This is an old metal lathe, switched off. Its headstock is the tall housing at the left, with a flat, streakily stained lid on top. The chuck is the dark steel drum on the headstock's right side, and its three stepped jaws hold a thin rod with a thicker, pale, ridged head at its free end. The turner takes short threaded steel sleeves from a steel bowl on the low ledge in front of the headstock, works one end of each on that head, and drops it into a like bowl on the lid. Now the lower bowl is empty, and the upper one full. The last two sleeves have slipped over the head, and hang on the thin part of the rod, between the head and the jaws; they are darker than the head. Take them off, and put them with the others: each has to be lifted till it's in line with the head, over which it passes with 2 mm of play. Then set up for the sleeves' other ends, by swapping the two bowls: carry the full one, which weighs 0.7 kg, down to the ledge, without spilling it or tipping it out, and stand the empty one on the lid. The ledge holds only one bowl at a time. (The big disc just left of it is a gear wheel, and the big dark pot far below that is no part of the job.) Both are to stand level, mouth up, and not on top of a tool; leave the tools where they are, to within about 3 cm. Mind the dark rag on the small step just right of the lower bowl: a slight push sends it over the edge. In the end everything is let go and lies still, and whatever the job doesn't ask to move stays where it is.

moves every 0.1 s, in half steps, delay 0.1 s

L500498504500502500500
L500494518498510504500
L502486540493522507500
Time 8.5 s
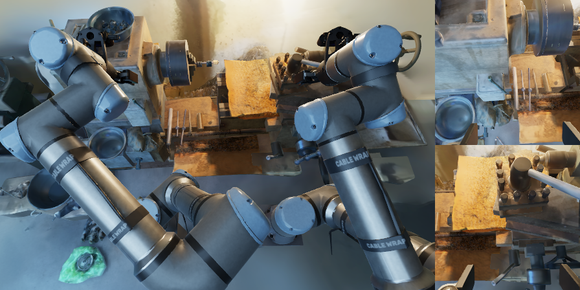C563 R577646380500587549600498503088 L422644378498586550600501501088

L504480573489538513500
L511476606484554518500
L522482643479570522500
L543492680477582528500
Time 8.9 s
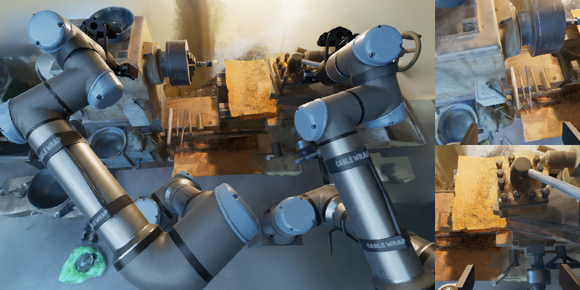C563 R577646380500587549600498503088 L422642384501588548599504491088

L567510715476594532500
L600532742476602534500
L589534695483580526500
L620554704483584528500
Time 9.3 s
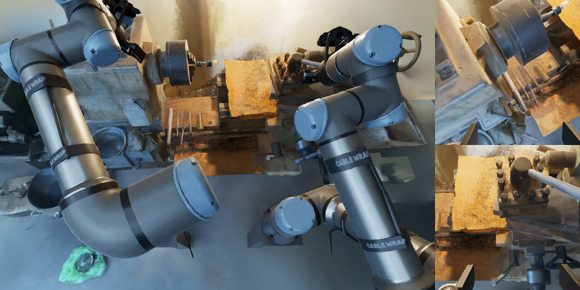C563 R577646380500587549600498503088 L427641405505592538589513457088

L654578710483586530500
L629566665487568525500
L664588675487576527500
L694608672487580527500
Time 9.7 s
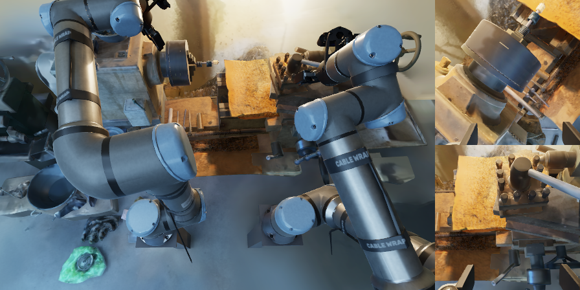C563 R577646380500587549600498503088 L444649432506596528564518425088

L660590634490564521500
L687608631489568523500
L696616616489566523500
L657594588492550517500
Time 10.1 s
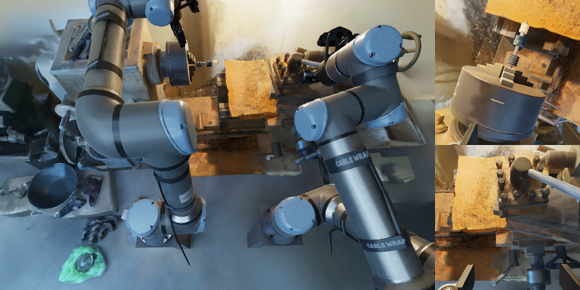C563 R577646380500587549600498503088 L464661450503598521538519409088

L660596578494550517500
L644588562494544515500
L620572547497536512500
L585552531497524510500
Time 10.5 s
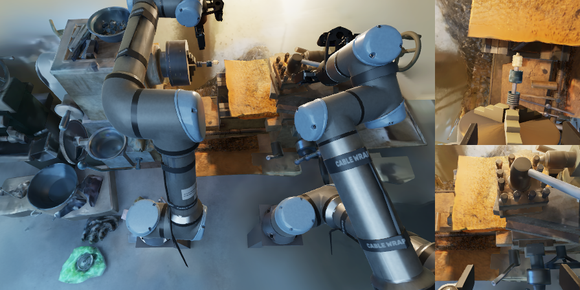C563 R577646380500587549600498503088 L484672460500598518516518403088

L552532520499514506500
L527518511500508504500
L513508506
L506504503
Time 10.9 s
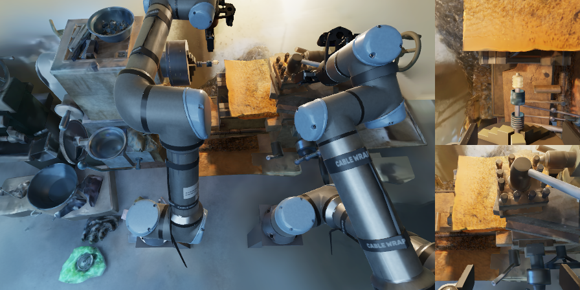C563 R577646380500587549600498503088 L492677463499599517508517402088

L504502502
hold
hold
hold
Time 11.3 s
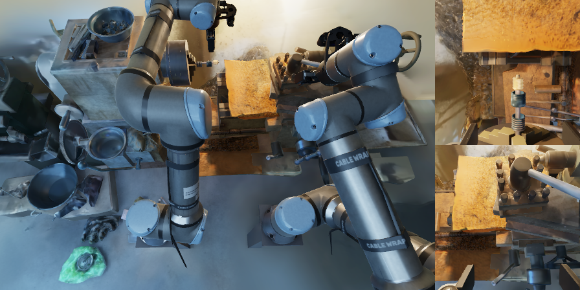C563 R577646380500587549600498503088 L492678463498599517507517402088

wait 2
L495568510490500499500
L483694522470502497500
L479758524460502496500
L480730518464502496500
L485666508474502497500
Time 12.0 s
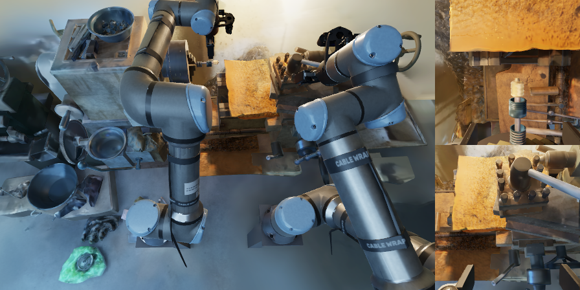C563 R577646380500587549600498503088 L491694466499600509506509401088

L492596503484500498500
L496548500492500499500
L498524500
L498510498
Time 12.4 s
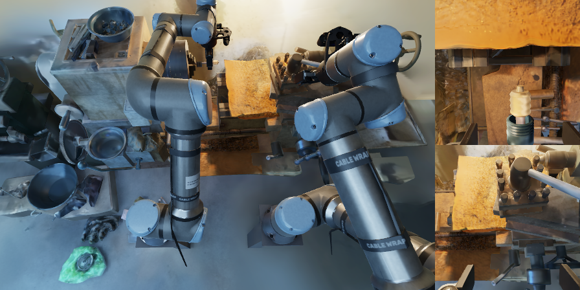C563 R577646380500587549600498503088 L490709467500600501506501400088

L498504498
hold
hold
hold
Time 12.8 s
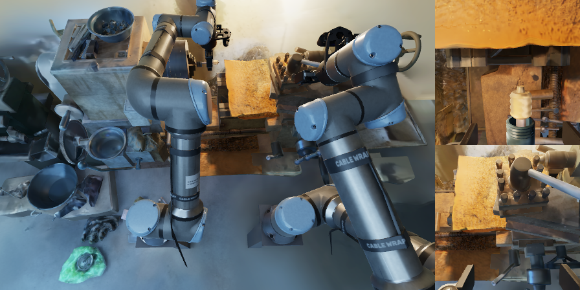C563 R577646380500587549600498503088 L490711466500600500506500400088

hold
L500496500
L500496500
L502494502
L502496502502500500460
L502498502500500500460
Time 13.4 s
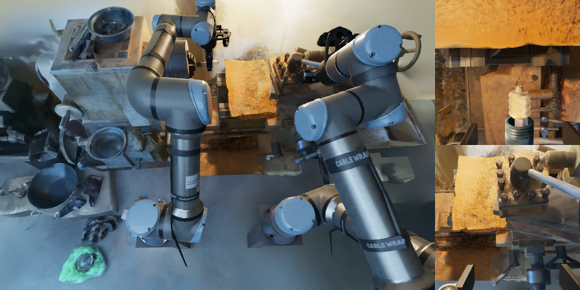C563 R577646380500587549600498503088 L490711466500600499506499400088

L500498502500500500460
hold
L500500500500500500460
L500502500500500500469
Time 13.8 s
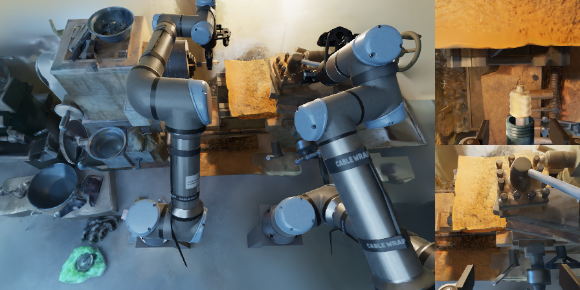C563 R577646380500587549600498503088 L490710466500600500506500400059

L500504500500500500460
L500504500500500500460
L500502500500500500460
L500502498500500500462
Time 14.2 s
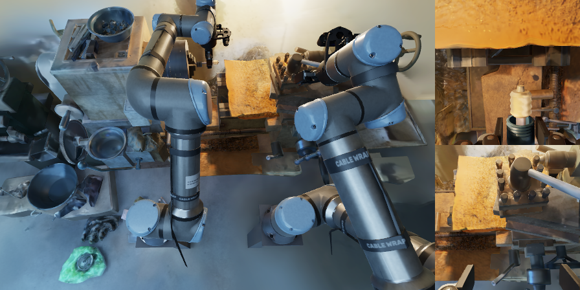C563 R577646380500587549600498503088 L490710467500600500506500400034

L500502498500500500470
L500502498500500500470
L500502498500500500470
hold
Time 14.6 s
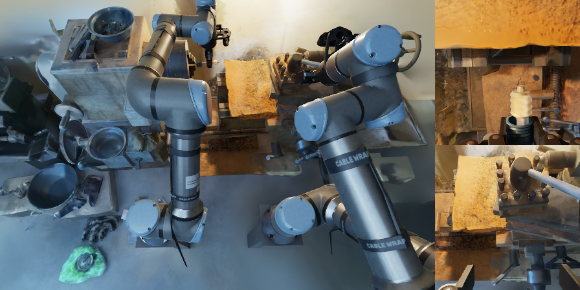C563 R577646380500587549600498503088 L490710467500600500506500400030

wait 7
L500494498
L502486498
L506486499
L512488499
L518490502
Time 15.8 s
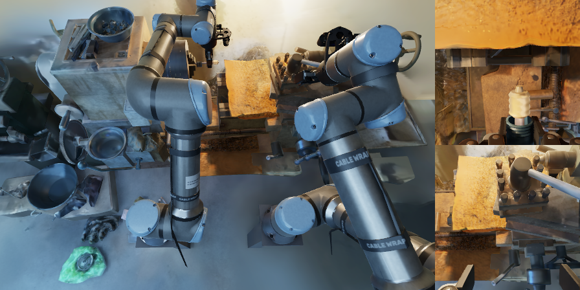C563 R577646380500587549600498503088 L490709466500600500506500400030

L520494502
L522496502
L522498502
L520498502
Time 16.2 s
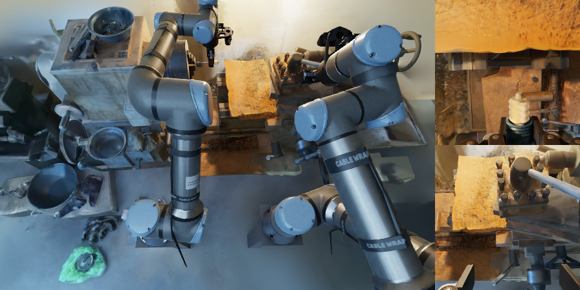C563 R577646380500587549600498503088 L492709466500600500506500400030

L520498502
L520498502
L520498502
L522500502
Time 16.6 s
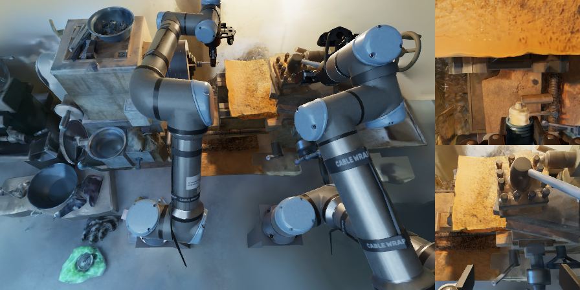C563 R577646380500587549600498503088 L495708467500600500506500400030

L522500502
L522500502
L522500502
L520498502
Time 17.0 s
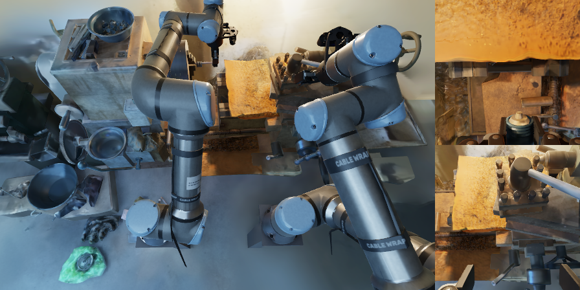C563 R577646380500587549600498503088 L497708467500600500506500400030

L520498502
L524498503
L526498503
L528500503
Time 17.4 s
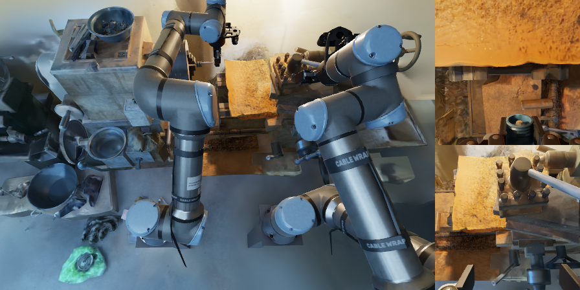C563 R577646380500587549600498503088 L499708467500600500506500400030

L530500501
L532500502
L532500502
L532498503
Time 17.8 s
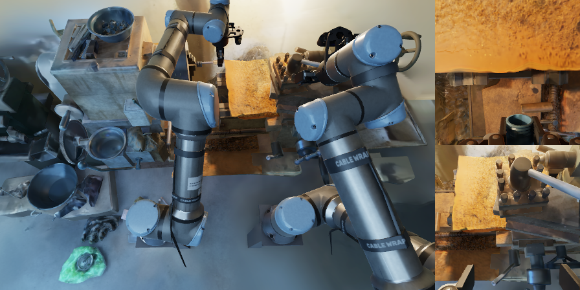C563 R577646380500587549600498503088 L503708467500600500506500400030

L532498503
L532498503
L532496503
L528488503
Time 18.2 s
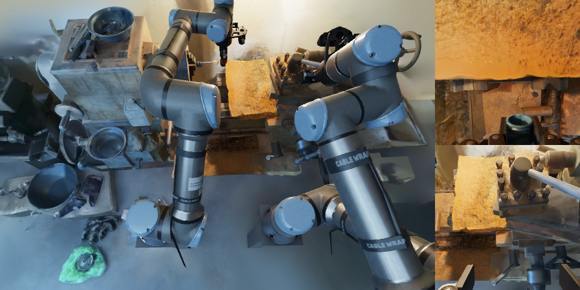C563 R577646380500587549600498503088 L507708467500600500506500400030

L522478502
L516466502
L510458499
L504464500
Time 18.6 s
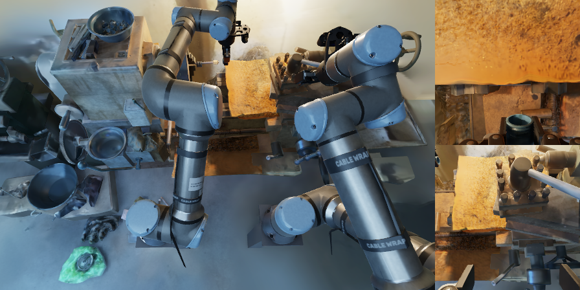C563 R577646380500587549600498503088 L510706468500600500506500400030

L500462498504500500490
L496460498508500501490
L496460498510500501490
L494454497512500501490
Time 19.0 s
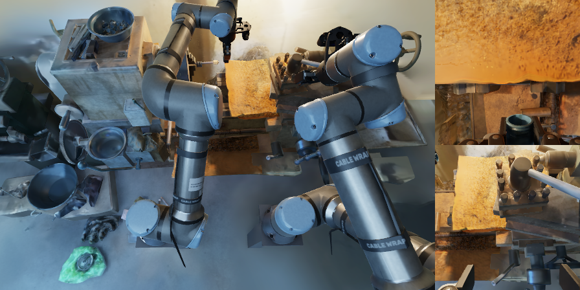C563 R577646380500587549600498503088 L510702467500600501506501400030

L494452497512500501490
L494454497510500501490
L494452497510500501490
L492450495512500501490
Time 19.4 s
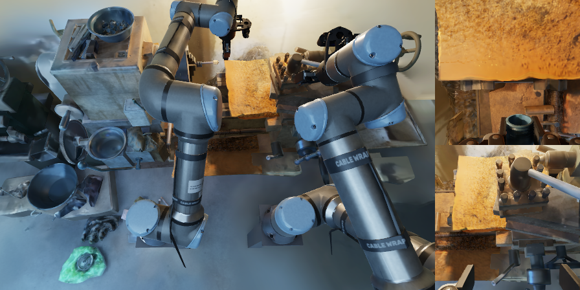C563 R577646380500587549600498503088 L510698467500600505506505400030

L494454495512500499490
L492452495512500499490
L492450495512500499490
L492454497510500501490
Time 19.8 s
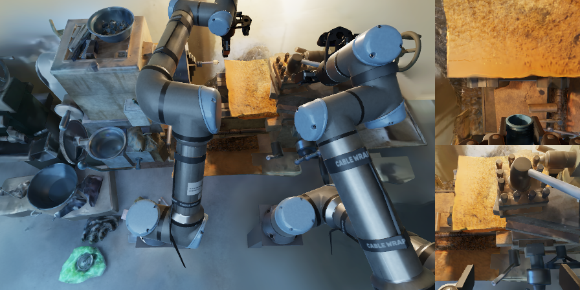C563 R577646380500587549600498503088 L509693466499600510506510401030

L492452497512500501490
L492450497512500501490
L494456497510500501490
L496466498508500501490
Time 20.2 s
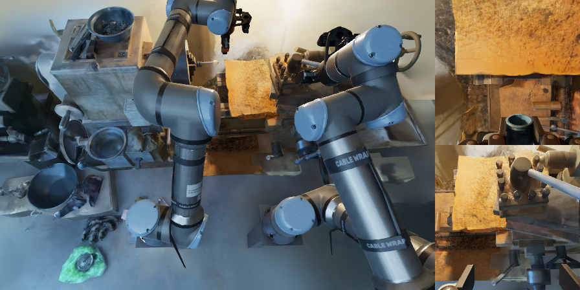C563 R577646380500587549600498503088 L508688466499599514506514401030

L498476498
L498484500
L498490500
L498492500
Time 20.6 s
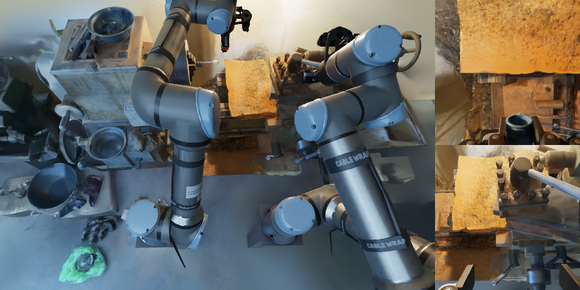C563 R577646380500587549600498503088 L508685466499599517506517402030

L500494500
hold
hold
hold
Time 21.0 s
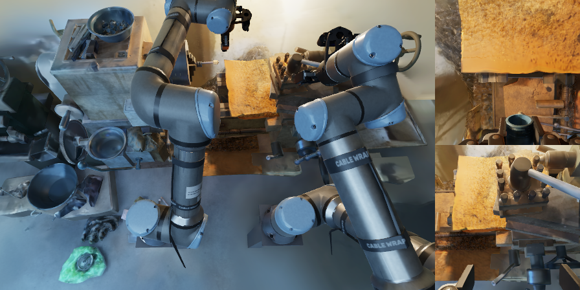C563 R577646380500587549600498503088 L508684466499599517506517402030

hold
L470492517502494500490
L391466560508482501490
L268428613518462502490
L283434605516464504490
L172406631523448507490
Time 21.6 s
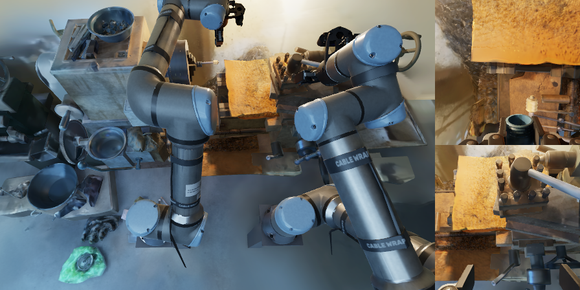C563 R577646380500587549600498503088 L497679472497598521512521403030

L238428598517460506490
L299448568514470504490
L211422571519456506490
L271440551515466506490
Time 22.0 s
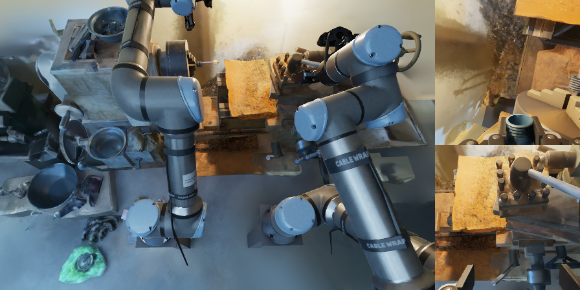C563 R577646380500587549600498503088 L465670485491596527528529408030

L152404552523448511490
L220424536517458508490
L286444523513468507490
L232428507515462508490
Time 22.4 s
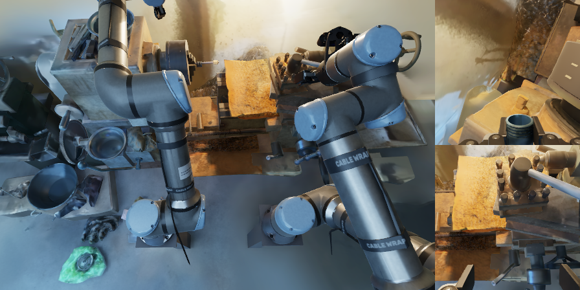C563 R577646380500587549600498503088 L431660491483593533542537417030

L295448502511470507490
L244432490515464510490
L304450489511472507490
L325454485509474507490
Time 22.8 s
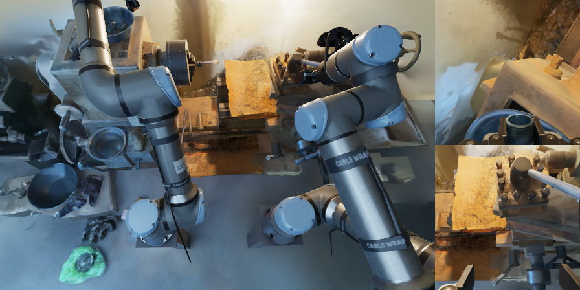C563 R577646380500587549600498503088 L408653492476591535551542425030

L381472487506482505490
L424484492504488502490
L456496495502494500490
L478502498
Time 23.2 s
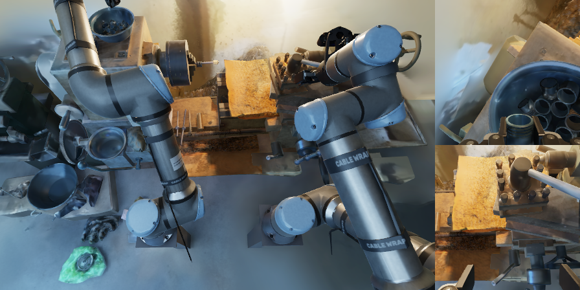C563 R577646380500587549600498503088 L388647490470588536557547432030

L488504501
L494506501
L498506502
L500506502
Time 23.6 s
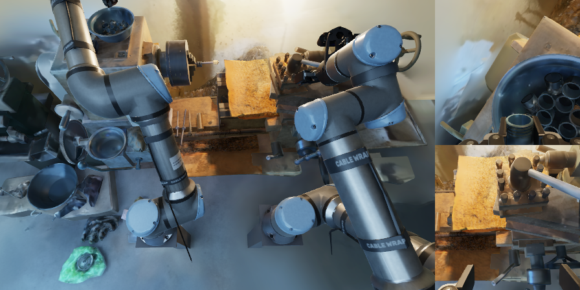C563 R577646380500587549600498503088 L385646489470588536557547433030

L502506502
L502504500
hold
hold
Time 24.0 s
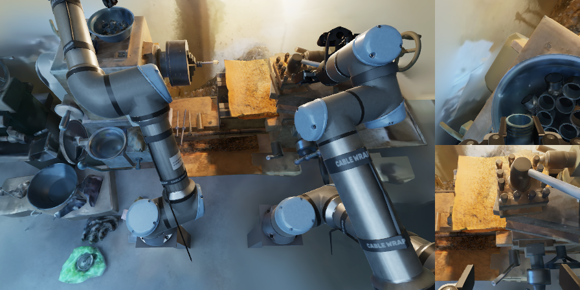C563 R577646380500587549600498503088 L385647490470588536557547433030

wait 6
L498520502
L496572504
L496624500
L499638494
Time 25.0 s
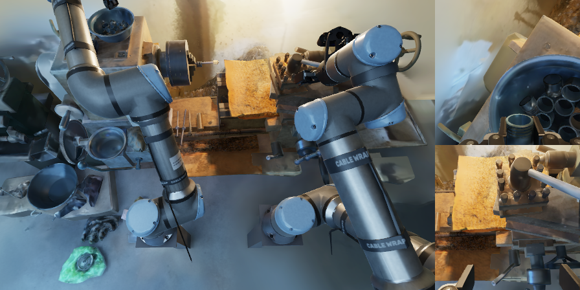C563 R577646380500587549600498503088 L385651490470588536557547433030

L499614492
L499576492
L499542494
L498520496
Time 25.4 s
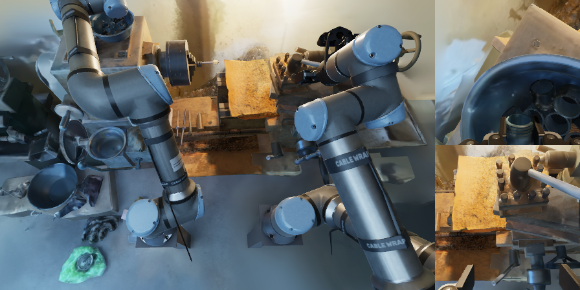C563 R577646380500587549600498503088 L385664490470588536557547433030

L498508498
hold
hold
hold
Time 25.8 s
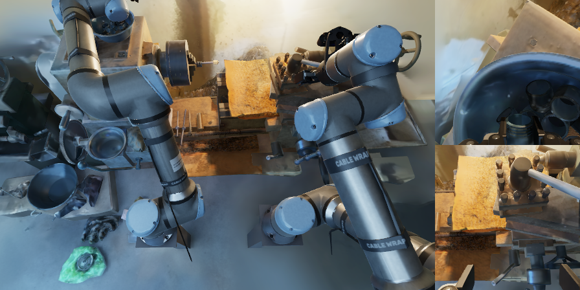C563 R577646380500587549600498503088 L385666489470588536557547433030

hold
hold
L502498500500500500518
L502498500500500500518
L502498500500500500518
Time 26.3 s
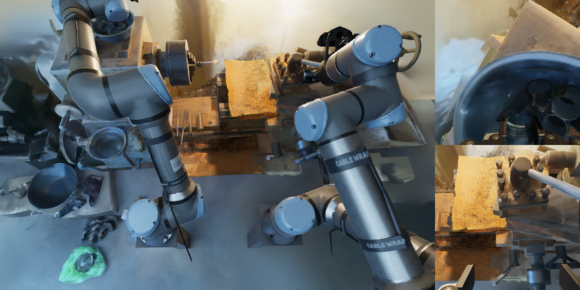C563 R577646380500587549600498503088 L385666489470588536557547433030

L502498500500500500518
L502486498500500500518
L504476496500500500506
L504474496
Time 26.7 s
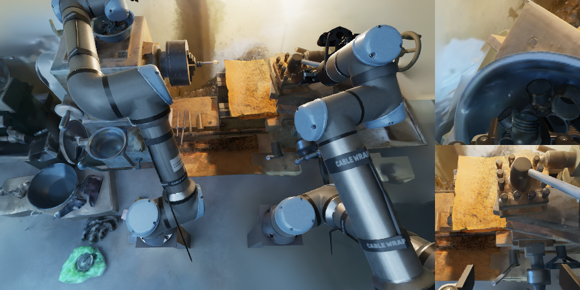C563 R577646380500587549600498503088 L385666489470588536557547433048

L504468496
L504464496
L502466496
L505462494
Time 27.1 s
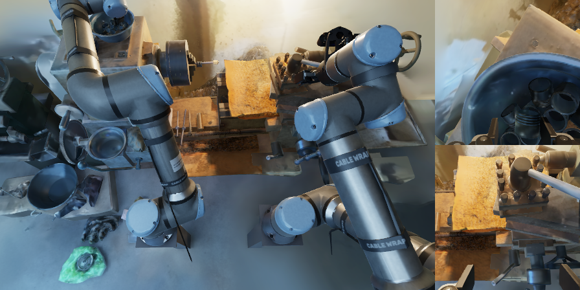C563 R577646380500587549600498503088 L386662489470588536557547433048

L505460494
L505464494
L505462494
L505460494
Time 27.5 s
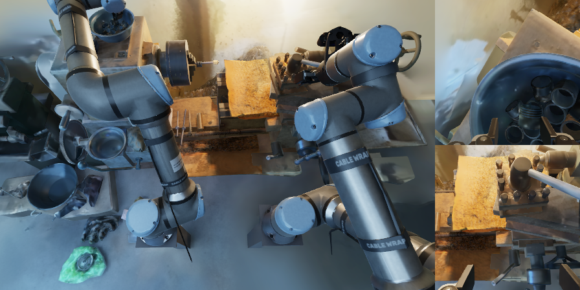C563 R577646380500587549600498503088 L386658488470588536557547433048

L503464494
L503462494
L503460494
L502466496
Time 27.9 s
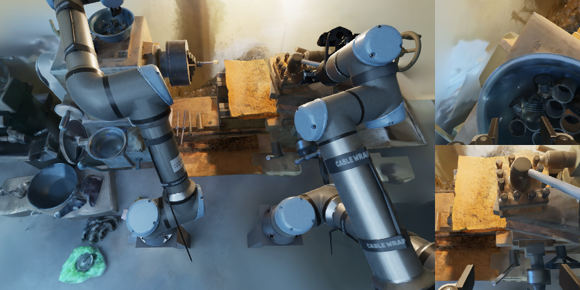C563 R577646380500587549600498503088 L387653487470588536557547433048

L502476496
L502488498
hold
hold
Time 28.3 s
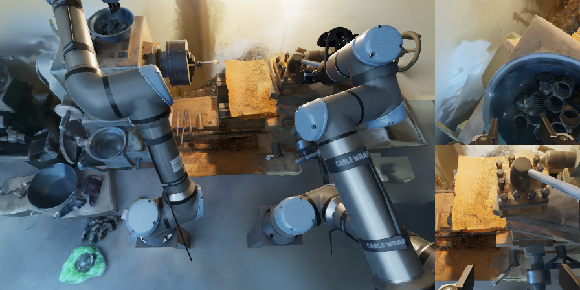C563 R577646380500587549600498503088 L387649487470588536557547433048

L500504502
L500504502
L498506502
L498506502
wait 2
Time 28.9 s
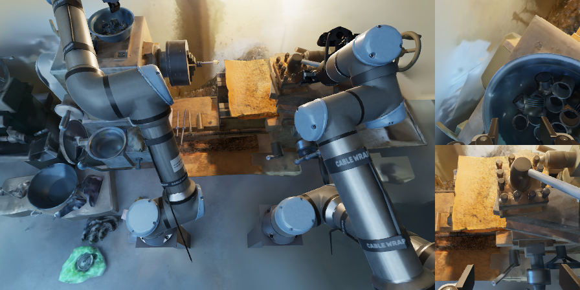C563 R577646380500587549600498503088 L387649487470588536557547433048

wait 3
L550512503496508498500
L676548505487530493500
L849594490473558487500
L827586488475554489500
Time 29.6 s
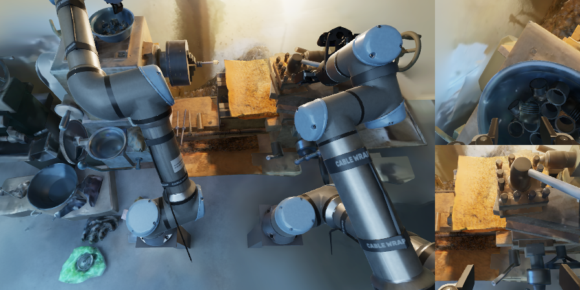C563 R577646380500587549600498503088 L394652488472589535555545430048

L761564482481544492500
L842588443475558489500
L765566447481546492500
L710552453485536492500
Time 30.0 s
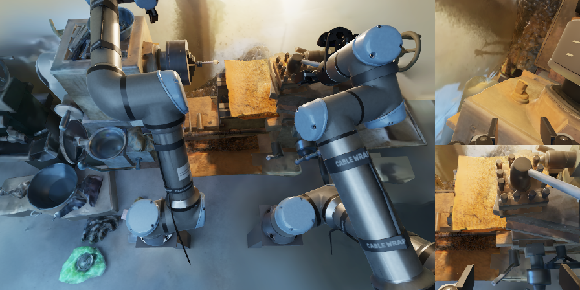C563 R577646380500587549600498503088 L432662486484594531539535415048

L790574409477550491500
L728558422481540494500
L793576381475554491500
L724556402481542494500
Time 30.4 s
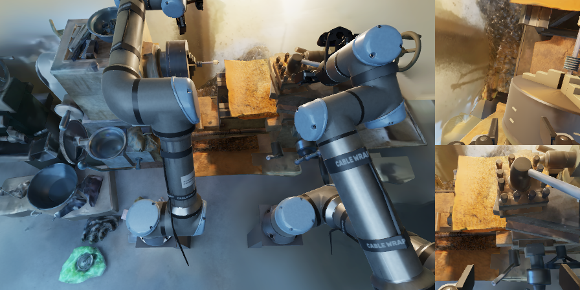C563 R577646380500587549600498503088 L463671478492597525524526406048

L704552402483538494500
L639532429488526497500
L588520451492516497500
L549508471496510500500
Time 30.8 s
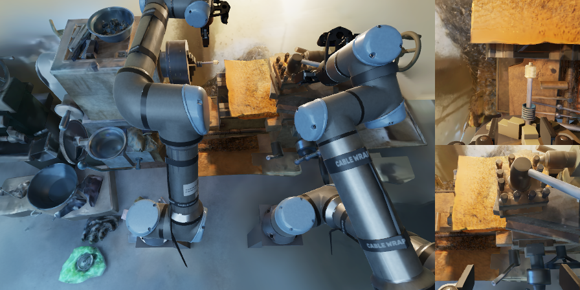C563 R577646380500587549600498503088 L488678467498598518509518402048

L526502485
L513498491
L507496495
L502496496
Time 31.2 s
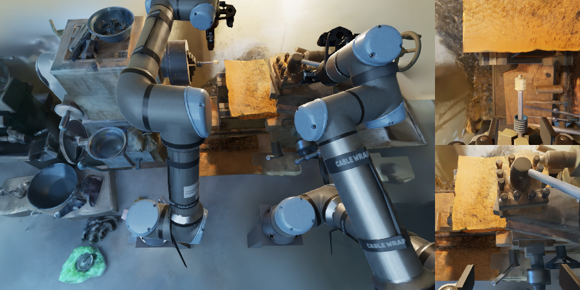C563 R577646380500587549600498503088 L492679464499599517506517402048

L500496498
hold
hold
hold
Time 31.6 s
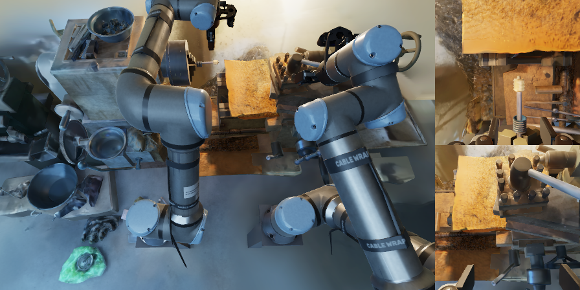C563 R577646380500587549600498503088 L493678464499599517505517402048

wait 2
L471568509490500499500
L416690517470500499500
L418688515470500499500
L400728511464500496500
L427670504474500497500
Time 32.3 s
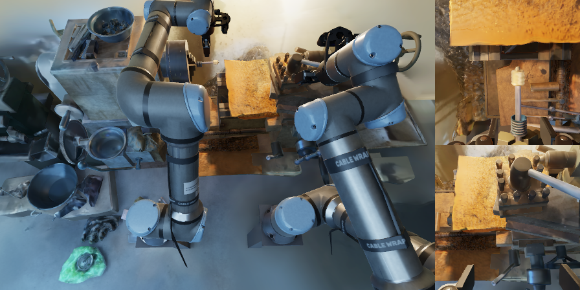C563 R577646380500587549600498503088 L488689465499599511506511401048

L450618501482500498500
L472570499490500499500
L486538498
L494520499
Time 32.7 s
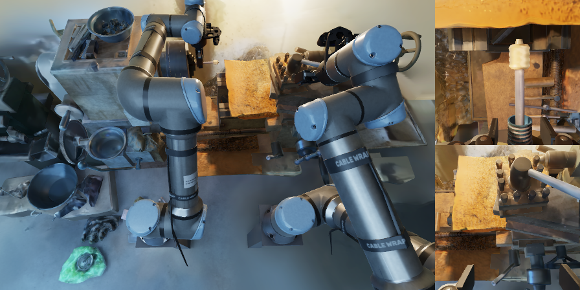C563 R577646380500587549600498503088 L479708466500600501506501400048

L498512500
L500508500
L502504500
hold
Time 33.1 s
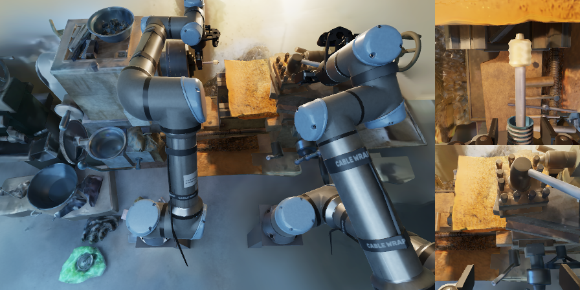C563 R577646380500587549600498503088 L478710466500600500506500400048

hold
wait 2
L502498500500500500496
hold
L500498500500498500490
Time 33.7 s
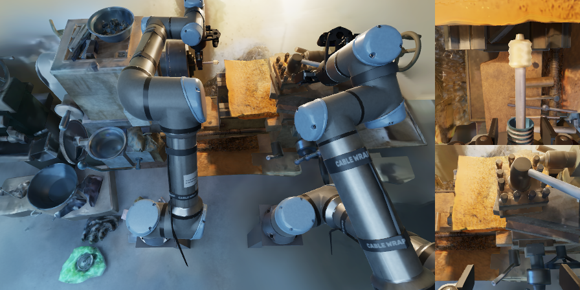C563 R577646380500587549600498503088 L478711466500600500506500400048

L498498500500498500490
L498498500500500500488
L498500500500500500491
L498500500500500500460
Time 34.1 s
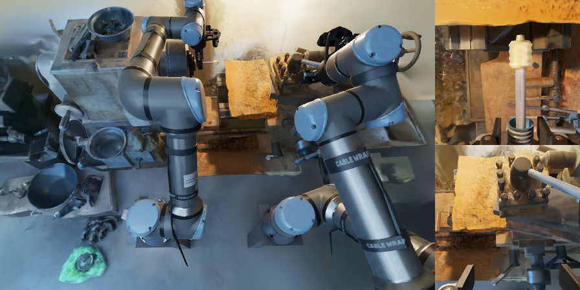C563 R577646380500587549600498503088 L479710466500600500506500400040

L498500500500500500462
L498500500500500500463
L500500500500500500465
L500500500500500500470
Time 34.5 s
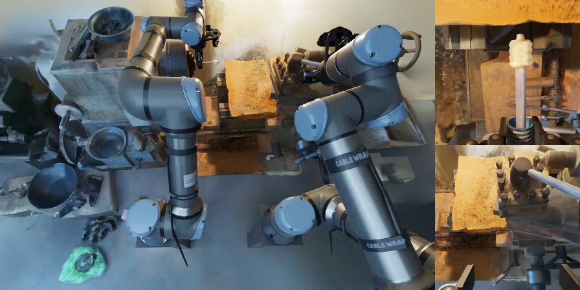C563 R577646380500587549600498503088 L478710466500600500506500400030

L500500500500500500470
L500500500500500500470
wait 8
L502492500
L504486500
L512486499
L518488502
L526490501
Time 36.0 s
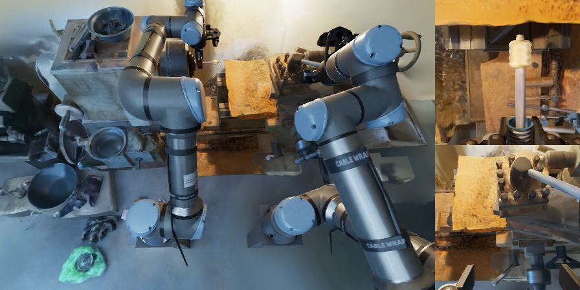C563 R577646380500587549600498503088 L479710466500600500506500400030

L530494501
L532498502
L532502502
L532502503
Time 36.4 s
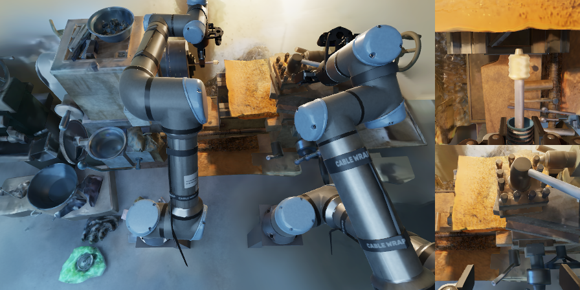C563 R577646380500587549600498503088 L482708466500600500506500400030

L532502503
L534502504
L534502502
L534504502
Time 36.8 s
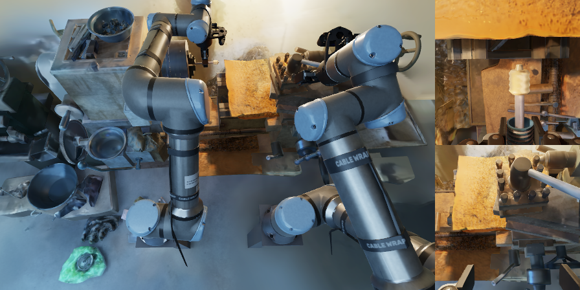C563 R577646380500587549600498503088 L485708466500600500506500400030

L534504502
L530504501
L528502503
L524502503
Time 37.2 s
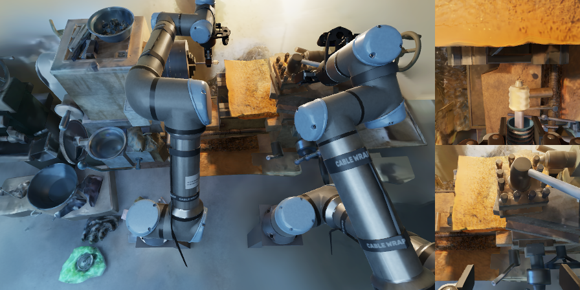C563 R577646380500587549600498503088 L489708466500600500506500400030

L524502503
L522502502
L522502502
L522504500
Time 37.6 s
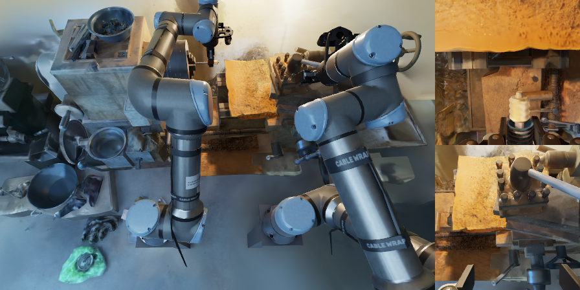C563 R577646380500587549600498503088 L492708466500600500506500400030

L522504500
L522504500
L526502501
L522502502
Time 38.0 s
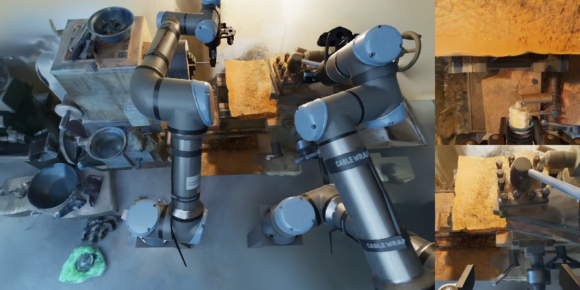C563 R577646380500587549600498503088 L494708466500600500506500400030

L522502502
L522502502
L522502502
L524502503
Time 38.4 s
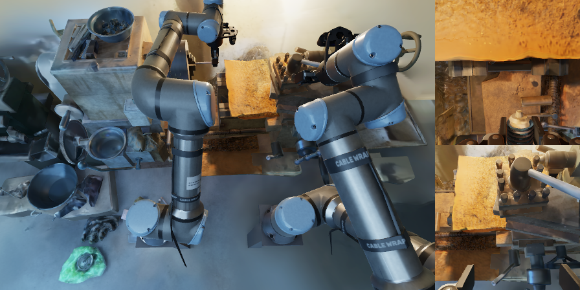C563 R577646380500587549600498503088 L497708467500600500506500400030

L524502501
L526502501
L528502501
L530502501
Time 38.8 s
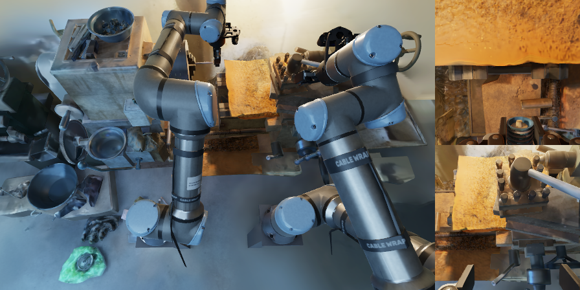C563 R577646380500587549600498503088 L500708467500600500506500400030

L532502502
L534502502
L534502502
L534502502
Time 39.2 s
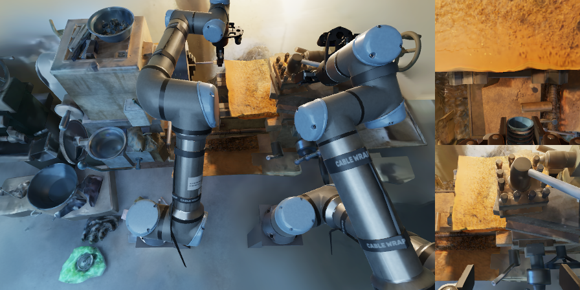C563 R577646380500587549600498503088 L503708467500600500506500400030

L534502502
L534502504
L534500504
L528490503
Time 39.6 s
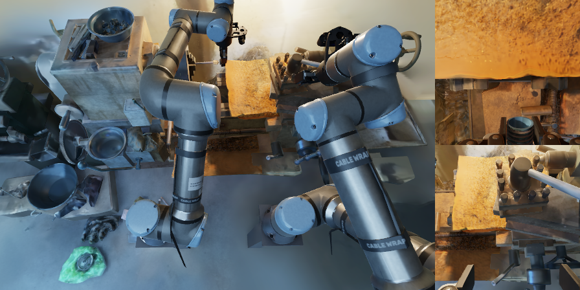C563 R577646380500587549600498503088 L507708467500600500506500400030

L524480503
L516470500
L510462499502500500490
L506468499
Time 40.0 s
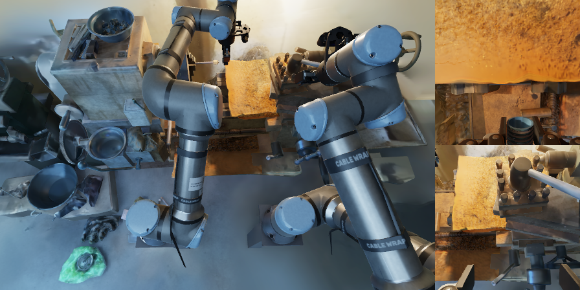C563 R577646380500587549600498503088 L510707468500600500506500400030

L502464498506500501490
L498458498508500501490
L496458498508500501490
L494458497510500501490
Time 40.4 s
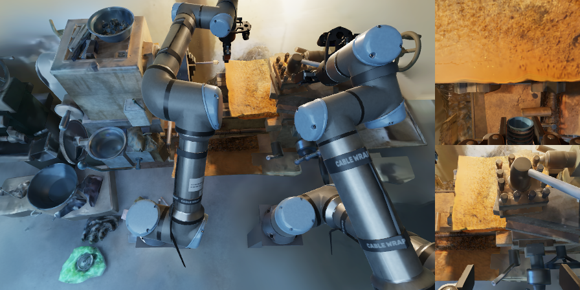C563 R577646380500587549600498503088 L510702467500600502506502400030

L494456497510500501490
L494458497510500501490
L494456495512500499490
L494454495512500499490
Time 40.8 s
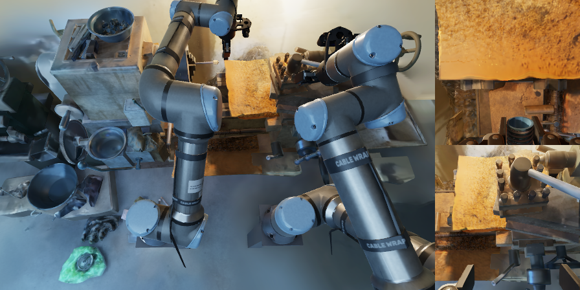C563 R577646380500587549600498503088 L509697467499600505506505400030

L494458495512500499490
L492456495512500501490
L492454497512500501490
L492456497510500501490
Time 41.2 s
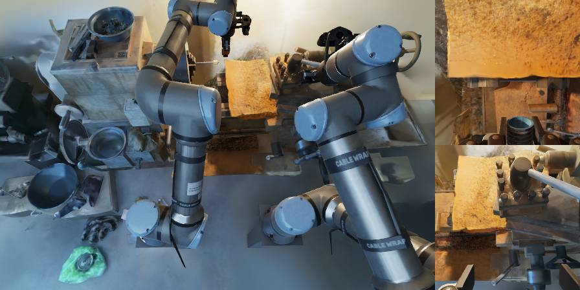C563 R577646380500587549600498503088 L509692466500599510506510401030

L492454497510500501490
L494454495510500501490
L494460495510500501490
L496470498508500501490
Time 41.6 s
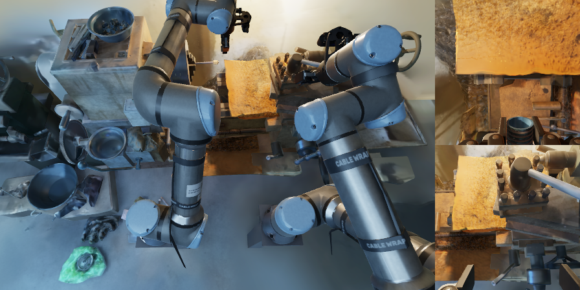C563 R577646380500587549600498503088 L508688466499599514506514401030

L498480498
L498488500
L500494500
hold
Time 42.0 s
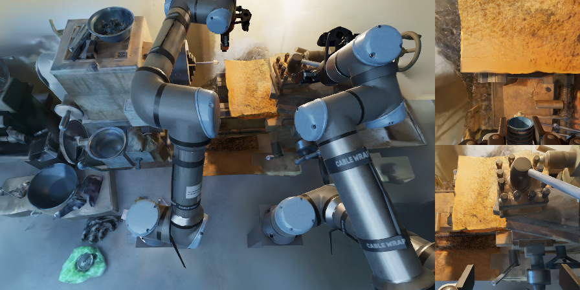C563 R577646380500587549600498503088 L507684466499599517506517402030

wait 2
L474490513502496500490
L400468547506486501490
L291436590512468501490
L302438585512470501490
L199410604516456504490
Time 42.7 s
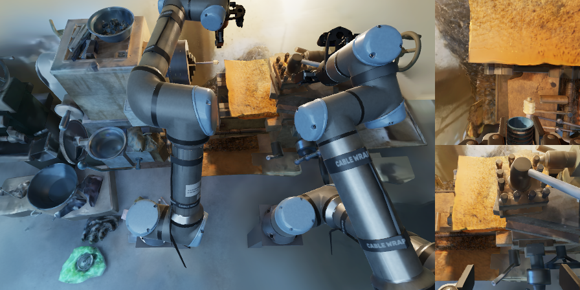C563 R577646380500587549600498503088 L497680471498598519511520403030

L258432578512466503490
L159406581516452504490
L228428557512462503490
L292446540510472503490
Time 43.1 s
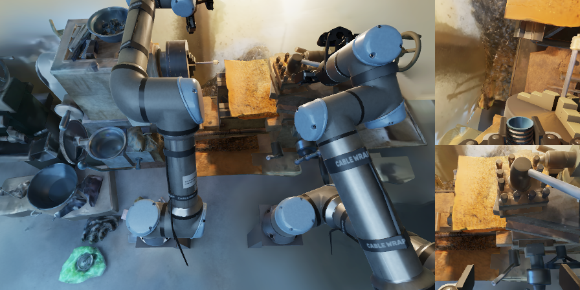C563 R577646380500587549600498503088 L470672480494597524525525406030

L213424529513460506490
L275442519510470505490
L172412504513454507490
L237432497511464505490
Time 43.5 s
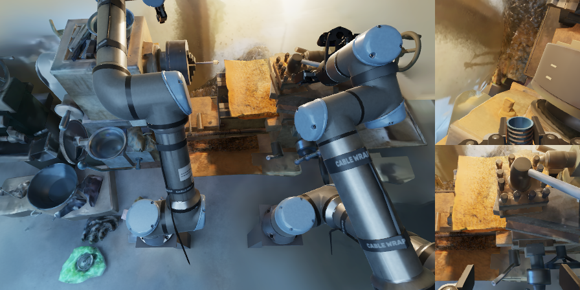C563 R577646380500587549600498503088 L434661486487595529539531414030

L301450494508472505490
L257438477509466507490
L235430461509464507490
L274442465507470507490
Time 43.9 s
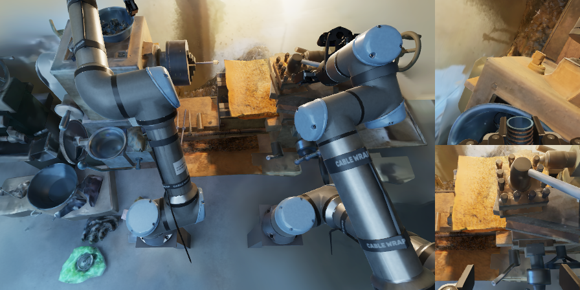C563 R577646380500587549600498503088 L405653485480593531550536422030

L305450462508474505490
L374470474504482502490
L423484484502490502490
L457494491502494500490
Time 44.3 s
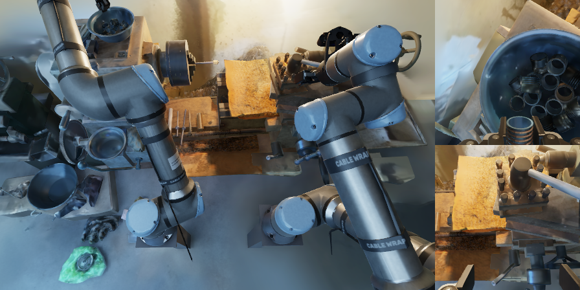C563 R577646380500587549600498503088 L381646481475592531558540429030

L478500496
L488504499
L494504499
hold
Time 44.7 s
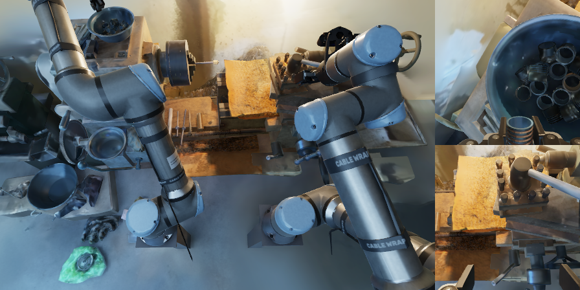C563 R577646380500587549600498503088 L377645480474591531559541430030

hold
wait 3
L502524504
L503578508
L509632509
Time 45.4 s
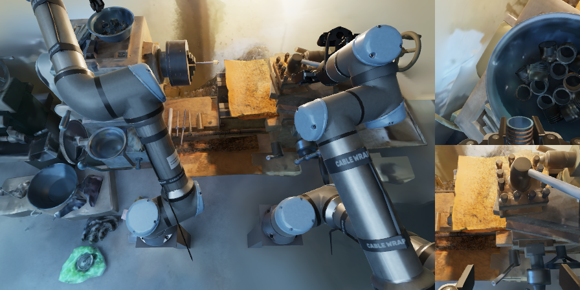C563 R577646380500587549600498503088 L376647480474591531559541431030

L511648505
L510620501
L508582499
L504546498
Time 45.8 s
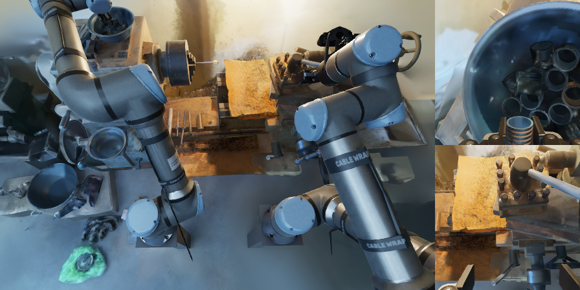C563 R577646380500587549600498503088 L377660481474591531559541431030

L502522498
L502508500
hold
L500492500
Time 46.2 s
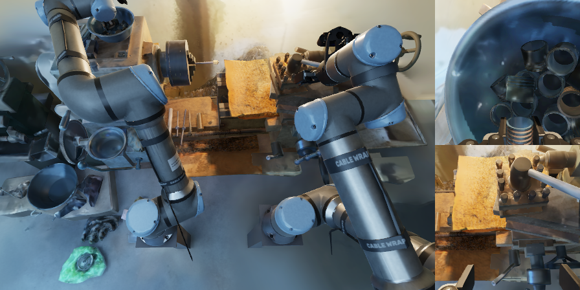C563 R577646380500587549600498503088 L378667481474591531559541431030

L500490500
L498490500
L498492500
L500496500
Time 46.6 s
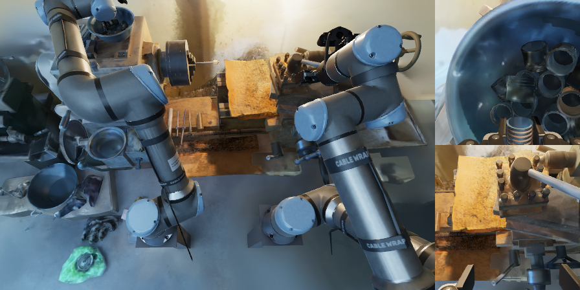C563 R577646380500587549600498503088 L378666481474591531559541431030

L500500502
hold
L500504502
L500506500
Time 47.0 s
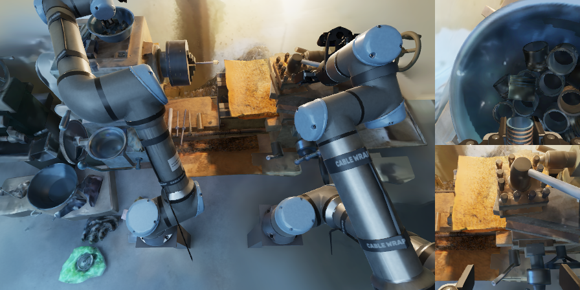C563 R577646380500587549600498503088 L378665481474591531559541431030

L500506500
L500506500
L500504500
hold
L500500500500500500518
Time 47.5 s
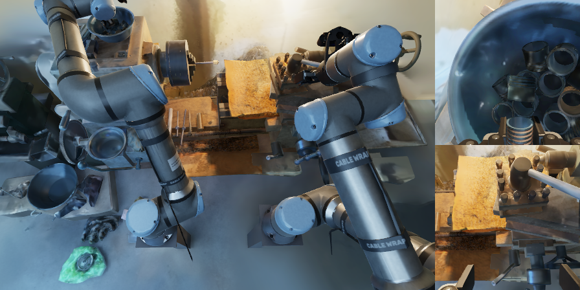C563 R577646380500587549600498503088 L378666481474591531559541431030

L500498500500500500518
L500498500500500500518
L500498500500500500518
L502486498500500500518
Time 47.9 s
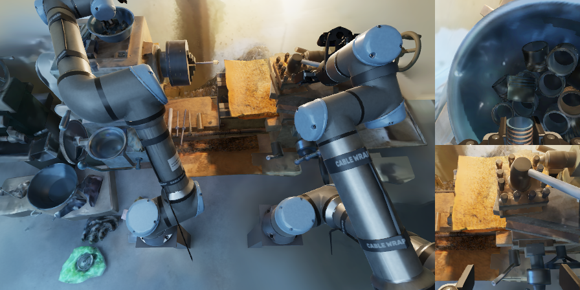C563 R577646380500587549600498503088 L378666481474591531559541431030

L502474496500500500505
L502472496
L505464494
L505460494
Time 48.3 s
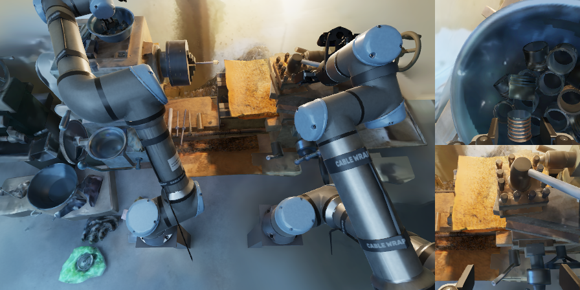C563 R577646380500587549600498503088 L378664481474591531559540430048

L505462494
L505456494
L507452493
L507456495
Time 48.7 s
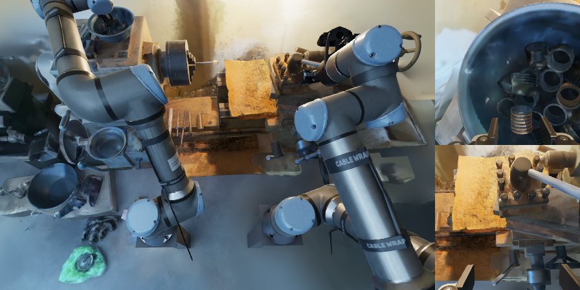C563 R577646380500587549600498503088 L378660480474592531559540430048

L507454493
L507452493
L505456492
L505454492
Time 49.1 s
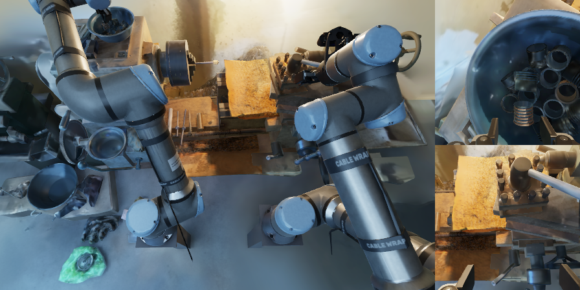C563 R577646380500587549600498503088 L379655480474592531559540430048

L505452492
L505458494
L504468496
L502480498
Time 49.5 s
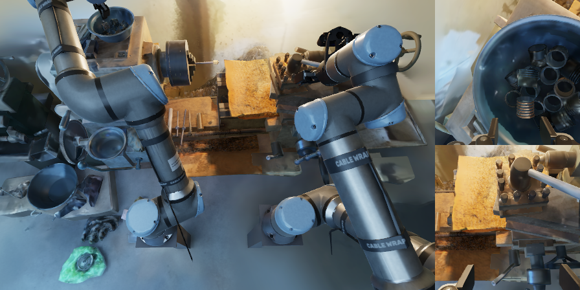C563 R577646380500587549600498503088 L379650479474591531559540430048

L502490498
L502496500
hold
hold
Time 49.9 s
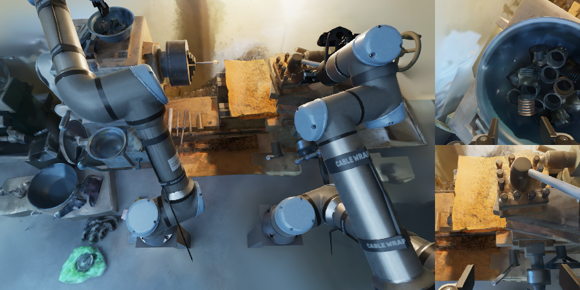C563 R577646380500587549600498503088 L380648479474591531559541431048

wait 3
L494502495
L486502484
L469504466
L450504442502500502500
L435508418
L423516393506500503500
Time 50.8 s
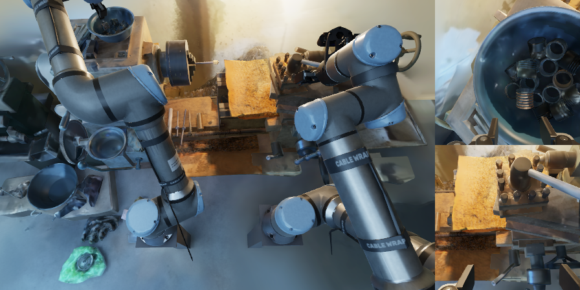C563 R577646380500587549600498503088 L377649476474591531559540430048

L416524368508500503500
L414534346508502503500
L420544326508502505500
L430554311508502505500
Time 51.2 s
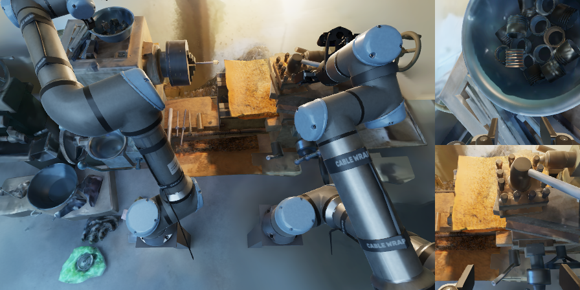C563 R577646380500587549600498503088 L368652464473591533559542431048

L443566301507502507500
L458574298509500507500
L473580302509500507500
L487582311507500507500
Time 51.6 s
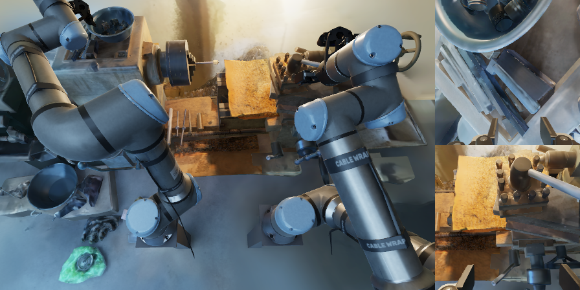C563 R577646380500587549600498503088 L359660438471589536558546432048

L499580327507502507500
L506574350505502507500
L512564377505502507500
L510548411503500506500
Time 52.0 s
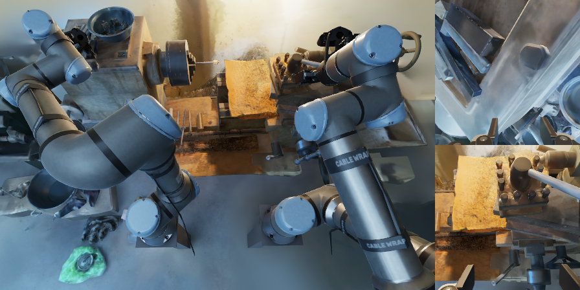C563 R577646380500587549600498503088 L358669417469587538556549434048

L508530443
L506516466
L504508482
L501502490
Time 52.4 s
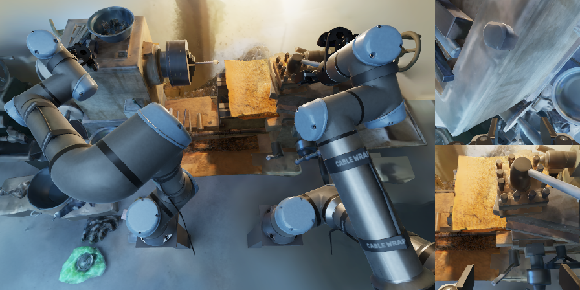C563 R577646380500587549600498503088 L359674409467586539555551434048

L501500494
hold
hold
hold
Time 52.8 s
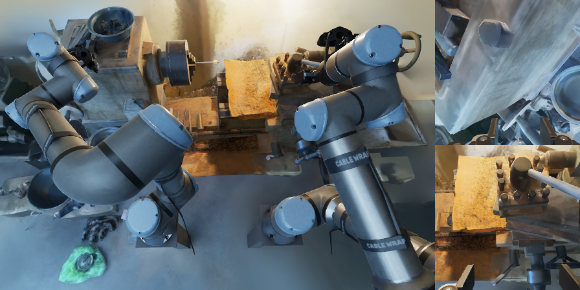C563 R577646380500587549600498503088 L359674408467586539555552434048

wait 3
L498506502
L492524503
L481552504
L470590503
L460628498
L455662491500498498500
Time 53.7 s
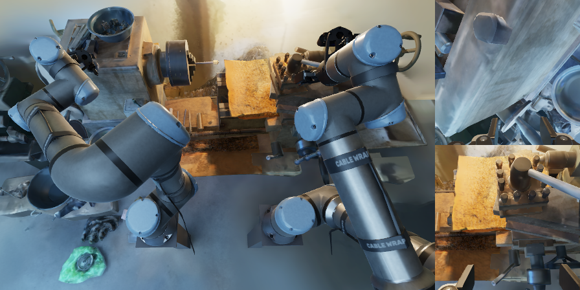C563 R577646380500587549600498503088 L358678408467586540555552434048

L456692481
L461714470500496498500
L471730455
L482738440498496500500
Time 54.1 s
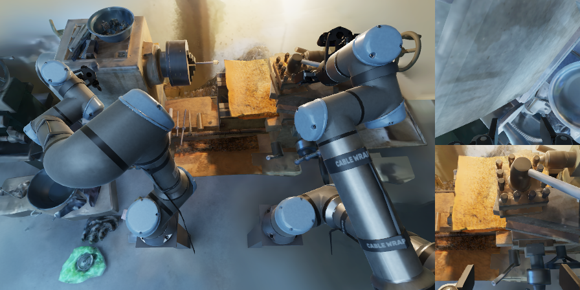C563 R577646380500587549600498503088 L352701407467586540556552435048

L500740424
L518732411498496500500
L535718399
L552700393500496500500
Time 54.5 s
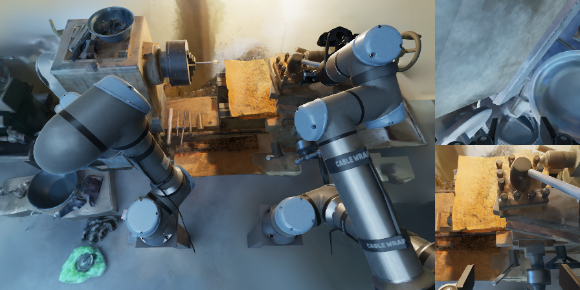C563 R577646380500587549600498503088 L351729399466586539557551435048

L565676388
L575650389500496500500
L580624392
L581600400500496500500
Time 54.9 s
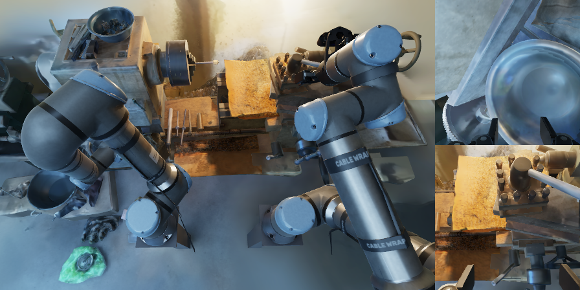C563 R577646380500587549600498503088 L357751386465586538557551436048

L578576412
L571556425
L559540440
L545526457
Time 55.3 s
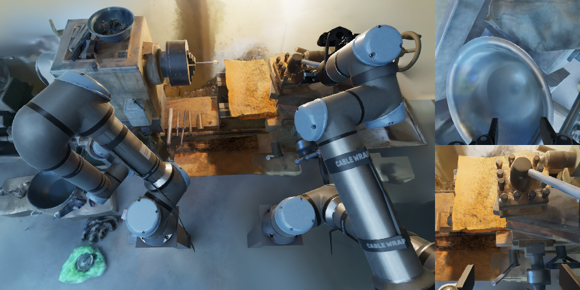C563 R577646380500587549600498503088 L366761375465586538558552437048

L529516471
L518510484
L509506491
L505504494
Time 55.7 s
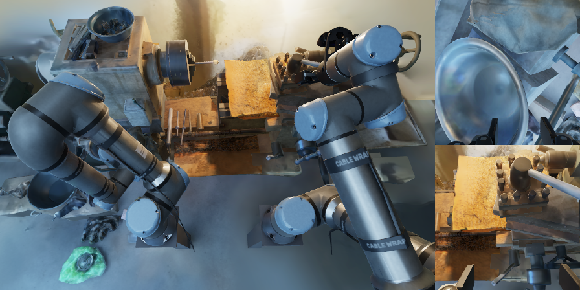C563 R577646380500587549600498503088 L370764371465586538558552437048

L502502496
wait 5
L491516509
L475552525
L461590540
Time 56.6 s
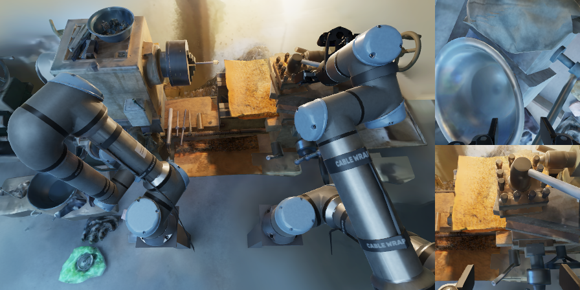C563 R577646380500587549600498503088 L371765371465586538558551437048

L461602542
L470584533
L481556522
L491532513
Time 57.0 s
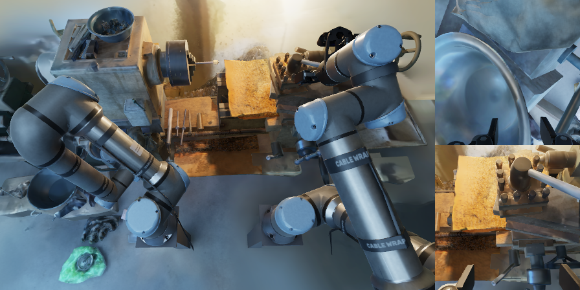C563 R577646380500587549600498503088 L366775375465586538558551437048

L495516508
L498506504
hold
hold
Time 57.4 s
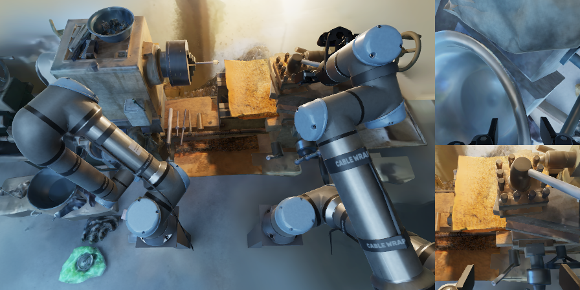C563 R577646380500587549600498503088 L366778376465586538558551437048

hold
hold
L500500500500498500460
L500500500500498500460
L500500500500498500460
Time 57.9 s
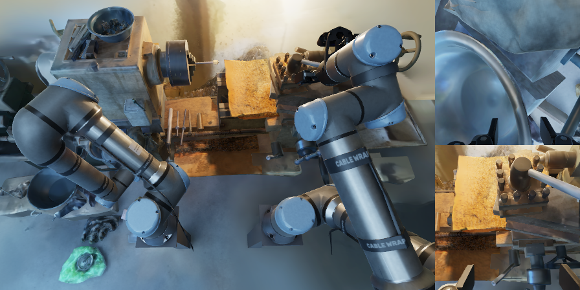C563 R577646380500587549600498503088 L366778376465586538559551437048

hold
L500500500500500500460
L500500500500500500473
L500500500500500500488
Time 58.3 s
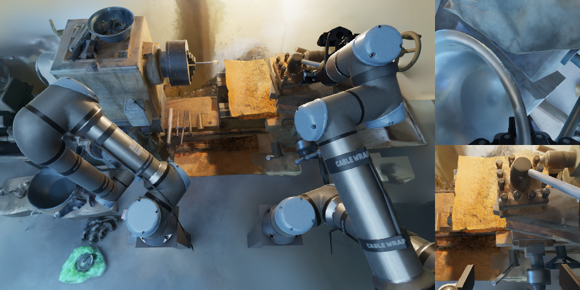C563 R577646380500587549600498503088 L366778376465586537559551438012

L502500500500500500489
L500500500500500500489
L500500500500500500489
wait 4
L500492498
L500482496
L505470492
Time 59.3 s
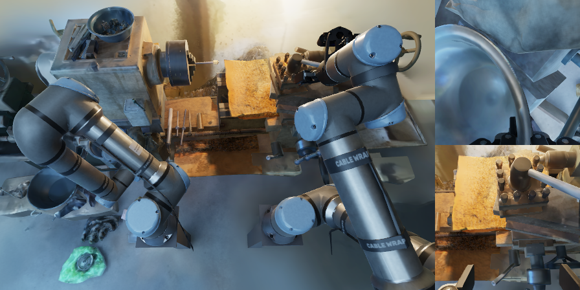C563 R577646380500587549600498503088 L365778376464586537559552438011

L507462491500498500490
L505466492
L507464493500494500490
L509462493500492500490
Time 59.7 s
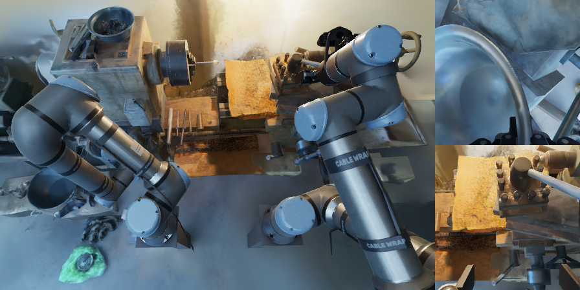C563 R577646380500587549600498503088 L366774375465586537559551438011

L509464493500492500490
L511460493500490500490
L513458493500490500490
L513462493500490500490
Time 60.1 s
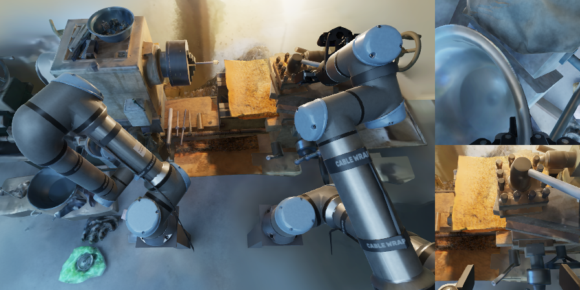C563 R577646380500587549600498503088 L367771375464586536561551440011

L513460493500490500490
L513458491500490500490
L513462493500492502490
L513460493502490502490
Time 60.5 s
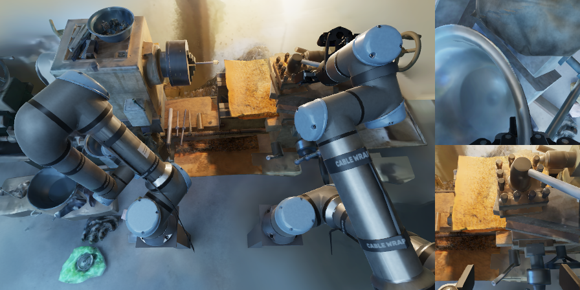C563 R577646380500587549600498503088 L369765374462586534564551442011

L513458493502490502490
L513462493502490500490
L513460493500490500490
L513458491500490500490
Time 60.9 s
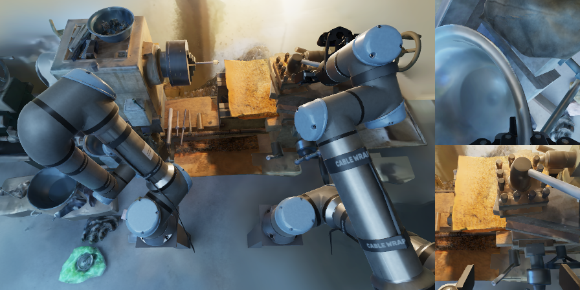C563 R577646380500587549600498503088 L371761373461586533566551445011

L511464493500492500490
L509472495
L504482496
L502490498
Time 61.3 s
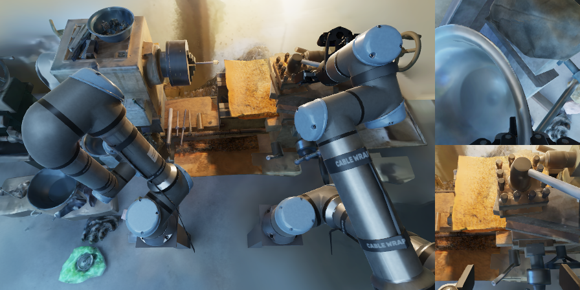C563 R577646380500587549600498503088 L372757372460586532568551447011

L500494500
L500496500
hold
hold
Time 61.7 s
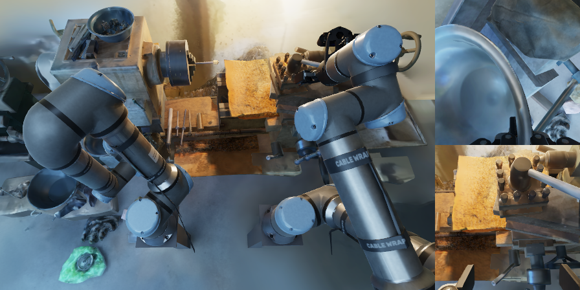C563 R577646380500587549600498503088 L373756372460586531568551448011

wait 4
L500496500
L500488502500498500490
L504474504500494500490
L507456507500490498490
L511436507500484498490
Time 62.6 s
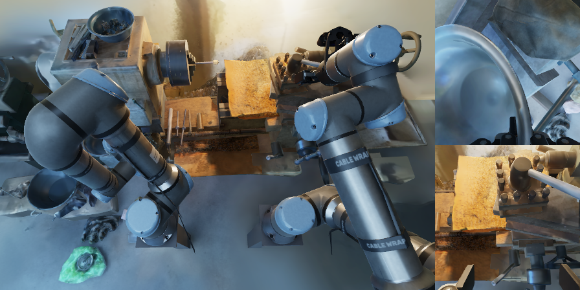C563 R577646380500587549600498503088 L373755372459586531568551448011

L517416506500480496490
L526398503500478496490
L534382498500476496490
L545370491500474498490
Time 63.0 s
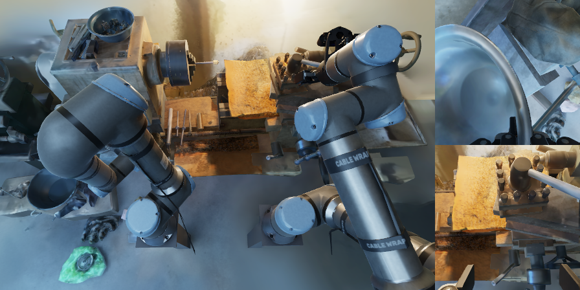C563 R577646380500587549600498503088 L374747373458586529572550453011

L554362482502472498490
L564358471502472500490
L571360459502472500490
L574364452504472500490
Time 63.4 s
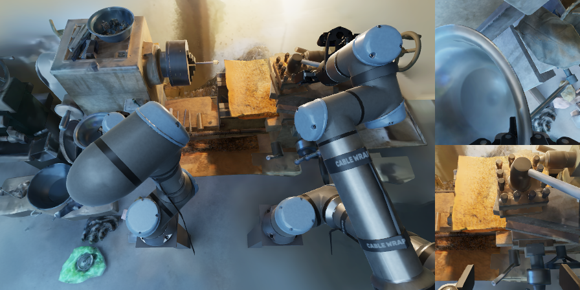C563 R577646380500587549600498503088 L381729371456587524578550463011

L575374444504474500490
L573386442504476502490
L567404443504480502490
L556422448502484502490
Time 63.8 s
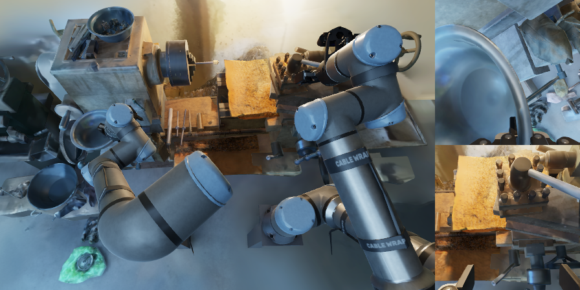C563 R577646380500587549600498503088 L390714365453586520582551472011

L541444460502488502490
L525464473502492500490
L514480485
L507490493
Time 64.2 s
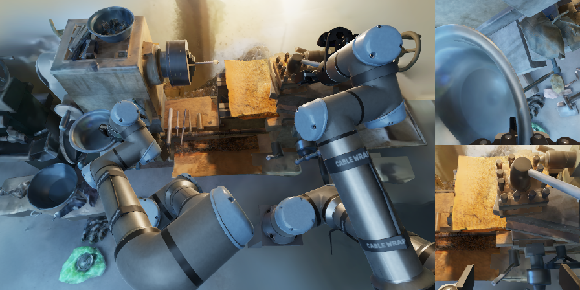C563 R577646380500587549600498503088 L395707360452586518583551477011

L502494496
hold
hold
hold
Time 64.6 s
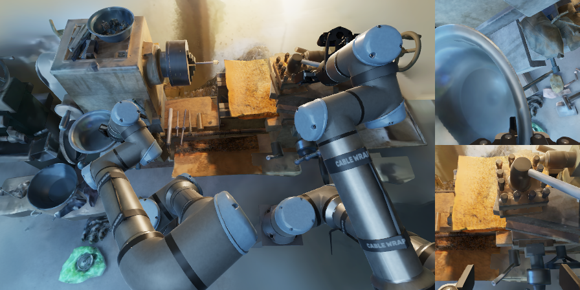C563 R577646380500587549600498503088 L396706359452586518583551478011

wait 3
L507500509498506500490
L531492528498522500490
L566482556496544498490
L614470583494570495490
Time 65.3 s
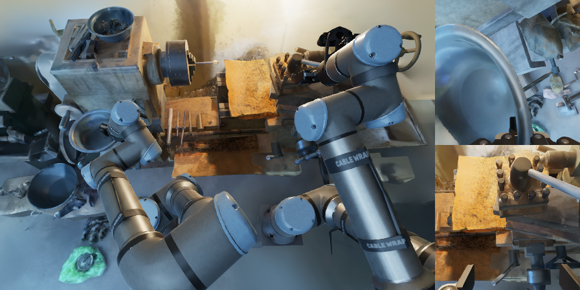C563 R577646380500587549600498503088 L396705359452586518583551477011

L666456605493598493490
L717442616493622493490
L683450591495600493490
L718440582494614495490
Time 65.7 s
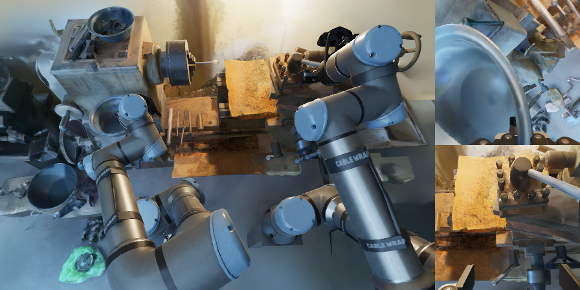C563 R577646380500587549600498503088 L414700372464587532569548447011

L750428566496626496490
L706442547498602498490
L742430531500616498490
L763422509504624498490
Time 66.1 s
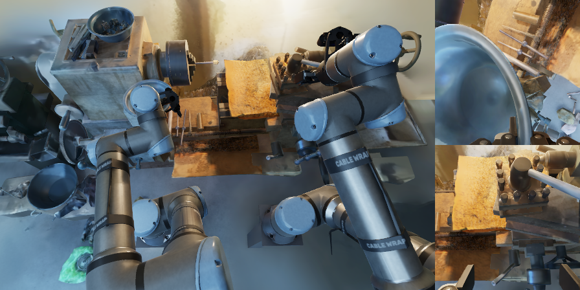C563 R577646380500587549600498503088 L437694380481589542542546422011

L713436499504600498490
L730428479506606499490
L728424459508606499490
L727422444508606499490
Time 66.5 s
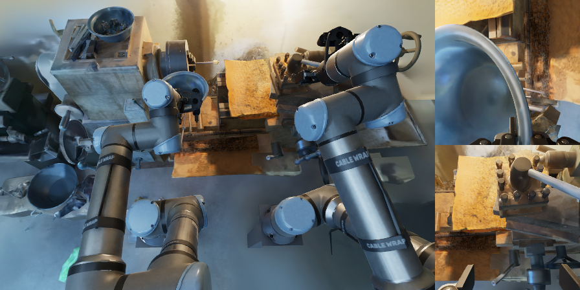C563 R577646380500587549600498503088 L468685381505588547499547412011

L706426438510598497490
L659442443508576499490
L605460459506550499490
L561476473504530498490
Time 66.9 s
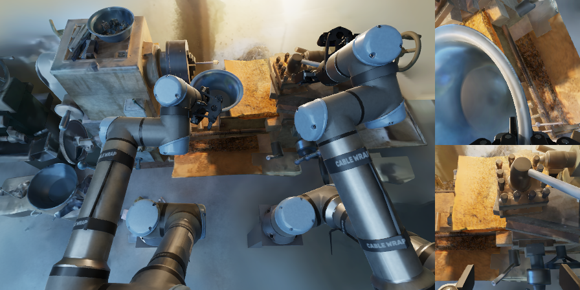C563 R577646380500587549600498503088 L492676375525586544466551421011

L532488485502516500490
L515494492500508500490
L509498495
L504498496
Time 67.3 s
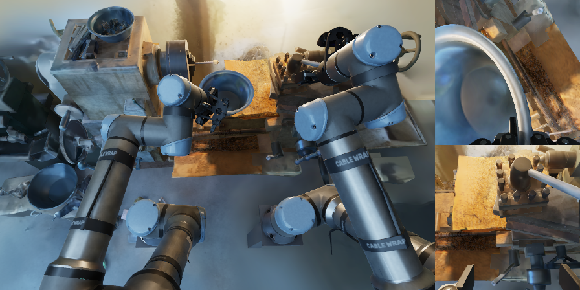C563 R577646380500587549600498503088 L498674373529586543459552425011

hold
hold
hold
hold
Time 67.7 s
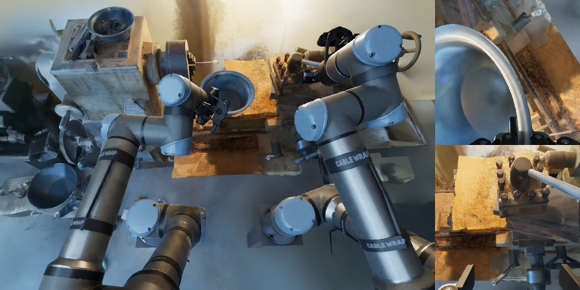C563 R577646380500587549600498503088 L498674372529586542458551425011

hold
R496502500
R488504501499504506500
R472508501499510512500
R453514503500516520500
R433520503499522528500
R417526501496528536500
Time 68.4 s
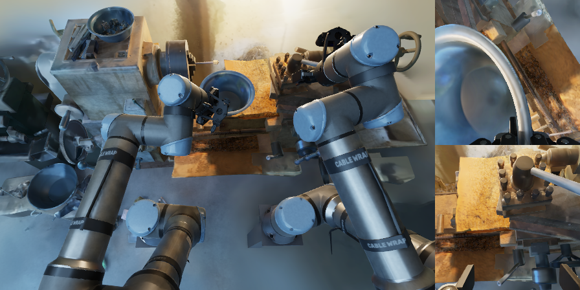C563 R574647380498587549600502499088 L498674372529586542458551425011

R402530497493532544500
R390534494491536547500
R380536489488540551500
R373538482484542553500
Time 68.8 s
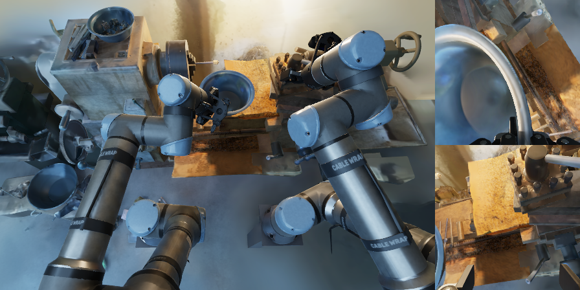C563 R565650380491587548598516489088 L498674373529586543458551425011

R372538478482544554500
R370538472478544554500
R375538466476542552500
R381536463474540550500
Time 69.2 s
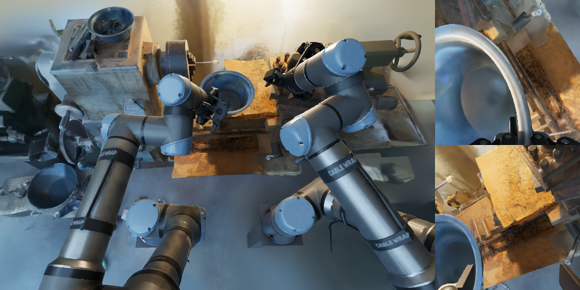C563 R548655378479587545587538468088 L498674373529586543458551425011

R392532462473538545500
R402530461474534539500
R417526465476530534500
R433520469479524526500
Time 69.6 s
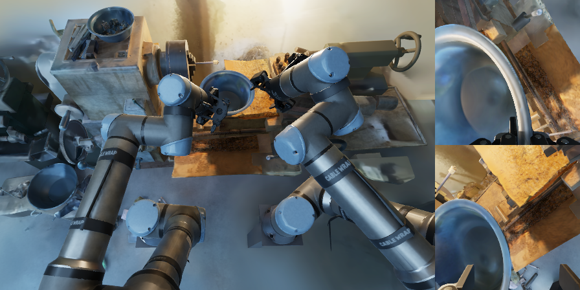C563 R535659373469586540572549450088 L498674373529586543458551425011

R450516476486518521500
R468510484491510513500
R481506490495506508500
R490504495
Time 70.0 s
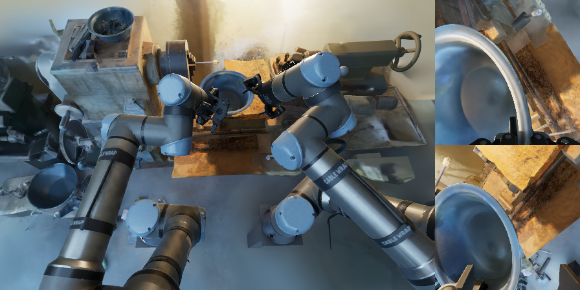C563 R528661370464586536563551441088 L498674373529586543458551425011

R496502498
hold
hold
hold
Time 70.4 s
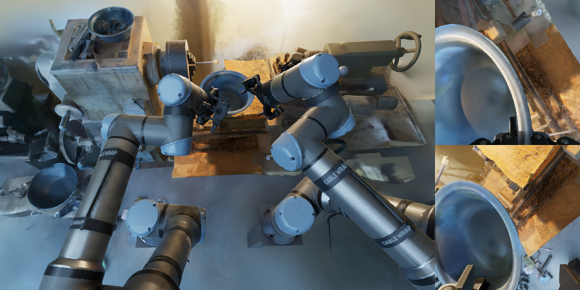C563 R527661370463586536561552440088 L498674373529586543458551425011

R485526510
R462578530
R453604539
R460594536
R473568525
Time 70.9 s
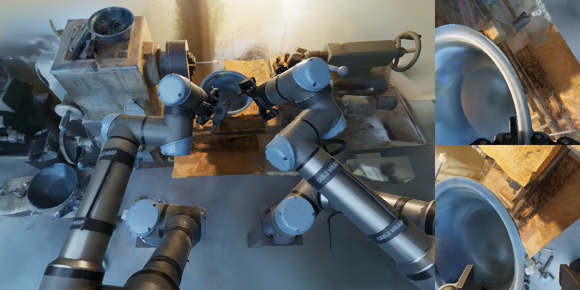C563 R524668372463585536561552440088 L498674373529586543458551425011

R484540514
R493520507
R498510504
R500504502
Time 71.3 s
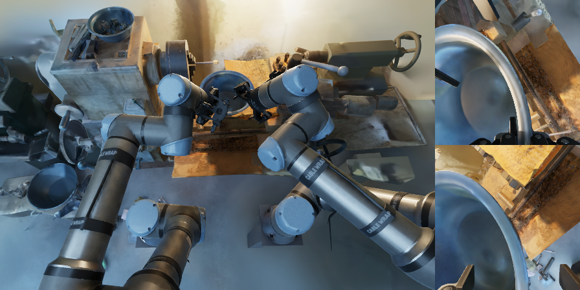C563 R521674375463586536561552440088 L498674373529586542458551425011

hold
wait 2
R500496498
R500496498
R500496498
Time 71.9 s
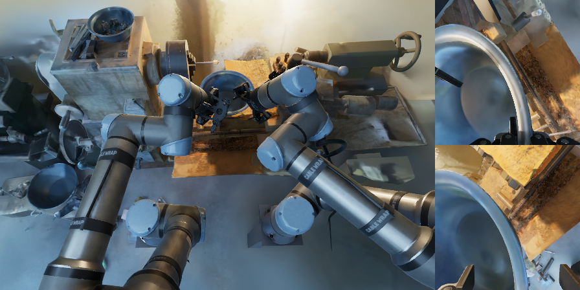C563 R521675375463586536561551440088 L498674373529586542458551425011

R500496500
hold
hold
hold
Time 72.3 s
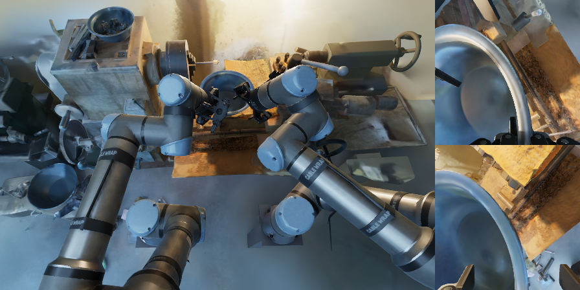C563 R521674375463586536561552440088 L498674373529586542458551425011

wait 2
R500500500500500500460
R500502500500500500460
R500502500500500500460
hold
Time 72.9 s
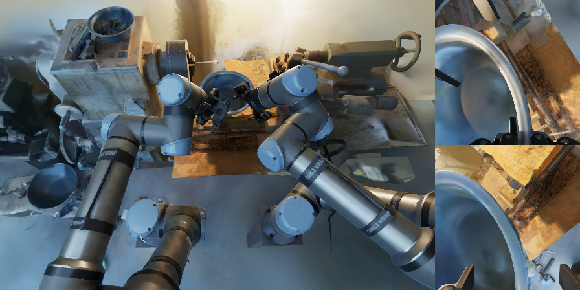C563 R521674375463586536561552440088 L498674373529586542458551425011

R500502500500500500460
R500502500500500500460
R500502500500500500460
R500502500500500500460
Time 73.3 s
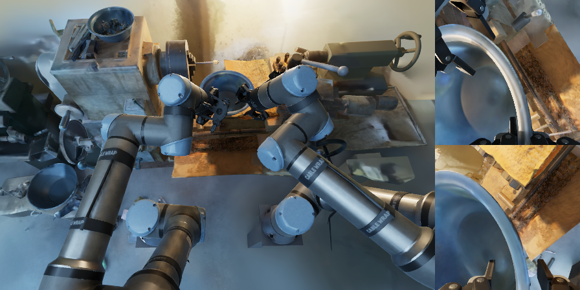C563 R521674375463585536561552440043 L498674373529586542458551425011

R500500500500500500463
R500500500500500500478
R500498500500500500488
R500498500500500500488
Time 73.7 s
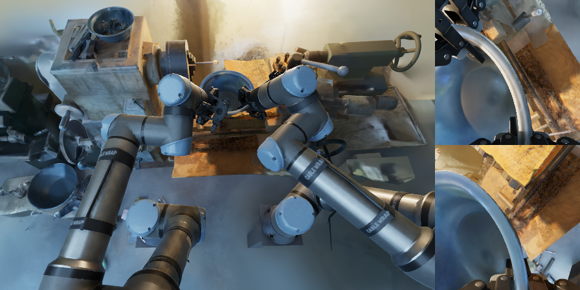C563 R521674375463585536561552440012 L498674373529586543458551425011

R500498500500500500488
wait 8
L500500500500500500514
hold
L500500500500500500511
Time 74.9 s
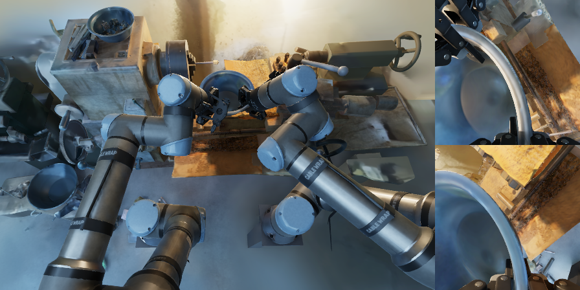C563 R521674375463586536561552440012 L498674373529586543458551425011

L498500500500500500511
L496490496500500500527
L493480491500500500514
L490470485500500500515
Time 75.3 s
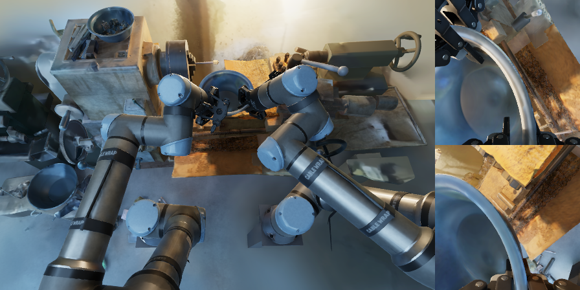C563 R521674375463585536561552441012 L498673372529586542458551425022

L488464483500500500517
L490470485500500500510
L488468485
L488468485
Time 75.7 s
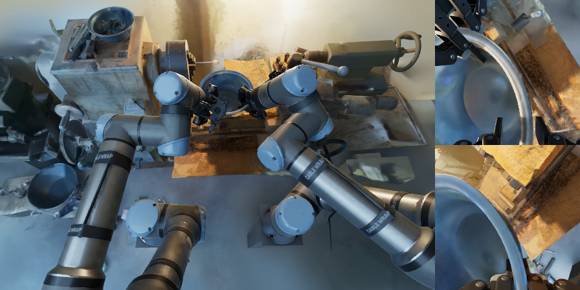C563 R521674375463585536561552441012 L497670371529586542458551425038

L489474487
L490470485
L490468483
L491474487
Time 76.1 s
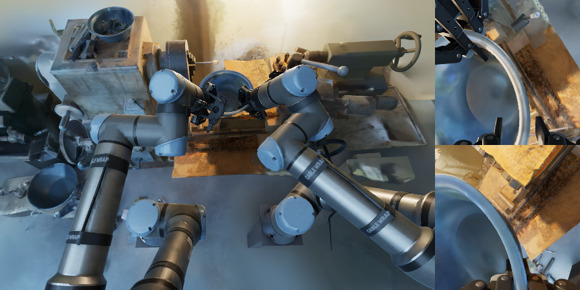C563 R521674375463585536561552440012 L496666369529586542458551425038

L490470485
L490468485
L491474487
L493482491
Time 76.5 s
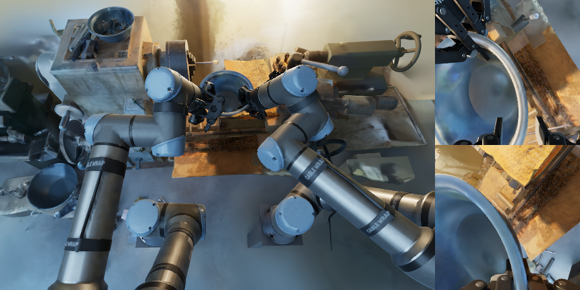C563 R521674375463586536561552440012 L494663367529586542458551425038

L496490496
L498494498
hold
hold
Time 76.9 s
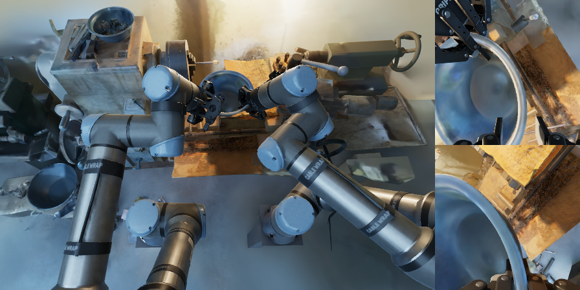C563 R521674375463586536561552440012 L494661366529586542458551425038

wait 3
L493496511500496500500
L475486542498484500500
L448470587496468502500
L412454643492448503500
L371442699491430505500
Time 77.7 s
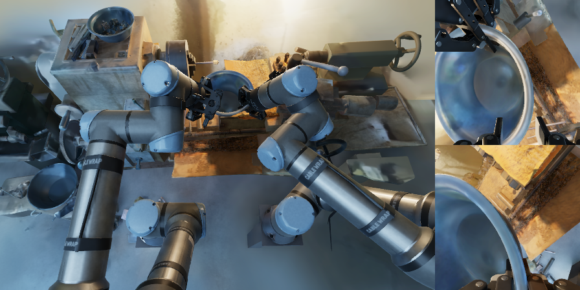C563 R521674375463586536561552440012 L491659371527586543462551423038

L389452671491440505500
L357450706493426505500
L321454736493414505500
L350466693496430504500
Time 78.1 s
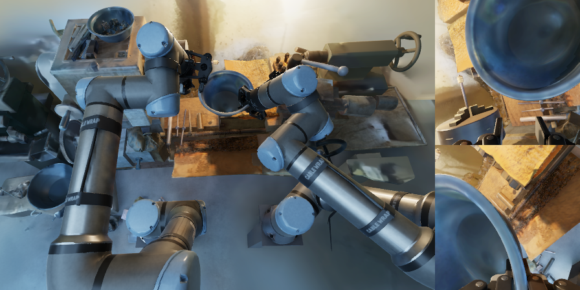C563 R521674375463586536561552440012 L477653393513588546484547413038

L313474723498418504500
L357486665498438504500
L320492693500426504500
L359498646500444504500
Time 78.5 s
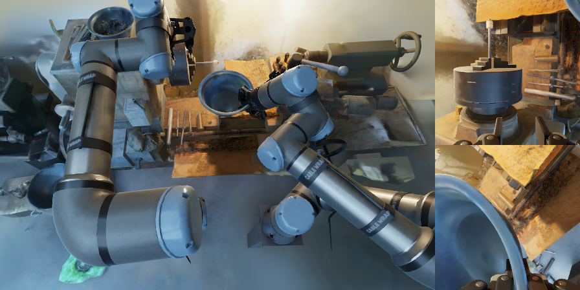C563 R521674375463586536561552440012 L457649417497589546511546412038

L320506675504430504500
L288520690506422505500
L324520654506434505500
L306530658506430505500
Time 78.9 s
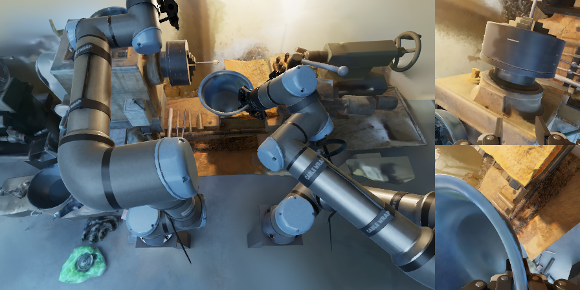C563 R521674375463586536561552440012 L440648435484589544531546417038

L309538644507434507500
L319540629507438507500
L350536602506450505500
L396528567504466502500
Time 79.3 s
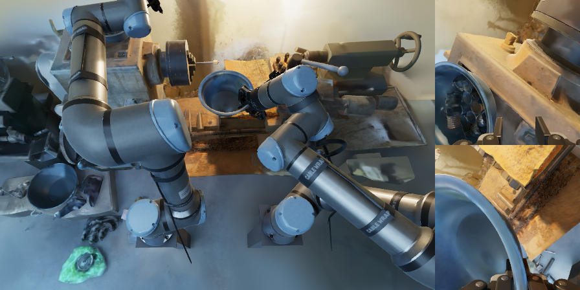C563 R521674375463586536561552440012 L414652456469587539554550432038

L437518539502480502500
L468512521502488500500
L485506510
L493504505
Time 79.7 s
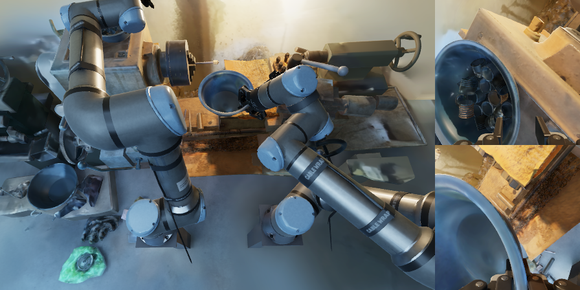C563 R521674375463586536561552440012 L404655462464586536561551439038

L496504504
L498504502
hold
hold
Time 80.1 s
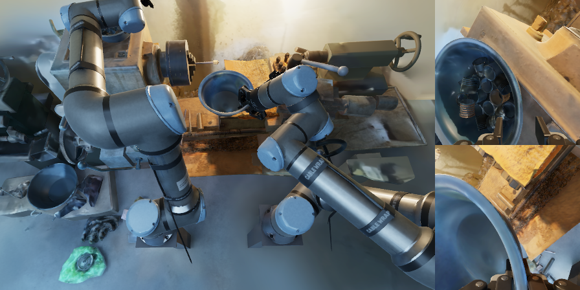C563 R521674375463586536561552440012 L404655462464586536562551440038

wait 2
L489530513
L466582534
L453608543
L460596538
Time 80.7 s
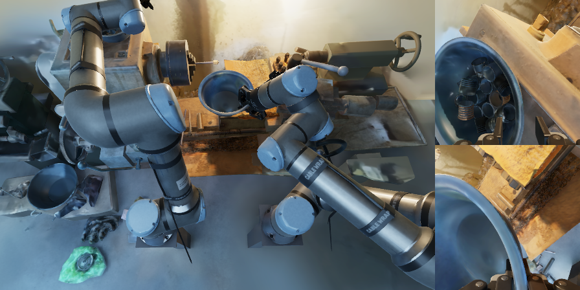C563 R521674375463585536561552440012 L403657463463586536562551440038

L471570527
L484540514
L491520507
L496510504
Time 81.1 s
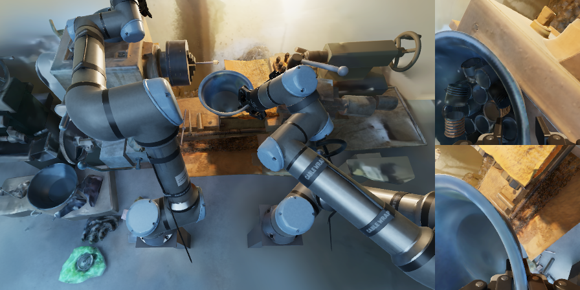C563 R521674375463585536561552440012 L398668468463586536562551440038

L498504502
hold
hold
hold
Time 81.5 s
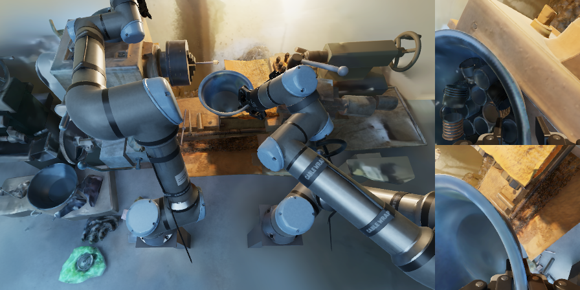C563 R521674375463585536561552440012 L398669468464586536562551440038

hold
L502498500500500500462
L502498500500500500462
L502498500500500500462
hold
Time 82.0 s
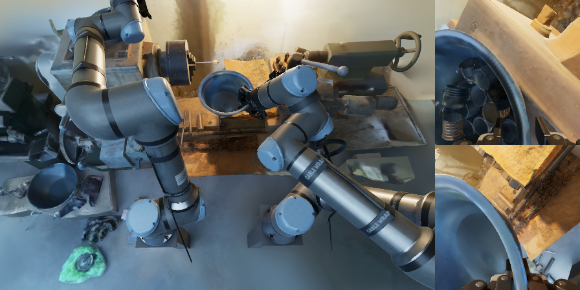C563 R521674375463585536561552440012 L398669468464586536562551440035

L500498500500500500469
L500498500500500500483
L500500500500500500488
L500500500500500500488
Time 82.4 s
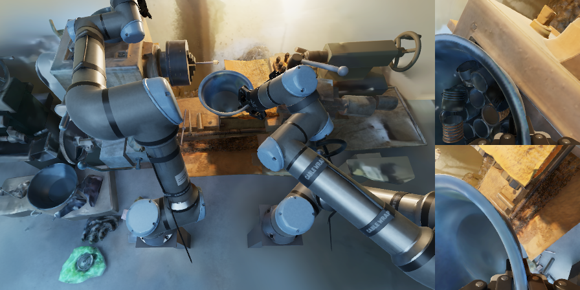C563 R521674375463585536561552440012 L398669468464586536562551440012

L500500500500500500488
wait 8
L500490500
L500480500
L500470500
L500462500
L500456500
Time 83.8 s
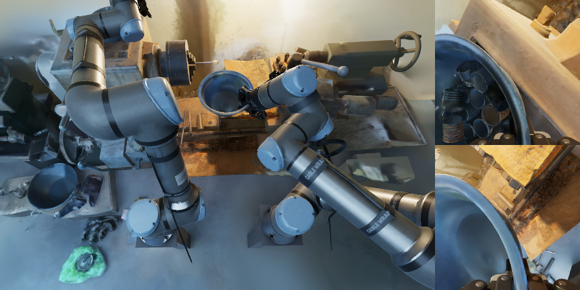C563 R521674375463586536561552440012 L398668468464586536562551440012

L500454500
L500450500
L500450500
L500450500
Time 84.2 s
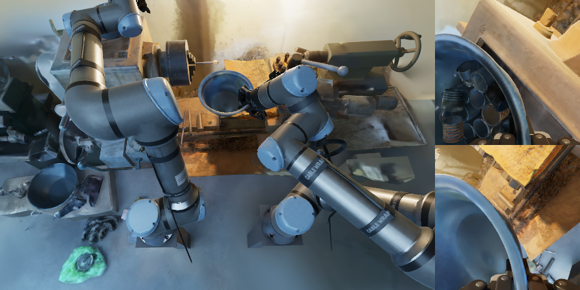C563 R521674375463586536561552440012 L398663468464586535562551440012

L500450498
L500450498
L500452498
L500462498
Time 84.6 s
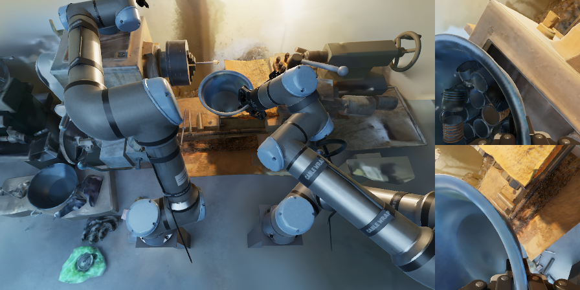C563 R521674375463586536561552440012 L398659468464586535562551440012

L500472500
L500480500
L500486500
L500490500
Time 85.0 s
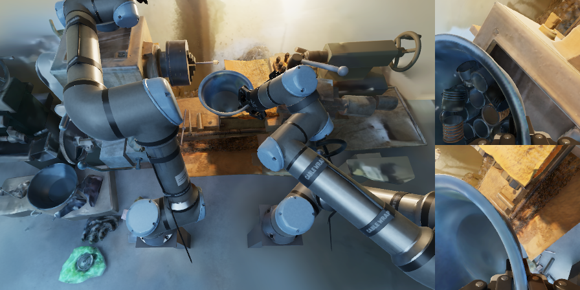C563 R521674375463586536561552440012 L398655468464586535562551440012

L500492498
L500494498
L500496498
hold
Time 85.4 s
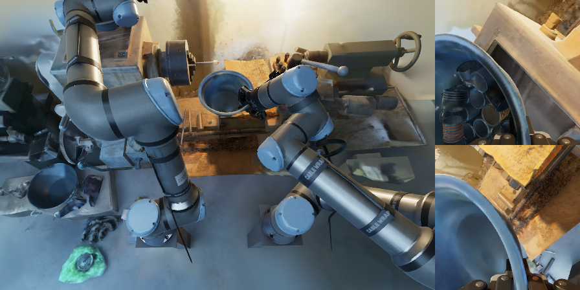C563 R521674375463586536561552440012 L398655468464586536562551440012

hold
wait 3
L497500494
L493496471500498500490
L485488436500494500490
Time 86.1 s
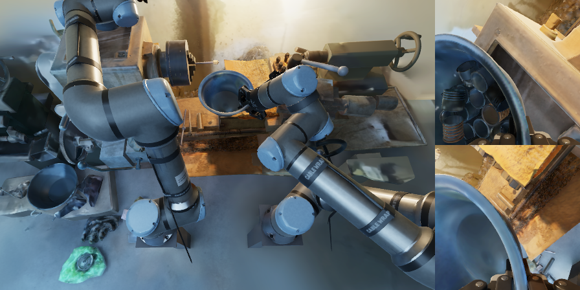C563 R521674375463586536561552440012 L398654467464586536562551440012

L478482391500488500490
L473480344498484500490
L472484300498478500490
L476494260498474500490
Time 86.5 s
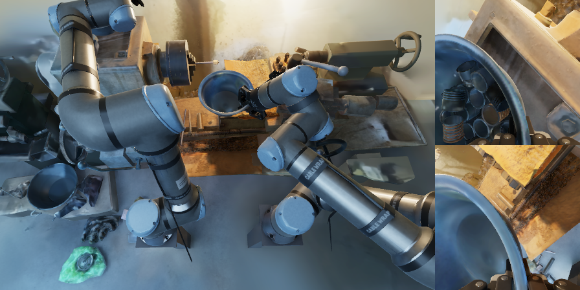C563 R521674375463586536561552440012 L396652456462586534564551442012

L484510229498472500490
L490514282498478500490
L499532269498476500490
L509552255498474500490
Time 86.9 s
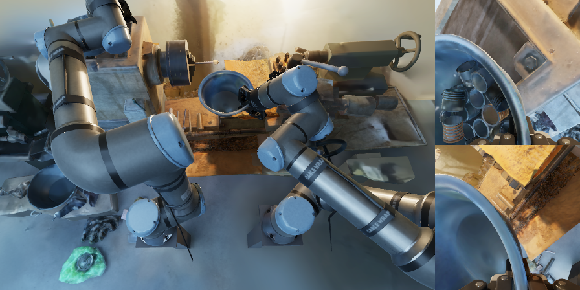C563 R521674375463586536561552440012 L393652427459586530570550449012

L509546304498480500490
L518566283498476500490
L527588274498476500490
L537612257498472500490
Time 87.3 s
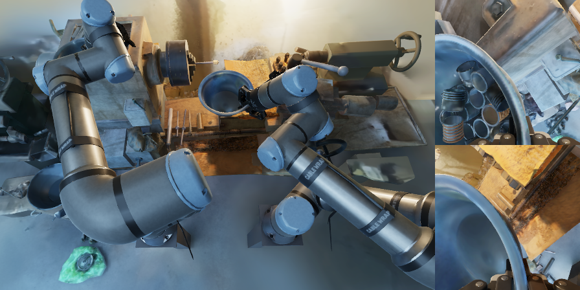C563 R521674375463586536561552440012 L394657401457587525574550455012

L531596306498478500490
L537610311498478500490
L538618323498478500490
L541626329498478500490
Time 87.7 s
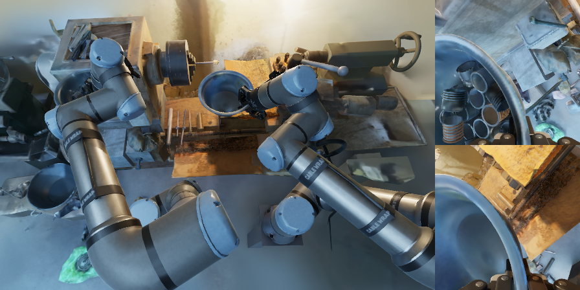C563 R521674375463585536561552440012 L398668378455587521578550462012

L539626343498478500490
L535614369498482500490
L527588404498486500490
L517560439498490500490
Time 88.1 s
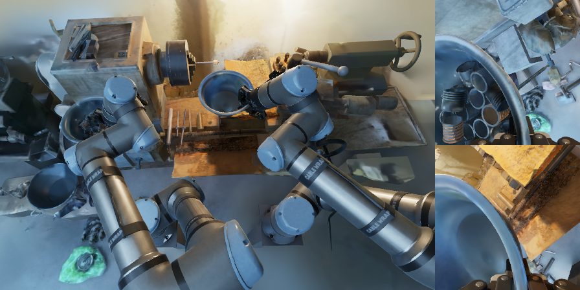C563 R521674375463585536561552440012 L403684356453587516581549469012

L510536465
L504518482
L501508492
L500504496
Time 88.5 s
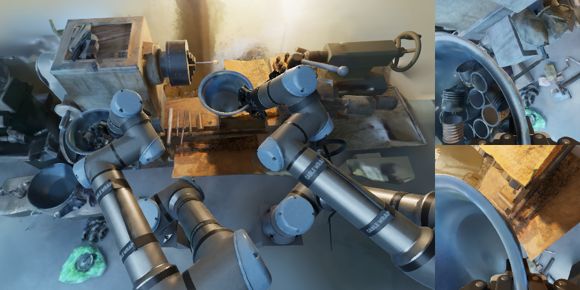C563 R521674375463585536561552440012 L405689351453587514582549471012

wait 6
L498502504
L491510513500504500490
L479522528500506498490
L465538544500508498490
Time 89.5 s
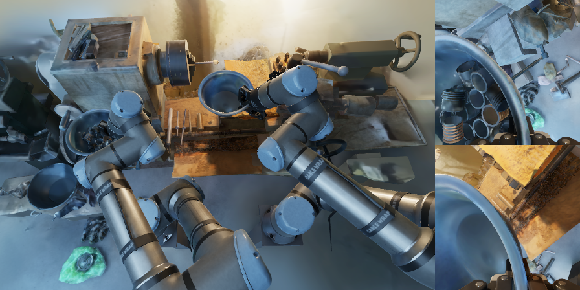C563 R521674375463585536561552440012 L405690351453587513582549471012

L449556561500510498490
L436576573498512498490
L425594580498516496490
L416612583498518496490
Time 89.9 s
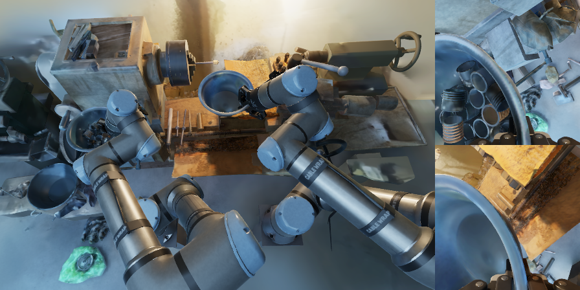C563 R521674375463585536561552440012 L399696357454588515582548468012

L413626581500520496490
L411640575500522498490
L412650567500524498490
L417656555502524500490
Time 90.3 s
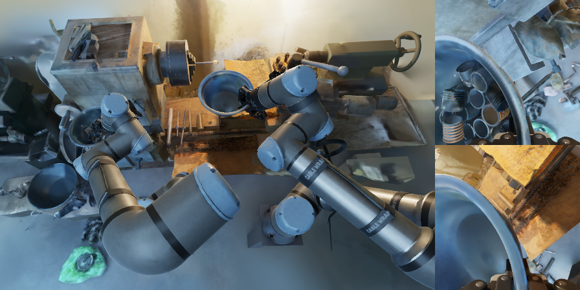C563 R521674375463585536561552440012 L390708366457588517580547462012

L423658542502524500490
L432656529502524500490
L442650518502524502490
L453640507502524502490
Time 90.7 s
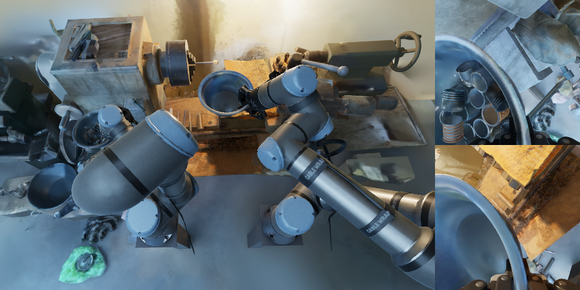C563 R521674375463585536561552440012 L379730373459589522575546454012

L464628498502522502490
L475614493502520504490
L481598490502518504490
L487580489502516504490
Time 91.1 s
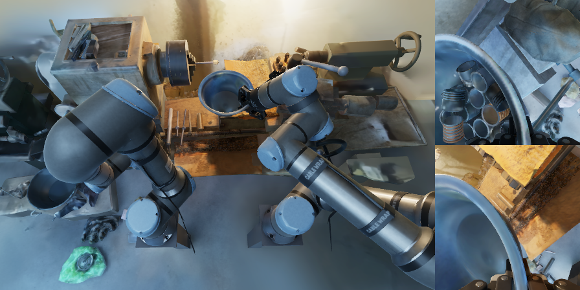C563 R521674375463585536561552440012 L374746373461588526570547447012

L493562489502512502490
L497544492502510502490
L499528494502506502490
L498516496
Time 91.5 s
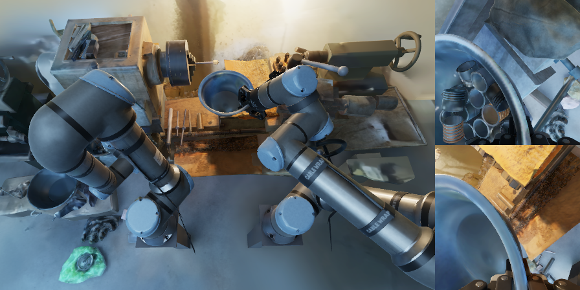C563 R521674375463585536561552440012 L373754372461588529567548443012

L500508498
hold
hold
hold
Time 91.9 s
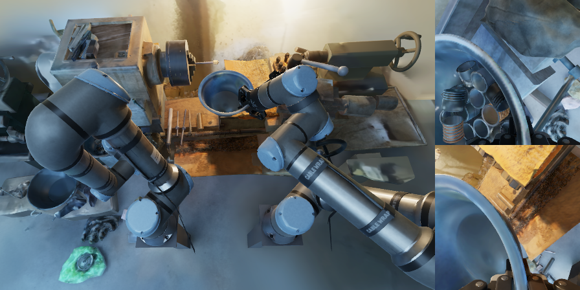C563 R521674375463585536561552440012 L373756372461587529566549443012

hold
hold
L494510503500504500490
L489520505
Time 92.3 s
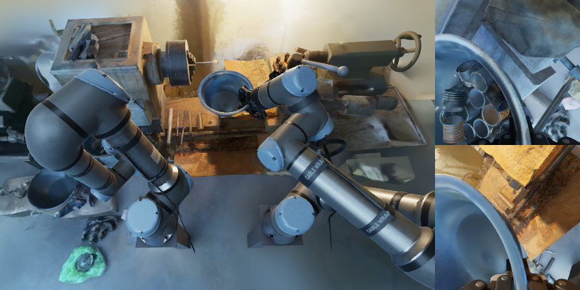C563 R521674375463585536561552440012 L373756372461587530566549443012

L489522505500506500490
L487528509500508500490
L485532508500508500490
L487530509500508500490
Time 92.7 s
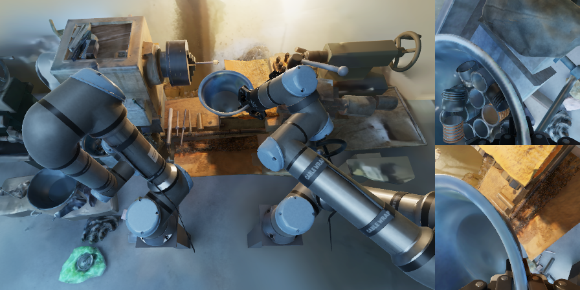C563 R521674375463585536561552440012 L372758372461587531565549442012

L485534508500508500490
L483536510500510500490
L485532508500508500490
L485534508500508500490
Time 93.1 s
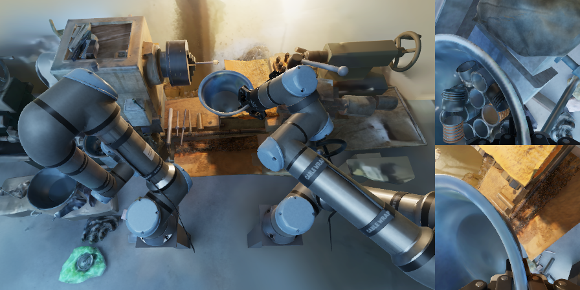C563 R521674375463585536561552440012 L371762373463587532563549439012

L485534508500508500490
L485532508500508500490
L485532508500508500490
L487530509500508500490
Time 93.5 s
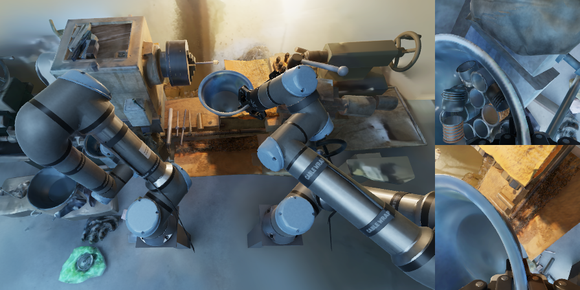C563 R521674375463585536561552440012 L369766374464587533560549437012

L487528507500508500490
L489526507500506500490
L489524507
L491522505500504500490
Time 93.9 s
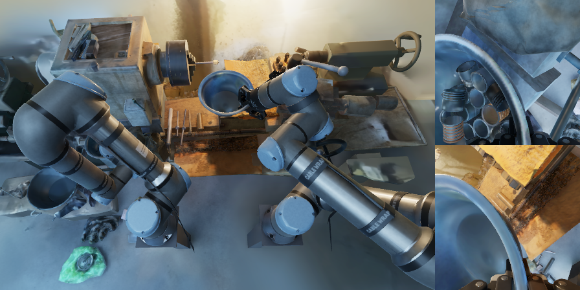C563 R521674375463585536561552440012 L368769375465587534558549435012

L491520505
L493518505500504500490
L493516505
L494514503
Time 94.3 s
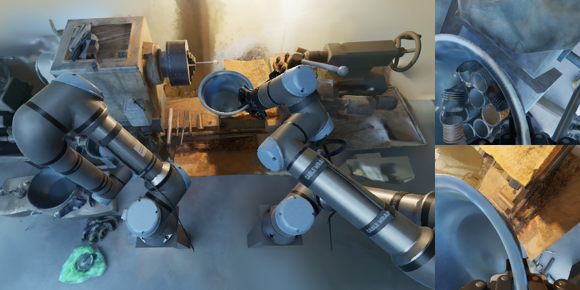C563 R521674375463585536561552440012 L366772376466587535557549434012

L496514504
L496512504
L498512504
L498510504
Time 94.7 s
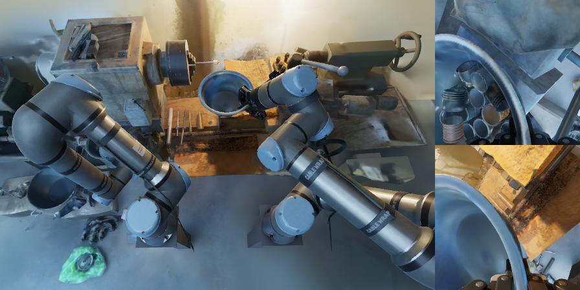C563 R521674375463585536561552440012 L366774376466587535557549434012

L498510502
L500508502
L500508502
L500508502
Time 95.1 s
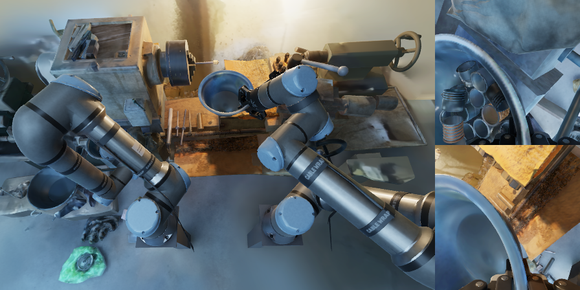C563 R521674375463585536561552440012 L366775376466587535557549434012

L500508504
L500508504
L500508504
L500508502
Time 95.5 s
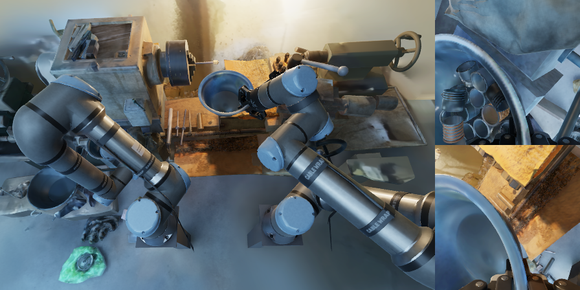C563 R521674375463585536561552440012 L366776376466587535556549434012

L498508502
L498508502
L498506502
L500504502
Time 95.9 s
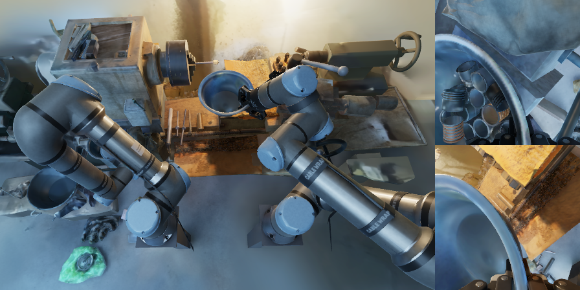C563 R521674375463585536561552440012 L366777377466587535556549434012

hold
hold
hold
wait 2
L500500500500502500514
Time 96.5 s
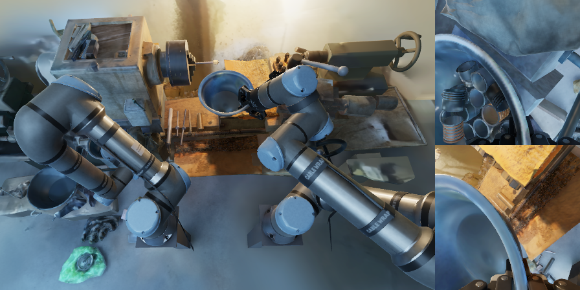C563 R521674375463585536561552440012 L366777377466587535557549434012

hold
L500500498500502500507
L500500498500502500507
L500500498500500500514
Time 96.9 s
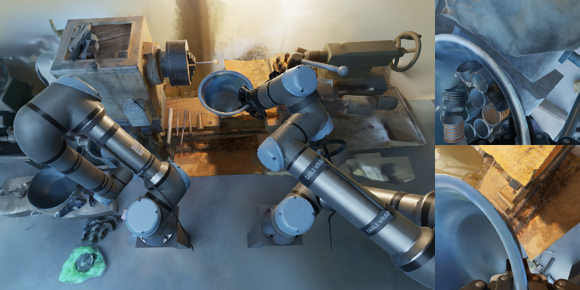C563 R521674375463585536561552440012 L366777377466587536556549433012

hold
L505490494500500498525
L509480491500500498529
L511470487500500500526
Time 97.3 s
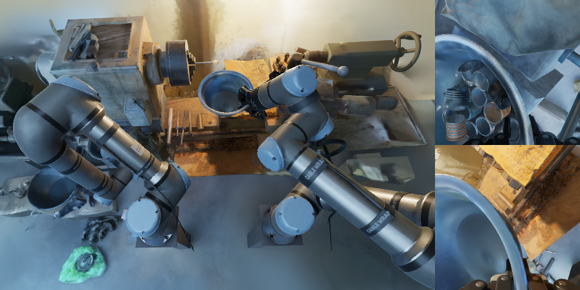C563 R521674375463585536561552440012 L366777377466587536556549433024

L514462485500500500522
L511468487500500500515
L513466487
L513466487
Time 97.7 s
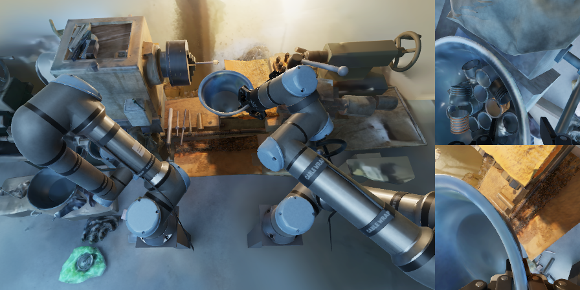C563 R521674375463585536561552440012 L367773375466587536556549433048

L511472489
L511470489
L511466487
L509472489
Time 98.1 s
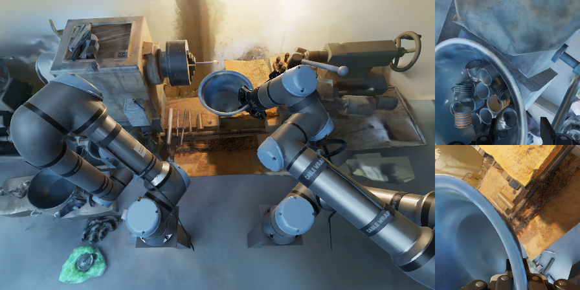C563 R521674375463585536561552440012 L369770374467587536556549433048

L511468489
L511466489
L511468489
L511464489
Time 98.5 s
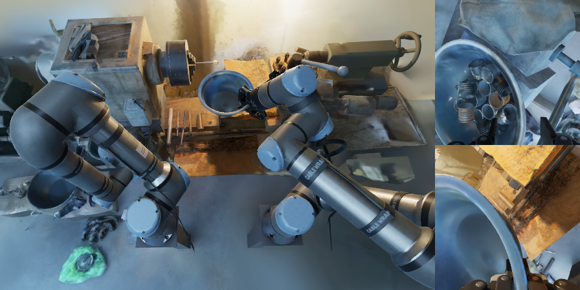C563 R521674375463585536561552440012 L370766372467587536556549433048

L511462489
L509466489
L507474493
L505482494
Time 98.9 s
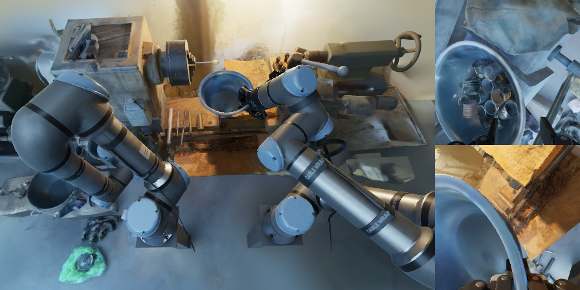C563 R521674375463585536561552440012 L371762371467587536556549433048

L502490498
L502494500
hold
hold
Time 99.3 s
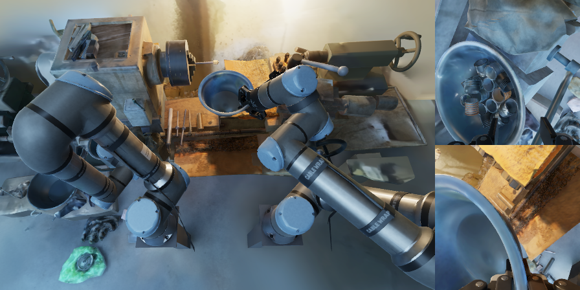C563 R521674375463585536561552440012 L372760370466587536556549433048

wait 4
R496496502
R487486511
R471468527
R453444545502500502490
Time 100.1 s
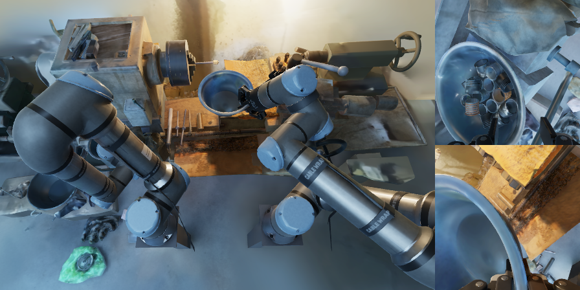C563 R521674375463586536561552440012 L372760370466587536556549433048

R430424567
R408404588502502502490
R384390608502502502490
R361380626504504504490
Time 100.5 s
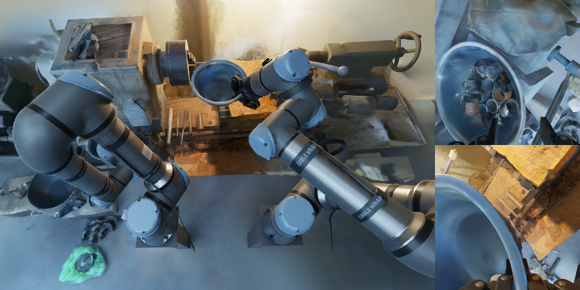C563 R515667381462585537561552441012 L372760370466587536556549433048

R339376643504504504490
R320378657504504504490
R357408625
R344416634504504504490
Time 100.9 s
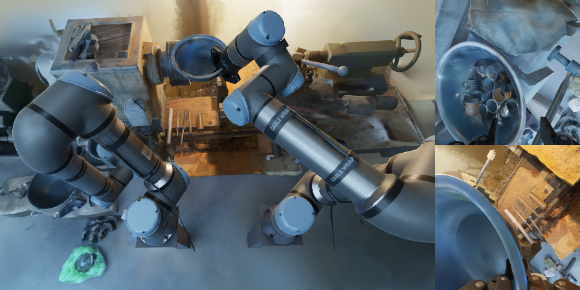C563 R498653396462584538559554440012 L372760370466587536556549433048

R329426642504504504490
R303432659504504504490
R339450629
R326462636504502504490
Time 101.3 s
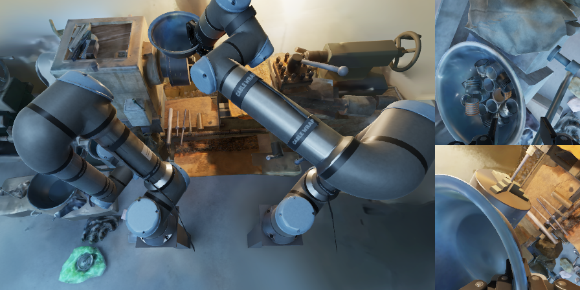C563 R476641415461583540557556440012 L372760370466587536556549433048

R316476641
R294488652504504504490
R334496621
R328512622502504504490
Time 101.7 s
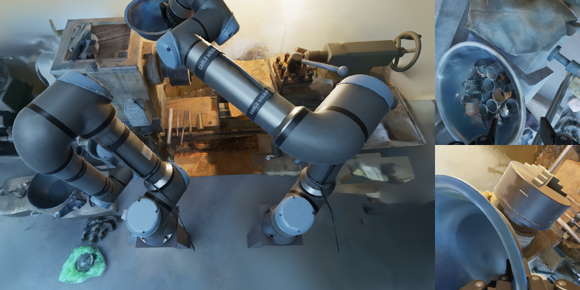C563 R457638430460582541556558440012 L372760370466587536556549433048

R324528619502504504490
R313544624503504506490
R309560624503504506490
R314574614503504506490
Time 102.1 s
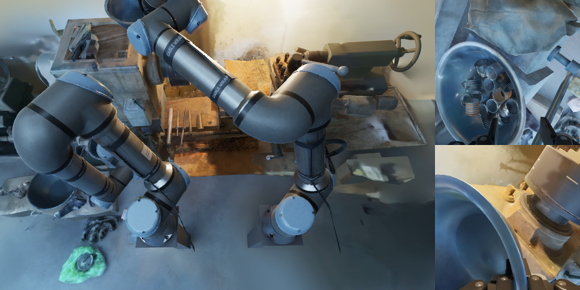C563 R436639445459581543554559440012 L372760370466587536556549433048

R328586602503504506490
R344590587504502504490
R363592573502502504490
R383588560
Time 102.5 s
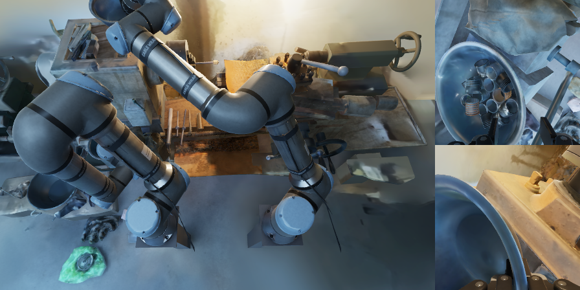C563 R412649460458579545551562440012 L372760370466587536556549433048

R404578548502502504490
R426566534
R449548525
R468532515
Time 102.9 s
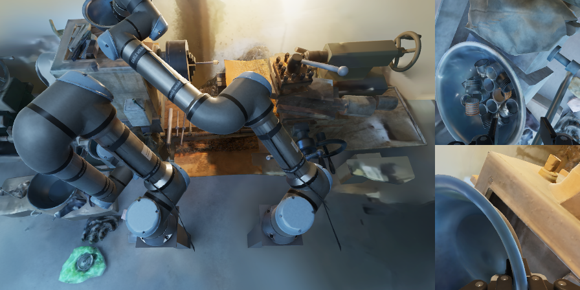C563 R399658466457578545550563440012 L372760370466587536556549433048

R481518508
R490510503
R494506501
R496504500
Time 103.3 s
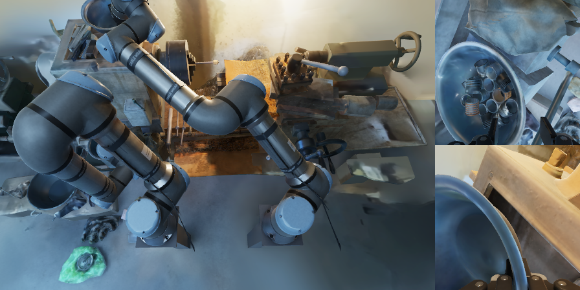C563 R397661468457578546549563440012 L372760370466587536556549433048

hold
hold
hold
hold
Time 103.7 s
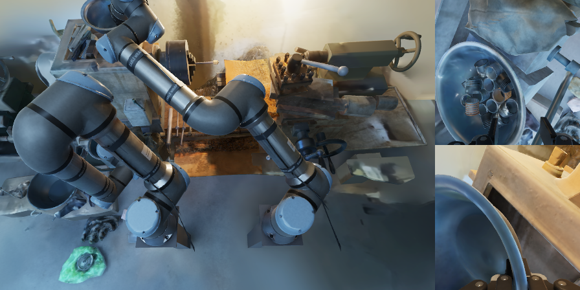C563 R396662468457578546549563440012 L372760370466587536556549433048

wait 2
R500506500
R502512500498500498490
R502516500
R502518498496500496490
R502522498496500496490
R502522498496500496490
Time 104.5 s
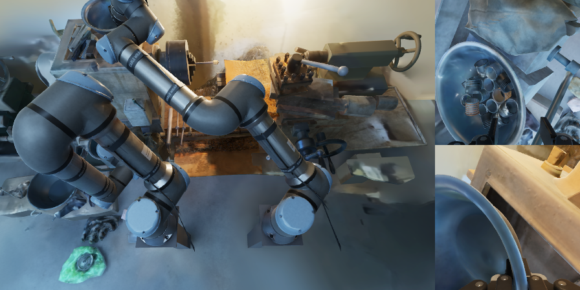C563 R396663468457578545550562440012 L372760370466587536556549433048

R500518498
R500518498496500498490
R500516498
R500516498
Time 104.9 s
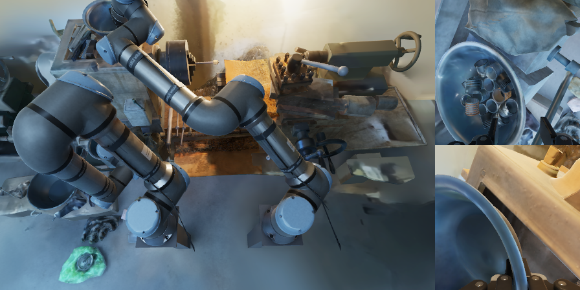C563 R396665467458579545551561439012 L372760370466587536556549433048

R500514500496500498490
R502514500
R502514500
R502510500
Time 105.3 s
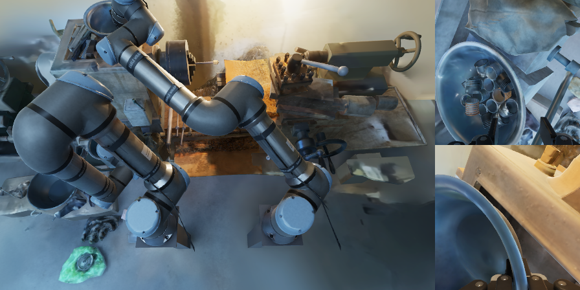C563 R396667467459580544551560438012 L372760370466587536556549433048

R502510500
R502510500498500498490
R502512500
R502510500
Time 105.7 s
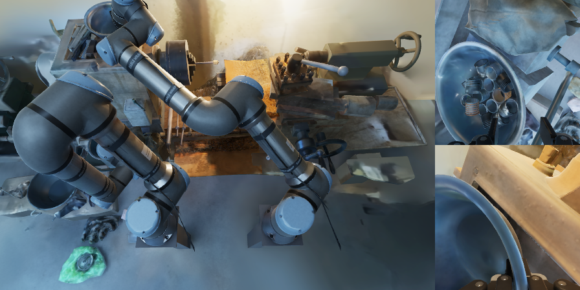C563 R396668467459580543551559438012 L372760370466587536556549433048

R502510500
R502508500498500498490
R502510500
R502512500
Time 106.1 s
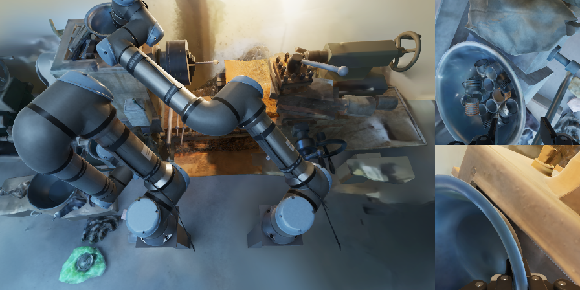C563 R396669467460581543552559438012 L372760370466587536556549433048

R502508500
R502506500
R502506500
R502504500
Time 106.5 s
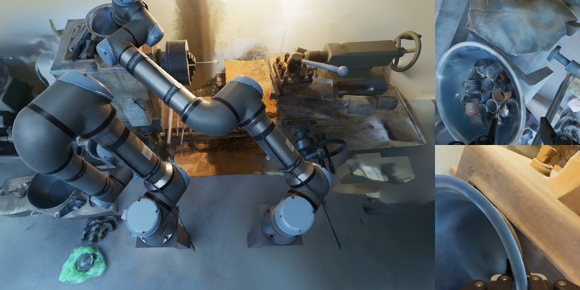C563 R396670467460581542552558438012 L372760370466587536556549433048

hold
hold
hold
hold
R502498500498500500514
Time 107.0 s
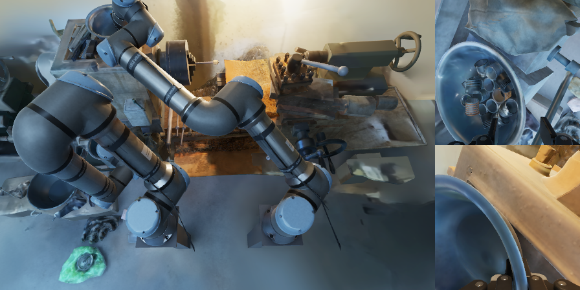C563 R396670467460581542552558437012 L372760370466587536556549433048

hold
R502498500498500500508
R500500500500500500508
R500502500500500500509
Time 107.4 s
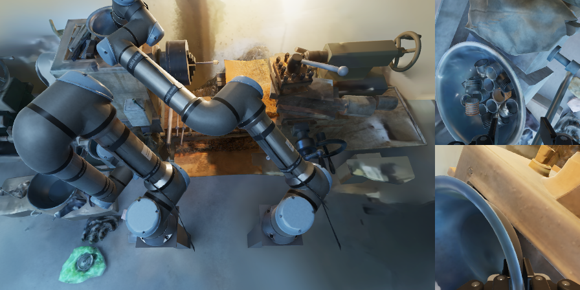C563 R396670467460582542552558437021 L372760370466587536556549433048

hold
R505494494500500500527
R509482489500500500529
R514470485500500500524
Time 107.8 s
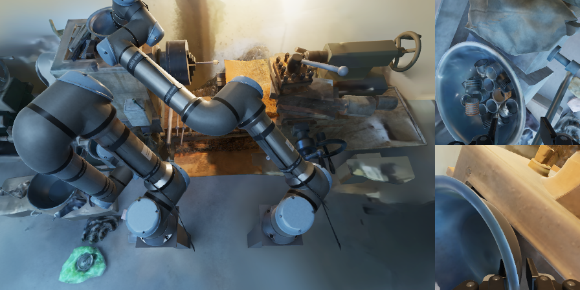C563 R397670467460582542552557437025 L372760370466587536556549433048

R516460482500500500522
R512466483500500500510
R514464481
R514462481
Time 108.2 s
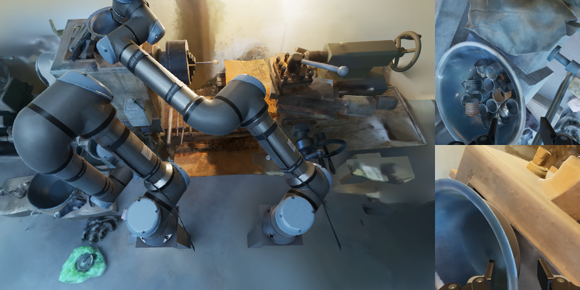C563 R398667466460582542552557437049 L372760370466587536556549433048

R512468483
R514466483
R514464481
R512470485
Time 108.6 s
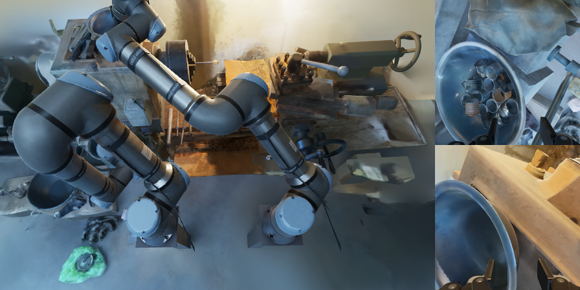C563 R400664464461582541552557437049 L372760370466587536556549433048

R512466483
R514464481
R512466481
R514464479
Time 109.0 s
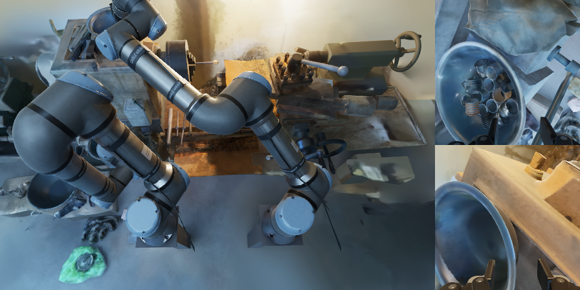C563 R402660462461582541552557437049 L372760370466587536556549433048

R516462480
R514464481
R512472485
R507480491
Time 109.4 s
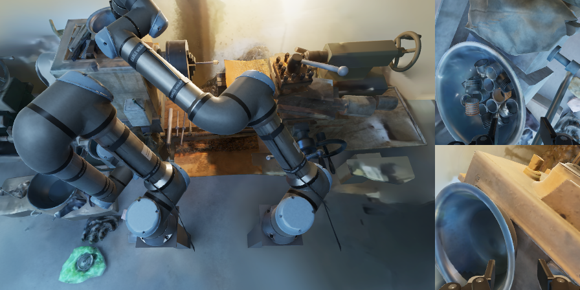C563 R403657460461582541552557437049 L372760370466587536556549433048

R505486492
R503490494
R500492496
R500494496
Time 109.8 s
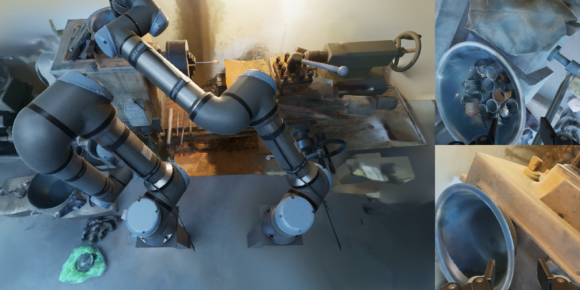C563 R404655459461582541552557437049 L372760370466587536556549433048

R498496498
R500496498
hold
hold
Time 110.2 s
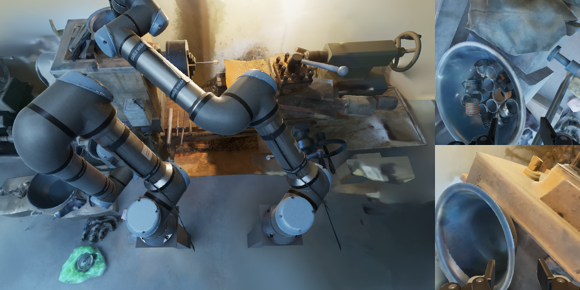C563 R404654459460582542552557437049 L372760370466587536556549433048

hold
hold
hold
hold
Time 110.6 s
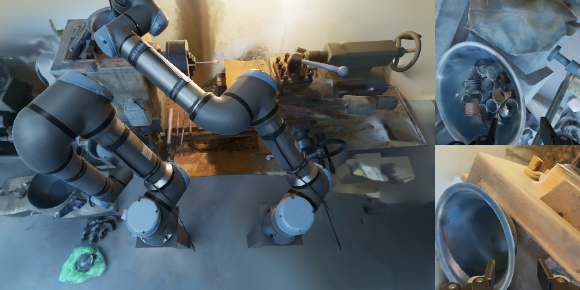C563 R404654459460582542552557437049 L372760370466587536556549433048

hold
hold
hold
hold
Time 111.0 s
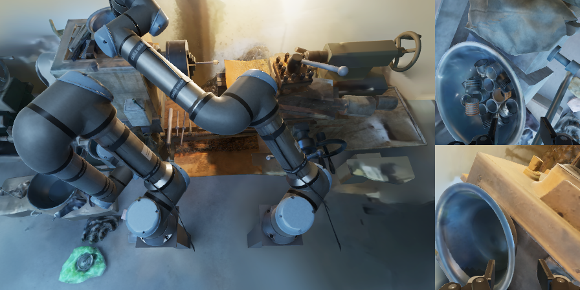C563 R404654459460582542552557437049 L372760370466587536556549433048

hold
hold
hold
hold
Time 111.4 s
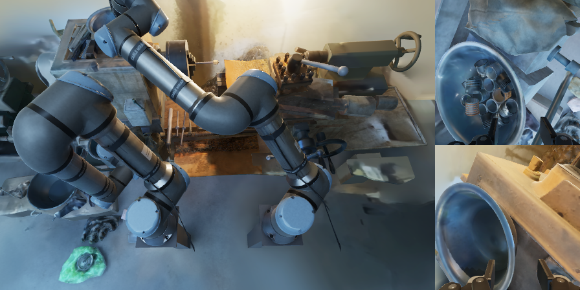C563 R404654459460582542552557437049 L372760370466587536556549433048

done
